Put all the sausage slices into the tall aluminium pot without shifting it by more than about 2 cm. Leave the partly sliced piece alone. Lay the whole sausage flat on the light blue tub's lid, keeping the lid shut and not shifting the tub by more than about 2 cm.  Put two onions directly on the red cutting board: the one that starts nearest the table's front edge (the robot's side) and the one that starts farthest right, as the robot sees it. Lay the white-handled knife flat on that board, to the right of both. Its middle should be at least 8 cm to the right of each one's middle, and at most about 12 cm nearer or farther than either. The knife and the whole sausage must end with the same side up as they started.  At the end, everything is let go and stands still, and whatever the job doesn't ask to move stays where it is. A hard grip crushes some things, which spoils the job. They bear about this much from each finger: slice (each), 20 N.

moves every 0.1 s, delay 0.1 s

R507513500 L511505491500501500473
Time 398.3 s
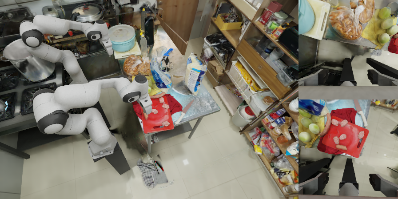C555 R484737396498600500552501414078e386650339 L404736540498600499551500414079e305650484

R514525500 L522510482500502500473
R519536499500499500500 L530515476500502500488
R523545498 L537519471499502500509
R525549497499497501500 L540521469
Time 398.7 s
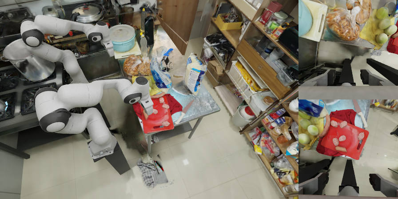C555 R487741397499600501551501414078e389648341 L409738536499600501548501412051e307649485

R525548497499497501500 L539521471499501501500
R525549497499497500500 L540521471499501501500
R525549497499497500500 L541521471
R524548497499497500500 L540520472498501501500
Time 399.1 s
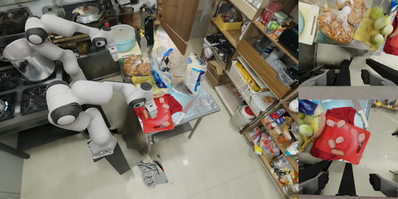C555 R494755397500600502552502415078e403644348 L420743526499600502545502411052e316646489

R525548497499497501500 L541520471
R526549497499496501500 L542521470498501501500
R527547498498496501500 L541520471498501500500
R522535499498497501500 L541521470
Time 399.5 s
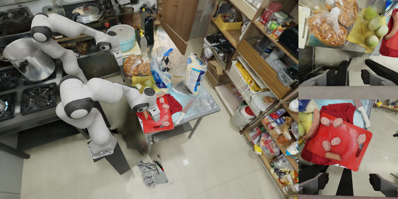C555 R500767396501600502554501416078e415643355 L430748518499600502543502410052e326644492

R516523500 L541522470498501501500
R511513500 L540521470
R507506499 L541522470498501501500
R505504499 L542522470498501501500
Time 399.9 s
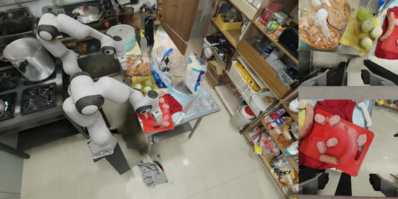C555 R503772396500600501554501416078e423644359 L440752509499600501541501409052e337643495

R504504498 L541522472499502501500
R502504498 L541523472
R501503499 L542523472500502501500
L541523473
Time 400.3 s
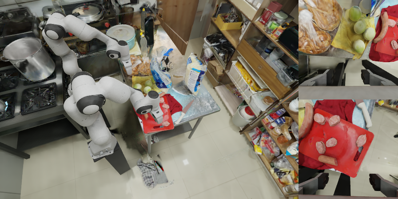C555 R503773396500600501555501417078e424644359 L450757501499600500539500408052e349645498

L541523472500502500500
L542523472
L541523473501502500500
L542523472501502501500
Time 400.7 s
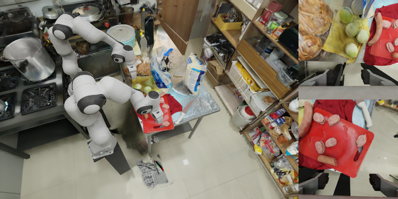C555 R504773396500600501555501417078e425644360 L461762492500600500536500407052e360648500

L543524471501502501500
L542523472500502501500
L542524472500502501500
L543524473
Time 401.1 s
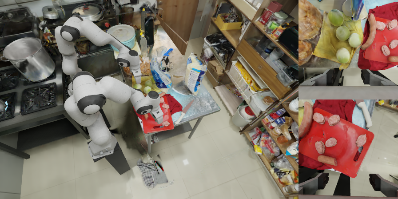C555 R504773396500600501555501417078e425644360 L470766485500600500534500406052e370652501

L542524474501502501500
L543524475
L544524476501502501500
L543523479
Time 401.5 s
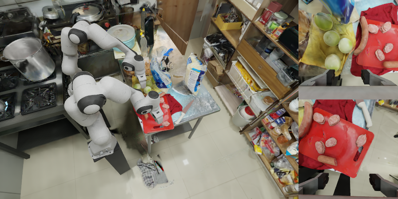C555 R504773396500600501555501417078e425644360 L481771476501600499531499405052e381658501

L545524482502502502500
L547524484502502502500
L546524486502502502500
L548526488502502502500
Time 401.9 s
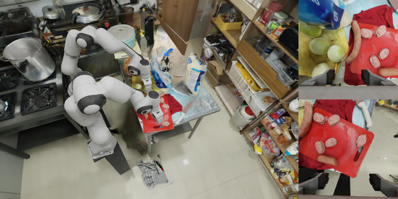C555 R504773396500600501555501417078e425644360 L492776470502600498528498404052e391667499

L547527491503502502500
L545526493503502502500
L535522496502502502500
L527523497502502502500
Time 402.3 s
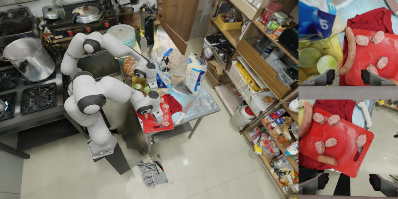C555 R504773396500600501555501417078e425644360 L503781467501600499527498404052e399677497

L520523499502502502500
L516523500503503502500
L513522501503503502500
L511519501502503502500
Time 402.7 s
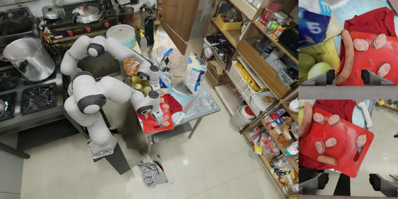C555 R504773396500600501555501417078e425644360 L509787466501600499526499404052e404685496

L510516501502503501500
L509514501502503501500
L508513501502503501500
L507513501503503501500
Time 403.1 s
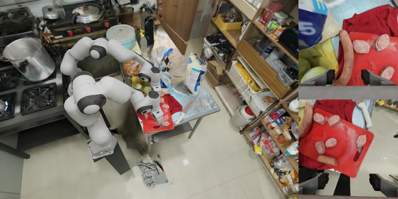C555 R504773396500600501555501417078e425644359 L511790465501600499526498403052e406688496

L506512501503503501500
L505510501503502501500
L503508502502502502500
L503506502502502502500
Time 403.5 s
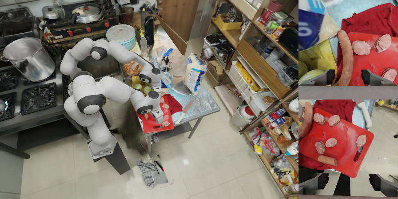C555 R504773396500600501555501417078e425644359 L512793465501600499525499403052e407690495

L502505503502502502500
L502504502502502501500
L501504502502502501500
L501504502
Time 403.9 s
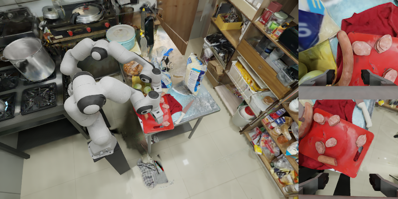C555 R504773396500600501555501417078e425644359 L512793465501600499524499403052e408691495

L501503501
L501502501
hold
hold
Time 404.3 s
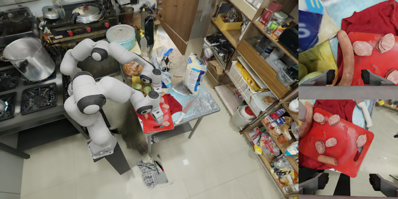C555 R503773396500600501555501417078e425644359 L513794465500600501523501403052e408692495

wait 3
L499507498
L500515495500501501500
L500515495
L501518496
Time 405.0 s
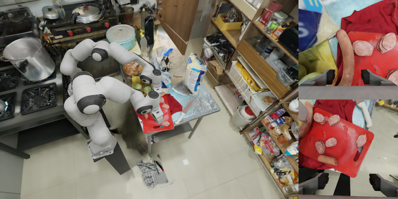C555 R503773396500600501555501417078e425644359 L512796465499600501523501403052e408693495

L502518498
L503517500
L503512500
L503510500
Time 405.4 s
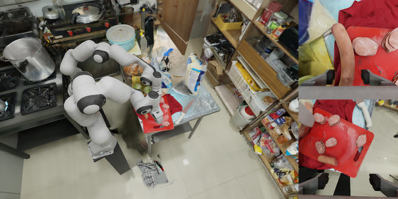C555 R503773396500600501555501417078e425644359 L512801465498600501522502403052e410696494

L503509499
L502510499
L502511499
L502511499499500497500
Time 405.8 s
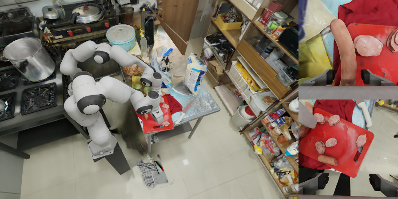C555 R503773396500600501555501417078e425644359 L511803465497600502522502402052e410698494

L503511499499500497500
L503509499499500497500
L503508499499500497500
L503506499498499497500
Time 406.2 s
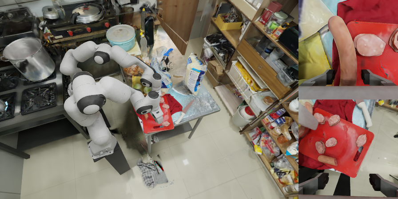C555 R503773396500600501555501417078e425644359 L511804465497600502522503402052e410698493

L503505499498499497500
L503504499498499497500
L502504500
L500502500
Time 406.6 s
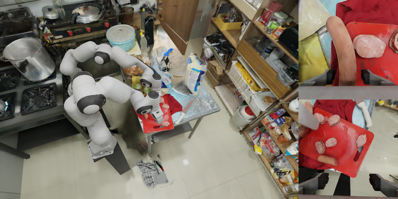C555 R503773396500600501555501417078e425644359 L512805464499600501522502402052e411699493

hold
L498499500
L498498500
L497498500
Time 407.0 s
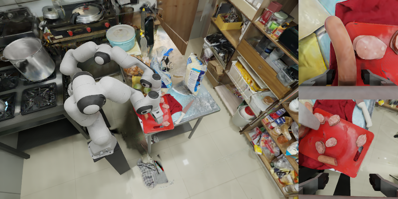C555 R503773396500600501555501417078e425644359 L513806464500600501522501402052e411699494

L497498501
L497498500
L498498500
L498497499
L498497499
L498497499
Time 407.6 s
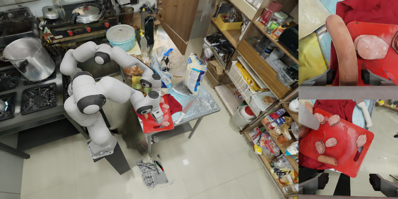C555 R503773396500600501555501417078e425644359 L512806465500600501522501402052e411699494

L499497499
L499498498
hold
hold
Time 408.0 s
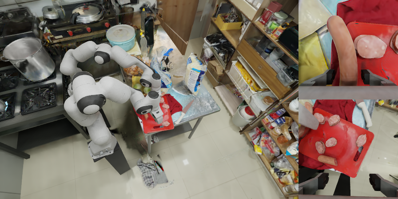C555 R503773396500600501555501417078e425644359 L512806465500600500522500403052e410698494

hold
hold
hold
L501501500501500500469
L501501500501500500469
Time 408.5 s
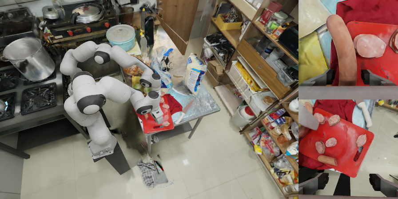C555 R503773396500600501555501417078e425644359 L512806464500600500522500403045e410698494

L501501500501500500484
L501501500501500500493
L501501500501500500494
L501501500501500500494
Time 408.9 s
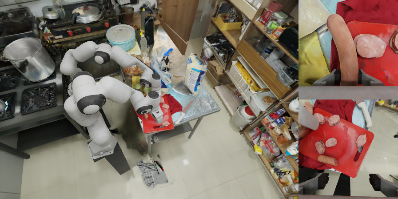C555 R503773396500600501555501417078e425644359 L512806464500600501523501403027e410698494

L501501500501500500504
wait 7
L498476500
L494452499
L481432504
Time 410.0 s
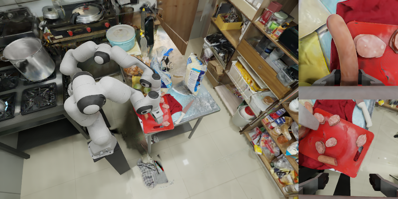C555 R503773396500600501555501417078e425644359 L512805464500600501523501403027e410697494

L466420508
L464437508
L448447516499500503500
L435457523498500503500
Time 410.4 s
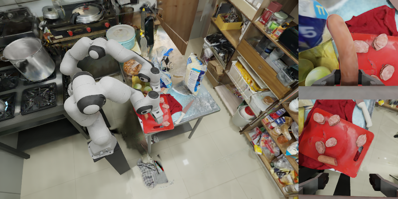C555 R503773396500600501555501417078e425644359 L510786465502600503522502403027e404684495

L432465525498500503500
L433467526
L438468524498502500500
L450474517497503499500
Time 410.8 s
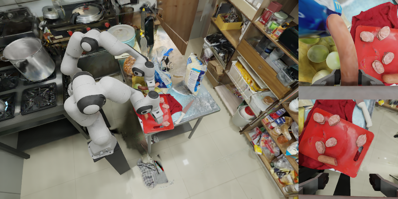C555 R503773396500600501555501417078e425644359 L496777472499600503524503403027e394671498

L453476519497503499500
L454477522497503498500
L453477526498503498500
L460480522498502498500
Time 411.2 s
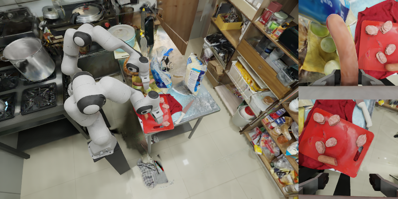C555 R503773396500600501555501417078e425644359 L484771479498600503524503403027e384661500

L461481526498502498500
L462481528498503498500
L461482533498503498500
L466484528498503498500
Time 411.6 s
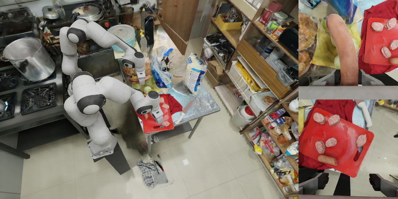C555 R503773396500600501555501417078e425644359 L476767486498600502524503403027e376655501

L468485531498503498500
L469486534498503498500
L469487539498503498500
L473489533499502497500
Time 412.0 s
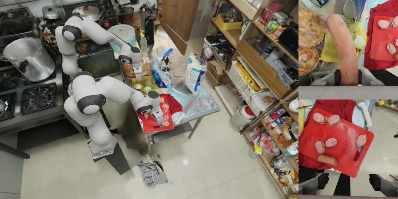C555 R503773396500600501555501417078e425644359 L470764496497600502524502403027e369651503

L475490535499502497500
L476491537499502497500
L475491541499503497500
L479493535499503497500
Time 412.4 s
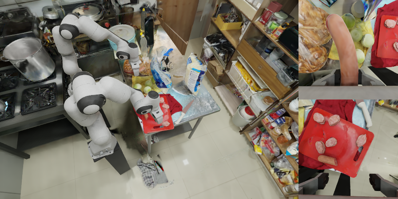C555 R503773396500600501555501417078e425644359 L464762507497600502524502403027e364649504

L479493536499503497500
L479493537499502498500
L478493541499502498500
L480493534499502498500
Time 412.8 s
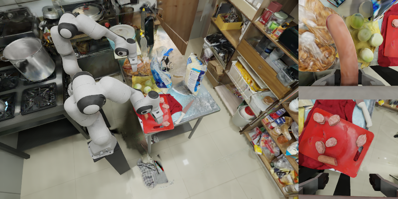C555 R503773396500600501555501417078e425644359 L460761521498600502524502403027e360648505

L480493535499503498500
L479493536499503498500
L478493540499503498500
L480493533499502498500
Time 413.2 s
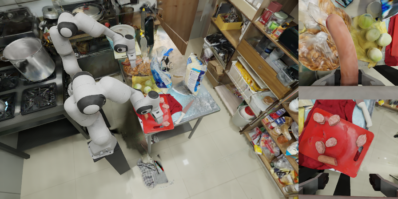C555 R503773396500600501555501417078e425644359 L457760531498600502524502403027e358647507

L480493534499502498500
L480493535498503498500
L478493539498503498500
L481494533498503499500
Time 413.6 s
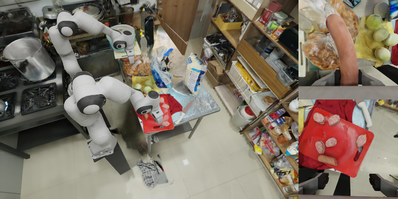C555 R503773396500600501555501417078e425644359 L453758544499600502524502403027e357647509

L481494534
L482493535
L481492539
L485492533
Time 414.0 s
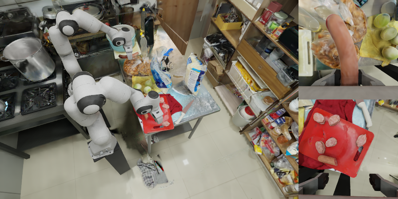C555 R503773396500600501555501417078e425644359 L449758554499600502524502403027e356647510

L485493535
L486493536
L485494541498502499500
L488496534
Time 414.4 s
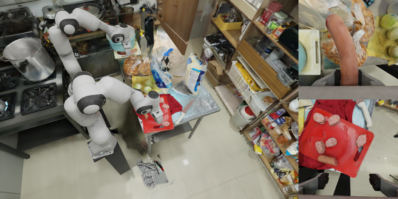C555 R503773396500600501555501417078e425644359 L444756566499600502524503403027e355647512

L489498536498502500500
L489499538498503500500
L489499542498503500500
L491499536498503500500
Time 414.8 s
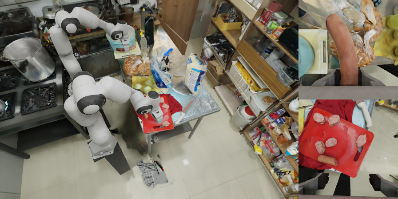C555 R503773396500600501555501417078e425644359 L440755579500600503524503403027e355648515

L490499538497503500500
L490499539497503500500
L489499544497503500500
L491499537498502500500
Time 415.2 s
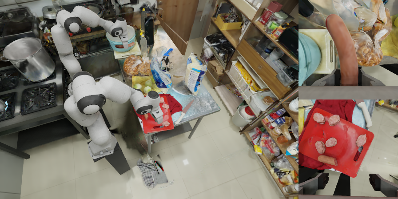C555 R503773396500600501555501417078e425644359 L437755589499600503524503403027e357649519

L491499538498502500500
L492500539497503499500
L491499544497503499500
L492500537497503499500
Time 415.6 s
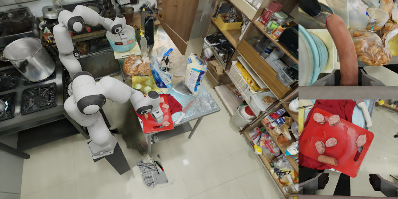C555 R503773396500600501555501417078e425644359 L434754600499600503524503403027e358651523

L492500539498503499500
L492501541497503499500
L491500545497503499500
L493501538497502499500
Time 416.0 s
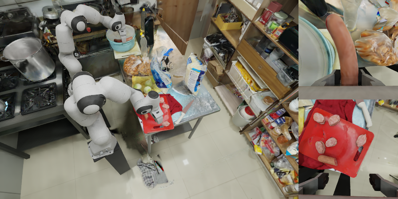C555 R503773396500600501555501417078e425644359 L430754614499600503524503403027e361653528

L492501540498502499500
L493501541498503499500
L492501546498503499500
L493501539497503499500
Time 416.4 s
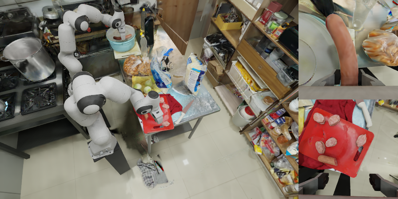C555 R503773396500600501555501417078e425644359 L428754625499600503524503403027e363657534

L492501541497502499500
L492501543497502499500
L492501547498503499500
L493501540498503498500
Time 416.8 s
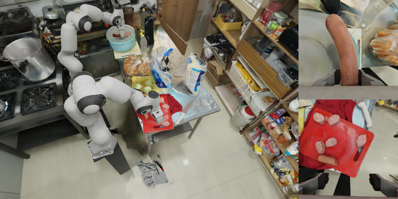C555 R503773396500600501555501417078e425644359 L424754637498600503524503403027e365661540

L493502542498503498500
L492503543497503498500
L491504548497503498500
L493504541498502498500
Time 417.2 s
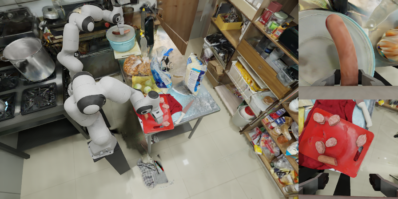C555 R503773396500600501555501417078e425644359 L422755647498600503524503403027e366666546

L493509538498502498500
L495513532498503498500
L496514529498503498500
L496513526498503498500
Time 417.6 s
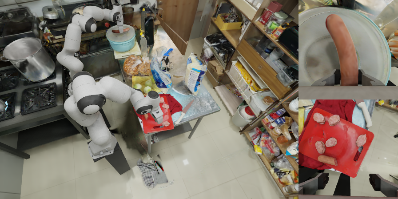C555 R503773396500600501555501417078e425644359 L420757657498600503524503403027e367673552

L496511522498502498500
L496508519498502498500
L497506516498502498500
L497504514498503498500
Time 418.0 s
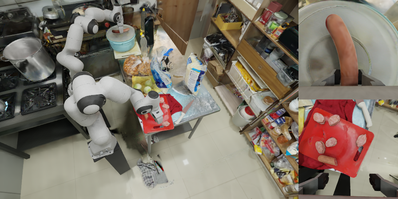C555 R503773396500600501555501417078e425644359 L418761662498600503524503403027e368678557

L497502511498503497500
L498504508498503497500
L498506506498502497500
L498507504498502498500
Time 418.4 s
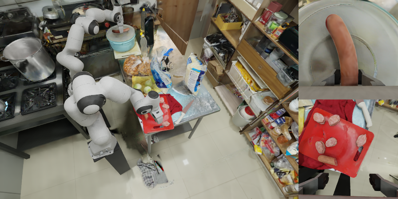C555 R503773396500600501555501417078e425644359 L418762665498600503524503403027e368680558

L498505503498502498500
L498503503498502497500
L498500503498502497500
L498500503498502497500
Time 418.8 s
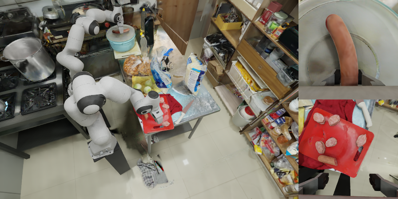C555 R503773396500600501555501417078e425644359 L418764665497600502524503403027e369681559

L498500503498502497500
L498500503498502497500
L498500503499502498500
L499500502
hold
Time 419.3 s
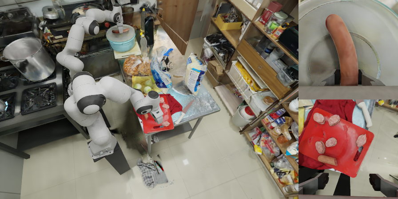C555 R503773396500600501555501417078e425644359 L417764666499600501523501403027e368682559

L502500499
L502500499
hold
hold
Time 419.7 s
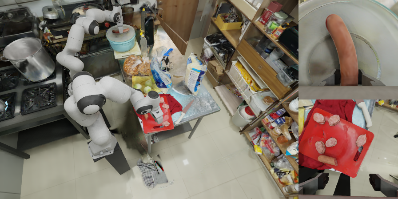C555 R503773396500600501555501417078e425644359 L418764665500600501522501402027e368682560

hold
hold
L499500500500500500529
L499500500500500500529
L500500500500500500521
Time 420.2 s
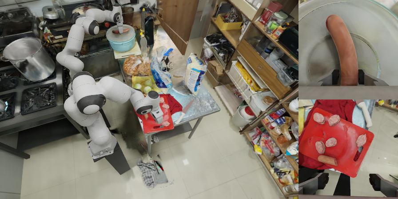C555 R503773396500600501555501417078e425644359 L418764666500600501522501402045e368682560

hold
L500501498
L500501498
hold
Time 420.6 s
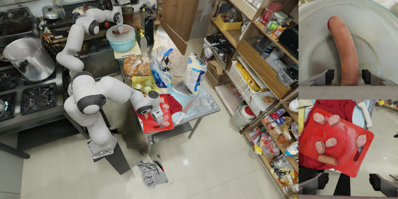C555 R503773396500600501555501417078e425644359 L418763666500600501522501402056e368682560

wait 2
L499486499
L499471499
L499466499
L499468485
L497475470
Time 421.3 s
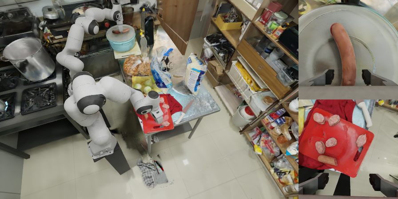C555 R503773396500600501555501417078e425644359 L418758665500600501522500402056e367680559

L496483458
L496487447
L496488443
L496489442
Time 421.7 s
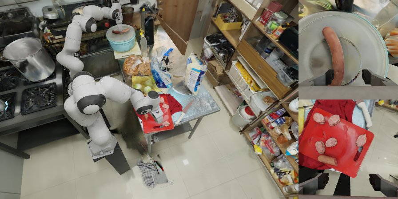C555 R503773396500600501555501417078e425644359 L419753657501600498520498402056e366672553

L495490441503498501500
L494491441503498501500
L494492443503498502500
L495494443504498502500
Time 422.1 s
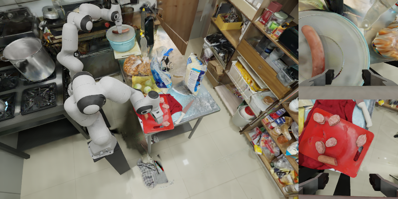C555 R503773396500600501555501417078e425644359 L420751642501600497520497402056e363663543

L496495443504498502500
L497496444505498501500
L497498444505498501500
L498498445505498501500
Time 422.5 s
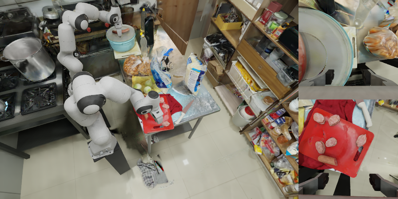C555 R503773396500600501555501417078e425644359 L421750627501600497521497402056e359656534

L498499446504498501500
R506504508500506500483 L499499446504498501500
R511508516500512500483 L499500447505499501500
R516512523500516500495 L499500448505499501500
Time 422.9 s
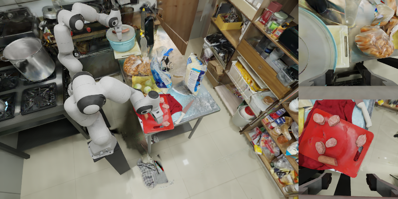C555 R504772396500600501553501415059e425644360 L422750612500600496521496402056e356651526

R520517528500518500509 L499500448505498500500
R522521530500519500500 L499500448505498500500
R523522531500519500500 L499499449505498500500
R523523532500519499500 L500499449505498500500
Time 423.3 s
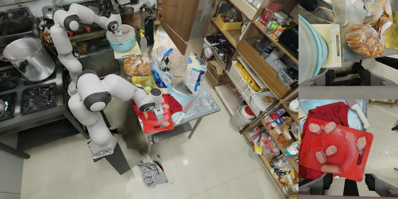C555 R508774403500600501538501407062e431645364 L424751597500600496521496402056e352648519

R524523533500519499500 L500499449505499500500
R524523533501519499500 L500500450505499500500
R524523533501519498500 L500500450505499500500
R525523533501519498500 L500501450505498499500
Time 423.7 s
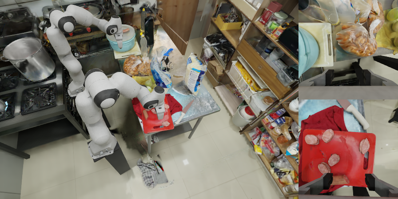C555 R513778411499600500519501402062e439648369 L426751582499600496521497402056e348645513

R524522532500519498500 L500501452505498499500
R525522532500520498500 L500501451505498499500
R525523532500520498500 L500500451505498499500
R525523531500519498500 L501500452505498499500
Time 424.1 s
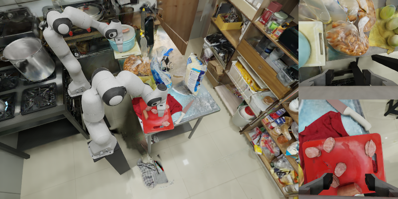C555 R519782419499600501500501400062e446652375 L428752568498600497521497402056e344644507

R526523530500519498500 L501500451504498498500
R526523530500520498500 L502501451504498498500
R526522529500520499500 L502501452504498498500
R525523529499520499500 L502501451503498497500
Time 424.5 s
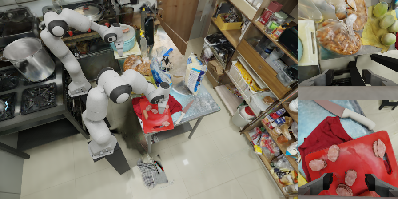C555 R524786427500600501481501402062e451657381 L430752554497600498520499402056e340643502

R525523528499519499500 L503501450503497497500
R524523527499519499500 L503501451502497497500
R521526524499519499500 L503501451502497497500
R519528521498519499500 L503501452502497497500
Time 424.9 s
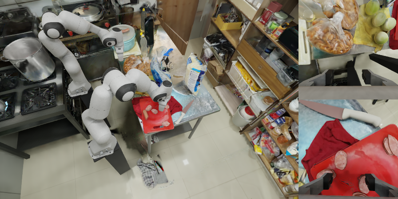C555 R530791435500600502463502407062e456663387 L431752539497600499520500402056e337643498

R517528517498518499500 L503501455502497496500
R514523512498514499500 L501501466502497496500
R511519508498509499500 L500501472502497496500
R509514504499505499500 L500501476502497497500
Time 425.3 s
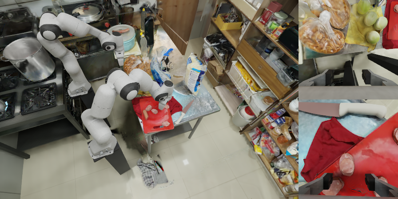C555 R533797439500600502448501414062e460668392 L433753526497600500520500402056e335643495

R507511502499503499500 L500501478501497497500
R506510501 L500501480501497497500
R505509500 L500501483501497497500
R505509500 L499501485502497497500
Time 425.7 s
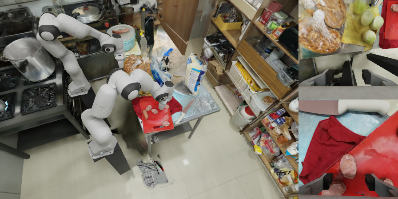C555 R534799440500600502446501416062e461670393 L434753520497600499520500402056e334643494

R505508500 L499500487502497497500
R505508500 L499500487501497497500
R506508501 L499500488501497496500
R506508501 L499500489501498497500
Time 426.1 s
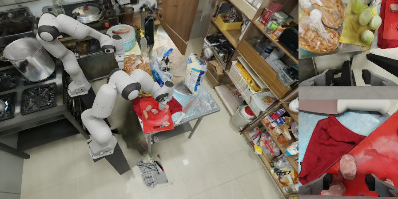C555 R534799440499600501446501416062e461670393 L434753517497600500520500402056e334643493

R506508501 L498501492501498497500
R505508500 L498501494501497497500
R505507500 L498500496501497497500
R504506500 L498500497502497497500
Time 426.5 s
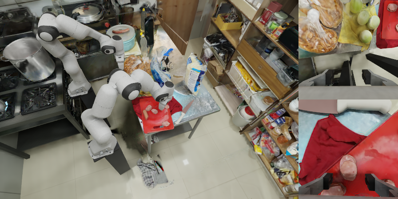C555 R534800440499600501446501416062e461670394 L434753515497600499520500402056e334643493

R504505501 L498500497502497497500
R504504501 L498500498502498497500
R503503502 L498500498501498497500
R502502501 L498500499
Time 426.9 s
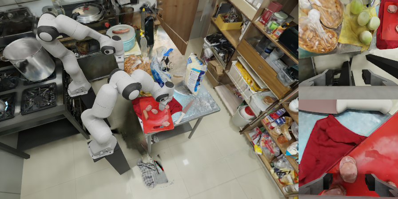C555 R534801440500600501446500416062e462671394 L434753515498600500521501402056e334643493

R502502501
hold
hold
hold
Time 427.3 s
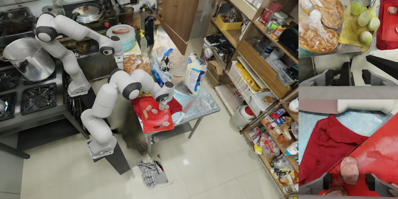C555 R535802440501600500445501416062e462672395 L434753514500600501522501403056e332643492

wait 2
R500502500
R500505501500501500500
R500507501
R500509501
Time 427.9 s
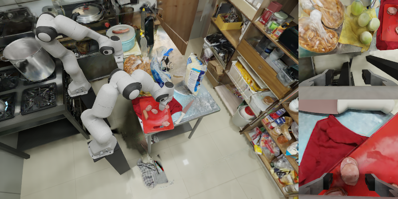C555 R535802440501600501445501416062e462672395 L434753514500600501523501403056e332643492

R500510501
R500511502
R500511502
R500510502
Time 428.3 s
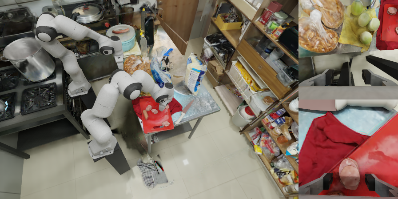C555 R535805440501600500445501417062e463674396 L434753514500600501523501403056e332643492

R500510502
R500510502
R500510502
R500510503
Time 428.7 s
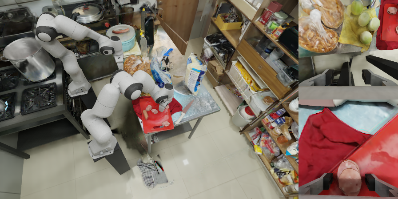C555 R535807440501600500444501417062e464675397 L434753514500600501523501403056e332643492

R499508503
R500500500
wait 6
R500501500
R500501500500500500479
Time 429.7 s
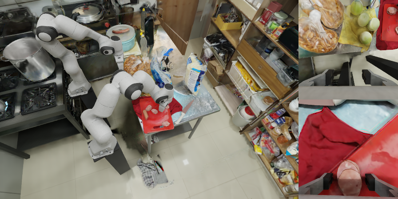C555 R535808440501600500444501417062e464676397 L434753514500600500522500403056e332643492

R500501500500500500479
R499502500500500501491
R499502500
R499502500
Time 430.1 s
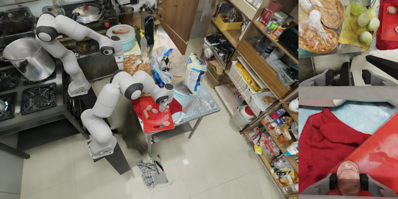C555 R536807440501600500444501417043e464675397 L434753514500600500522500403056e332643492

R499502500
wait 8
R499491500
R499481500
R490468503499504500500
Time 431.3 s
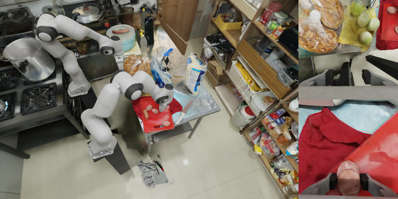C555 R536808440501600501444501417043e464675397 L434753514500600500522500403056e332643492

R480455506500509500500
R466455510500512500500
R454460511499514500500
R455470506499512500500
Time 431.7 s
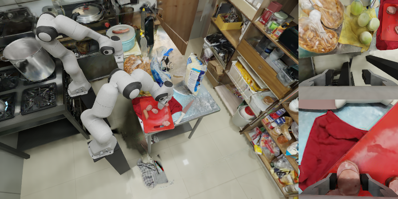C555 R532802444501600501439502421043e461672397 L434753514500600500522500403056e332643492

R452479504499512500500
R452483502499512500500
R460485500499510499500
R459487502500511498500
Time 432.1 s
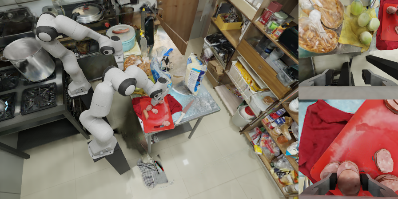C555 R518799449499600500431499428043e453667398 L434753514500600500522500403056e332643492

R459489504500512497500
R462490503501511497500
R468496501501511497500
R476501498501511498500
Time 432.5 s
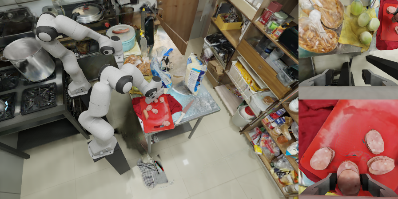C555 R508800453499600499425498434043e449666400 L434753514500600500522500403056e332643492

R483503496501510498500
R488504495501509497500
R491505497501507497500
R493504498501506497500
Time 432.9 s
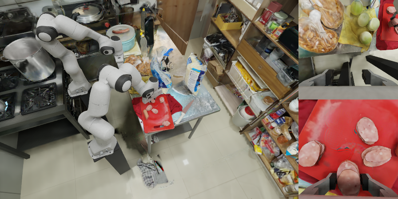C555 R503803453498600499420498440043e447666401 L434753514500600500522500403056e332643492

R495504498501505497500
R497504498501504497500
R498503497501503497500
R499503498501502498500
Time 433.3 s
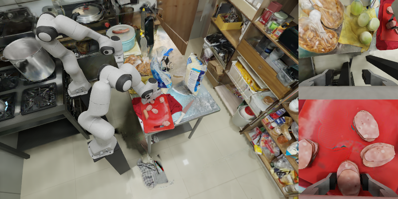C555 R502806453499600499419499442043e448667403 L434753514500600500522500403056e332643492

R499502499501502498500
R499500499501502498500
R500497500501502498500
R500497500501502498500
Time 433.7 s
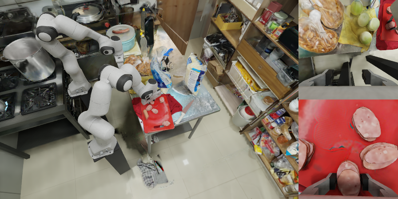C555 R502807452499600499418498442043e448668404 L434753514500600500522500403056e332643492

R500497500501502498500
R500497500501502498500
R500497500
R499497500
R499497499
R498497498
R498497498
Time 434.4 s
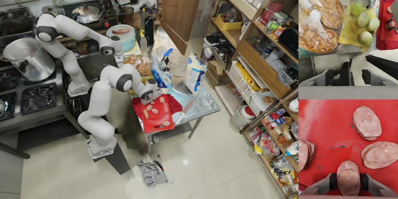C555 R502807453500600500417500444043e448668404 L434753514500600500522500403056e332643492

R499497497
R499497497
R499497498
R499497498
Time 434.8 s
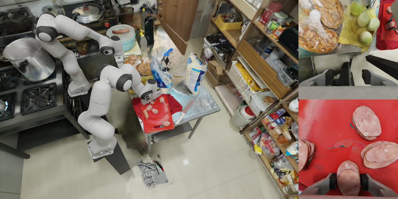C555 R502807453501600500417501444043e448668404 L434753514500600500522500403056e332643492

R499497498
R500497499
R500497500
R500498501
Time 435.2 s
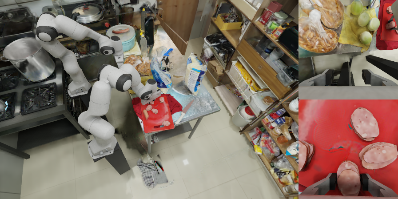C555 R502807452501600500417500444043e447668404 L434753514500600500522500403056e332643492

hold
hold
hold
hold
R500500500500499500517
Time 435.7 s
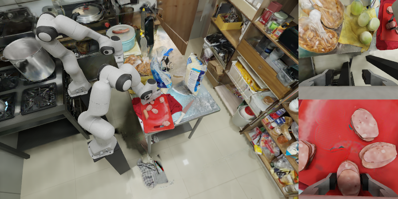C555 R502807452501600500417501444043e447668403 L434753514500600500522500403056e332643492

R500500500500499500517
R500500500500499500512
hold
hold
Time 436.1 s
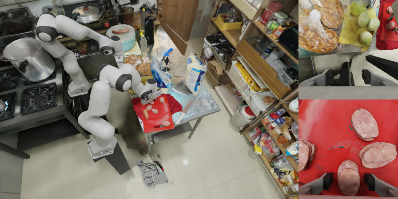C555 R502806452501600500417501444061e447667403 L434753514500600500522500403056e332643492

hold
R500490500
R500480500
R504469486500491500500
R507461471499483500500
R511468456498480500500
R512478448498481501500
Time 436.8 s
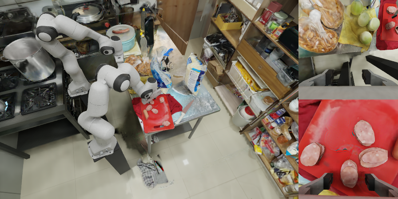C555 R504798448502600501425502434061e446663398 L434753514500600500522500403056e332643492

R512488447499483501500
R507495461499488501500
R506502469499488501500
R504506477499488500500
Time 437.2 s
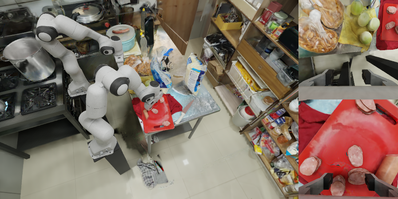C555 R507796436501600500433501426061e446659391 L434753514500600500522500403056e332643492

R505509480500488500500
R506509482500489499500
R507509485501491499500
R506508488501492498500
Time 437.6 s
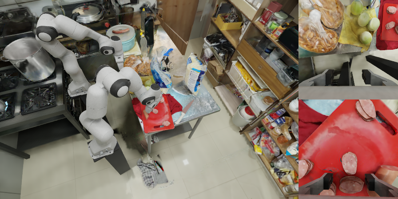C555 R508797430499600500441499419061e447658389 L434753514500600500522500403056e332643492

R506508491501494498500
R505510495500496498500
R504512498500497499500
R504514500
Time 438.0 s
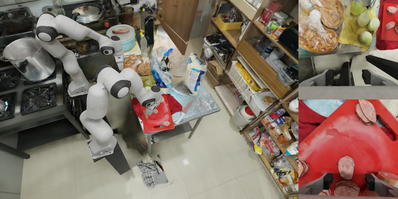C555 R508798427500600500445500416061e449658388 L434753514500600500522500403056e332643492

R505514501
R505513501
R506511501
R506509501
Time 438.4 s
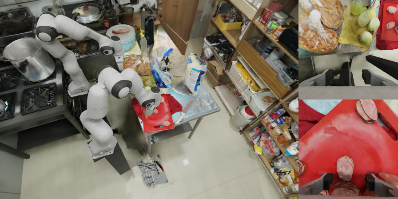C555 R508800426499600500446499416061e449659389 L434753514500600500522500403056e332643492

R507508502
R507508502
R506507502
R505506502
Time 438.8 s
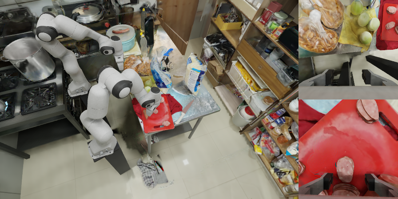C555 R508801426500600500446500416061e450660389 L434753514500600500522500403056e332643492

R504503502
R503501502
R501499501
hold
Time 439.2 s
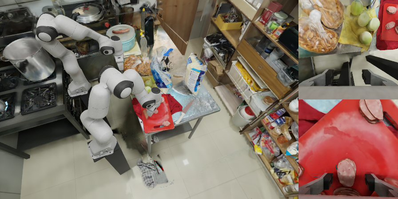C555 R509802427500600500447500415061e452661390 L434753514500600500522500403056e332643492

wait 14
R501501501
R503503503
R504504504
R504504504
R504507504
R504510504
R504513504
R504516504
R505518504
R506519505
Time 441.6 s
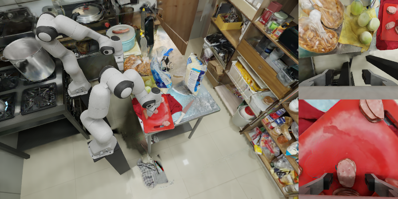C555 R509803427500600500447500415061e452661390 L434753514500600500522500403056e332643492

R507519505
R508519505
R508517506
R508514506
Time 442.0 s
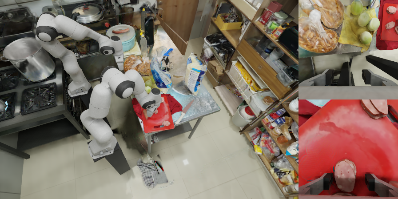C555 R509806426500600499447499415061e453663391 L434753514500600500522500403056e332643492

R507511506
R507510506
R507509505
R506509504
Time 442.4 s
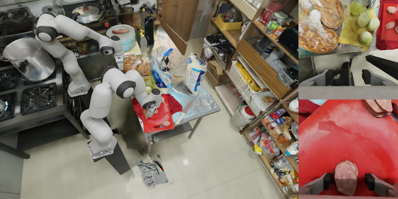C555 R509807427500600499447499415061e454664392 L434753514500600500522500403056e332643492

R504507503
R500500500
hold
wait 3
R500501500
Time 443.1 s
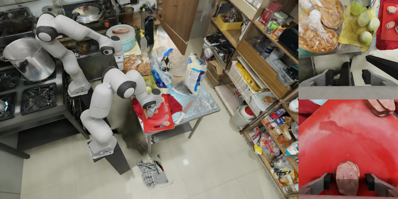C555 R510808428500600500447500415060e455664392 L434753514500600500522500403056e332643492

R500501500500500499480
R500501500500499499480
R499501500500499500492
hold
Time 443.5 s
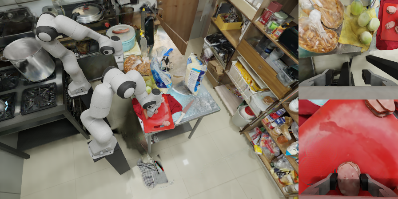C555 R510808428501600500446501416042e455664392 L434753514500600500522500403056e332643492

hold
hold
hold
hold
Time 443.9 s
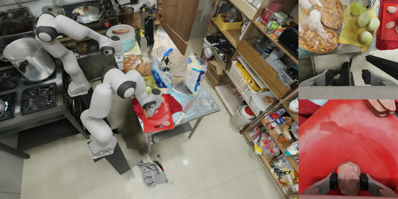C555 R510808428501600500447501415042e455664392 L434753514500600500522500403056e332643492

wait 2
R499491499
R499481499
R497468507500507500500
R494455515500513500500
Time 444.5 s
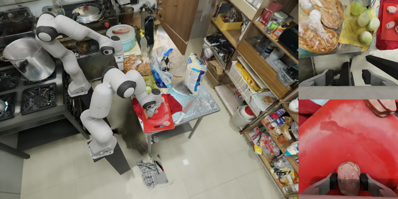C555 R510807428501600500447501415042e454664392 L434753514500600500522500403056e332643492

R489456528500517501500
R485461538500519501500
R486472533500516501500
R487482534500516502500
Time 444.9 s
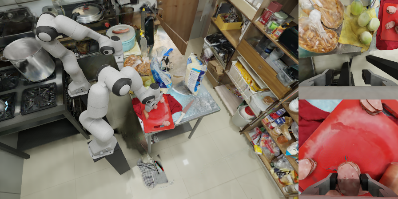C555 R508799437502600501436502423042e448661393 L434753514500600500522500403056e332643492

R489489532499515502500
R493492529499514502500
R495499526499514501500
R498505522499513501500
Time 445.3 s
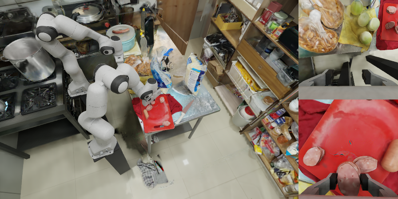C555 R503797447502600501427502432042e444661396 L434753514500600500522500403056e332643492

R500509517498513501500
R502509514498511501500
R503507512498510501500
R504503510499508501500
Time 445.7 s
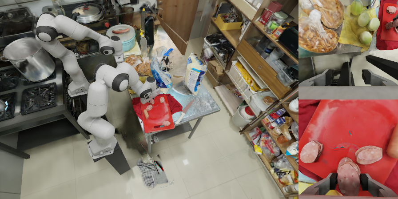C555 R501800452502600501421502439042e444663400 L434753514500600500522500403056e332643492

R505502506499506501500
R505502504499504501500
R505502502499503501500
R505503502500503501500
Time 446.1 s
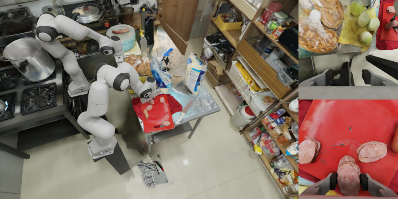C555 R501803453501600500419501442042e445665402 L434753514500600500522500403056e332643492

R505503502
R505501502
R505498503
R505496503
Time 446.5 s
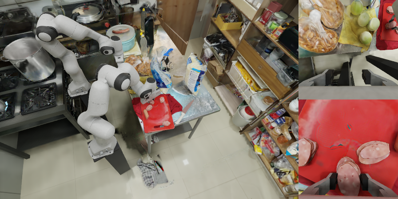C555 R501805453501600499418500443042e445667403 L434753514500600500522500403056e332643492

R505496503
R505496503
R505496503
R504496503
R503497501
R501498500
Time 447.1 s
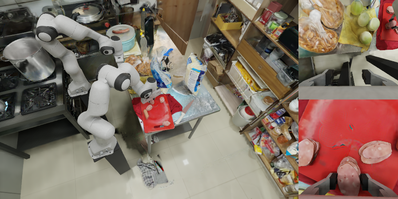C555 R502804454501600500418501443042e446667403 L434753514500600500522500403056e332643492

hold
hold
hold
hold
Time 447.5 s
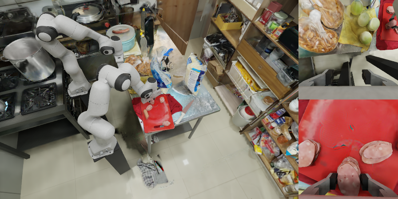C555 R502804454501600501417501444042e446667403 L434753514500600500522500403056e332643492

hold
hold
hold
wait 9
R500498500500500500522
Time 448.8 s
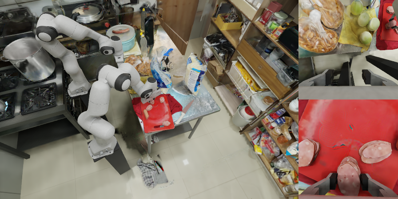C555 R502804454501600500417501444042e446667403 L434753514500600500522500403056e332643492

R500499500500500500522
R500499499500500500513
hold
hold
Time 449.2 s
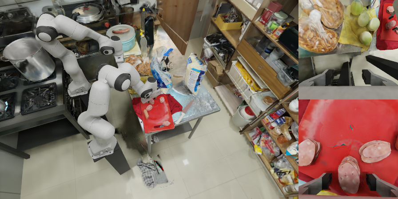C555 R502803454501600500417501444064e446666403 L434753514500600500522500403056e332643492

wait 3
R500491499
R500481499
R506475488500493499500
R511472477500486499500
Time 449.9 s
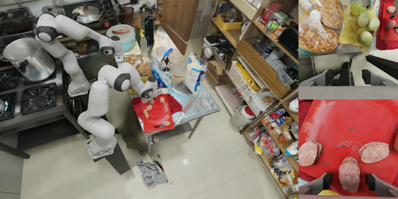C555 R503800453501600500418501443062e445665401 L434753514500600500522500403056e332643492

R509478476500486500500
R512486468500484500500
R515493463500483501500
R516497462500482500500
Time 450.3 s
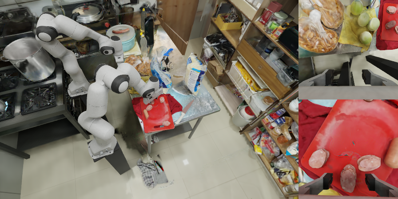C555 R508795445501600499427500432062e446661395 L434753514500600500522500403056e332643492

R518499460500481500500
R519499460501481500500
R518499463502481500500
R519499463502481500500
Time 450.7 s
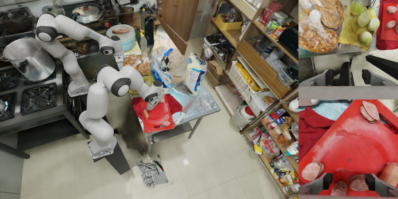C555 R513795434500600498437499422062e448660391 L434753514500600500522500403056e332643492

R519499463502480499500
R518499465502481499500
R519499465502481499500
R520499464502480498500
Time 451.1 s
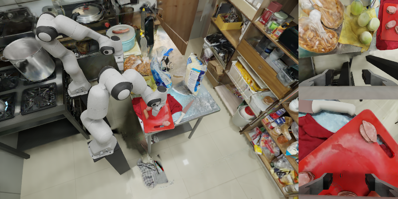C555 R519795421499600498451498413062e451659385 L434753514500600500522500403056e332643492

R519500466502481498500
R520500465503481498500
R520501466503481498500
R519501468503481498500
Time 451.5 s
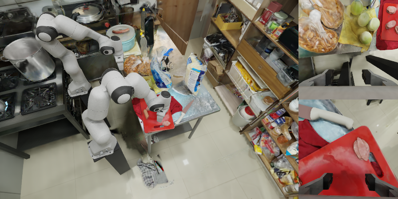C555 R525795409499600498467498406062e454658381 L434753514500600500522500403056e332643492

R514501479502486498500
R512505484502487497500
R510508490502487497500
R510510491502487497500
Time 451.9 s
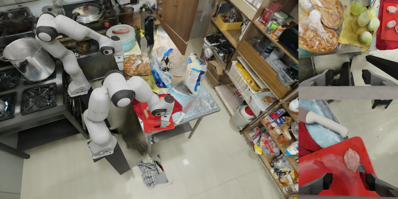C555 R530795400498600499481499402062e457658376 L434753514500600500522500403056e332643492

R510512491502488498500
R509514492501489498500
R509514494501491498500
R509513498501493497500
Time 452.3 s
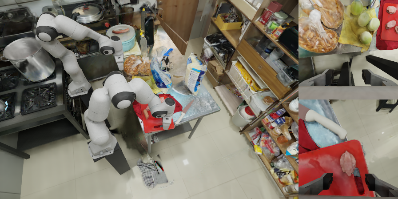C555 R531796396498600499489499401062e458659375 L434753514500600500522500403056e332643492

R508515502502495497500
R507516504502496497500
R507518505502497497500
R507517504501497498500
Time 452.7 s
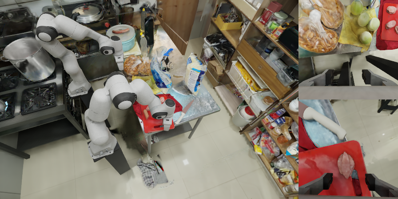C555 R531797395499600499492499400062e459659374 L434753514500600500522500403056e332643492

R507514504501498498500
R507512505501498498500
R509509505502498497500
R509509505502498497500
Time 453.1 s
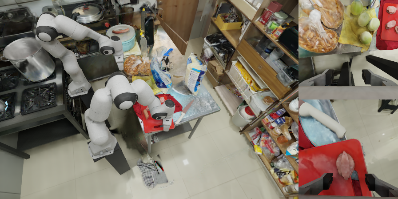C555 R530799395498600499493499400062e460660375 L434753514500600500522500403056e332643492

R509509505502498497500
R508509505502498497500
R507508504
R505506503
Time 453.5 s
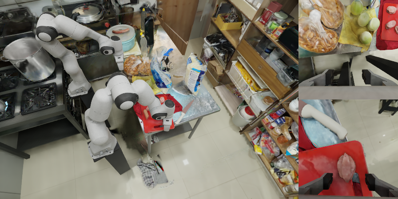C555 R532800396500600500494500400062e461661375 L434753514500600500522500403056e332643492

R503504502
R502501501
hold
R499498500
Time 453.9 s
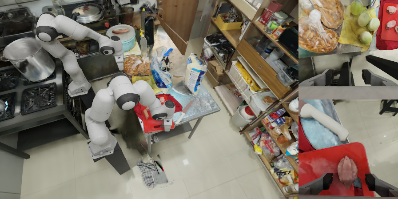C555 R533802396501600501495501400062e463663376 L434753514500600500522500403056e332643492

R499498500
R498498500
R498498500
R498498500
R498498500
R498498500
R498498500
R498498500
R498498500
R498498500
R498498500
R498498499
R498498499
R498499499
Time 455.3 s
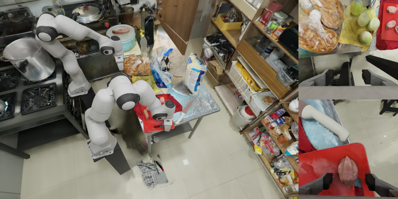C555 R533801396501600501494501400062e463662375 L434753514500600500522500403056e332643492

hold
hold
hold
hold
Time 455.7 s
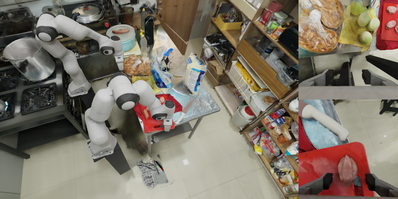C555 R532801396501600501494501400062e463662375 L434753514500600500522500403056e332643492

hold
R502502501
R504505503
R504505503499501501500
R504508503
R504511503
R504513503
R505516502
R505517503
R506518503
R507518504
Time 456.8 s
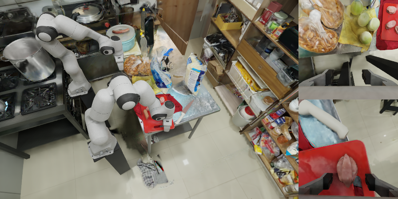C555 R532803396500600501494501400062e463663376 L434753514500600500522500403056e332643492

R508518504
R509519505
R509519505
R509517505
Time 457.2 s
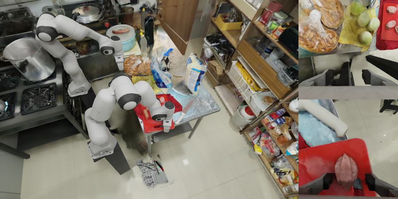C555 R531805396499600500494500400062e464664376 L434753514500600500522500403056e332643492

R509514504
R509512504
R509510504
R509509504
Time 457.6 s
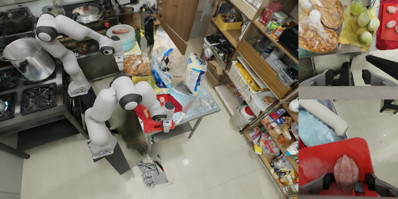C555 R531807396499600500494500400062e466665377 L434753514500600500522500403056e332643492

R509509504
R507509504
R505508503
R500500500
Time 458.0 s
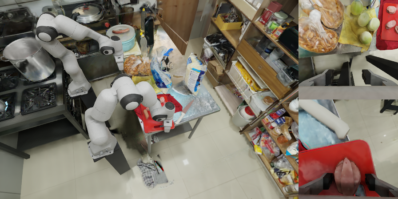C555 R533808397500600500494500400062e467666377 L434753514500600500522500403056e332643492

R500500500
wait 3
R500501500
R500501500500500500480
R500501500500500500480
R500501499500500500491
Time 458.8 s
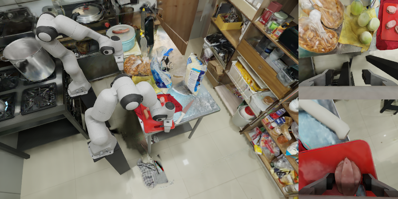C555 R533808397500600500494500400048e467666377 L434753514500600500522500403056e332643492

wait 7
R500491499
R500481499
R495467508500507500500
R490455516500515500500
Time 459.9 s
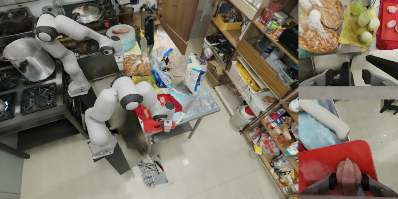C555 R534807397501600501492501400044e465665378 L434753514500600500522500403056e332643492

R481456529500519501500
R471463538500520501500
R467472538500518502500
R465481537499517502500
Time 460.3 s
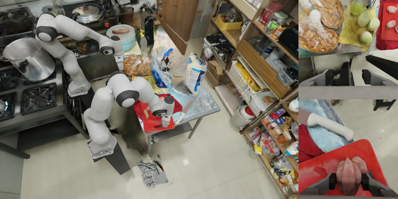C555 R531799407503600501473502404044e460662380 L434753514500600500522500403056e332643492

R466486536499517503500
R468487534499517503500
R468488535500517502500
R468487536500517502500
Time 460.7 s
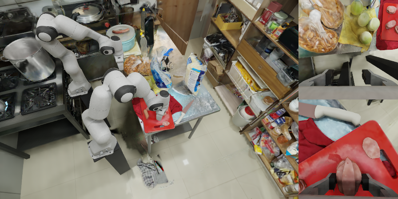C555 R525798418503600501460502409044e456661385 L434753514500600500522500403056e332643492

R470487535500517502500
R470487536499517502500
R470488537499517502500
R472488537499517502500
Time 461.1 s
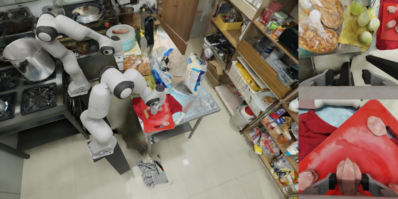C555 R517798430503600501445502417044e452661390 L434753514500600500522500403056e332643492

R473488539499517502500
R474489540499517502500
R476491538499517502500
R483492526499512502500
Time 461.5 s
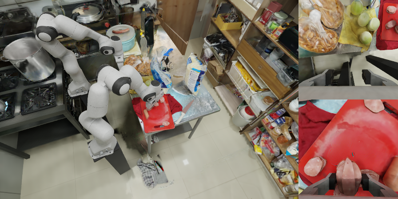C555 R510797442503600501432503427044e447661394 L434753514500600500522500403056e332643492

R487498522499511503500
R490502518498511503500
R490504517498511502500
R490504517498510502500
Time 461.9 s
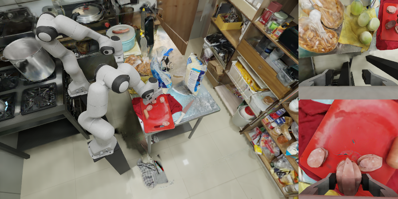C555 R506797449502600501423503436044e445662397 L434753514500600500522500403056e332643492

R490503516498509502500
R492501514499507502500
R495501509499505502500
R498502505499503502500
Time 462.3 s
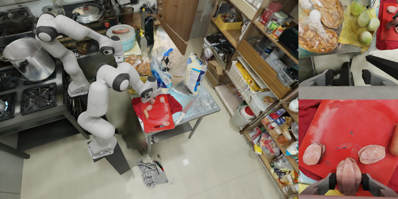C555 R503800453502600501418502442044e445664401 L434753514500600500522500403056e332643492

R499503503
R499503503
R499503503
R499501503
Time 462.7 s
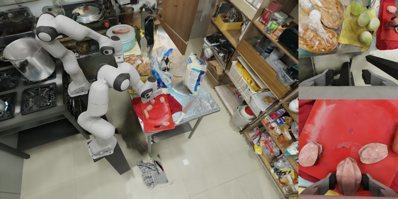C555 R503802453501600500417501444044e445665402 L434753514500600500522500403056e332643492

R499499504
R499497504
R499495504
R498495504
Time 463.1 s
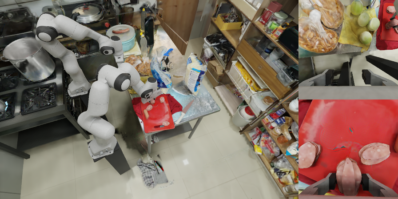C555 R503803453501600500417501444044e446666403 L434753514500600500522500403056e332643492

R498495504
R498495503
R497496502
R497497501
R498497499
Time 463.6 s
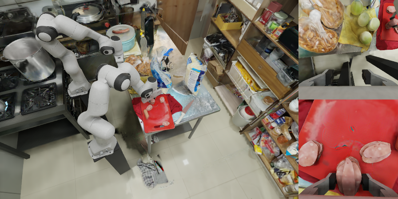C555 R503803454501600500417501444044e445666403 L434753514500600500522500403056e332643492

R498497499
R499497498
R500497498
R500497498
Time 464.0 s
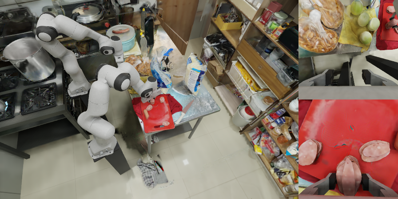C555 R503803454500600500417500444044e445666403 L434753514500600500522500403056e332643492

R500497499
R500498499
hold
hold
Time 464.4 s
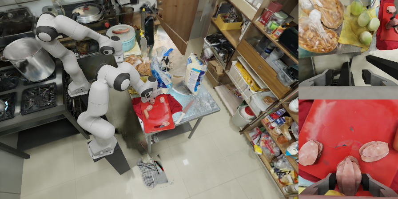C555 R503802454500600500417500444044e445666403 L434753514500600500522500403056e332643492

hold
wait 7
R500500500500500499512
R500500500500500499512
R500500500500500499508
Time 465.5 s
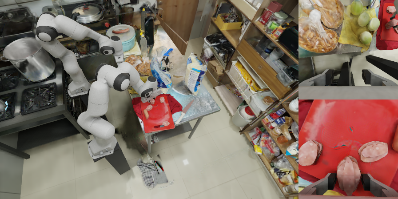C555 R503802454500600500417500444052e445666403 L434753514500600500522500403056e332643492

hold
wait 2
R501490500
R500480500
R500473489500494500500 L510505490500505500517
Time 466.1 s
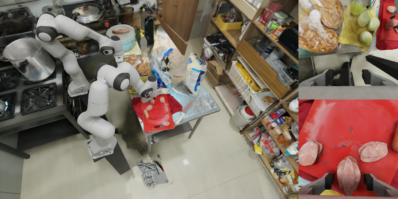C555 R503801454501600500417501444056e444664401 L434753514500600500522500403056e333643492

R498469477500488500500 L519510480500510500517
R497470468499484501500 L526514474500513500511
R496473459499482501500 L534518469500515500500
R496476454499481502500 L538520469500516501500
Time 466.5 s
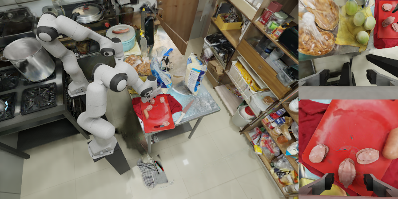C555 R503793448502600501424502435056e442659395 L437755508501600501513501401074e336643493

R496478452499481502500 L540521470500516501500
R496478450499480501500 L542521470499517501500
R495478450499480501500 L542522470499517501500
R495478452499480501500 L542522471499517501500
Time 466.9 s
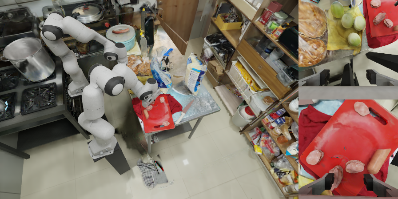C555 R503788437502600500436501423056e440654387 L445759500501600501499501400073e344644495

R495477452499480501500 L542522470499516501500
R495477452500479501500 L542522469499516501500
R496477453500480501500 L542522469499516500500
R496477452500480501500 L542523469499517500500
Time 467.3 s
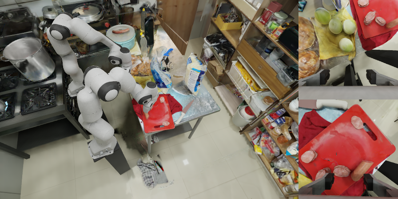C555 R502783423501600501452501412056e436649377 L453764491500600501484501401073e356646499

R496476451499480501500 L543524469499517500500
R496477453499480500500 L542524470500516501500
R496476452500480500500 L543524470500516501500
R496476452500480500500 L544525470500516501500
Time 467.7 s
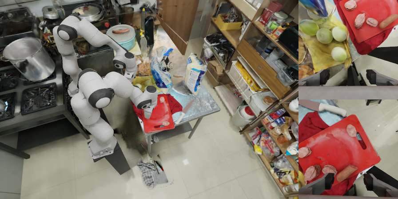C555 R501777408501600500471501404056e430645364 L463769481501600501466501406073e368651501

R496477453500480501500 L543525471499516501500
R497476452500480500500 L544525472499516501500
R497476452500480500500 L544526473500517501500
R497476452500480500500 L544526474501516502500
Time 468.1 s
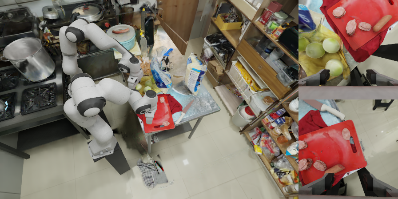C555 R500773397501600501488501401056e424644355 L472773473502600500454501411073e377656502

R497481466500486500500 L545527474501517502500
R498487479500491500500 L546528475501517502500
R499492491499495500500 L545527478501516502500
R500495495498497500500 L546529480502516502500
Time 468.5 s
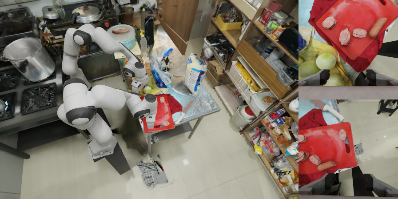C555 R499768388501600502501502400056e417643347 L484779464502600499438500421073e389665501

R502497495498498500500 L547530480502516502500
R502497496 L545529481502516502500
R503497496 L540531484502515502500
R503497497 L534532488503513502500
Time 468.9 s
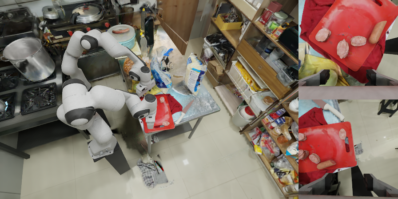C555 R498768387500600501502501400056e417643346 L492784458502600498428500431073e397673500

R503497498 L528531492503512502500
R503498500 L523528494503510501500
R502498501 L520524496503508501500
L517520498503507501500
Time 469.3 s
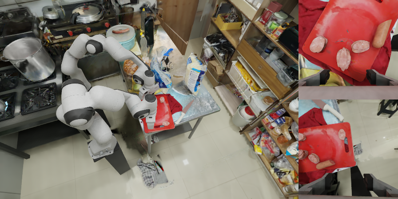C555 R499767386501600501502501400056e416643346 L499791454501600498420500440073e403682499

L515517499503506501500
L511517500503504501500
L508517501503503501500
L506519501503502501500
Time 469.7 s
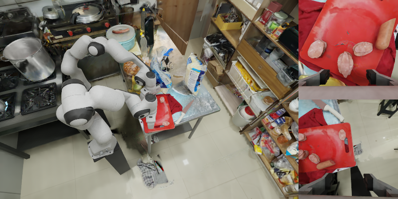C555 R499767386501600501503501400056e416643346 L501793454501600497418500443073e405685498

L506517502504501501500
L506514502504501501500
L506512502503501501500
L505510501503501501500
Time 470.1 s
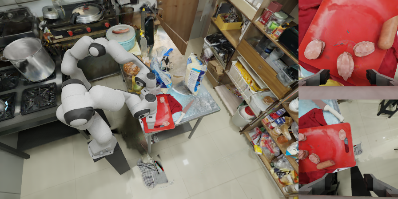C555 R499767386501600501503501400056e416643346 L501795453501600498418499443073e406687498

L505509502503501501500
L504509502503501501500
L504508501
L503506501
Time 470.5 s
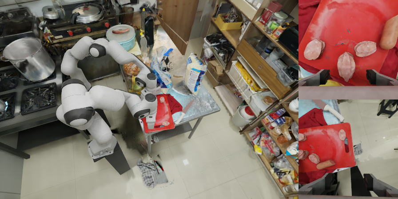C555 R499767386501600501503501400056e416643346 L502796454500600499417500443073e406688497

L502503500
hold
hold
L499498501
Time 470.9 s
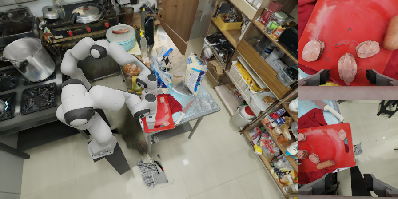C555 R499767386501600501503501400056e416643346 L503798454500600500417500444073e407690497

L499498501
L498499500
L498499500
L498499500
L498499500
L498499500
L498499500
L498499500
L498499500
L498499500
L498499500
L498499500
L498499501
L499499501
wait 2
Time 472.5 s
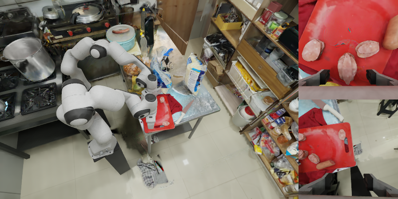C555 R499767386500600501502501400056e416643346 L503798454500600500417500444073e407690497

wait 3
L501503500
L502506500
L502506499
L502509499
L502512498
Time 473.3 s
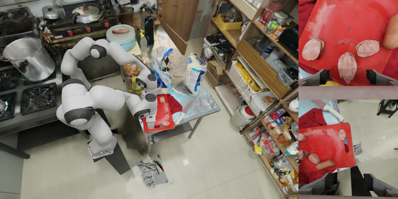C555 R499767386500600501502501400056e416643346 L502798454500600501417500444073e407689497

L503512498
L504514497
L505515496
L505514496
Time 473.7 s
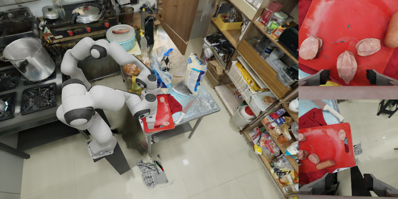C555 R499767386500600501502501400056e416643346 L501800455499600501417499444073e407690497

L506515495
L507515495
L508514495
L508515495
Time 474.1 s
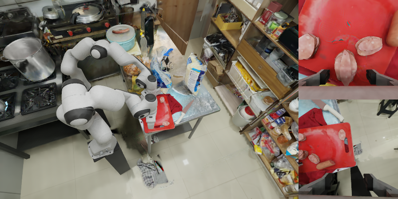C555 R499767386500600501502501400056e416643346 L501801455498600501417499444073e408691497

L509516495
L509515495
L509512495
L510510494
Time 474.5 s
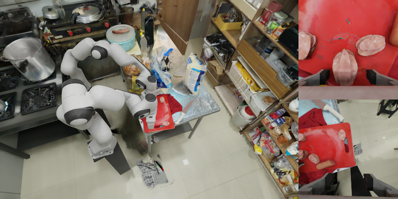C555 R499767386500600501502501400056e416643346 L500804455498600501417499444073e408692497

L510508494
L510507494
L510507495
L509507496
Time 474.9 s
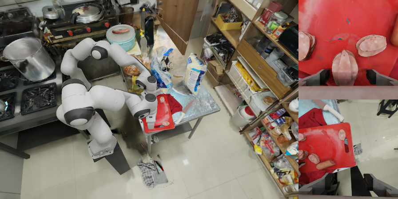C555 R499767386500600501502501400056e416643346 L501804455499600501417499444073e408692496

L507506497
L505504498
L503501499
hold
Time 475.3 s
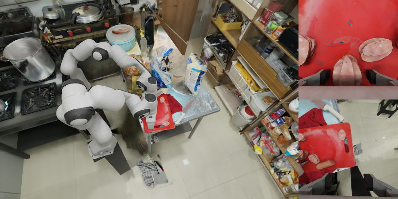C555 R499767386500600501502501400056e416643346 L503806453500600500417500444073e409695496

L499498501
L498498501
L498498501
L498499501
L498499501
L498499501
L498499501
L498499501
L498499501
L498499501
L498499501
L498499501
L498499501
L498499501
L498498501
L498500500
L499502500
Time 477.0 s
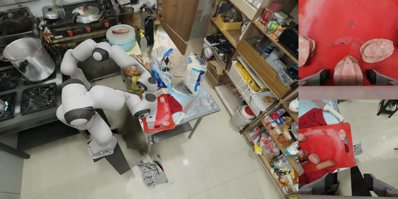C555 R499767386500600501502501400056e416643346 L503806454500600500417500444073e409695496

L500504500
L500505500
L501506500
L501507499
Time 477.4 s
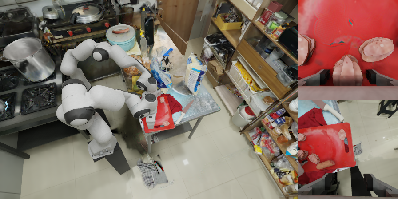C555 R499767386500600501502501400056e416643346 L503807454500600500417500444073e409695496

L502509499
L502510498
L503511498
L503512497
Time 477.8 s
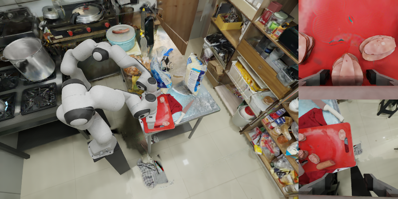C555 R499767387500600501502501400056e416643346 L502807454499600501417500444073e409695496

L503511497
L503511497
L503511497
L503511497
L503511497
L500500500500500500500
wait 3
L500501500
L500501500499500499500
L500501500499500499468
L500501500499500499468
L499501499499500499483
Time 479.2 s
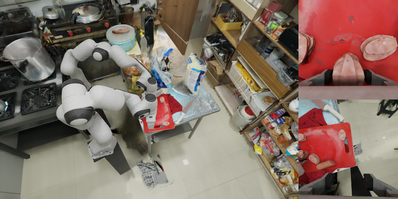C555 R499767387500600501502501400056e416643346 L503807455500600501417501444050e409695496

L498501499
L498501499
L498501499
L498501499
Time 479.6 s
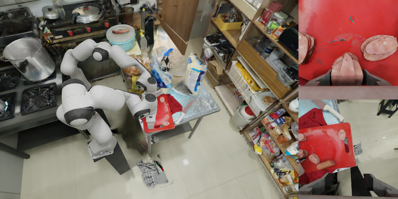C555 R499767387500600501502501400056e416643346 L503807455501600501417501444042e409695496

L498501499
L498501499
L498501499
L498501499
L498501499
L498501499
L498501499
L498501499500500500509
L498501499500500500509
L498502499500500500496
L497502498500500501491
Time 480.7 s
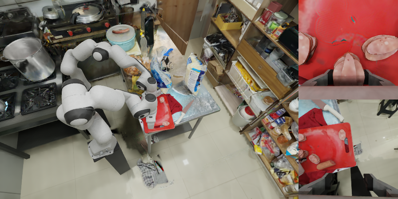C555 R499767387500600501502501400056e416643346 L503807455501600501417501444047e409695496

L498502499500500501494
L499502500
hold
hold
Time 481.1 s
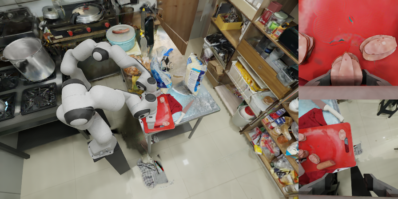C555 R499767387500600501502501400056e416643346 L502807454501600501417501444042e408693496

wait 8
L499489500
L499476500
L493457504500498500500
L486437507500496501500
L470430516500492501500
L455430524500489501500
L459447521500491501500
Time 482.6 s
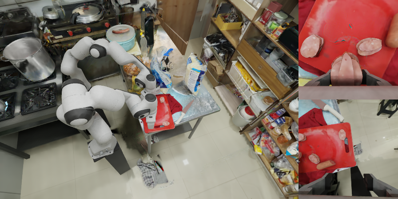C555 R499767387500600501502501400056e416643346 L499795457502600501420502439042e404685498

L456459521499491501500
L456467519498490500500
L456470519498489500500
L455469522498489499500
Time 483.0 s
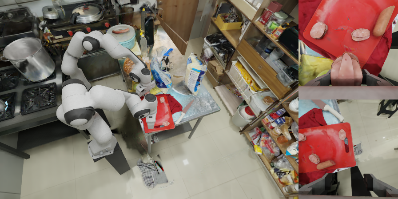C555 R499767387500600501502501400056e416643346 L489788463500600502425501433042e397673501

L456467524498488499500
L457467524498488498500
L457467526499488498500
L458468528499488498500
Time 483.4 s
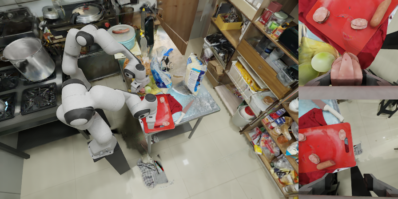C555 R499767387500600501502501400056e416643346 L476783471498600501434500425042e386663503

L459470528499489498500
L460471530499489497500
L461472531499488497500
L463473530499488497500
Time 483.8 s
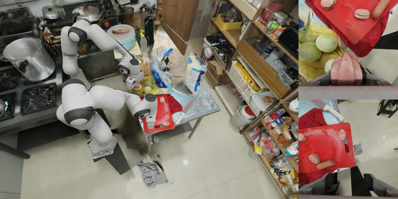C555 R499767387500600501502501400056e416643346 L467779479498600501442500419042e377656503

L464473531499489497500
L464473532499489497500
L466474532499490497500
L466474533500491496500
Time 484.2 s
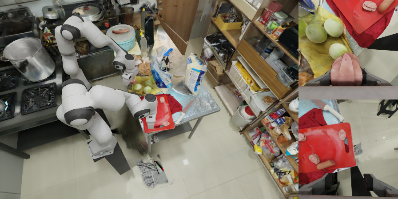C555 R499767387500600501502501400056e416643346 L456775489497600501453499412042e367650503

L466475533500491496500
L467475533500491496500
L467475534499491496500
L467475535499491496500
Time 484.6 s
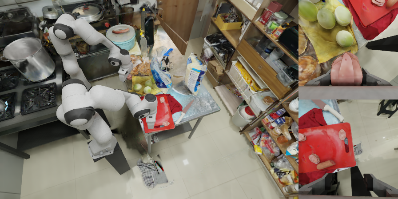C555 R499767387500600501502501400056e416643346 L446772499497600501463500407042e357646500

L467476534500492496500
L467476534500492496500
L467476534500491497500
L467476533500491497500
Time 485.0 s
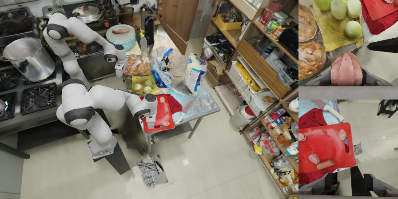C555 R499767387500600501502501400056e416643346 L436768511498600501475501403042e345644497

L466476533499491497500
L466475533499492498500
L466475532499492498500
L466475532499492498500
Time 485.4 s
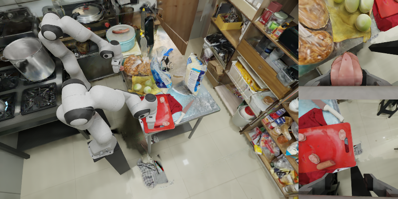C555 R499767387500600501502501400056e416643346 L427765520498600502484501401042e337643495

L466476531499491498500
L467476530499491497500
L467476531499491497500
L467476531499492497500
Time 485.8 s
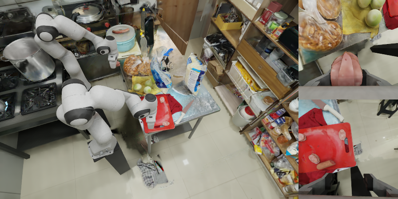C555 R499767387500600501502501400056e416643346 L418762531498600502496502400042e329643492

L467477531499492498500
L467477532499492498500
L466477533499492498500
L467477533500493498500
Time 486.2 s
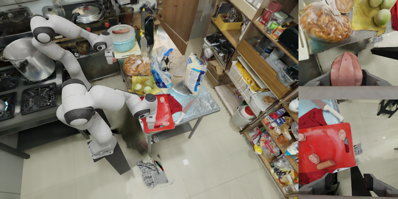C555 R499767387500600501502501400056e416643346 L408758541499600500507501400042e323644488

L466477534501493499500
L466478534501493499500
L466478533501493499500
L466478533500493499500
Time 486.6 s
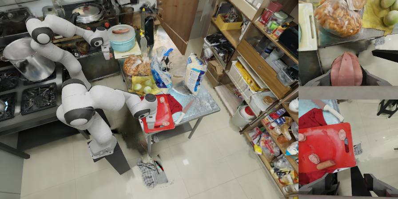C555 R499767387500600501502501400056e416643346 L398754552499600500520501402042e319646484

L466478533500493499500
L468479531500493499500
L477480524501496499500
L481481520501497499500
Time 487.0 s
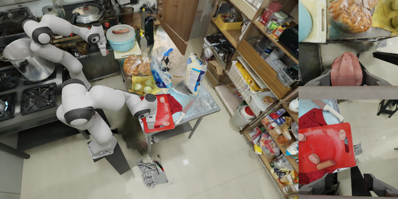C555 R499767387500600501502501400056e416643346 L388752561499600500530501404042e317646482

L484481518500498499500
L485482517500498499500
L486482516
L488483514500499499500
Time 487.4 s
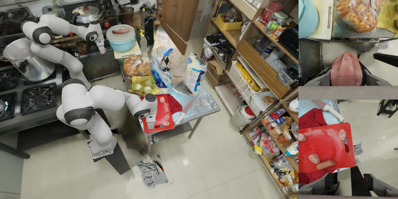C555 R499767387500600501502501400056e416643346 L384751565499600500534501406042e317647481

L490484512
L491484511
L491484511500501500500
L491484511500501500500
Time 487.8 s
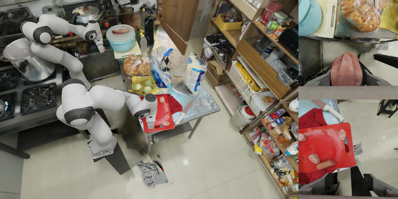C555 R499767387500600501502501400056e416643346 L381750567499600500537500407042e317647481

L492484510500500499500
L494485508
L496486506
L498486505
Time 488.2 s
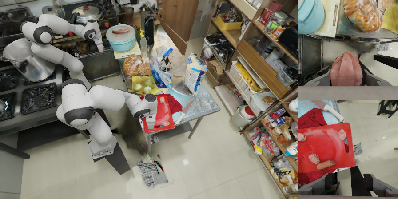C555 R499767387500600501502501400056e416643346 L379750569500600500539500408042e317647481

L498486505501503500500
L499488504
L499491503
L499496501
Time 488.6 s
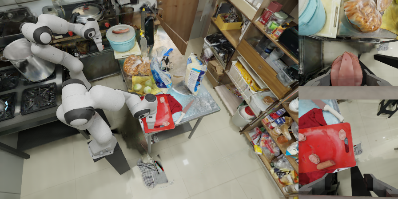C555 R499767387500600501502501400056e416643346 L379747570500600501537501407042e316647480

hold
hold
L500502499
L500502499
L501502499
L501502499
L501502499
L501502499
L501502499
L501502500
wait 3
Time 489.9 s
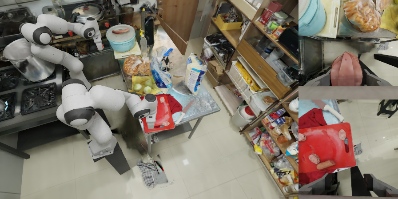C555 R499767387500600501502501400056e416643346 L378746570499600501536501407042e316647479

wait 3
L488497509500496499500
L476495517500493499500
L466493523500490499500
L459491526500488499500
L456489525500488499500
L456489522500489500500
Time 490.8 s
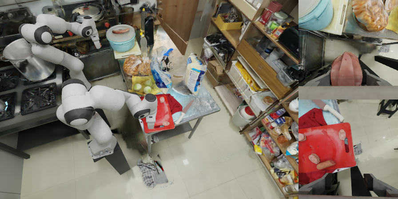C555 R499767387500600501502501400056e416643346 L370745576500600501545501411042e317647478

L454489519499489500500
L452489516499489500500
L452489514498489500500
L451490511498490500500
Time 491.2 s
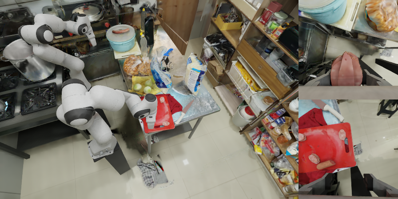C555 R499767387500600501502501400056e416643346 L355743583499600502558502418042e318648477

L450490508499490499500
L451491507499490499500
L450492504499490499500
L450492501499490499500
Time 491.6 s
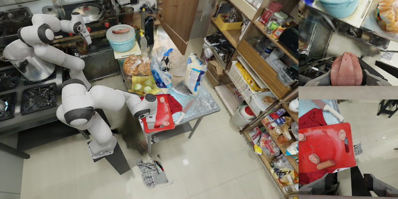C555 R499767387500600501502501400056e416643346 L343742586499600502566502425042e318648476

L451492500499490499500
L450492498499490499500
L449493497499491499500
L450493496499491499500
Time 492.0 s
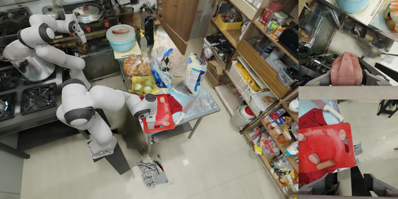C555 R499767387500600501502501400056e416643346 L328741588499600502574502433042e319648475

L450493496499491499500
L450493496499490499500
L451494496499491499500
L450495496498491499500
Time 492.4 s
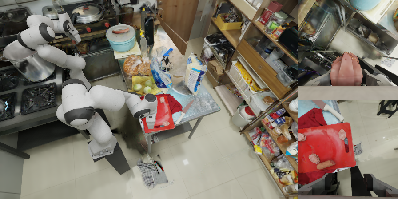C555 R499767387500600501502501400056e416643346 L314741587499600502581502441042e319648473

L449496497498491500500
L449497498498491500500
L448497498498490500500
L448497499498490500500
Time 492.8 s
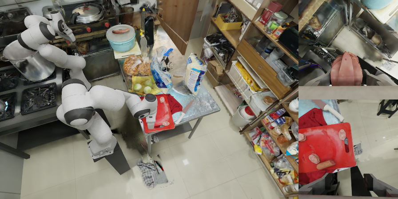C555 R499767387500600501502501400056e416643346 L300740587499600502587502450042e320648474

L448498499498490500500
L448498499498491500500
L447498499498491500500
L448498500498491500500
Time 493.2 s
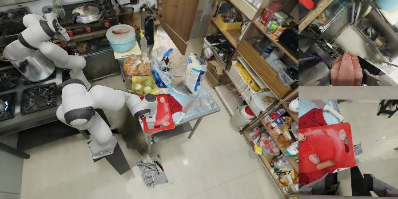C555 R499767387500600501502501400056e416643346 L284739586499600502592501461042e320647478

L447498500498490500500
L446498501499490499500
L448499501499490499500
L448499502499490499500
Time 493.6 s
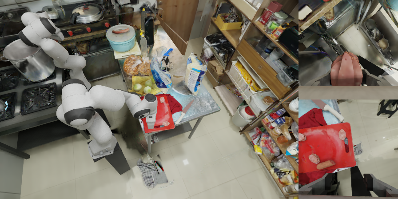C555 R499767387500600501502501400056e416643346 L271738585498600501595502470042e319646483

L448499503500490498500
L449499504500490498500
L448499504500490498500
L447500504500489499500
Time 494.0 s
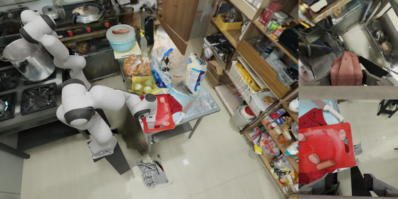C555 R499767387500600501502501400056e416643346 L256738585498600500598502480042e318645490

L448500505500489499500
L447500505501489499500
L446499505501490499500
L447499505500490500500
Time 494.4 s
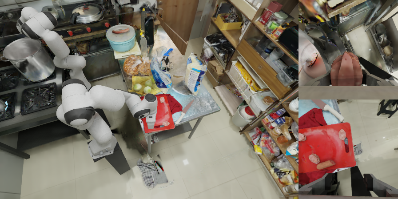C555 R499767387500600501502501400056e416643346 L242738585499600500600501491042e318645501

L446499505500490500500
L445499505500490500500
L446499504499490500500
L445499503499490500500
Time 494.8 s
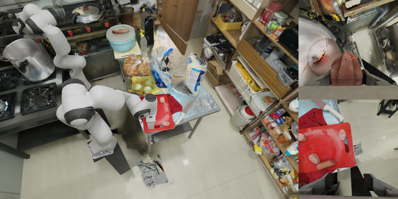C555 R499767387500600501502501400056e416643346 L228737585499600502600501502042e317646514

L445499503498490499500
L446498503498490498500
L446498503499490498500
L446498505499490498500
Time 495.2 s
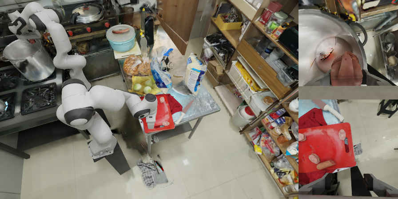C555 R499767387500600501502501400056e416643346 L211737584498600501599502515042e313651529

L448499506499491498500
L448502506500491498500
L447506507500491498500
L449508507500491498500
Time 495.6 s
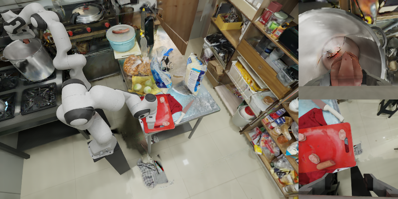C555 R499767387500600501502501400056e416643346 L198737584498600500597502524042e307658539

L454518507500492499500
L460527507501493499500
L466532508501494498500
L476538508501495498500
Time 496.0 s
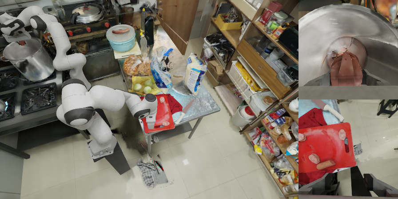C555 R499767387500600501502501400056e416643346 L185745584498600499595502532042e298668546

L483541508501497499500
L489542509502497500500
L491542509503498501500
L492543508503499501500
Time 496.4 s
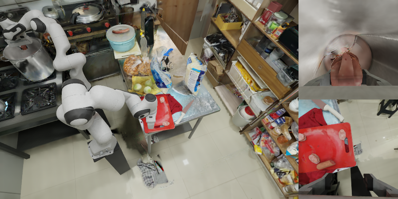C555 R499767387500600501502501400056e416643346 L182759584500600497594501535042e293675550

L494542506503499501500
L495544504503499501500
L495544504504500501500
L496544503504500501500
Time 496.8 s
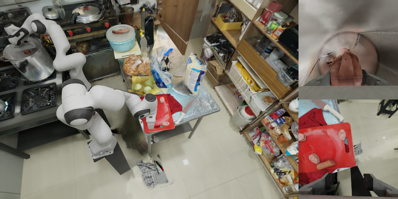C555 R499767387500600501502501400056e416643346 L182771585500600496593501536042e290680553

L496544503504500501500
L496544503504500501500
L496541503504501501500
L495529503503501501500
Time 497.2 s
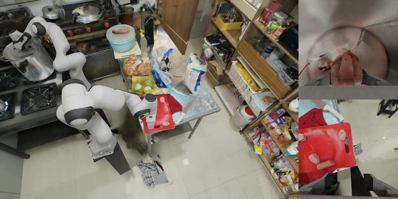C555 R499767387500600501502501400056e416643346 L182787585501600497593501536042e287687555

L495523504503501501500
L494518505504501501500
L493516506504501502500
L492514506504500502500
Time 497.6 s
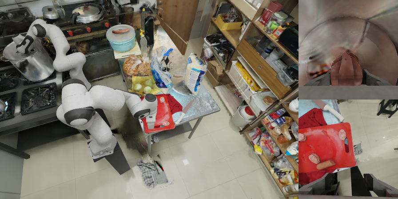C555 R499767387500600501502501400056e416643346 L183795584501600496593501536042e285690556

L492512506504500502500
L492510506504500501500
L492508507504501501500
L492507506504501501500
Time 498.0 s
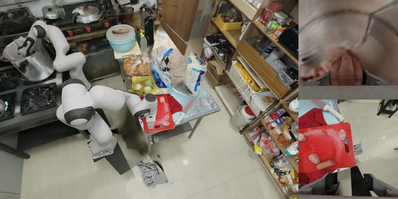C555 R499767387500600501502501400056e416643346 L183799584501600497593501536042e284693556

L492507506504501502500
L492506506504501502500
L493504506504501502500
L493501507503501501500
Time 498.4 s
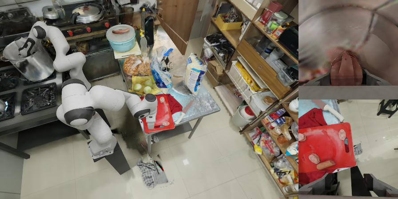C555 R499767387500600501502501400056e416643346 L183802584500600497593501536042e283694557

L493499507503500501500
L493497506504500501500
L493497506504500501500
L493497505504500501500
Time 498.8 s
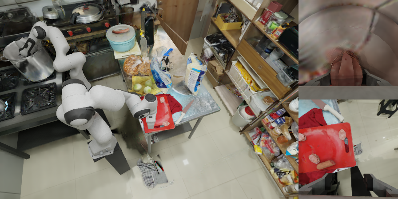C555 R499767387500600501502501400056e416643346 L182803584500600497593501536042e283695557

L494498505
L496499503
L498500502
hold
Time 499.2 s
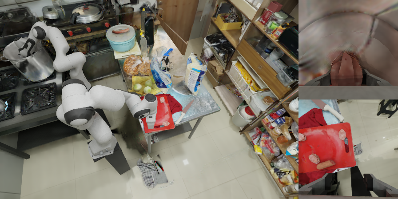C555 R499767387500600501502501400056e416643346 L181802586500600500593500536042e283695556

hold
hold
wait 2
L501500500499500500524
L501500500499500500524
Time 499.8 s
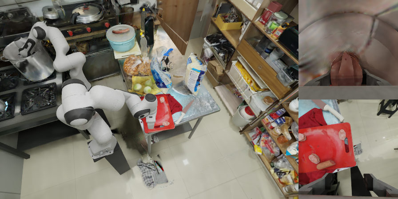C555 R499767387500600501502501400056e416643346 L181802586499600500594500535046e282696556

L501500500499500500515
hold
hold
hold
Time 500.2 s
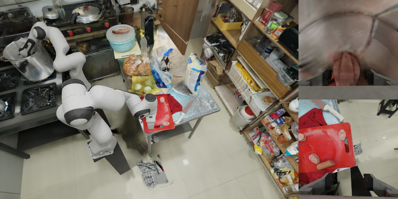C555 R499767387500600501502501400056e416643346 L181802586499600500594500535065e283695556

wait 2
L501485499
L501470499
L501455498
L503445498
L506440496
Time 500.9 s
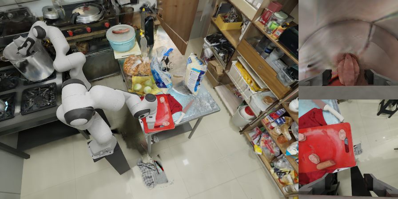C555 R499767387500600501502501400056e416643346 L179796587497600500594502534065e284693556

L508452495499498497500
L510454493499498497500
L511455493499498497500
L512451492499498497500
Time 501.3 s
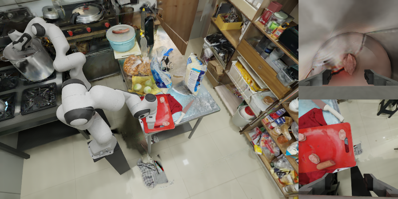C555 R499767387500600501502501400056e416643346 L178782588497600501594503534065e286687554

L512459493499498497500
L512457492499498497500
L512455492498498497500
L512451492498498497500
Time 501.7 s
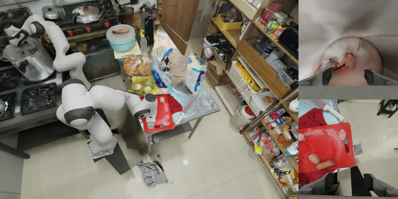C555 R499767387500600501502501400056e416643346 L178770588497600501594502533065e288681552

L512458493498498497500
L511456494499498497500
L510454494499498497500
L510450494498498498500
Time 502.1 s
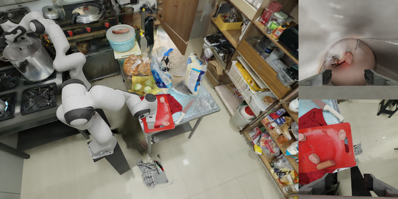C555 R499767387500600501502501400056e416643346 L179757587498600502594502533065e291675549

L509459494498498498500
L518460494498499498500
L527462494498500497500
L534461495498501497500
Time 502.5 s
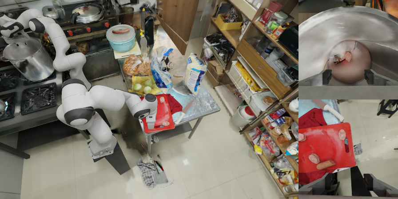C555 R499767387500600501502501400056e416643346 L180746587497600501594502533065e293671546

L546469494499503497500
L554479492499504497500
L560488491499505497500
L562496490500505497500
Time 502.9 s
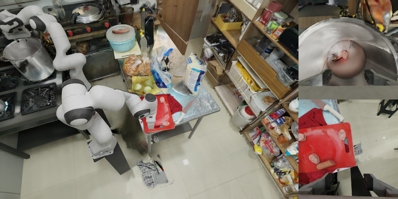C555 R499767387500600501502501400056e416643346 L189737589497600499596503528065e300664543

L563500491501505498500
L562502490501505499500
L562502490502506499500
L563501490502506499500
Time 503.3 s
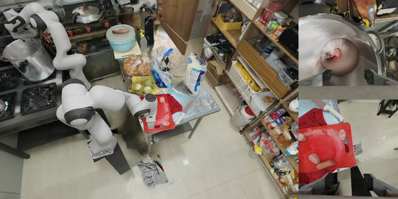C555 R499767387500600501502501400056e416643346 L204737589498600498598502521065e309656536

L562501490502506498500
L562501491502506498500
L562502491503506499500
L560502492503506499500
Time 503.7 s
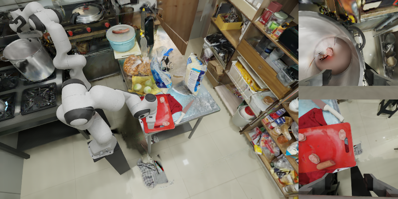C555 R499767387500600501502501400056e416643346 L218737588498600498599502514065e315650526

R504504509500494500507 L561502492503507499500
R507507517500488500507 L562502493503507499500
R510510525500485500505 L561502494503507499500
R513513530499483501500 L561502494503507499500
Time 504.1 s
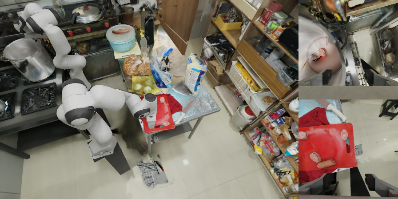C555 R499768389501600502511502401062e418643348 L235737588498600498600502506065e318645512

R516514532499482501500 L561501494503507499500
R518515531499482501500 L559501494503507499500
R519515531498482500500 L559501494503507500500
R520515531498481500500 L559501494503507500500
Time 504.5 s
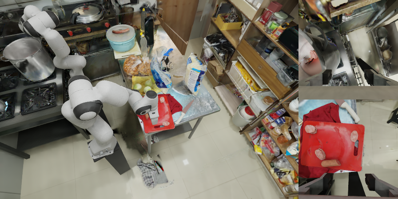C555 R501771397501600502527502404062e423644353 L248738588499600498600501499065e319644502

R519515531498482500500 L558502493502506500500
R519515532499481501500 L558502493502506500500
R518515534499481501500 L557502493502507500500
R518515534499481501500 L556502493502507500500
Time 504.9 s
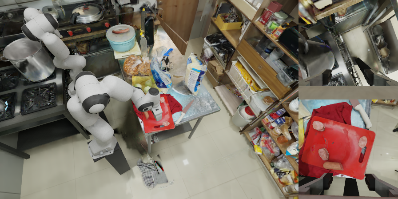C555 R505774404501600502544502410062e429645361 L263738588500600499600500492065e321644493

R517516535498481500500 L556502493502507501500
R517517535498481500500 L556502492502507501500
R517517535499482500500 L555501492501507501500
R517517536499482500500 L555501492501507501500
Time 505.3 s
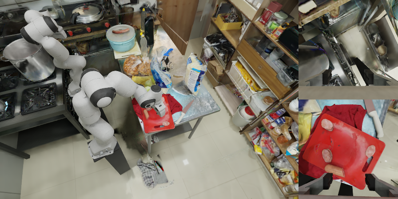C555 R509777414500600502563501422062e435647371 L280739589500600499599500483065e322645485

R517517536499481500500 L555502492501507501500
R516516536499481501500 L554502491501506501500
R516517536499481501500 L553502491501506501500
R516517536499482501500 L553502491501506501500
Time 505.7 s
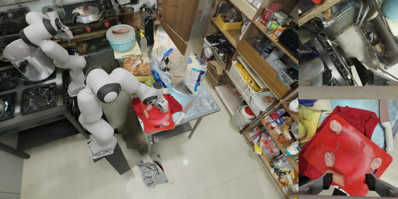C555 R512780421501600501575500434062e438650377 L293739589500600500597500477065e322646480

R516517535500482501500 L552502491500507500500
R517517535500482501500 L553502491500507500500
R517517535500482502500 L553502491500506500500
R517516534500482502500 L553502491500506499500
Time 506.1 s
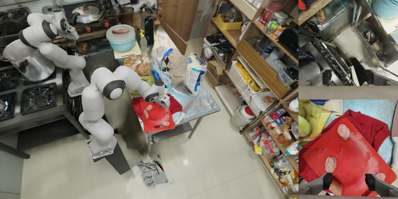C555 R516783430501600501586500449062e443654383 L307739589499600500595501469065e322647477

R516517535499482502500 L554502490500506499500
R515517535499482502500 L554502490500506498500
R515516535499482502500 L553502490500505499500
R515516535499481503500 L553503490500505499500
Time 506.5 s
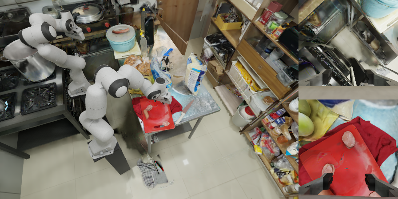C555 R519786438502600501594499466062e447658389 L322739589498600500592502461065e321647476

R515516534499481503500 L553503489500505499500
R515516533498481503500 L551504488500506498500
R515517533498481503500 L551505486500506498500
R514517533498481503500 L550505485500506498500
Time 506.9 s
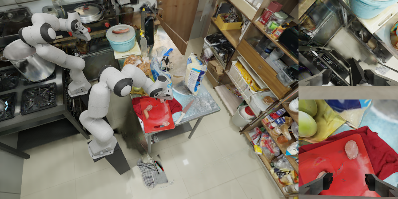C555 R523790447502600502599499484062e451663393 L337740588498600500589502455065e321647476

R514518532498481503500 L549506484500506499500
R513520528498481502500 L549506481501506499500
R512523525498481502500 L548507480501506499500
R510523521498482502500 L544508479501505499500
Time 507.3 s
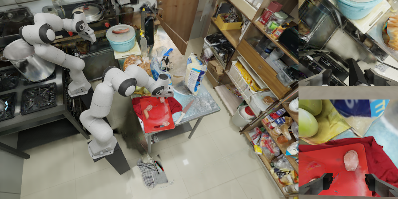C555 R526794454501600502600499503062e455668397 L352741585498600500585501447065e320647477

R508519517498486502500 L532507482501503499500
R507515512498492502500 L526506482500503498500
R505511509499496502500 L522506483
R504508507499497502500 L520506483500502498500
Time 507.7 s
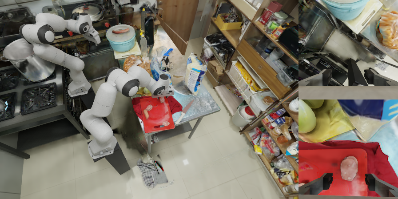C555 R527799457501600501599499515062e458672399 L362742581498600500582501442065e320647478

R503507506499498502500 L518506484
R502506506 L516505485501501499500
R502506506 L513505486
R502505506 L512504487
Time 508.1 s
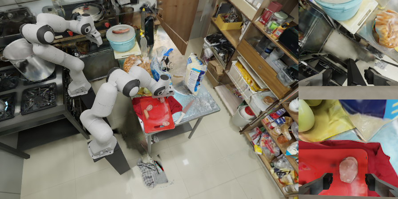C555 R527800457501600501599499516062e459673400 L367743579498600500580501440065e319647478

R502505506 L511504487501500499500
R502505506 L510504488
R502505506 L509504488501500499500
R502505506 L507504489
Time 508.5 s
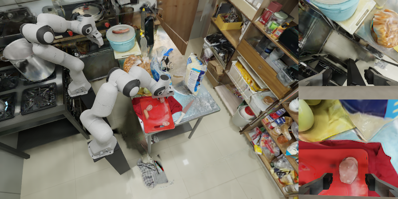C555 R527801457500600501599499516062e459674400 L370743578498600500579502438065e319647478

R502505506 L504504490
R502504505 L503503491
R501503503 L502503492
L502503492
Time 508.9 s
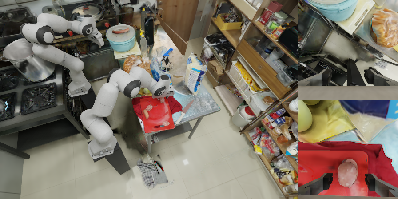C555 R528802459500600501598500517062e460675400 L371743577498600500578502438065e319647478

L502503492
L501502492
R499498499 L500501494
L500500497
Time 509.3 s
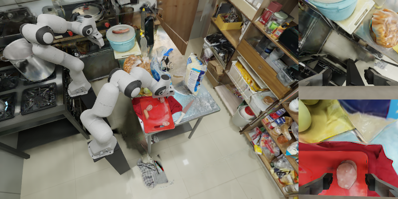C555 R528802459499600501598501518062e461676401 L371744576499600500579501439065e319647477

hold
hold
hold
hold
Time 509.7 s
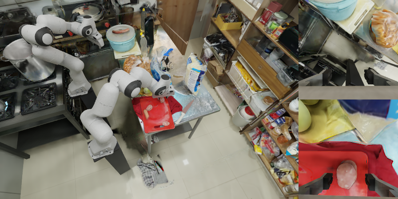C555 R528802459499600500598501517062e461676401 L371744575499600501579501439065e318648476

hold
hold
hold
hold
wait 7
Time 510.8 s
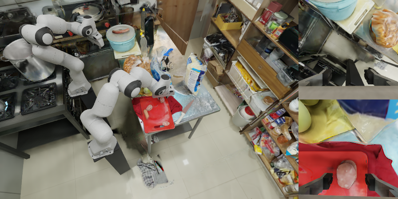C555 R528802459499600501599501517062e461675400 L371744575499600501579501439065e318648476

hold
hold
hold
hold
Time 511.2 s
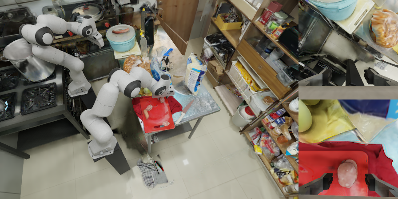C555 R528802459499600500599501517062e461675400 L371744575499600501579501439065e318648477

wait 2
R500503499
R499505497
R499506497
R500507498
R501509500
R502510501
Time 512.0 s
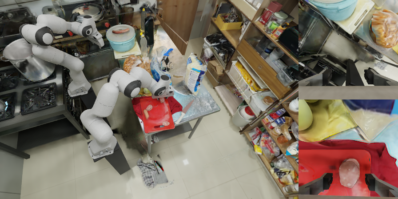C555 R527803458498600500599502517062e461675400 L371744575499600501579501439065e318647477

R503512502
R504514502
R504516503
R505518503
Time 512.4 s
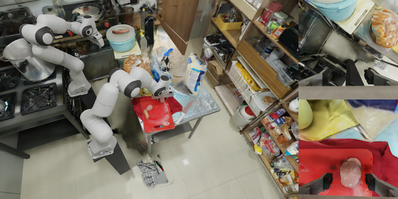C555 R526803457498600499599503517062e461675400 L371744575499600501579501439065e318647477

R505518504
R506519505
R507519506
R507516506
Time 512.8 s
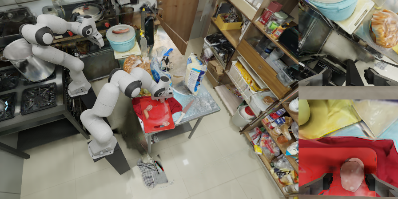C555 R526806456497600499599503517062e461676401 L371744575499600501579501439065e318647477

R507513507
R508511507502499498500
R508510507502499498500
R508509507502499498500
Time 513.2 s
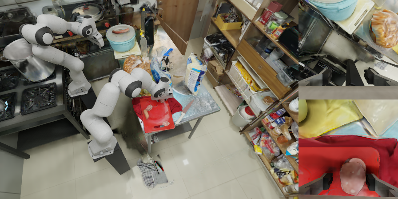C555 R526807456497600499599503517062e462677401 L371744575499600501579501439065e318647477

R507509507
R500500500500500500500
R500500500
hold
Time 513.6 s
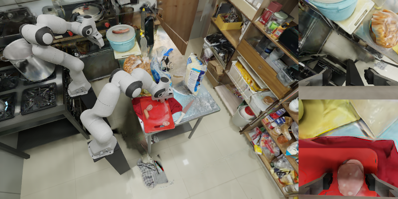C555 R527808457499600500599501517062e462678402 L371744575499600501579501439065e318647477

hold
R499500499500500500500
R499501499
R499501499501500500479
R499501499501500500479
R498501499501500500491
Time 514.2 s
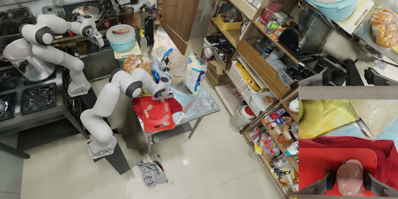C555 R527808457499600500599501517047e462678402 L371744575499600501579501439065e318647477

R498501499
R498501499
R498501499
R498501499
R498501499
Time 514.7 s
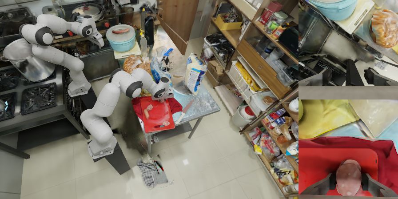C555 R527808457499600500599501517043e462678401 L371744575499600501579501439065e318647477

R498501499
R498501499
R498500499
R498501499
R498501499
R498501499
R498491499
R498481499
R492469498500507500500
R485457497500514500500
R470457495500520501500
R455460492499523501500
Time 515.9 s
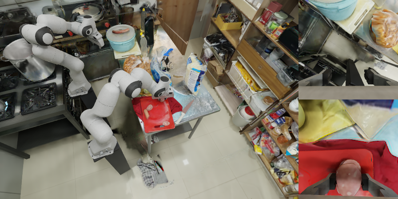C555 R527804458500600502599500510043e461676401 L371744575499600501579501439065e318647477

R458470490498518502500
R453478489498517502500
R452483488499518501500
R456486488500517501500
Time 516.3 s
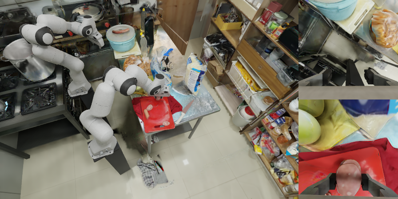C555 R516799458500600500600501493043e454669399 L371744575499600501579501439065e318647477

R454490488500519500500
R456492488501520500500
R463492489501518500500
R471498490501517500500
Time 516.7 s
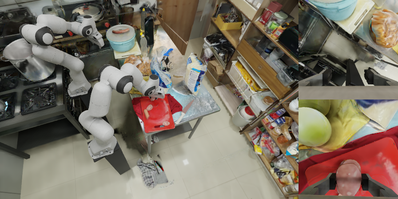C555 R505800457499600500597501477043e449666399 L371744575499600501579501439065e318647477

R479501492500515500500
R485503493500514500500
R488504494500512500500
R491505496501511500500
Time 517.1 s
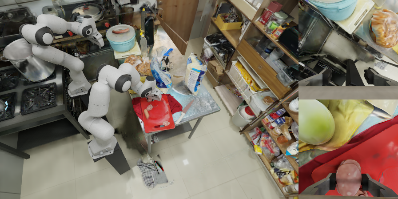C555 R499802455499600500594501465043e447665400 L371744575499600501579501439065e318647477

R493503497500508500500
R495503498500506500500
R497504499500504500500
R498504499500503500500
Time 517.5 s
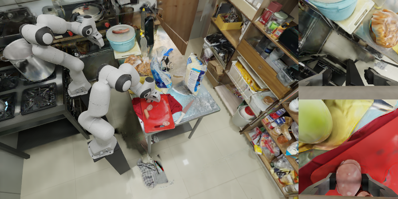C555 R497805455499600500591501459043e447666401 L371744575499600501579501439065e318647477

R498504499
R498504500
R499502501
R499500502
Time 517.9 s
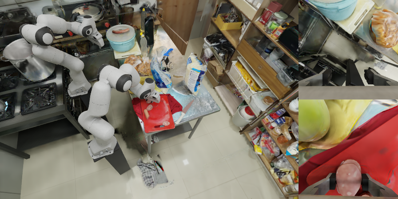C555 R497807454499600500591501459043e448667402 L371744575499600501579501439065e318647477

R499498502
R499496503
R499496503
R499496502
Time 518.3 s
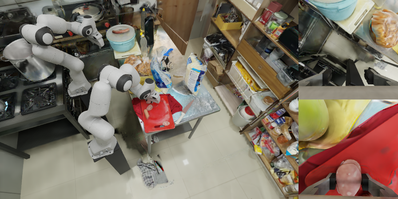C555 R497807454499600500591501458043e448667403 L371744575499600501579501439065e318648477

R500496501
R500497500
R500497499
R500497499
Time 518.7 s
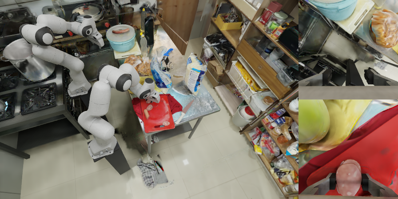C555 R497807455499600501590501457043e447667403 L371744575499600501579501439065e318648477

R500498499
R499498499
R499498499
R499498499
R499498499
R499499499
R498499499
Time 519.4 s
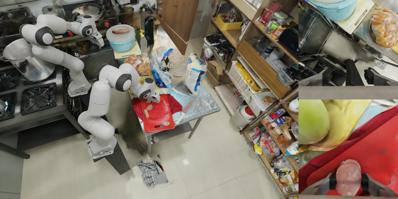C555 R497807455500600501590501457043e447667403 L371744575499600501579501439065e318648477

R498500498
R498500498
R499500498
R499499499
hold
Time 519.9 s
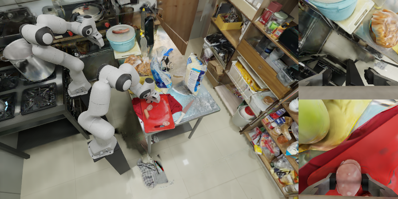C555 R497807455499600500590501457043e447667403 L371744575499600501579501439065e318648477

hold
hold
R500500499500500500514
R500501499500500500514
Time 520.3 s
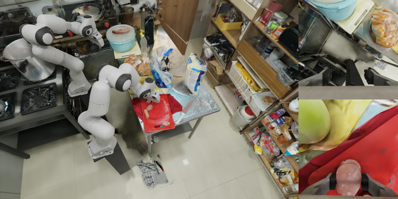C555 R497806455499600500590501457047e447667403 L371744575499600501579501439065e318648477

R500501500500500500509
hold
hold
hold
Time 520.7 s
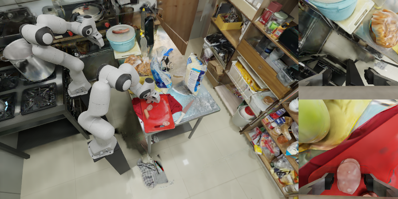C555 R497806455499600500590501457057e446666402 L371744575499600501579501439065e318648477

R500490500
R500480500
R505470492500508499500
R509463484500515499500
R515469471500520499500
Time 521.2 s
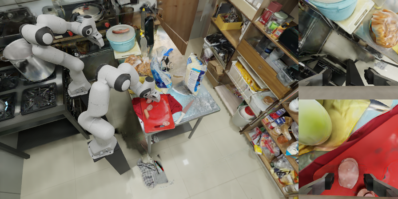C555 R498802454499600501589501454057e445664401 L371744575499600501579501439065e318648477

R518478463500522500500
R515488466500519500500
R516495464500518500500
R518499463500519500500
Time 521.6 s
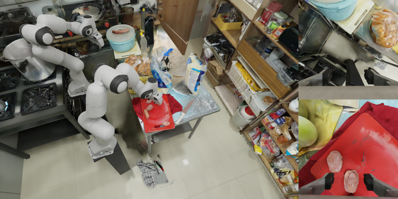C555 R503795445500600501578501438057e444660395 L371744575499600501579501439065e318648477

R518500466500518500500
R521499464500518500500
R523499463501519500500
R521499466501518499500
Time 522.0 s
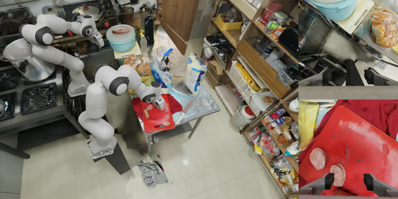C555 R509795434499600500566501425057e445659392 L371744575499600501579501439065e318648477

R522499464501518499500
R523499463501519499500
R521499466501518499500
R523499465501518499500
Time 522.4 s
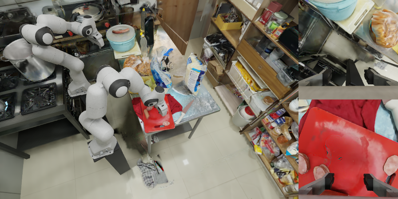C555 R516795420499600500550501413057e448658388 L371744575499600501579501439065e318648477

R524499464501519499500
R522499466500518499500
R523500464500519499500
R522501466500519499500
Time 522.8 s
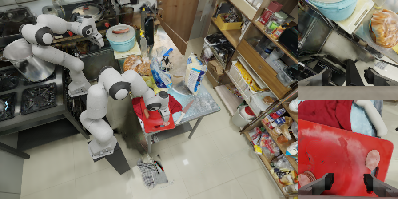C555 R522795411499600500536501407057e450658386 L371744575499600501579501439065e318648477

R521503469500518499500
R515503479500512499500
R513508484500511500500
R512512488500511500500
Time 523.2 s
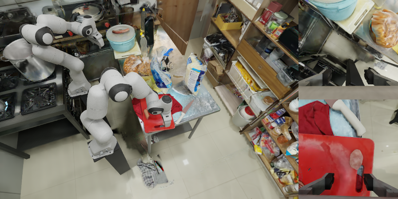C555 R527794401500600501522501402057e452658383 L371744575499600501579501439065e318648477

R512515489500512500500
R513516490499511500500
R514516492499509499500
R514515494499508499500
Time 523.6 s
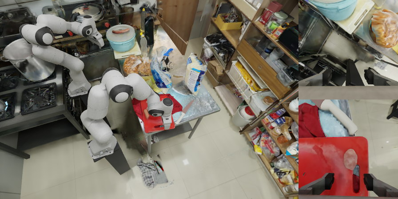C555 R528796397499600502512502401057e453659383 L371744575499600501579501439065e318648477

R513516497499506498500
R512517499499504498500
R512518501499502498500
R512517502499502497500
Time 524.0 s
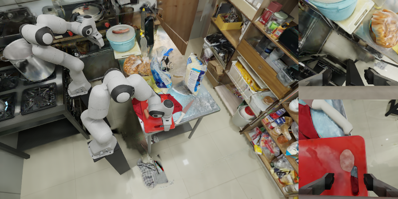C555 R528798396498600501507502400057e455660384 L371744575499600501579501439065e318648477

R512514503499501497500
R512511502499501497500
R511509502
R511509502499501497500
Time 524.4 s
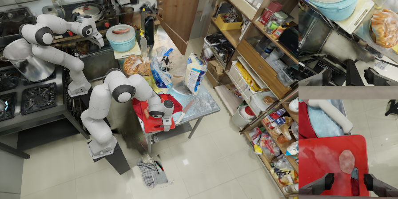C555 R528800396498600501507501400057e456661384 L371744575499600501579501439065e318648477

R511509502
R509508502
R507507501
R504504501
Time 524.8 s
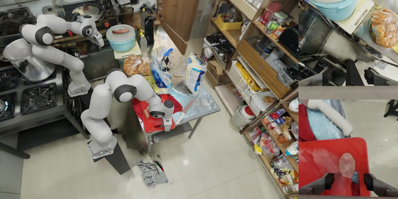C555 R530801396500600500506500400057e458663385 L371744575499600501579501439065e318648477

R502501500
hold
R499497500
R499497500
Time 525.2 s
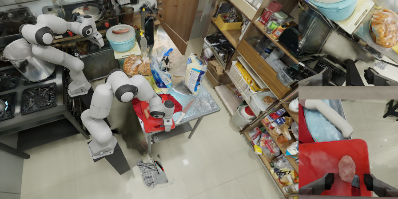C555 R532802396501600500506500400057e459664386 L371744575499600501579501439065e318648477

R498497500
R498497500
R498497500
R498497500
R498497500
R498497500
R498498500
R498498500
R497499499
R497500499
R497500499
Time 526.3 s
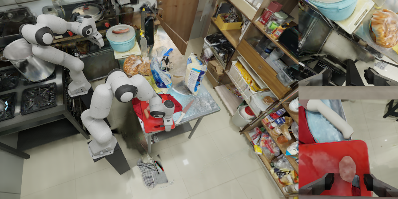C555 R532802396501600500506500400057e458664386 L371744575499600501579501439065e318648477

R498500499
hold
hold
hold
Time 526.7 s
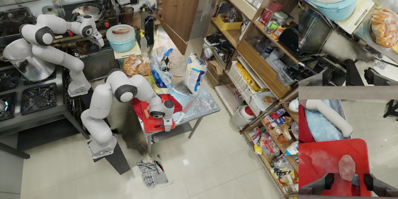C555 R531802396501600500506500400057e458663386 L371744575499600501579501439065e318648477

hold
R503502501
R505503503
R507505504
R509506505
R510509504
R509512503
R509515502
R508518501
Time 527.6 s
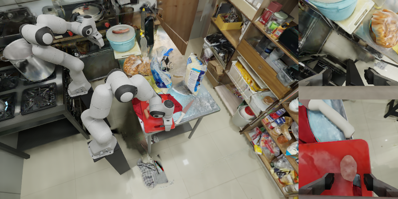C555 R531802397501600501506501400057e458663386 L371744575499600501579501439065e318648477

R509519501
R509520502
R510520502
R510520501
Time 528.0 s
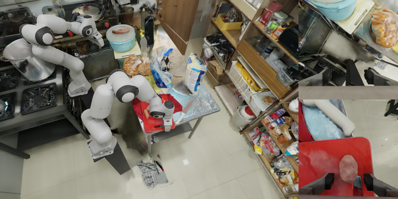C555 R531805397499600501505501400057e460665386 L371744575499600501579501439065e318648477

R510518501
R510515501
R510512501
R510510501
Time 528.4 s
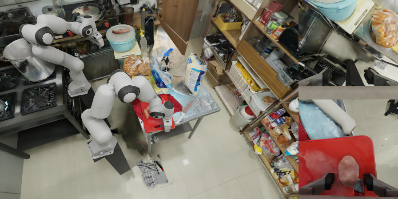C555 R531807397499600500505500400057e461666387 L371744575499600501579501439065e318648477

R510510501
R509509500
R506507500
R500500500
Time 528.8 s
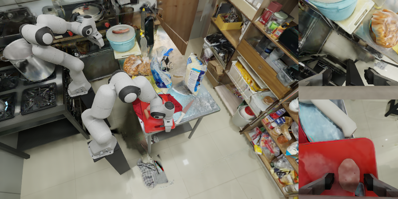C555 R532808397500600501505501400057e462667387 L371744575499600501579501439065e318648477

R500500500
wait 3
R500501500
R500501500500500500481
R500501500500500500481
R499501500500500500493
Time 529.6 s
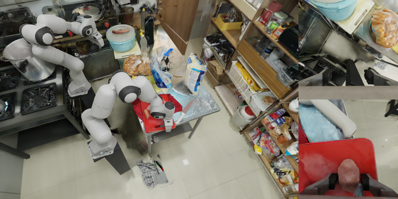C555 R533808397500600501506501400041e462667388 L371744575499600501579501439065e318648477

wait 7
R499491500
R499481500
R495468507500493500500
R491456513500485500500
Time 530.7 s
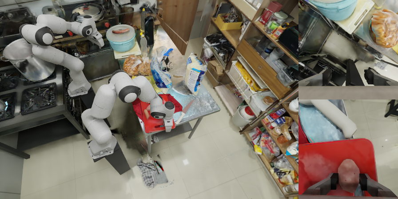C555 R533807398501600501506500400039e462667388 L371744575499600501579501439065e318648477

R481457524500480501500
R472463531500478502500
R471472525500482503500
R468480526500482503500
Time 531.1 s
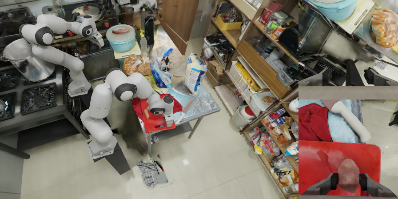C555 R531799406503600501524500403039e456663388 L371744575499600501579501439065e318648477

R468485528500482503500
R469487527499482503500
R469488531499482502500
R469487532499481502500
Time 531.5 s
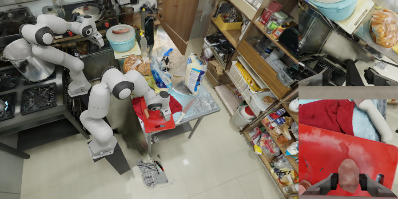C555 R524798416502600501540500408039e453661389 L371744575499600501579501439065e318648477

R471487530500482502500
R471487531500482502500
R471487531499481501500
R473487529499482501500
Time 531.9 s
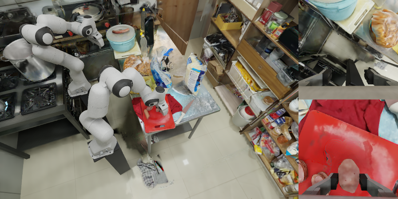C555 R516798428501600502556501417039e450661392 L371744575499600501579501439065e318648477

R473486531499482501500
R474486533499482501500
R477486531499482500500
R477488533499481500500
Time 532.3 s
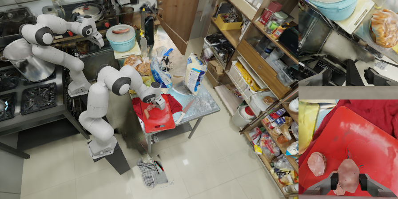C555 R507798441500600502571501430039e447661394 L371744575499600501579501439065e318648477

R478489532499481501500
R481491529498483501500
R486497524498484501500
R490503517497485500500
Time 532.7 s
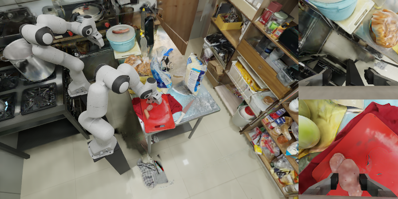C555 R501797450500600503581502442039e445661396 L371744575499600501579501439065e318648477

R494507512497486500500
R497508509497488500500
R499506508498490500500
R502502506499493500500
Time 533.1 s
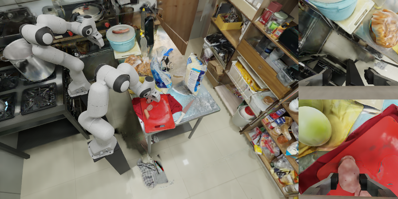C555 R497800454499600502588502452039e445663398 L371744575499600501579501439065e318648477

R503502504499495499500
R505502502499497499500
R506503501
R506503501
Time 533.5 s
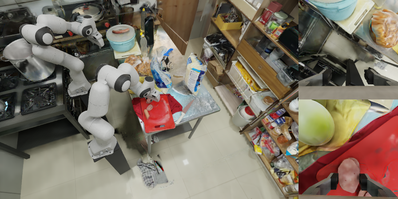C555 R496802455499600501590502456039e446664400 L371744575499600501579501439065e318648477

R506504501
R505501501
R505499501
R506496501
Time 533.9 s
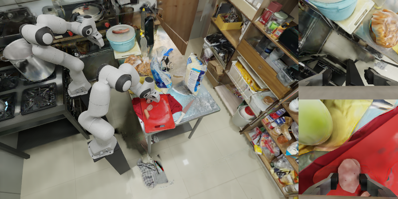C555 R496805455499600501590502456039e447666401 L371744575499600501579501439065e318648477

R506496500
R505496500
R505496500
R505496500
R504497500
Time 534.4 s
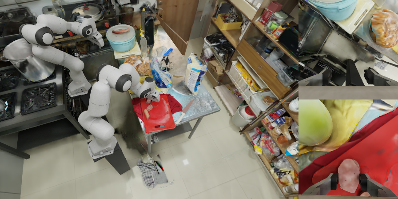C555 R497804455499600501590501457039e447666401 L371744575499600501579501439065e318648477

R502497500
R499498500
R498498500
R498498500
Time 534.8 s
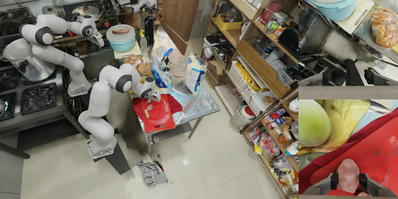C555 R498804456500600501591501458039e448666401 L371744575499600501579501439065e318648477

R498498499
R499498499
R499498499
R499498499
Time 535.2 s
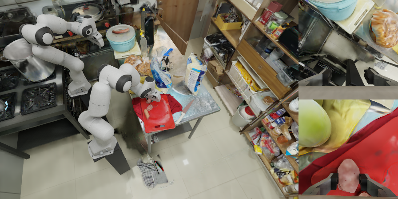C555 R498804456500600501590501457039e448666401 L371744575499600501579501439065e318648477

R499498499
R499498499
R499498499
R499499499
R499499499
R499499498
R499499498
R499500498
R499500498
R499500498500500500522
R499500499500500500522
R499500499500500500514
hold
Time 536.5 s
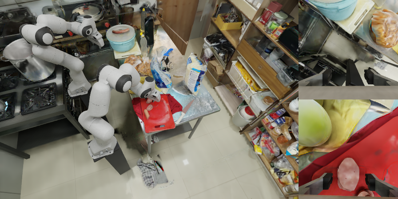C555 R498804455500600501590501457063e447665400 L371744575499600501579501439065e318648477

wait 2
R501490500
R501480500
R500474489500507500500
R500472477500514500500
R499480464500518500500
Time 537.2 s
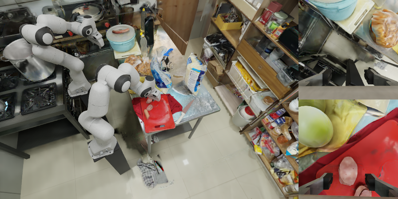C555 R498798454500600501588501452062e446662397 L371744575499600501579501439065e318648477

R498488459500518500500
R496495461500516501500
R497502468501515500500
R498506477502513500500
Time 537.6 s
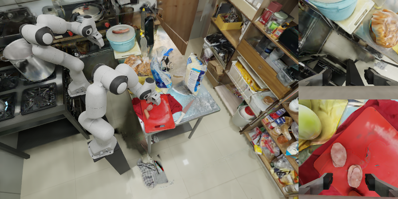C555 R498796443499600499580500440062e443658392 L371744575499600501579501439065e318648477

R500509484502512499500
R501509488502510499500
R502509491502509498500
R503508494503507498500
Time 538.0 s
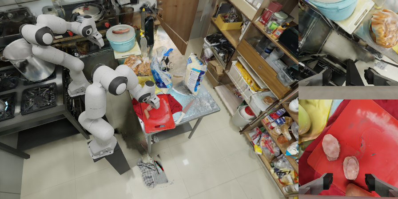C555 R497797437498600499574500432062e443657391 L371744575499600501579501439065e318648477

R504509497503505498500
R504511500502504498500
R504513502502503499500
R505513503502502499500
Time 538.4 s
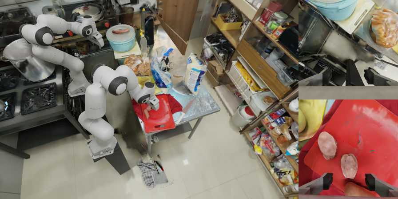C555 R497798435499600499571500430062e443657391 L371744575499600501579501439065e318648477

R505513504502502499500
R505511504502501498500
R505510505502501498500
R505509505502501498500
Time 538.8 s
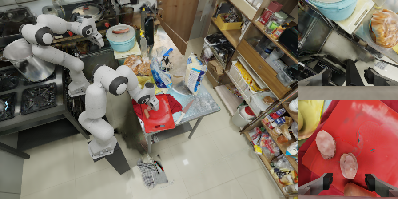C555 R496799435498600499570500429062e444658392 L371744575499600501579501439065e318648477

R505509505
R504508504
R503507503
R503504503
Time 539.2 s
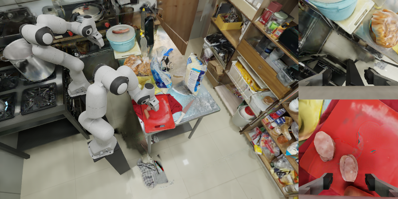C555 R497801436500600500569500428062e445659393 L371744575499600501579501439065e318648477

R504501503
R503499502
R502498501
hold
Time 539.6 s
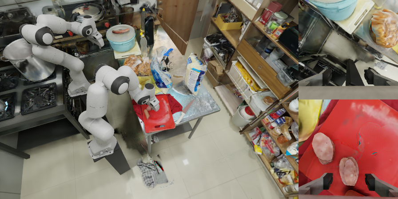C555 R498802436500600501570500428062e445660394 L371744575499600501579501439065e318648477

hold
R499499499
R498499499
R498499499
R499499499
R499499499
R499499499
R499499499
R499499499
R499499499
R499499499
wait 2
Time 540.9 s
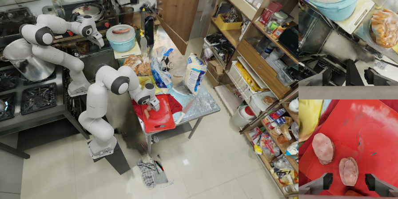C555 R498802436500600500570500428062e445660394 L371744575499600501579501439065e318648477

R501501501
R503503502500498500500
R503504503
R503506503
R503509503
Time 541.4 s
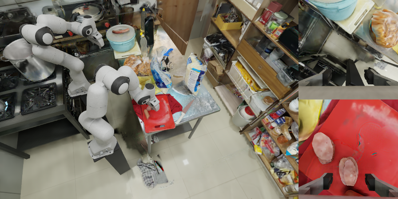C555 R498802436500600501571500429062e446660394 L371744575499600501579501439065e318648477

R503511503
R504513503
R504515504
R505515504
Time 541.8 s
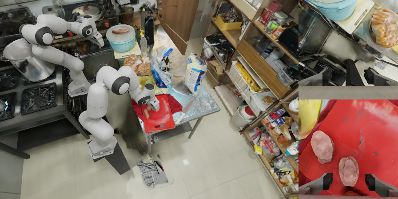C555 R497803436499600500571501429062e446660394 L371744575499600501579501439065e318648477

R505515505
R505515505
R505515505
R506516504
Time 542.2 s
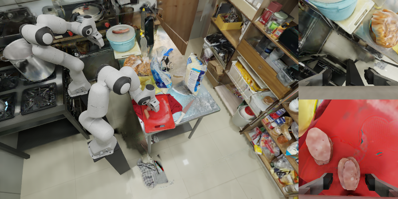C555 R497806436498600499571501429062e448662395 L371744575499600501579501439065e318648477

R506513504
R506511504
R506508505
R506507505
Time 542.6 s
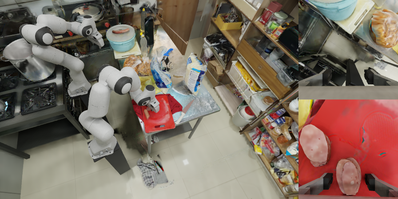C555 R497808436498600499571501429062e449663396 L371744575499600501579501439065e318648477

R506507505
R504507504
R503507503
R500500500
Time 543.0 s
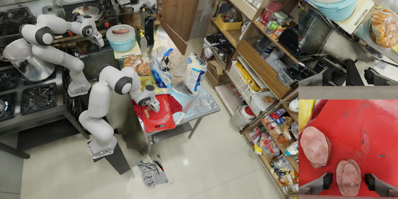C555 R498808437499600500571501430062e449663397 L371744575499600501579501439065e318648477

hold
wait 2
R500500500
R500501500
R499501500500500500477
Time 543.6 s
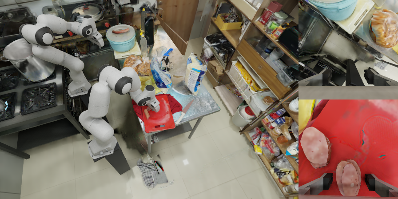C555 R498808437500600501571501430062e449664397 L371744575499600501579501439065e318648477

R499501500500500500477
R499501499500500500491
R499501498
R499501498
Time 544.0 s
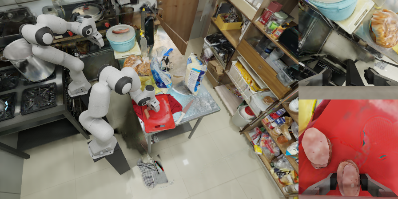C555 R498808437500600501571501430040e449663397 L371744575499600501579501439065e318648477

R499501498
R499501498
R499501498
R499501498
R499501498
R499501498
R499501498
R499501498
R499501498
R499491498
R499481498
R499467506500494501500
R499454515500487501500
R499455529499483501500
R499460539499482501500
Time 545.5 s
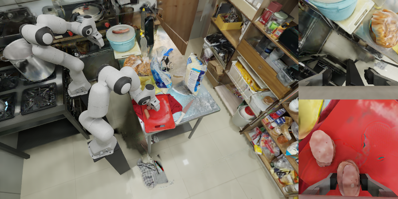C555 R498804439500600501575501434041e448662395 L371744575499600501579501439065e318648477

R499471541499484500500
R499485537499485500500
R501495530499486501500
R503502525498488501500
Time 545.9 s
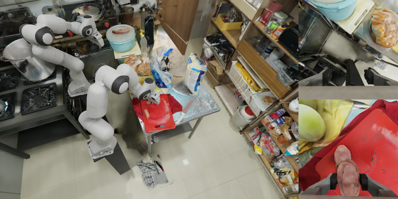C555 R497798449500600502584501446041e445660395 L371744575499600501579501439065e318648477

R505504521498489501500
R506504519498491500500
R506501516498493500500
R506500513498495500500
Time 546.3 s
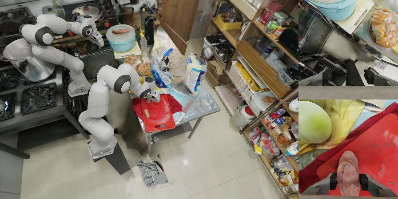C555 R497801453500600502589501454041e446663398 L371744575499600501579501439065e318648477

R506499510498496500500
R505499509499497500500
R505499508
R505500508
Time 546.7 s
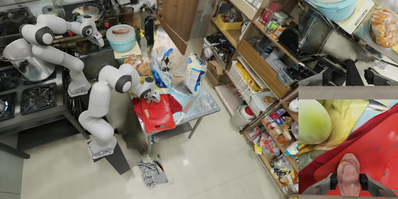C555 R497803454499600501589501455041e448665399 L371744575499600501579501439065e318648477

R506498508
R506496508
R506496508
R506496508
R506496508
R506496508
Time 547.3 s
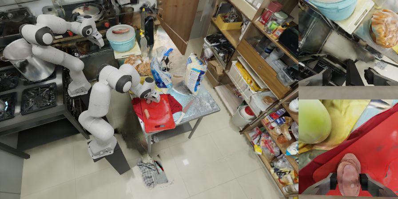C555 R497804454499600501590501456041e448665400 L371744575499600501579501439065e318648477

R505496507
R504496504
R502496501
R500497499
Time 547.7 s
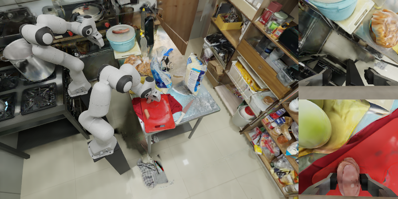C555 R499804456500600502590501457041e448666400 L371744575499600501579501439065e318648477

R499497498
R498498499
R498498499
R498498499
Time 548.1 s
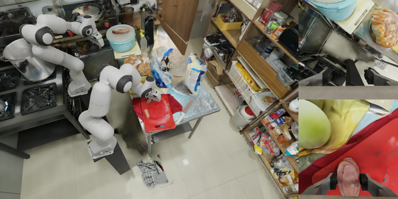C555 R499804456499600501590501457041e449666400 L371744575499600501579501439065e318648477

R499498499
R499497499
R499497499
R499497499
R499498499
R499498499
R499498499
R499499499
hold
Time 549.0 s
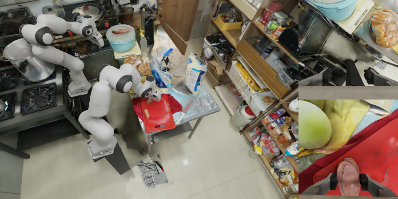C555 R499803456499600501590501457041e448666400 L371744575499600501579501439065e318648477

R499500498
R499500498
R499500499500500500515
R499500499500500500515
R500500500500500500510
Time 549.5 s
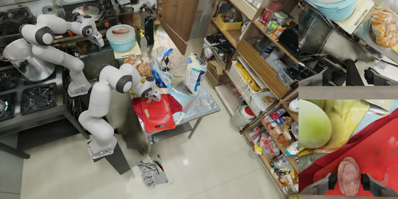C555 R498803456499600501590501457051e448665400 L371744575499600501579501439065e318648477

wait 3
R500491500
R500481500
R510473494 L510503489500500500507
R519468488 L521506479500499500507
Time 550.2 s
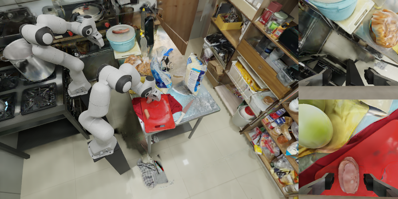C555 R499801456499600501590501457057e448664398 L371744575499600501579501439066e318648477

R526469483 L530509471500499499506
R533473478 L538510465500498499500
R536477476 L541510462499497498500
R536481477 L540509462499496498500
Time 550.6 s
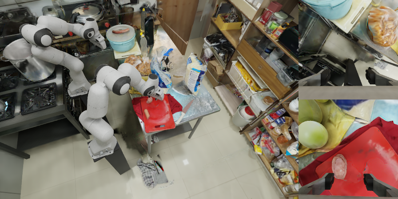C555 R506792452499600501589501455057e447660393 L378747568498600502579503438071e318648476

R538483479 L540509462499496498500
R539483481 L540509462499496498500
R539483483 L539509463499496498500
R540483483 L539510462498496498500
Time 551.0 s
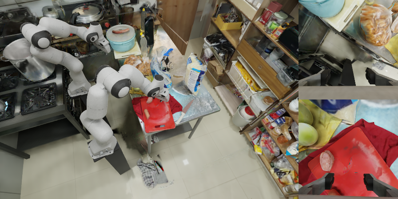C555 R516786444499600501589501455057e448658388 L388749558498600502580503440071e317648476

R541483483 L539511462498496498500
R540483483 L539512463498496498500
R541483483 L540513463498496499500
R541483483 L541514462497496499500
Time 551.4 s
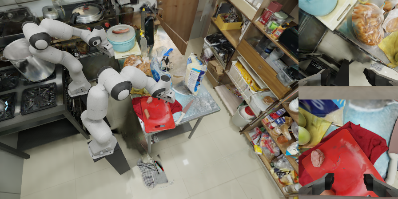C555 R527781437500600501589501455057e450658385 L398752548499600503581503441071e317648476

R541483484 L541514463497496499500
R541483484 L543513462497496499500
R542484484 L544512462496496500500
R542485485 L545511462496496500500
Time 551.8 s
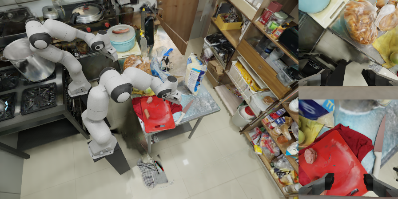C555 R539774429500600501589501455057e453658382 L408756537500600504582503443071e320646479

R543486485 L546512462496496500500
R544487485 L547513461496496500500
R544490486 L546513461495496500500
R534497493 L546513459495496500500
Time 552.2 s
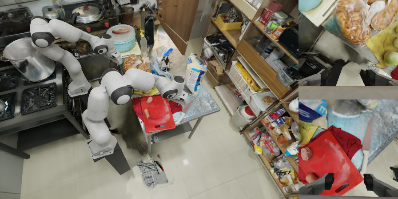C555 R548768423500600501589500455057e454658379 L416758529499600505583503444071e325645482

R523503500 L546514459495496500500
R514508506 L546514459495496500500
R510509508 L546514459495496500500
R508509508 L546514459495496500500
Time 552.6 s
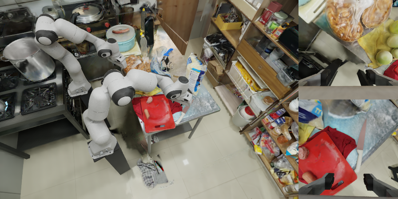C555 R553766420500600500589500455057e456659379 L427761520500600504584502445071e333644486

R508508508 L545514460496496501500
R507506507 L545515460497497501500
R505505506 L545515459497497501500
R503502503 L545515459496497501500
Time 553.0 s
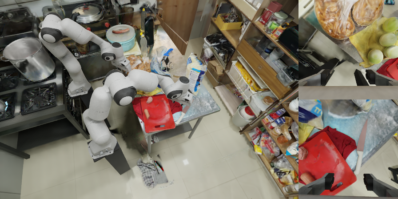C555 R555768422499600501590501457057e458661380 L438764508501600504585502447071e343644492

L545515459496496501500
L546515459496496501500
R499498499 L545515459496496501500
R498498499 L545516458496496502500
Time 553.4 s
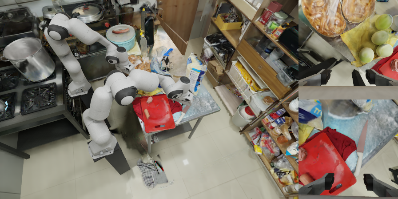C555 R556768422499600501590501457057e459661381 L448767499501600504586501448071e353646498

R498499499 L545517458496496502500
R498499499 L544517459496496502500
R498499499 L544518460496496502500
R498499499 L544518462497496503500
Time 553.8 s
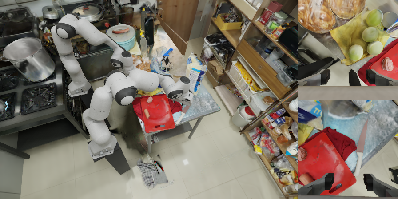C555 R556768422499600501590501457057e459661381 L457770489502600503586500449071e363649504

R498499499 L543518464497496503500
R498499499 L544520464498496504500
R498499499 L544521465498496504500
R498499499 L543521466499496504500
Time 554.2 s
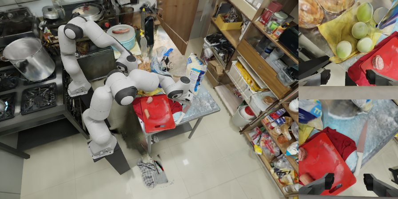C555 R556768422499600501590501457057e459661381 L469774478503600501587498451071e375655507

R498499499 L544523466499496504500
R498499499 L544524467500496504500
R498499499 L544525468500496504500
R498499499 L544527469500496504500
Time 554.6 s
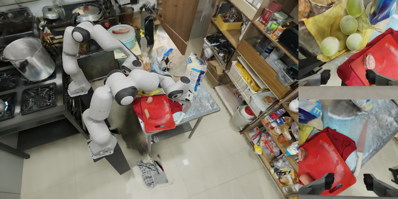C555 R556768422499600501590501457057e459661381 L478777470503600500588498452071e385662506

R498499499 L544529470500496504500
L543529471500495504500
L533523479501496504500
L528525482501496503500
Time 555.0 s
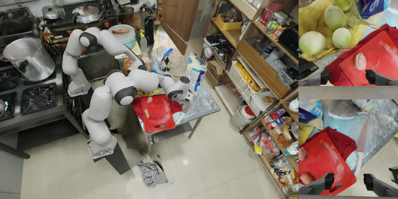C555 R555768422499600501590501457057e458661381 L490784462502600500589498453071e395671504

L523525486501496503500
L520526487501496503500
L518524488501497503500
L515522488501497503500
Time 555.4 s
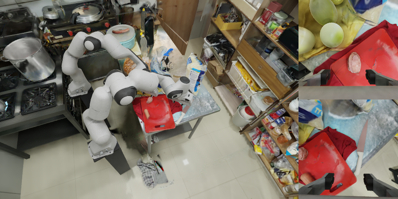C555 R555768422499600501590501457057e458661380 L495789459502600499589498455071e400678502

L513519489501497503500
L511516491501497503500
L509513493502497503500
L507512494502497503500
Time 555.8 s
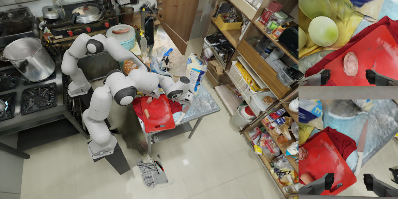C555 R555768422499600501590501457057e458661380 L497793457502600499589498455071e403682501

L505513495502497503500
L504515495501497503500
L503514495501498502500
L503512496501498502500
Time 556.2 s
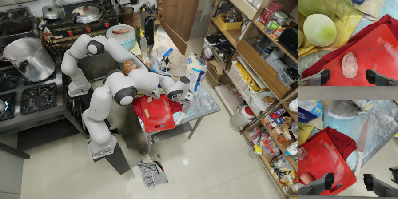C555 R555768422499600501590501457057e458661380 L497795457501600499589499455071e404683500

L503509495501498502500
L504507495501498502500
L504506495501498502500
L503506495501498502500
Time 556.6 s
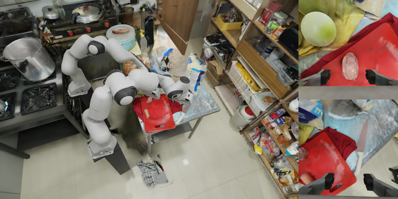C555 R555768422499600501590501457057e458661380 L498796457501600499589499455071e404684500

L502506496501498502500
L501505497
L501502499
hold
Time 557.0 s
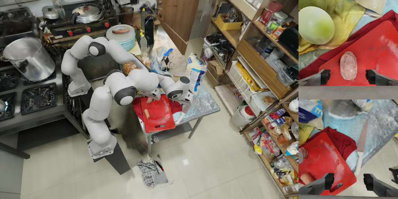C555 R555768422499600501590501457057e458661380 L498798456499600500590501457071e405686499

hold
L499498501
hold
hold
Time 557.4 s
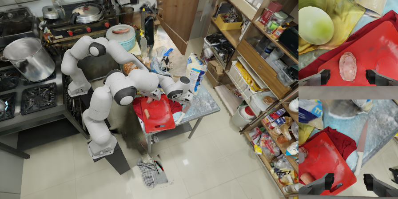C555 R555768422499600501590501457057e458661380 L499798456499600500590501457071e406687499

hold
hold
hold
hold
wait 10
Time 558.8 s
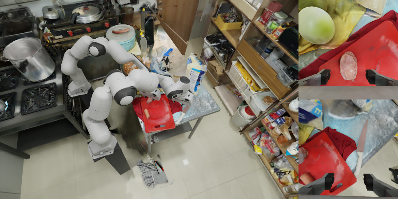C555 R555768422499600501590501457057e458661380 L498797456499600500590501457071e405686499

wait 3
L502504501
L502507501
L502507501
L503510501
L503512500
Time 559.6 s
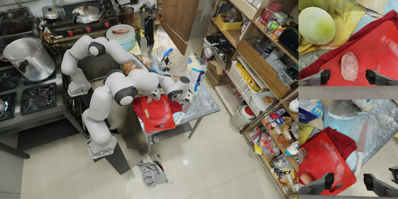C555 R555768422499600501590501457057e458661381 L498798456499600501590502457071e405686499

L504513500
L504514499
L505516498
L505514497
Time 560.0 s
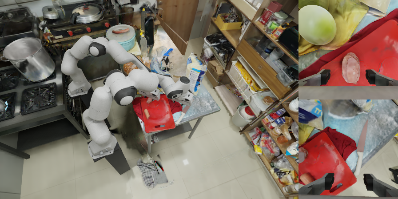C555 R555768422499600501590501457057e458661381 L497799457498600501590502457071e406687499

L506515497
L506516497
L507514497
L507515497
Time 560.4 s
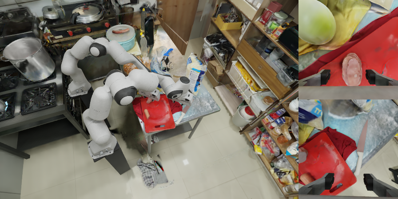C555 R555768422499600501590501457057e458661381 L497801457498600501590503457071e406688499

L507516496
L508514496
L508512496
L508510496
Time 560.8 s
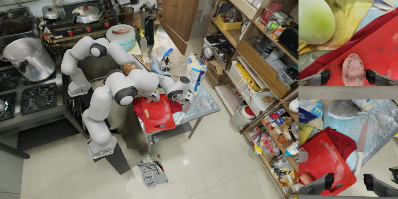C555 R555768422499600501590501457057e458661381 L496804457497600501590503457071e407689499

L509508496
L509507496
L509507496
L508507496
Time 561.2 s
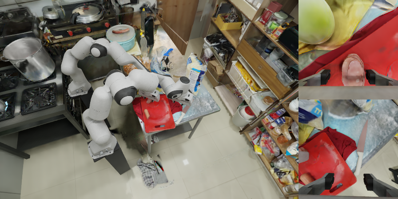C555 R555768422499600501590501457056e458661381 L497804457498600500590502457071e407689499

L506506497
L505504498
L503501500
hold
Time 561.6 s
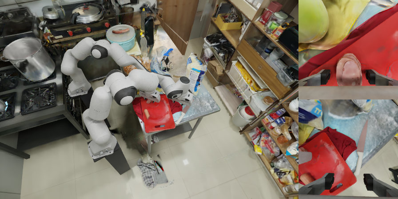C555 R555768422499600501590501457056e458661381 L498806456499600500590501457071e408691498

L500498501
L499498501
L498499500
L498499500
L498499500
L498499500
L498499500
L498499500
L498499500
L498499500
L498499500
L498499500
L498499501
L498499501
L498499501
L498501501
L499502501
L499504501
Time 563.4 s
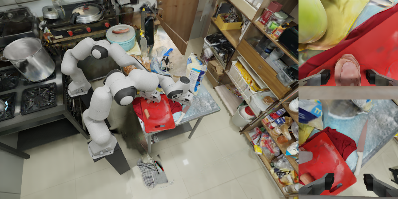C555 R555768422499600501590501457056e458661381 L499806456499600500590501457071e408692498

L500506501
L501507501
L501509501
L502508501
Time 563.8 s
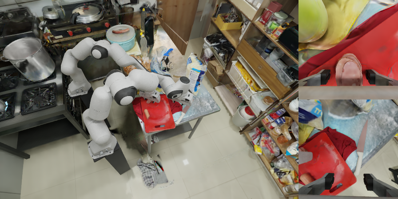C555 R555768422499600501590501457056e458661381 L498807456499600500590501457071e408692498

L503507500
L503506500
L503506500
L503506500
L503506500
L503506500
L500500500
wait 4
L500501500
L500501500500500499470
L500501500500500499470
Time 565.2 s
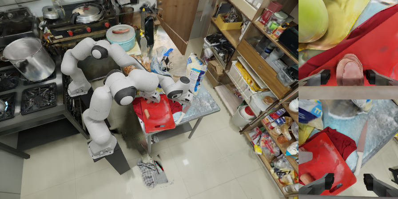C555 R555768422499600501590501457056e458661381 L498807456499600500590501457065e408692498

L499501500500500500482
L498498500
L498498500
L498498500
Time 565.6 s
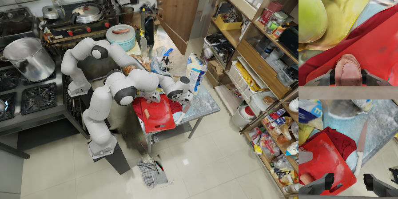C555 R555768422499600501590501457056e458661381 L498807456499600500590501457042e408692498

L498498500
L498498500
L498498500
L498498500
L498498500
L498498500
L498498500
L498498500
L498498500
L498498500
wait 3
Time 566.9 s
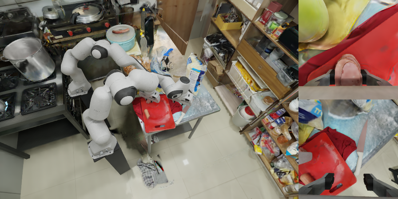C555 R555768422499600501590501457056e458661381 L497807456499600501590501456042e408691498

hold
L501499500
L501499500
L501499500
hold
L501487500
L501475500
L494456504500498500500
L485441508
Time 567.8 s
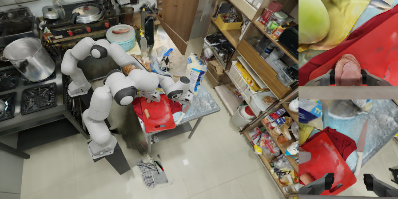C555 R555768422499600501590501457056e458661381 L499804456500600500590500457042e406689498

L467441518500496501500
L452446527500494502500
L445459531501493502500
L444470532501493502500
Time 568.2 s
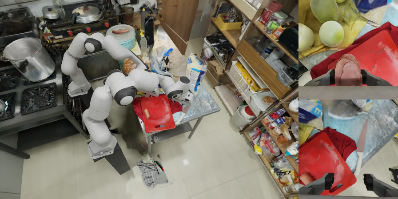C555 R555768422499600501590501457056e458661381 L493788461500600500592500461042e399676500

L448477528500493501500
L452480525499494499500
L455481525499494499500
L457481525499494498500
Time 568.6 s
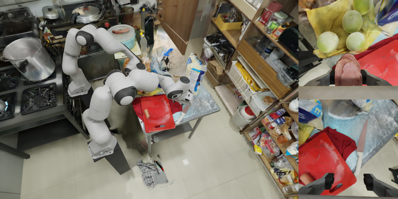C555 R555768422499600501590501457056e458661381 L479781471498600501595503468042e388664503

L459481527499494498500
L461481528499494498500
L462482528499495498500
L463482529499496498500
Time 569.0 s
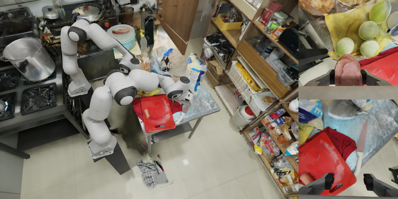C555 R555768422499600501590501457056e458661381 L468777480497600501597503477042e377656504

L464483530499497497500
L465484530500497497500
L465484531500497497500
L466484531500497497500
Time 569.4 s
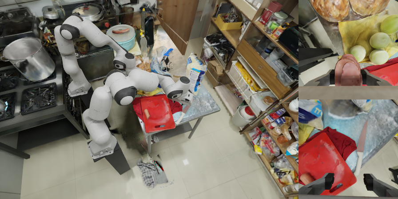C555 R555768422499600501590501457056e458661381 L457773490497600501599503483042e366650503

L467484531500497497500
L468484532500497497500
L468483533500497497500
L469483533500497497500
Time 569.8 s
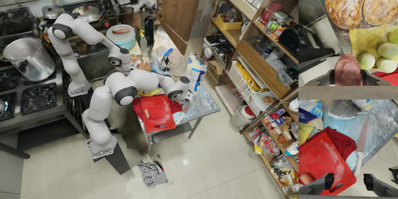C555 R555768422499600501590501457056e458661381 L446770500497600500599503490042e355646500

L469483533500497497500
L468483533500497497500
L468484533500497498500
L468483533500497498500
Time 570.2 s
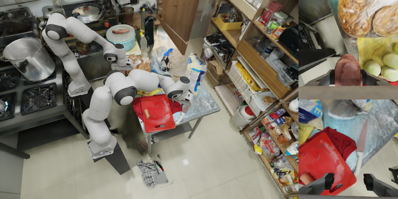C555 R555768422499600501590501457056e458661381 L437766510498600500600502497042e345644496

L467483533500497499500
L468482532500497499500
L468482532500497499500
L468482532500497499500
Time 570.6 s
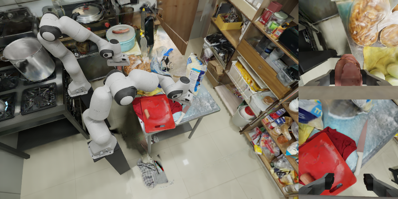C555 R555768422499600501590501457056e458661381 L427763521498600500600502504042e336643493

L468482531500497499500
L468482532499497499500
L468482532499497499500
L468483532499497499500
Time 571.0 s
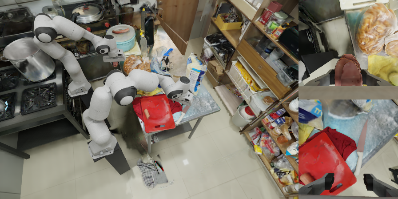C555 R555768422499600501590501457056e458661381 L417760531499600500599501510042e327644489

L468483533500497499500
L468483533500498500500
L468483534501498500500
L468482535501498500500
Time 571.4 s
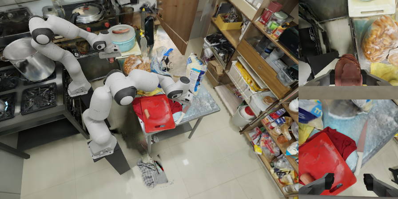C555 R555768422499600501590501457056e458661381 L406756542500600499598501519042e321645485

L467482536502498501500
L469483535502498501500
L476486527
L480488523501501501500
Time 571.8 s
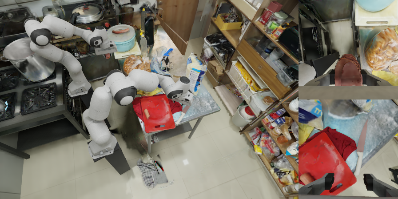C555 R555768422499600501590501457056e458661381 L397752552500600499597500525042e317646482

L483490520501501501500
L484490519
L486490518
L488491516501502502500
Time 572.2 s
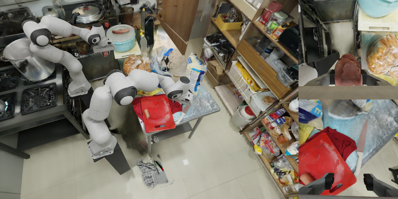C555 R555768422499600501590501457056e458661381 L393751556501600499596499527042e316647481

L490491514501502502500
L492491513501502502500
L492491513501503502500
L493491514501503502500
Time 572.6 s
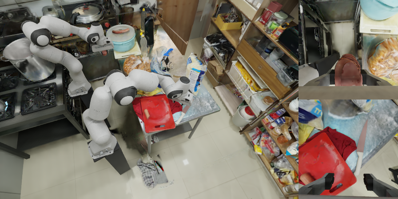C555 R555768422499600501590501457056e458661381 L390751558501600499596500529042e316647480

L493491514501503502500
L495491512501503502500
L497491510501504502500
L499491509501504502500
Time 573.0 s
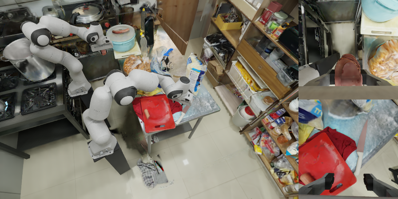C555 R555768422499600501590501457056e458661381 L388750560501600499595500530042e316647479

L499491509501504502500
L500492509501504502500
L500492509501504502500
L500493507501503501500
L500496505
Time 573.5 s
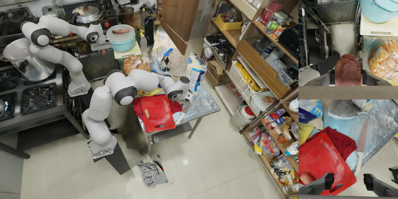C555 R555768422499600501590501457056e458661381 L388749561500600500596500528042e316647479

L500499503
hold
hold
hold
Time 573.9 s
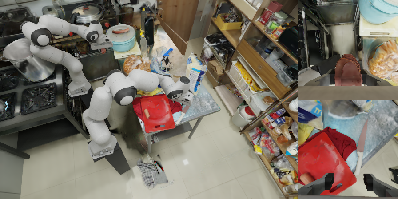C555 R555768422499600501590501457056e458661381 L388748562499600500596501527042e316647479

hold
hold
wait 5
L490497510500498500500
L479495520500496500500
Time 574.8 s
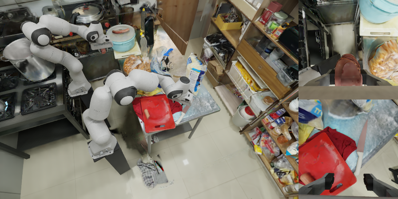C555 R555768422499600501590501457056e458661381 L388748562499600500596501527042e316647480

L470494528500494500500
L463492529499494500500
L461491528499494500500
L461491525499494500500
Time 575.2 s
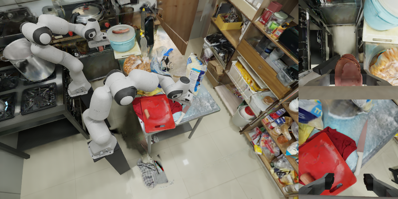C555 R555768422499600501590501457056e458661381 L378746571500600500594500533042e317647479

L460491523499494501500
L458491520499494501500
L458491519499494501500
L457491516500494500500
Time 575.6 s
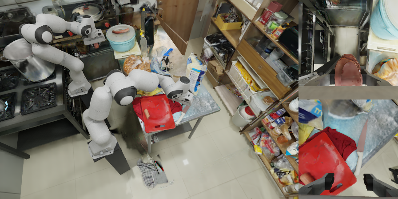C555 R555768422499600501590501457056e458661381 L367744578499600500592501539042e317647479

L456492514500494500500
L456492512500494500500
L455493509500494500500
L454493507500494500500
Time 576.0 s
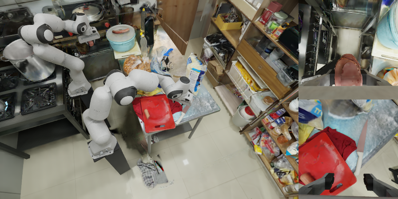C555 R555768422499600501590501457056e458661381 L353742584499600500589501546042e317647478

L454493505500494500500
L454493502500494500500
L454493500500494500500
L455494498500494499500
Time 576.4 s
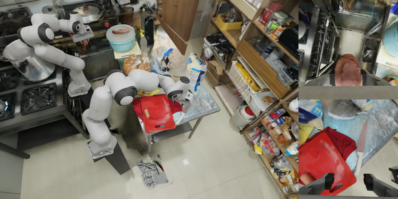C555 R555768422499600501590501457056e458661381 L337741587499600500585501553042e318648476

L455494496500495499500
L454495495500495499500
L455495494500495500500
L455495494500495500500
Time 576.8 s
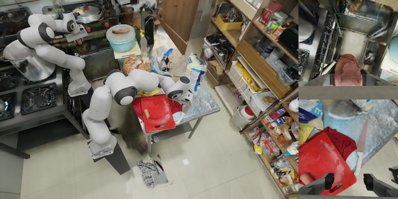C555 R555768422499600501590501457056e458661381 L323741588499600500581501558042e318648475

L456495495500495500500
L456495495500495499500
L455496496500495499500
L455497497500495500500
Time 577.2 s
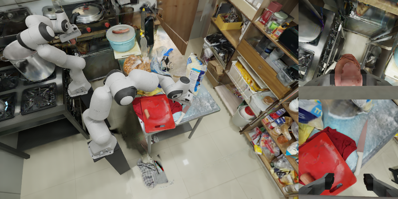C555 R555768422499600501590501457056e458661381 L307739587499600500577500564042e319648474

L455498498499495500500
L455499498499495500500
L455499499499495500500
L455499500499495500500
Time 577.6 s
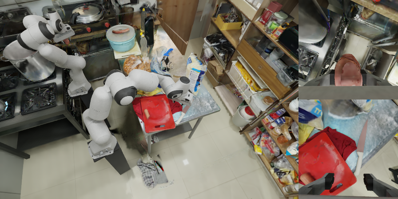C555 R555768422499600501590501457056e458661381 L294739586500600501573500568042e319648474

L454499501499495500500
L454499501499495500500
L454500502499495501500
L454500502499494501500
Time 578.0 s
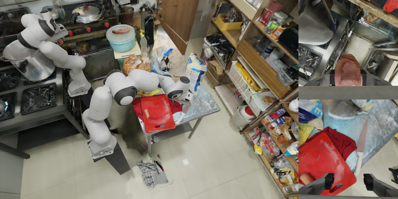C555 R555768422499600501590501457056e458661381 L279738585500600500568500573042e318647478

L454500503499494500500
L454500504500495500500
L454500505500495500500
L455500506501494499500
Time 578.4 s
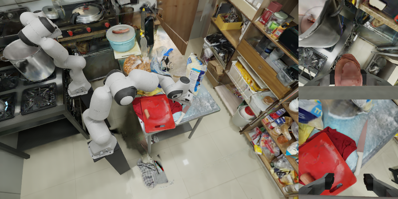C555 R555768422499600501590501457056e458661381 L264738584498600499564502577042e318646484

L456500507501494499500
L456501508501494499500
L455501509501494499500
L455502510502494499500
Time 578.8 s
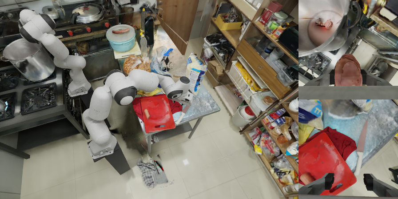C555 R555768422499600501590501457056e458661381 L249737583498600498558502581042e317645492

L454502511502494499500
L454502512501494499500
L454501512501494500500
L453501512500494500500
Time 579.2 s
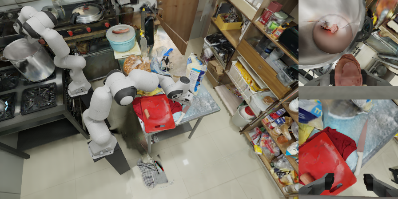C555 R555768422499600501590501457056e458661381 L235737582500600499553501585042e317645504

L453502512500494500500
L452502510499494500500
L451503508499494500500
L451503507499494499500
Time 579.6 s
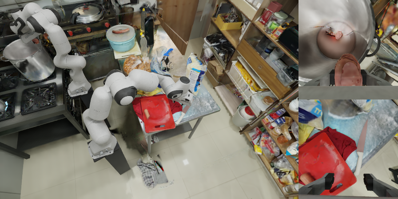C555 R555768422499600501590501457056e458661381 L219736583498600500546500589042e316648521

L451503508499494499500
L452503509499494498500
L451503510499494498500
L451503510500494498500
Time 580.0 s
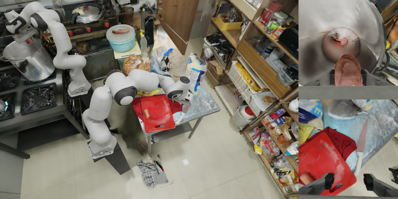C555 R555768422499600501590501457056e458661381 L204736583498600499540502592042e312654534

L451508510500495498500
L452513511501495498500
L454517511501495498500
L461528511501495498500
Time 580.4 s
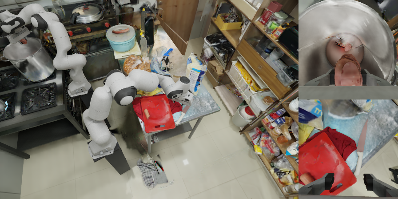C555 R555768422499600501590501457056e458661381 L192737582498600498535503594042e304662542

L468536512502496498500
L474542512502497498500
L483546512502498498500
L489547512503499499500
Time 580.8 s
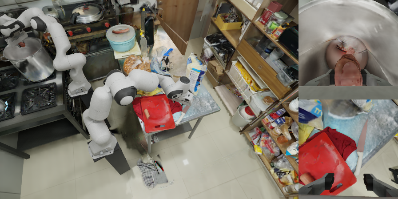C555 R555768422499600501590501457056e458661381 L182749582500600496531504595042e295672548

L493547512504500500500
L496548511504500501500
L497548510504500501500
L498548508504500501500
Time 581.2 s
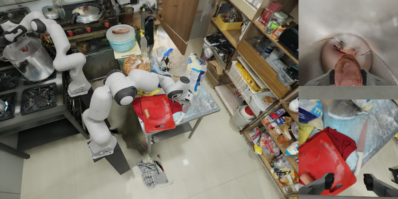C555 R555768422499600501590501457056e458661381 L181763583500600495531504595042e291678552

L500549507505500501500
L500549507505499501500
L501546507505499501500
L501534507504499501500
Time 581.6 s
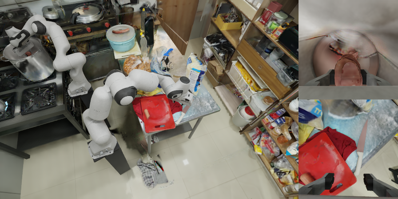C555 R555768422499600501590501457056e458661381 L180778583501600496531504595042e288684554

L501529507504499501500
L500523507504499501500
L500520508505499501500
L499518508505499501500
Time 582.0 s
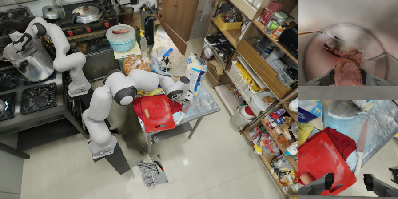C555 R555768422499600501590501457056e458661381 L181786583501600495531505595042e287688556

L499516508505499501500
L499513508505499501500
L499512509505499502500
L499510509505499502500
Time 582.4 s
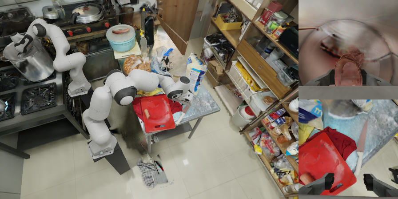C555 R555768422499600501590501457056e458661381 L181791583501600495531504595042e286690556

L499510509504499501500
L499510509504499501500
L498507509504499501500
L498504509505499501500
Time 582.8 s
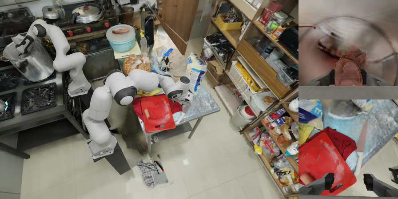C555 R555768422499600501590501457056e458661381 L181794583501600495531504595042e285691556

L498502509505499501500
L498501509505499502500
L498500509505499502500
L498500510505499501500
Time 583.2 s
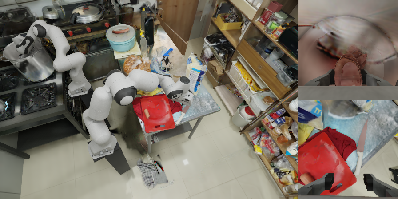C555 R555768422499600501590501457056e458661381 L181794583501600496531504595042e285692556

L500500508504500501500
L500500505
L500499502
hold
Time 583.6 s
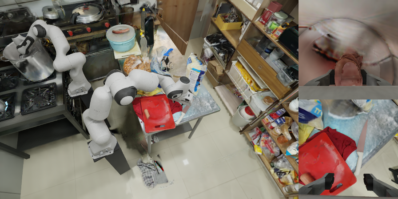C555 R555768422499600501590501457056e458661381 L180795585500600499531501595042e285692556

hold
hold
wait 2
L501499500500500500524
L501499500500500500524
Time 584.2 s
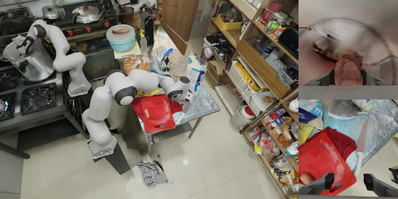C555 R555768422499600501590501457056e458661381 L180794585499600499531501595047e285692556

L501499500500500499515
hold
hold
hold
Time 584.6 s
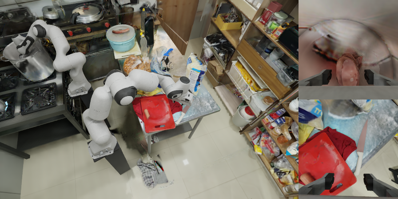C555 R555768422499600501590501457056e458661381 L180794585499600500531501595065e285692556

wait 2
L501485499
L501470499
R491503510500500500521 L501456499
R481506519501500499521 L502447497
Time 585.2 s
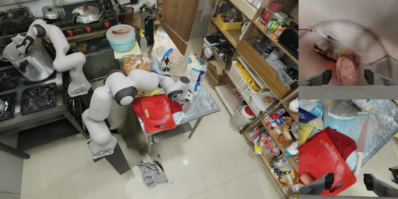C555 R555768422499600501590501457061e458661381 L180791586500600501531499595065e285690555

R472508527501500499513 L503445496
R466510531 L504446496496499500500
R464510532502501497500 L506449496496499500500
R464509530503501496500 L506451496495498500500
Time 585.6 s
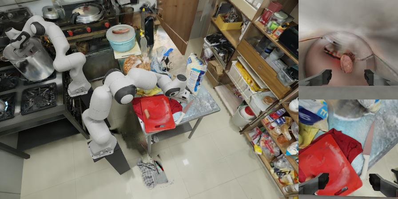C555 R549770430498600501591503458077e457661383 L179775586500600503532497595065e287682552

R464508528503501496500 L506452496495498500500
R463507526503501496500 L505452496495498500500
R463505525503501496500 L504451497496497500500
R463505526503501496500 L503450497496497500500
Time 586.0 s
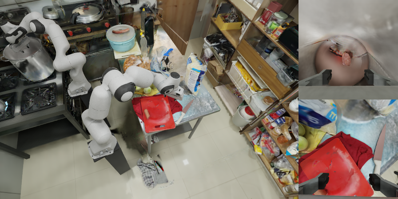C555 R540774440499600503591502458077e455661386 L180760586500600503533497594065e290676549

R463504526503501496500 L503450497495497500500
R463505526503501496500 L503450497495498500500
R463505525503501496500 L502450498495498500500
R464505525503501496500 L502451498495497501500
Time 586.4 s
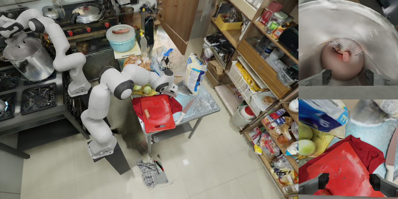C555 R530777450499600504591502458077e452660388 L180745586500600504533496594065e292671546

R464505525503501496500 L502451498495497501500
R464505526503501496500 L501466498495497501500
R463506527503501496500 L501481499495497500500
R465506525503501496500 L501494499494497500500
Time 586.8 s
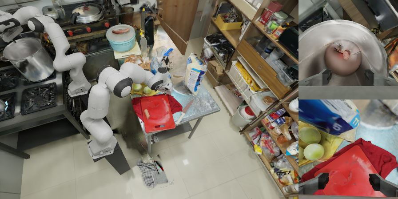C555 R520779460501600506591502458077e449660391 L180732586500600504533496594065e293668543

R465508526503501496500 L500501498494497500500
R466509527503501496500 L500503498494497501500
R468510526503501496500 L499503498494497501500
R468512528503501496500 L499502500495497501500
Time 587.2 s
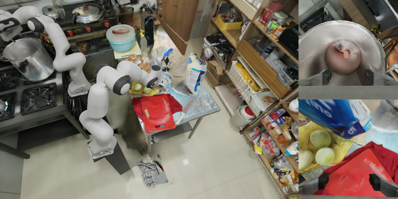C555 R509781470502600508591501458077e446661395 L181731585500600502532498595065e294668543

R469513528503501496500 L499502500497498501500
R471513526504501496500
R479510520503501497500
R484511516503501497500
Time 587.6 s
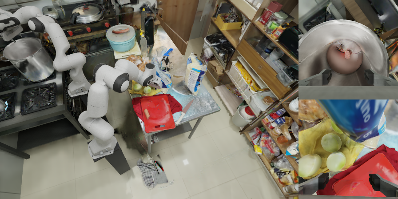C555 R501783477503600509591501458077e444662398 L181731585500600499530501595065e294669544

R488511513503501497500
R490511513503501497500
R491511512503501497500
R492510512503500497500
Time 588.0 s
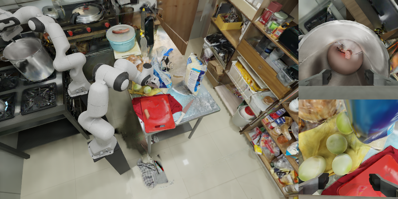C555 R497785481504599510590501457077e443663400 L180731585499600499530501595065e294669544

R493509511503500497500
R494508511503500497500
R495507510503501498500
R495507510502501498500
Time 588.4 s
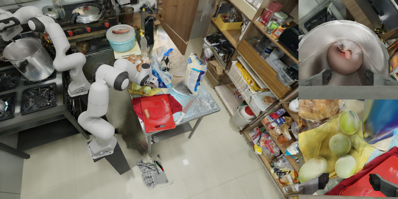C555 R494788483505599511591500458077e443664402 L180731585499600499530501595065e294669544

R496506509502501498500
R498505508502501498500
R499504506502500498500
R500503505502500497500
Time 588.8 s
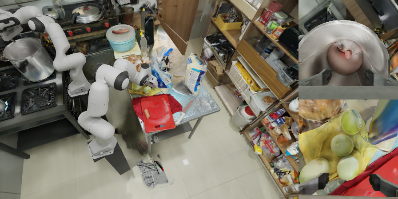C555 R493788484504599510590500457077e443665403 L180731585499600499530501595065e294669544

R501503504502500497500
R501503504503501498500
R500503503
R500502501
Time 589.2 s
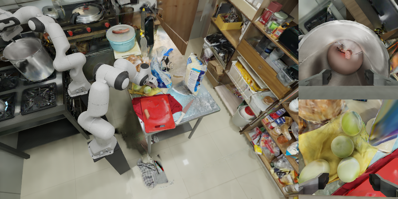C555 R493789485506599512590500457077e443665403 L180731585499600499530501595065e294669544

hold
hold
hold
R500499498
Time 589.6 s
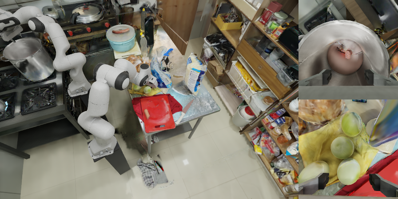C555 R493790485506599513590500457077e443666404 L180731585499600499530501595065e294669544

R500499498
R500499498
R499499498
R499499498
R499499499
R499499499
R499498499
R499498499
R499498499
R499498499
R499498499
R499498500
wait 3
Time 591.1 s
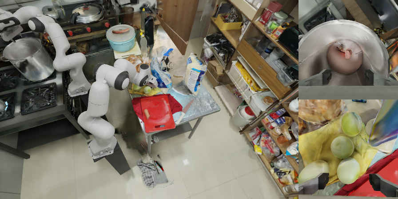C555 R493789485507599513590500457077e443665403 L181731585500600499530501595065e294669544

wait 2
R501508501499497499500
R501515502499494499500
R501522502499494499500
R502528502499495499500
R503530503500496499500
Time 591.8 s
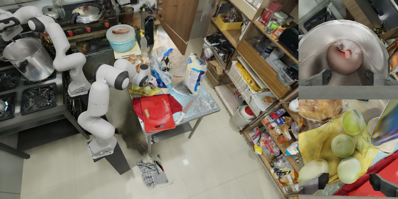C555 R492791485506599512591499459077e443666404 L181731585500600499530501595065e294669544

R503529504500496499500
R504526505500497499500
R504519506
R504516506
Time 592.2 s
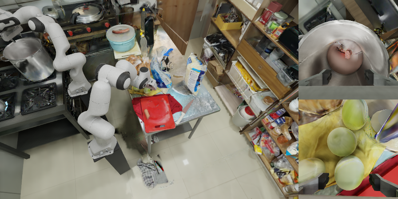C555 R492797484506599512591499460077e444669406 L180731585499600499530501595065e294669544

R504515506
R504516506
R504517505
R504518505
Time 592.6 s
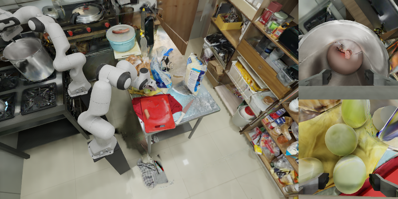C555 R492799483506599512591499460077e445670407 L180731585499600500530501595065e294669544

R504516505
R504513506
R504510506
R505508507
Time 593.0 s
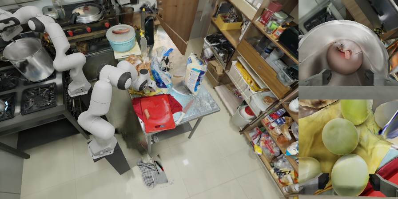C555 R491801483506599512591499460077e446671408 L180731585499600500530500595065e294669544

R505508507
R504508506
R504507505
R503504503
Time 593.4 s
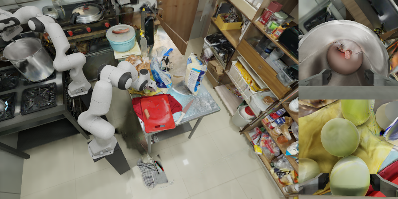C555 R492803484507599512592498461077e446672409 L180731585499600500530500595065e294669544

R502501502
hold
hold
hold
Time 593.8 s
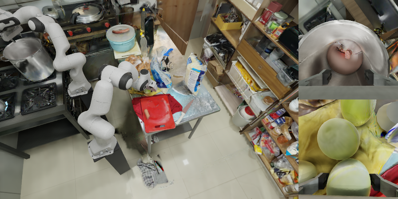C555 R493804485507599512592498462077e447673410 L180731585499600500530500595065e294669544

R498499499
R498499499
R499499499
hold
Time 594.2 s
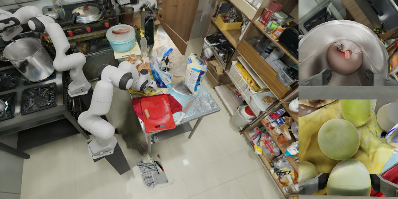C555 R493804485507599513592499462077e447673410 L180731585499600500530500595065e294669544

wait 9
R499499499500500500485
R499499498500500500485
R499499498500500500493
R499499498500500500494
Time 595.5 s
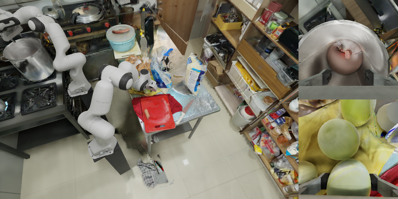C555 R493804485507599513592499462069e447673409 L180731585499600500530500595065e294669544

R499499499500500500494
R499499499500500500504
hold
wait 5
R507483493
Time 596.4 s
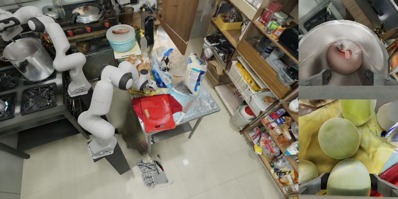C555 R492804485507599513592499462069e447672409 L180731585499600500530500595065e294669544

R515466486
R525466476
R531470468
R532481466
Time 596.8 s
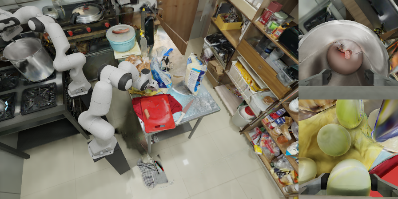C555 R497798481507599513592498461069e447670405 L180731585499600500530500595065e294669544

R531490465
R531496466
R530497469
R531497469
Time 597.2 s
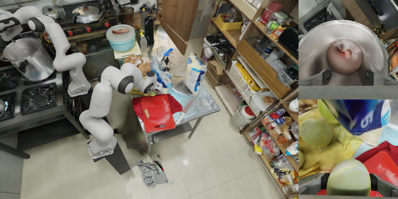C555 R507795469508599512592498461069e451666399 L180731585499600500530500595065e294669544

R531496470
R530496472
R521496482
R517499486
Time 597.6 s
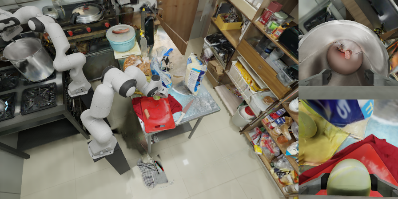C555 R517795458508599511592497461069e455666394 L180731585499600500530500595065e294669544

R514502490
R513504491
R513505492
R513506494
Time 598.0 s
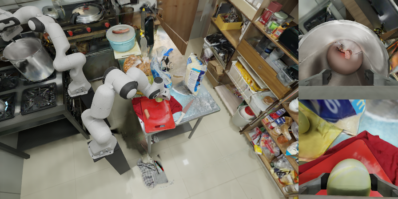C555 R521796453507599511592498462069e457666392 L180731585499600500530500595065e294669544

R512507496
R511507498
R510508500
R508510503
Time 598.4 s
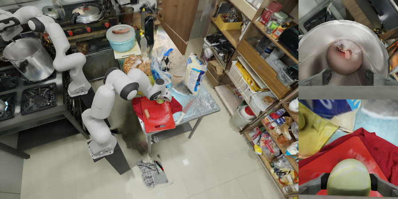C555 R522796451507599511592498462069e458666391 L180731585499600500530500595065e294669544

R507512505
R506512507
R507510507
R507508508
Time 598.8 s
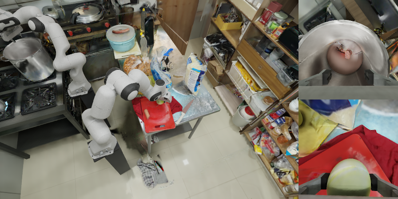C555 R522798449506599510593498462069e459667391 L180731585499600500530500595065e294669544

R508506508
R508505508
R509505508
R508505507
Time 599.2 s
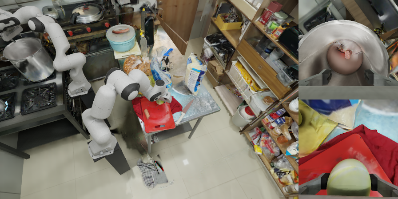C555 R522799450506599511592498462069e459667391 L180731585499600500530500595065e294669544

R507504506
R504503504
R502501503
hold
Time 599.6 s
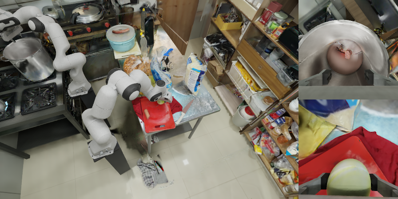C555 R524800451507599513592499462069e461669392 L180731585499600500530500595065e294669544

hold
R499498499
R499498499
R499499498
R499499498
R499499498
R499499498
R499499498
R499499498
R499499499
R499499499
R498499499
R498499499
R498499499
R498499499
R499498499499500500514
R499498499500500500509
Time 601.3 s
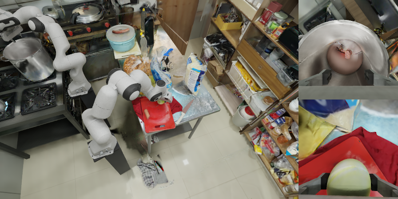C555 R525800452507599513592499462070e461669392 L180731585499600500530500595065e294669544

R499498499500500500508
hold
R498501499
R499502499
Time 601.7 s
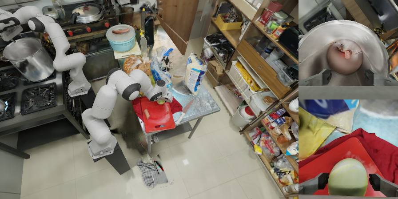C555 R525799452507599513592498462077e460668392 L180731585499600500530500595065e294669544

R499492500
R500482500
R500467500
R499456500
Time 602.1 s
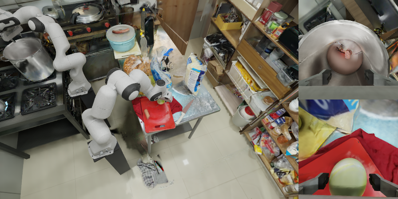C555 R525797452508599513592498462077e459667391 L180731585499600500530500595065e294669544

R486463507498503502500
R472475515498506503500
R465489520498508503500
R459498524497510503500
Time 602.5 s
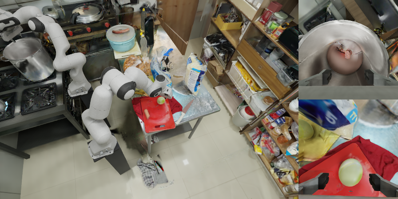C555 R522787454507599513592499460077e454662389 L180731585499600500530500595065e294669544

R459502525497511503500
R465501522496511503500
R466499522496511502500
R467498522496511502500
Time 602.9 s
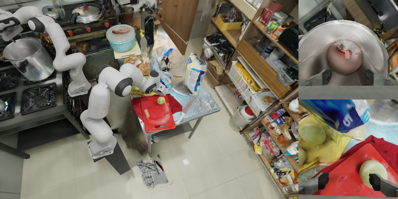C555 R509787463504599512588502452077e449661392 L180731585499600500530500595065e294669544

R469498521496511501500
R468498522496511501500
R467498523496511501500
R470498522496511501500
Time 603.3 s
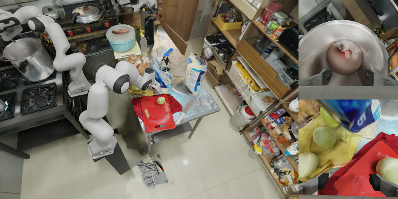C555 R498787470503599510582503443077e445661395 L180731585499600500530500595065e294669544

R469498524496511501500
R469498526495511501500
R472498525495510500500
R471498527495511500500
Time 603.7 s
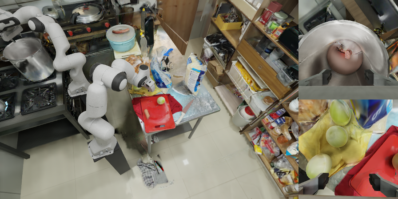C555 R487787477501600508576504436077e440660398 L180731585499600500530500595065e294669544

R473499527496511500500
R476500526496510500500
R485502521496508499500
R489505518496507499500
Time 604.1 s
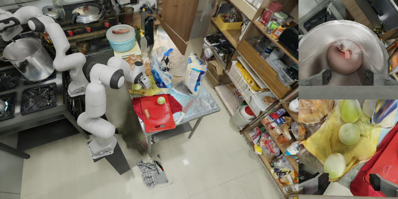C555 R476785484500600506570504429077e436660400 L180731585499600500530500595065e294669544

R492509517496507499500
R494511516496506499500
R495512516496506499500
R497512515496505499500
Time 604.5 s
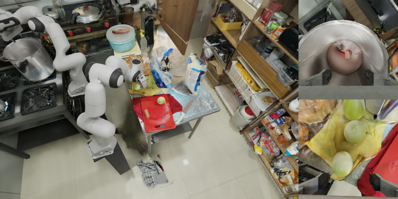C555 R471785488499600504566504425077e435661402 L180731585499600500530500595065e294669544

R498511514497505499500
R499511513497504498500
R499510513497504498500
R499510513497504499500
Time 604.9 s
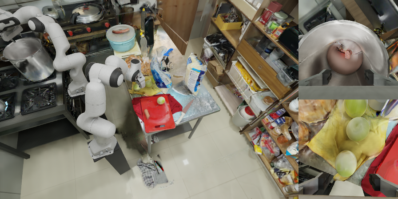C555 R469786489499600503563503423077e434662404 L180731585499600500530500595065e294669544

R501509512497503499500
R503509510497503499500
R504508509498502498500
R505507508498502498500
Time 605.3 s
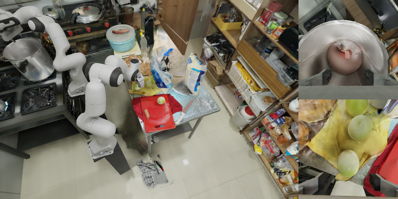C555 R467787490498600503562503422077e434663405 L180731585499600500530500595065e294669544

R505507508498502498500
R505507508498501498500
R505507507
R503505505
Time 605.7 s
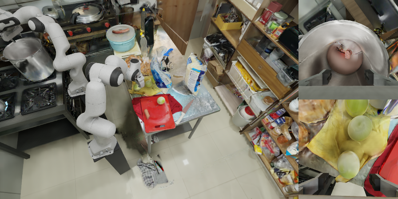C555 R468788491499600502561502421077e434663406 L180731585499600500530501595065e294669544

R502503503
hold
hold
R500498499
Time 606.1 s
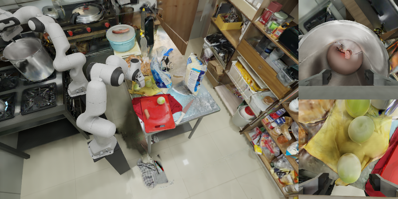C555 R469789493500600501561500421077e434665407 L180731585499600500530501595065e294669544

R500498499
R499498498
R499498498
R499498498
R499498498
R499498498
R499498498
R499498498
R499498498
R499498498
R499499498
R499499498
R499500498
hold
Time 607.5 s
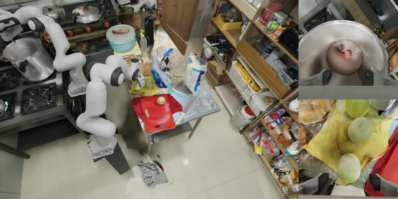C555 R469789493500600501561500421077e434665407 L180731585499600500530501595065e294669544

hold
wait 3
R501507502500497500500
R501514503500494500500
R501521504500495500500
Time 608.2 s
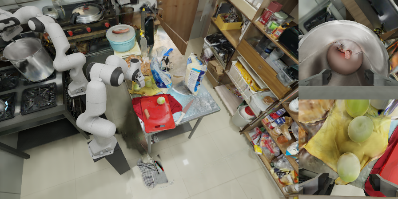C555 R469789492500600500562500422077e434665407 L180731585499600500530501595065e294669544

R501527504501496501500
R502530506
R503530507
R504527508
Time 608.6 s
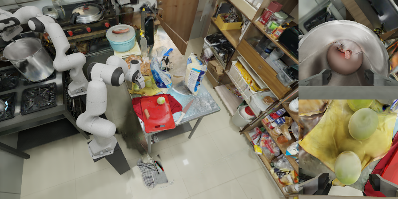C555 R468794491500600499564499423077e435667409 L180731585499600500530501595065e294669544

R505520509
R505517509
R504516509
R504517509
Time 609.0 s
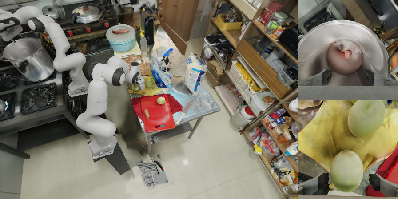C555 R468797490500600499564499424077e435668410 L180731585499600500530501595065e294669544

R504518508
R504519507
R504516508
R504514508
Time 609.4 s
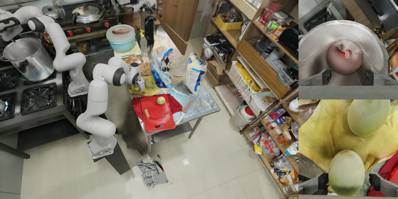C555 R467800490500600499565499424077e436669411 L180731585499600500530501595065e294669544

R504512508
R505511508
R505510508
R505510508
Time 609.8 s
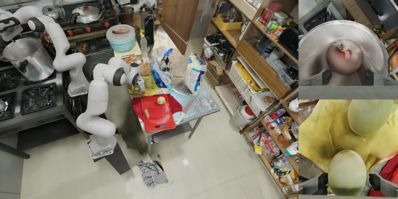C555 R467800490500600499565499424077e436670412 L180731585499600500530501595065e294669544

R504509507
R503507506
R502504505
R500501504
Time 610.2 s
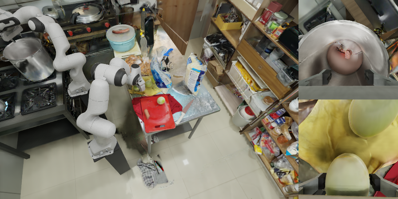C555 R469803491500600501565501424077e437672413 L180731585499600500530501595065e294669544

R499498502
R499497501
R499497499
R499498498
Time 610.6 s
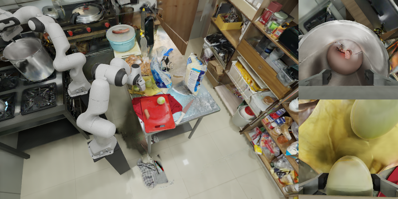C555 R469803493500600501565501424077e438672413 L180731585499600500530501595065e294669544

R499498498
R499498498
R499498498
R499498498
R499498498
R499498498
R499498498
R499498498
R499498498
R499498498
R499499497
R499499497
R499500498
hold
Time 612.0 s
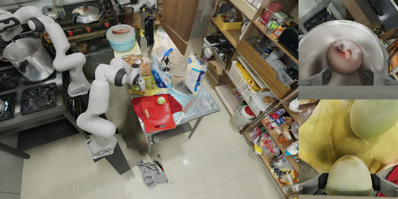C555 R469803492499600501565501424077e438672413 L180731585499600500530501595065e294669544

R500500499499500499487
R500500500499500499487
R500500500499500499493
R500500500499500500494
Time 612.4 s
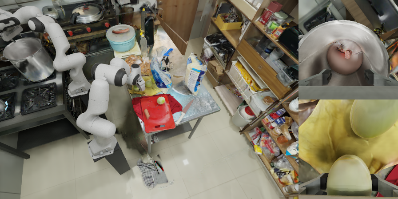C555 R468803492500600501565501424071e437672413 L180731585499600500530501595065e294669544

R501500500499500500494
R501500500500500500504
hold
hold
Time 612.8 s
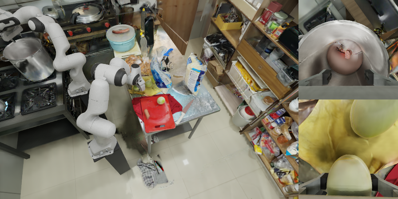C555 R468803492499600501565501424071e437671413 L180731585499600500530501595065e294669544

hold
R505484494
R509467488
R517466476
R522470465
R521480462
R522489458
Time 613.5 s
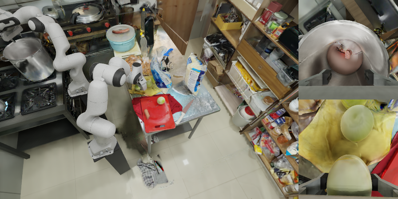C555 R474795485500600500565500424071e437666407 L180731585499600500530501595065e294669544

R522495458
R519496464
R520497464
R522496464503500499500
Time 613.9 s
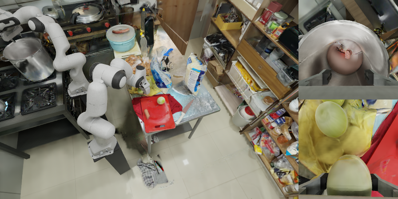C555 R481794473499600498565499424071e439662402 L180731585499600500530501595065e294669544

R520496467503500499500
R522496465504499499500
R521496466504499499500
R520496468504499499500
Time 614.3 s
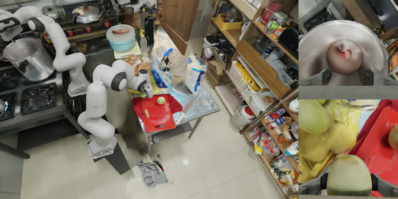C555 R486794463499600497565499424071e441660398 L180731585499600500530501595065e294669544

R518500472504499499500
R514503478504499499500
R511505483504499498500
R509505488504500498500
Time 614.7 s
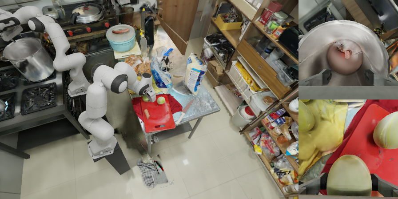C555 R492795454498600498565499424071e443659394 L180731585499600500530501595065e294669544

R508504491503500498500
R507504493503500499500
R507504494503499499500
R506503497504499499500
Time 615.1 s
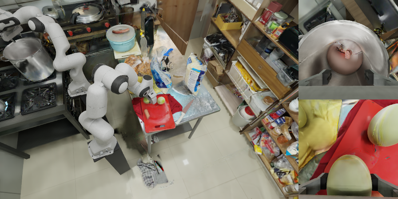C555 R493796450498600497565499424071e444659394 L180731585499600500530501595065e294669544

R505506499504499498500
R504508502504499498500
R503508503503499498500
R503508504503500499500
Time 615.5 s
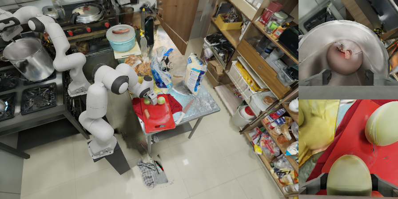C555 R494797449499600498565499424071e444659393 L180731585499600500530501595065e294669544

R503507504503500499500
R503506504503500499500
R504506505503500499500
R504506505503500499500
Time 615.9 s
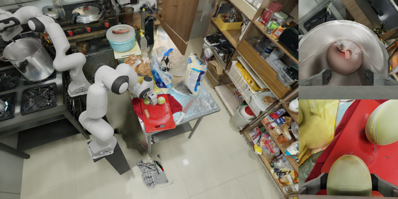C555 R494797449499600498565499424071e445659394 L180731585499600500530501595065e294669544

R503505504503499499500
R502504503
R501502502
hold
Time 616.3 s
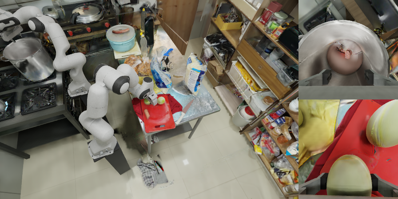C555 R495799450500600500565500424071e446660394 L180731585499600500530501595065e294669544

hold
hold
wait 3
R501499501500500500514
R500499501500500500508
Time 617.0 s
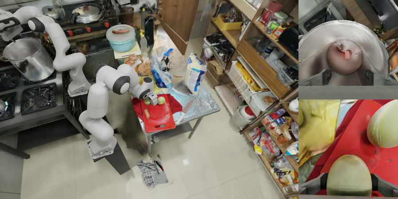C555 R495799450500600501565501424071e446660394 L180731585499600500530501595065e294669544

R500499500500500500506
hold
hold
R499500498
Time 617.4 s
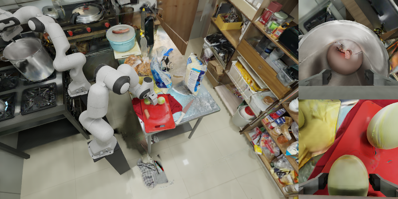C555 R495799450500600501565501424077e445660394 L180731585499600500530501595065e294669544

R499490498
R499480498
R499466498
R497454497
R510459489498499501500
R522468481498498501500
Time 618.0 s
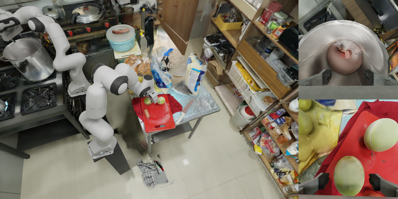C555 R496791452501600502565501424077e444657391 L180731585499600500530501595065e294669544

R531480476498497501500
R538491473498496501500
R541497475498496501500
R541500478498496501500
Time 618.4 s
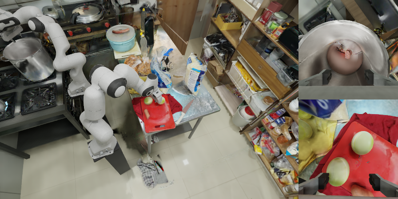C555 R505784446501600503568501426077e443655386 L180731585499600500530501595065e294669544

R542503480498496502485
R544506482497496502485
R544509483497496502495
R545511483497496502508
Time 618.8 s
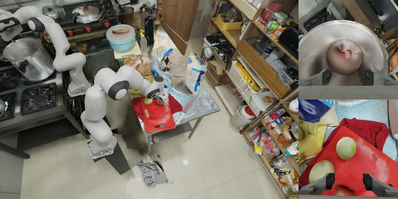C555 R517783439501600503571501429058e447656384 L180731585499600500530501595065e294669544

R546512483498496502500
R545513483498496502500
R546513482498496502500
R547513482498496502500
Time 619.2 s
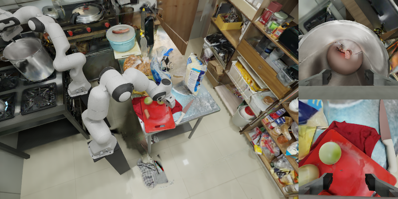C555 R530785433502600503573501432062e453659383 L180731585499600500530501595065e294669544

R546513483498496502500
R547513483498496502500
R547513483498496502500
R547513484498496502500
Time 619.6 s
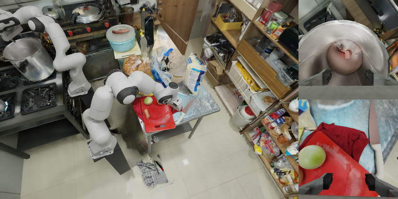C555 R544787426502600503576500435062e461664383 L180731585499600500530501595065e294669544

R547514483498496502500
R547514484498496502500
R544514485498496502500
R534512490498497502500
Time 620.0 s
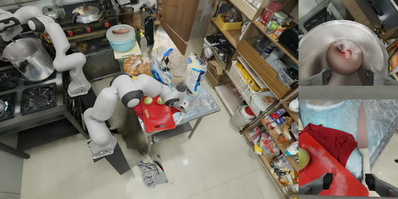C555 R555789420502600502579500438062e466668382 L180731585499600500530501595065e294669544

R527516493498497502500
R521518496498497502500
R518519497498498502500
R515518497498498502500
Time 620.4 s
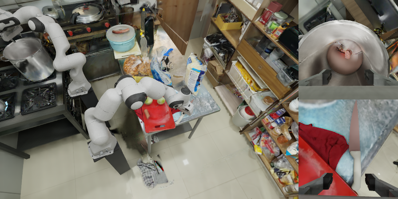C555 R562791417502600502580500441062e471673381 L180731585499600500530501595065e294669544

R514516497498498502500
R512514497499499502500
R511513497
R510512497499499502500
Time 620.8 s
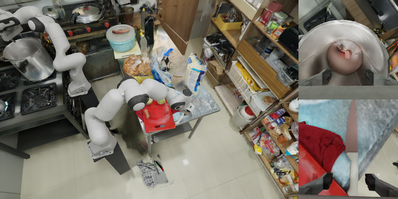C555 R565795416502600502581500442062e474676382 L180731585499600500530501595065e294669544

R510512497499499502500
R509511499
R507509500
R505507501
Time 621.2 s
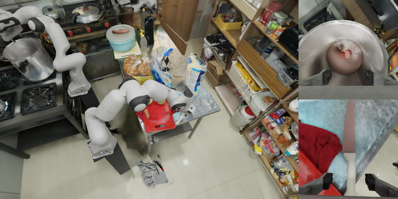C555 R567797415502600502582500442062e475678382 L180731585499600500530501595065e294669544

R503505501
R503504501
R502504500
R502503500
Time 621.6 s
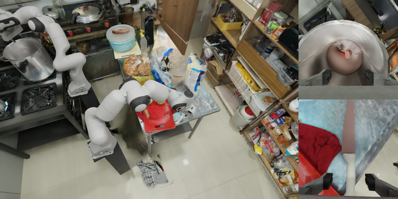C555 R568798415500600501582501443062e476679382 L180731585499600500530501595065e294669544

R501502499
hold
hold
hold
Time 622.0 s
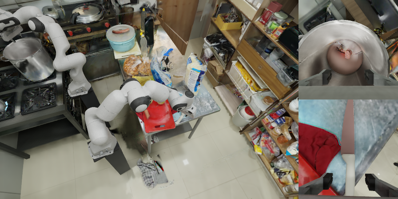C555 R568799415500600501582501442062e477680382 L180731585499600500530501595065e294669544

hold
R499506499500498500500
R498514498
R498514498
R500517498
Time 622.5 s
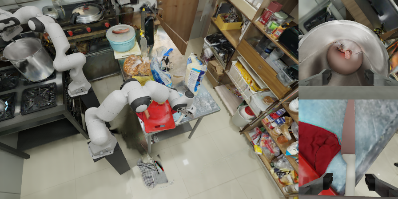C555 R568800415499600501582502443062e477681382 L180731585499600500530501595065e294669544

R502517499
R503516500
R504512501
R504511501
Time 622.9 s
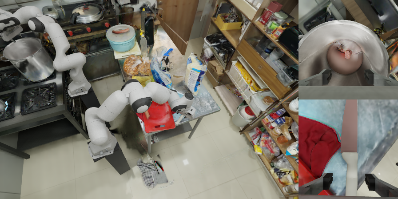C555 R567804414497600500583503444062e479683382 L180731585499600500530501595065e294669544

R503510501500499497500
R503510501500499497500
R503511501500499497500
R503512500501499497500
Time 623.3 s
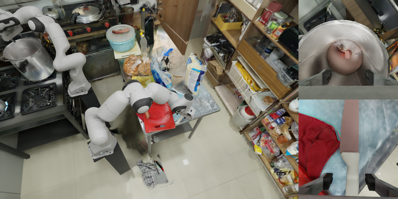C555 R566807414497600500583503444062e480685383 L180731585499600500530501595065e294669544

R503509501501499497500
R503506501501499497500
R504503501501500497500
R504502501500500496500
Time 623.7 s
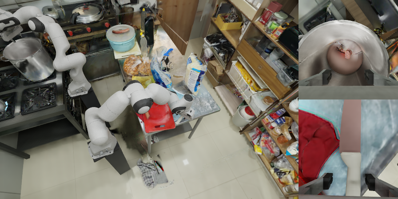C555 R566809414496600500583503444062e480686383 L180731585499600500530501595065e294669544

R504502501500500496500
R504502501500500497500
R502502500
hold
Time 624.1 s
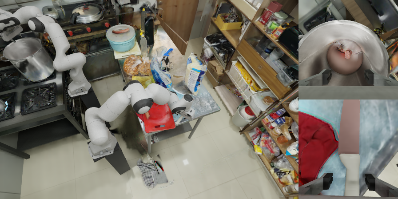C555 R567809415498600501583502444062e480686383 L180731585499600500530501595065e294669544

hold
hold
hold
hold
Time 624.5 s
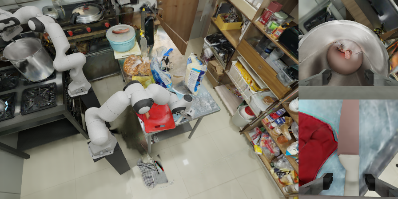C555 R567810415499600501583501444062e480686383 L180731585499600500530501595065e294669544

R499499499500500500470
R499499500500500500470
R499499500500500500485
R499499499500500500494
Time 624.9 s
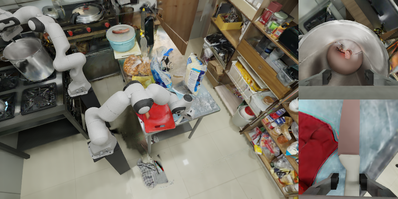C555 R567810415499600501583501445038e480686383 L180731585499600500530501595065e294669544

R499499500500500500494
R499499500500500500494
R499499500500500500504
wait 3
R496478498
R493456497
R481450492
R468450486
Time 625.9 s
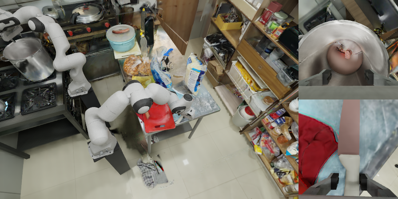C555 R568806415500600501583500445038e479684382 L180731585499600500530501595065e294669544

R458458482
R449471478
R446482476
R446488476
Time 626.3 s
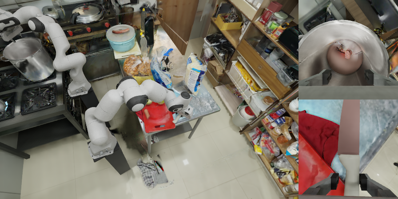C555 R557796410499600501583501445038e471672379 L180731585499600500530501595065e294669544

R446491476
R446491476
R447490476
R448489476
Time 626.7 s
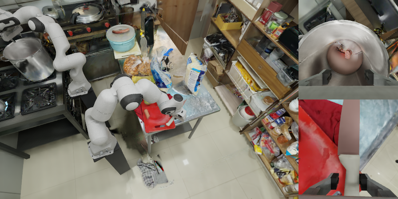C555 R543796404499600501583501444038e465665376 L180731585499600500530501595065e294669544

R448489476
R449489477
R450490477
R450491476
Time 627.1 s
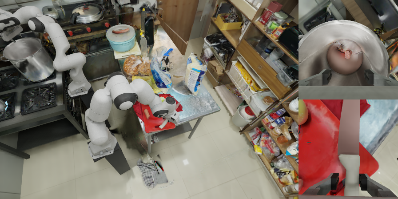C555 R531796399499600501583502444038e459659374 L180731585499600500530501595065e294669544

R451491477
R465491482
R472499485
R479505488
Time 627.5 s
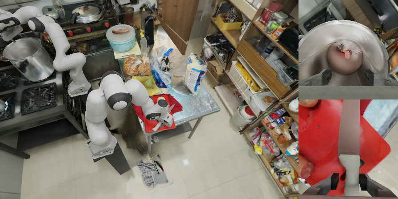C555 R518796394498600500583502444038e454655371 L180731585499600500530501595065e294669544

R482511489
R485513490
R489513492
R492512494
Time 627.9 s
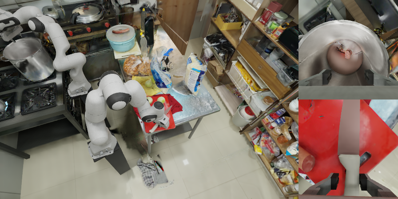C555 R511799392499600500583501444038e453655371 L180731585499600500530501595065e294669544

R497511496
R500511497
R502512498
R503510498
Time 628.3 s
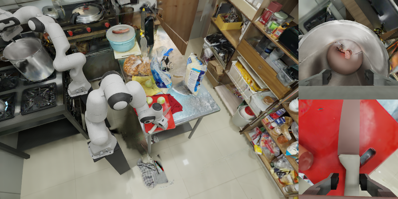C555 R510802391499600500583501444038e454656372 L180731585499600500530501595065e294669544

R503511499
R503510499
R504508500
R504506500
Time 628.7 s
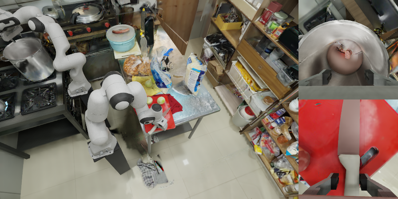C555 R509804390500600500583500444038e456657372 L180731585499600500530501595065e294669544

R505504500
R505503501
R506503501
R506503501
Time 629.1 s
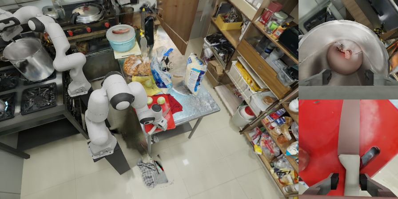C555 R509804390499600500583500444038e457657373 L180731585499600500530501595065e294669544

R505503500
R504503500
R502502500
hold
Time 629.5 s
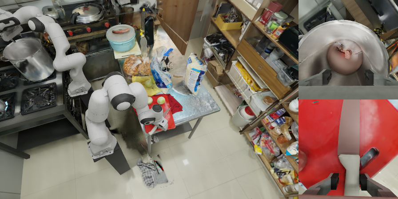C555 R510805390499600501583501445038e458658372 L180731585499600500530501595065e294669544

hold
hold
hold
hold
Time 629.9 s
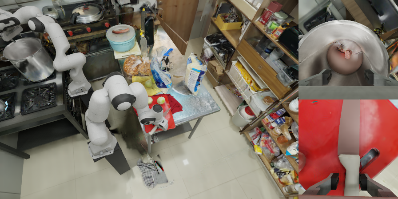C555 R511806390499600501583501445038e458658372 L180731585499600500530501595065e294669544

R500499500500500500522
R500499500500500500522
R500499500500500500516
hold
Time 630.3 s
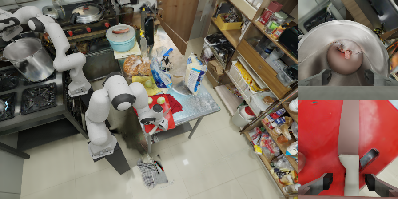C555 R511805390499600501583501445062e458658372 L180731585499600500530501595065e294669544

hold
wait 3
R499487500
R499474500
R499457500
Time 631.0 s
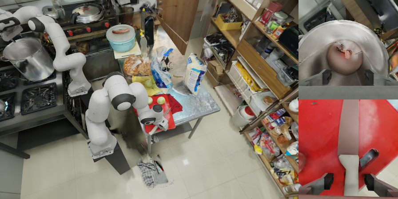C555 R511805391500600501583501445059e457657372 L180731585499600500530501595065e294669544

R496444499
R494435497
R491432496
R489431495
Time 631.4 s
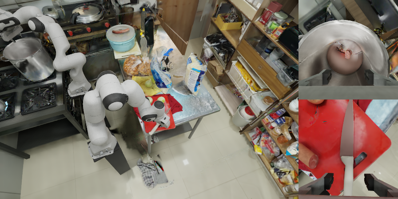C555 R513792392500600502583501445059e447652368 L180731585499600500530501595065e294669544

R488433495
R487452494
R487471494
R488488493497501501500
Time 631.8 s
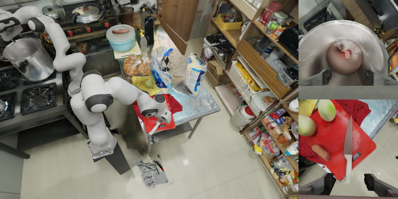C555 R514774392500600503584502446059e433645362 L180731585499600500530501595065e294669544

R489498494497501501500
R491501494497501501500
R493500496
R496497498
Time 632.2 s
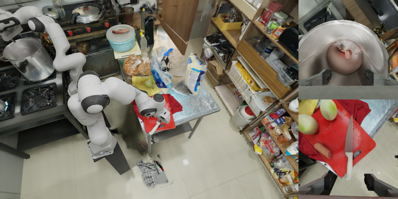C555 R511774391500600501584501445059e429645361 L180731585499600500530501595065e294669544

R498496499
R500497500
hold
hold
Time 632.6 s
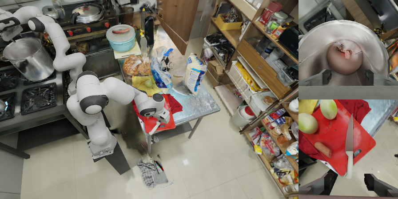C555 R510773391500600501583501445059e428644360 L180731585499600500530501595065e294669544

hold
hold
hold
hold
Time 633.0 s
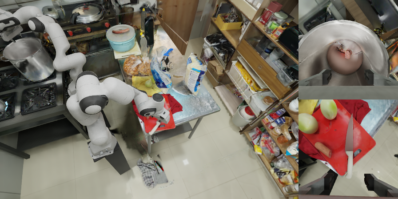C555 R510772391500600501583501445059e428644360 L180731585499600500530501595065e294669544

hold
hold
hold
hold
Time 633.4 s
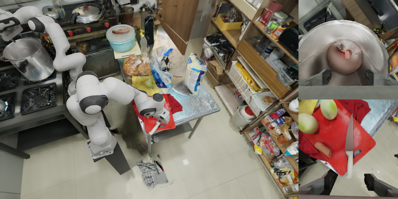C555 R510772391500600501583501445059e428644360 L180731585499600500530501595065e294669544

hold
hold
hold
hold
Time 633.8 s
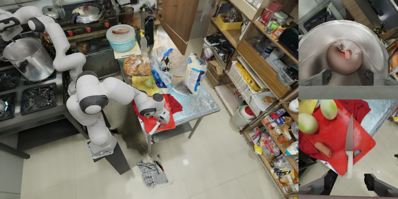C555 R510772391500600501583501445059e428644360 L180731585499600500530501595065e294669544

done
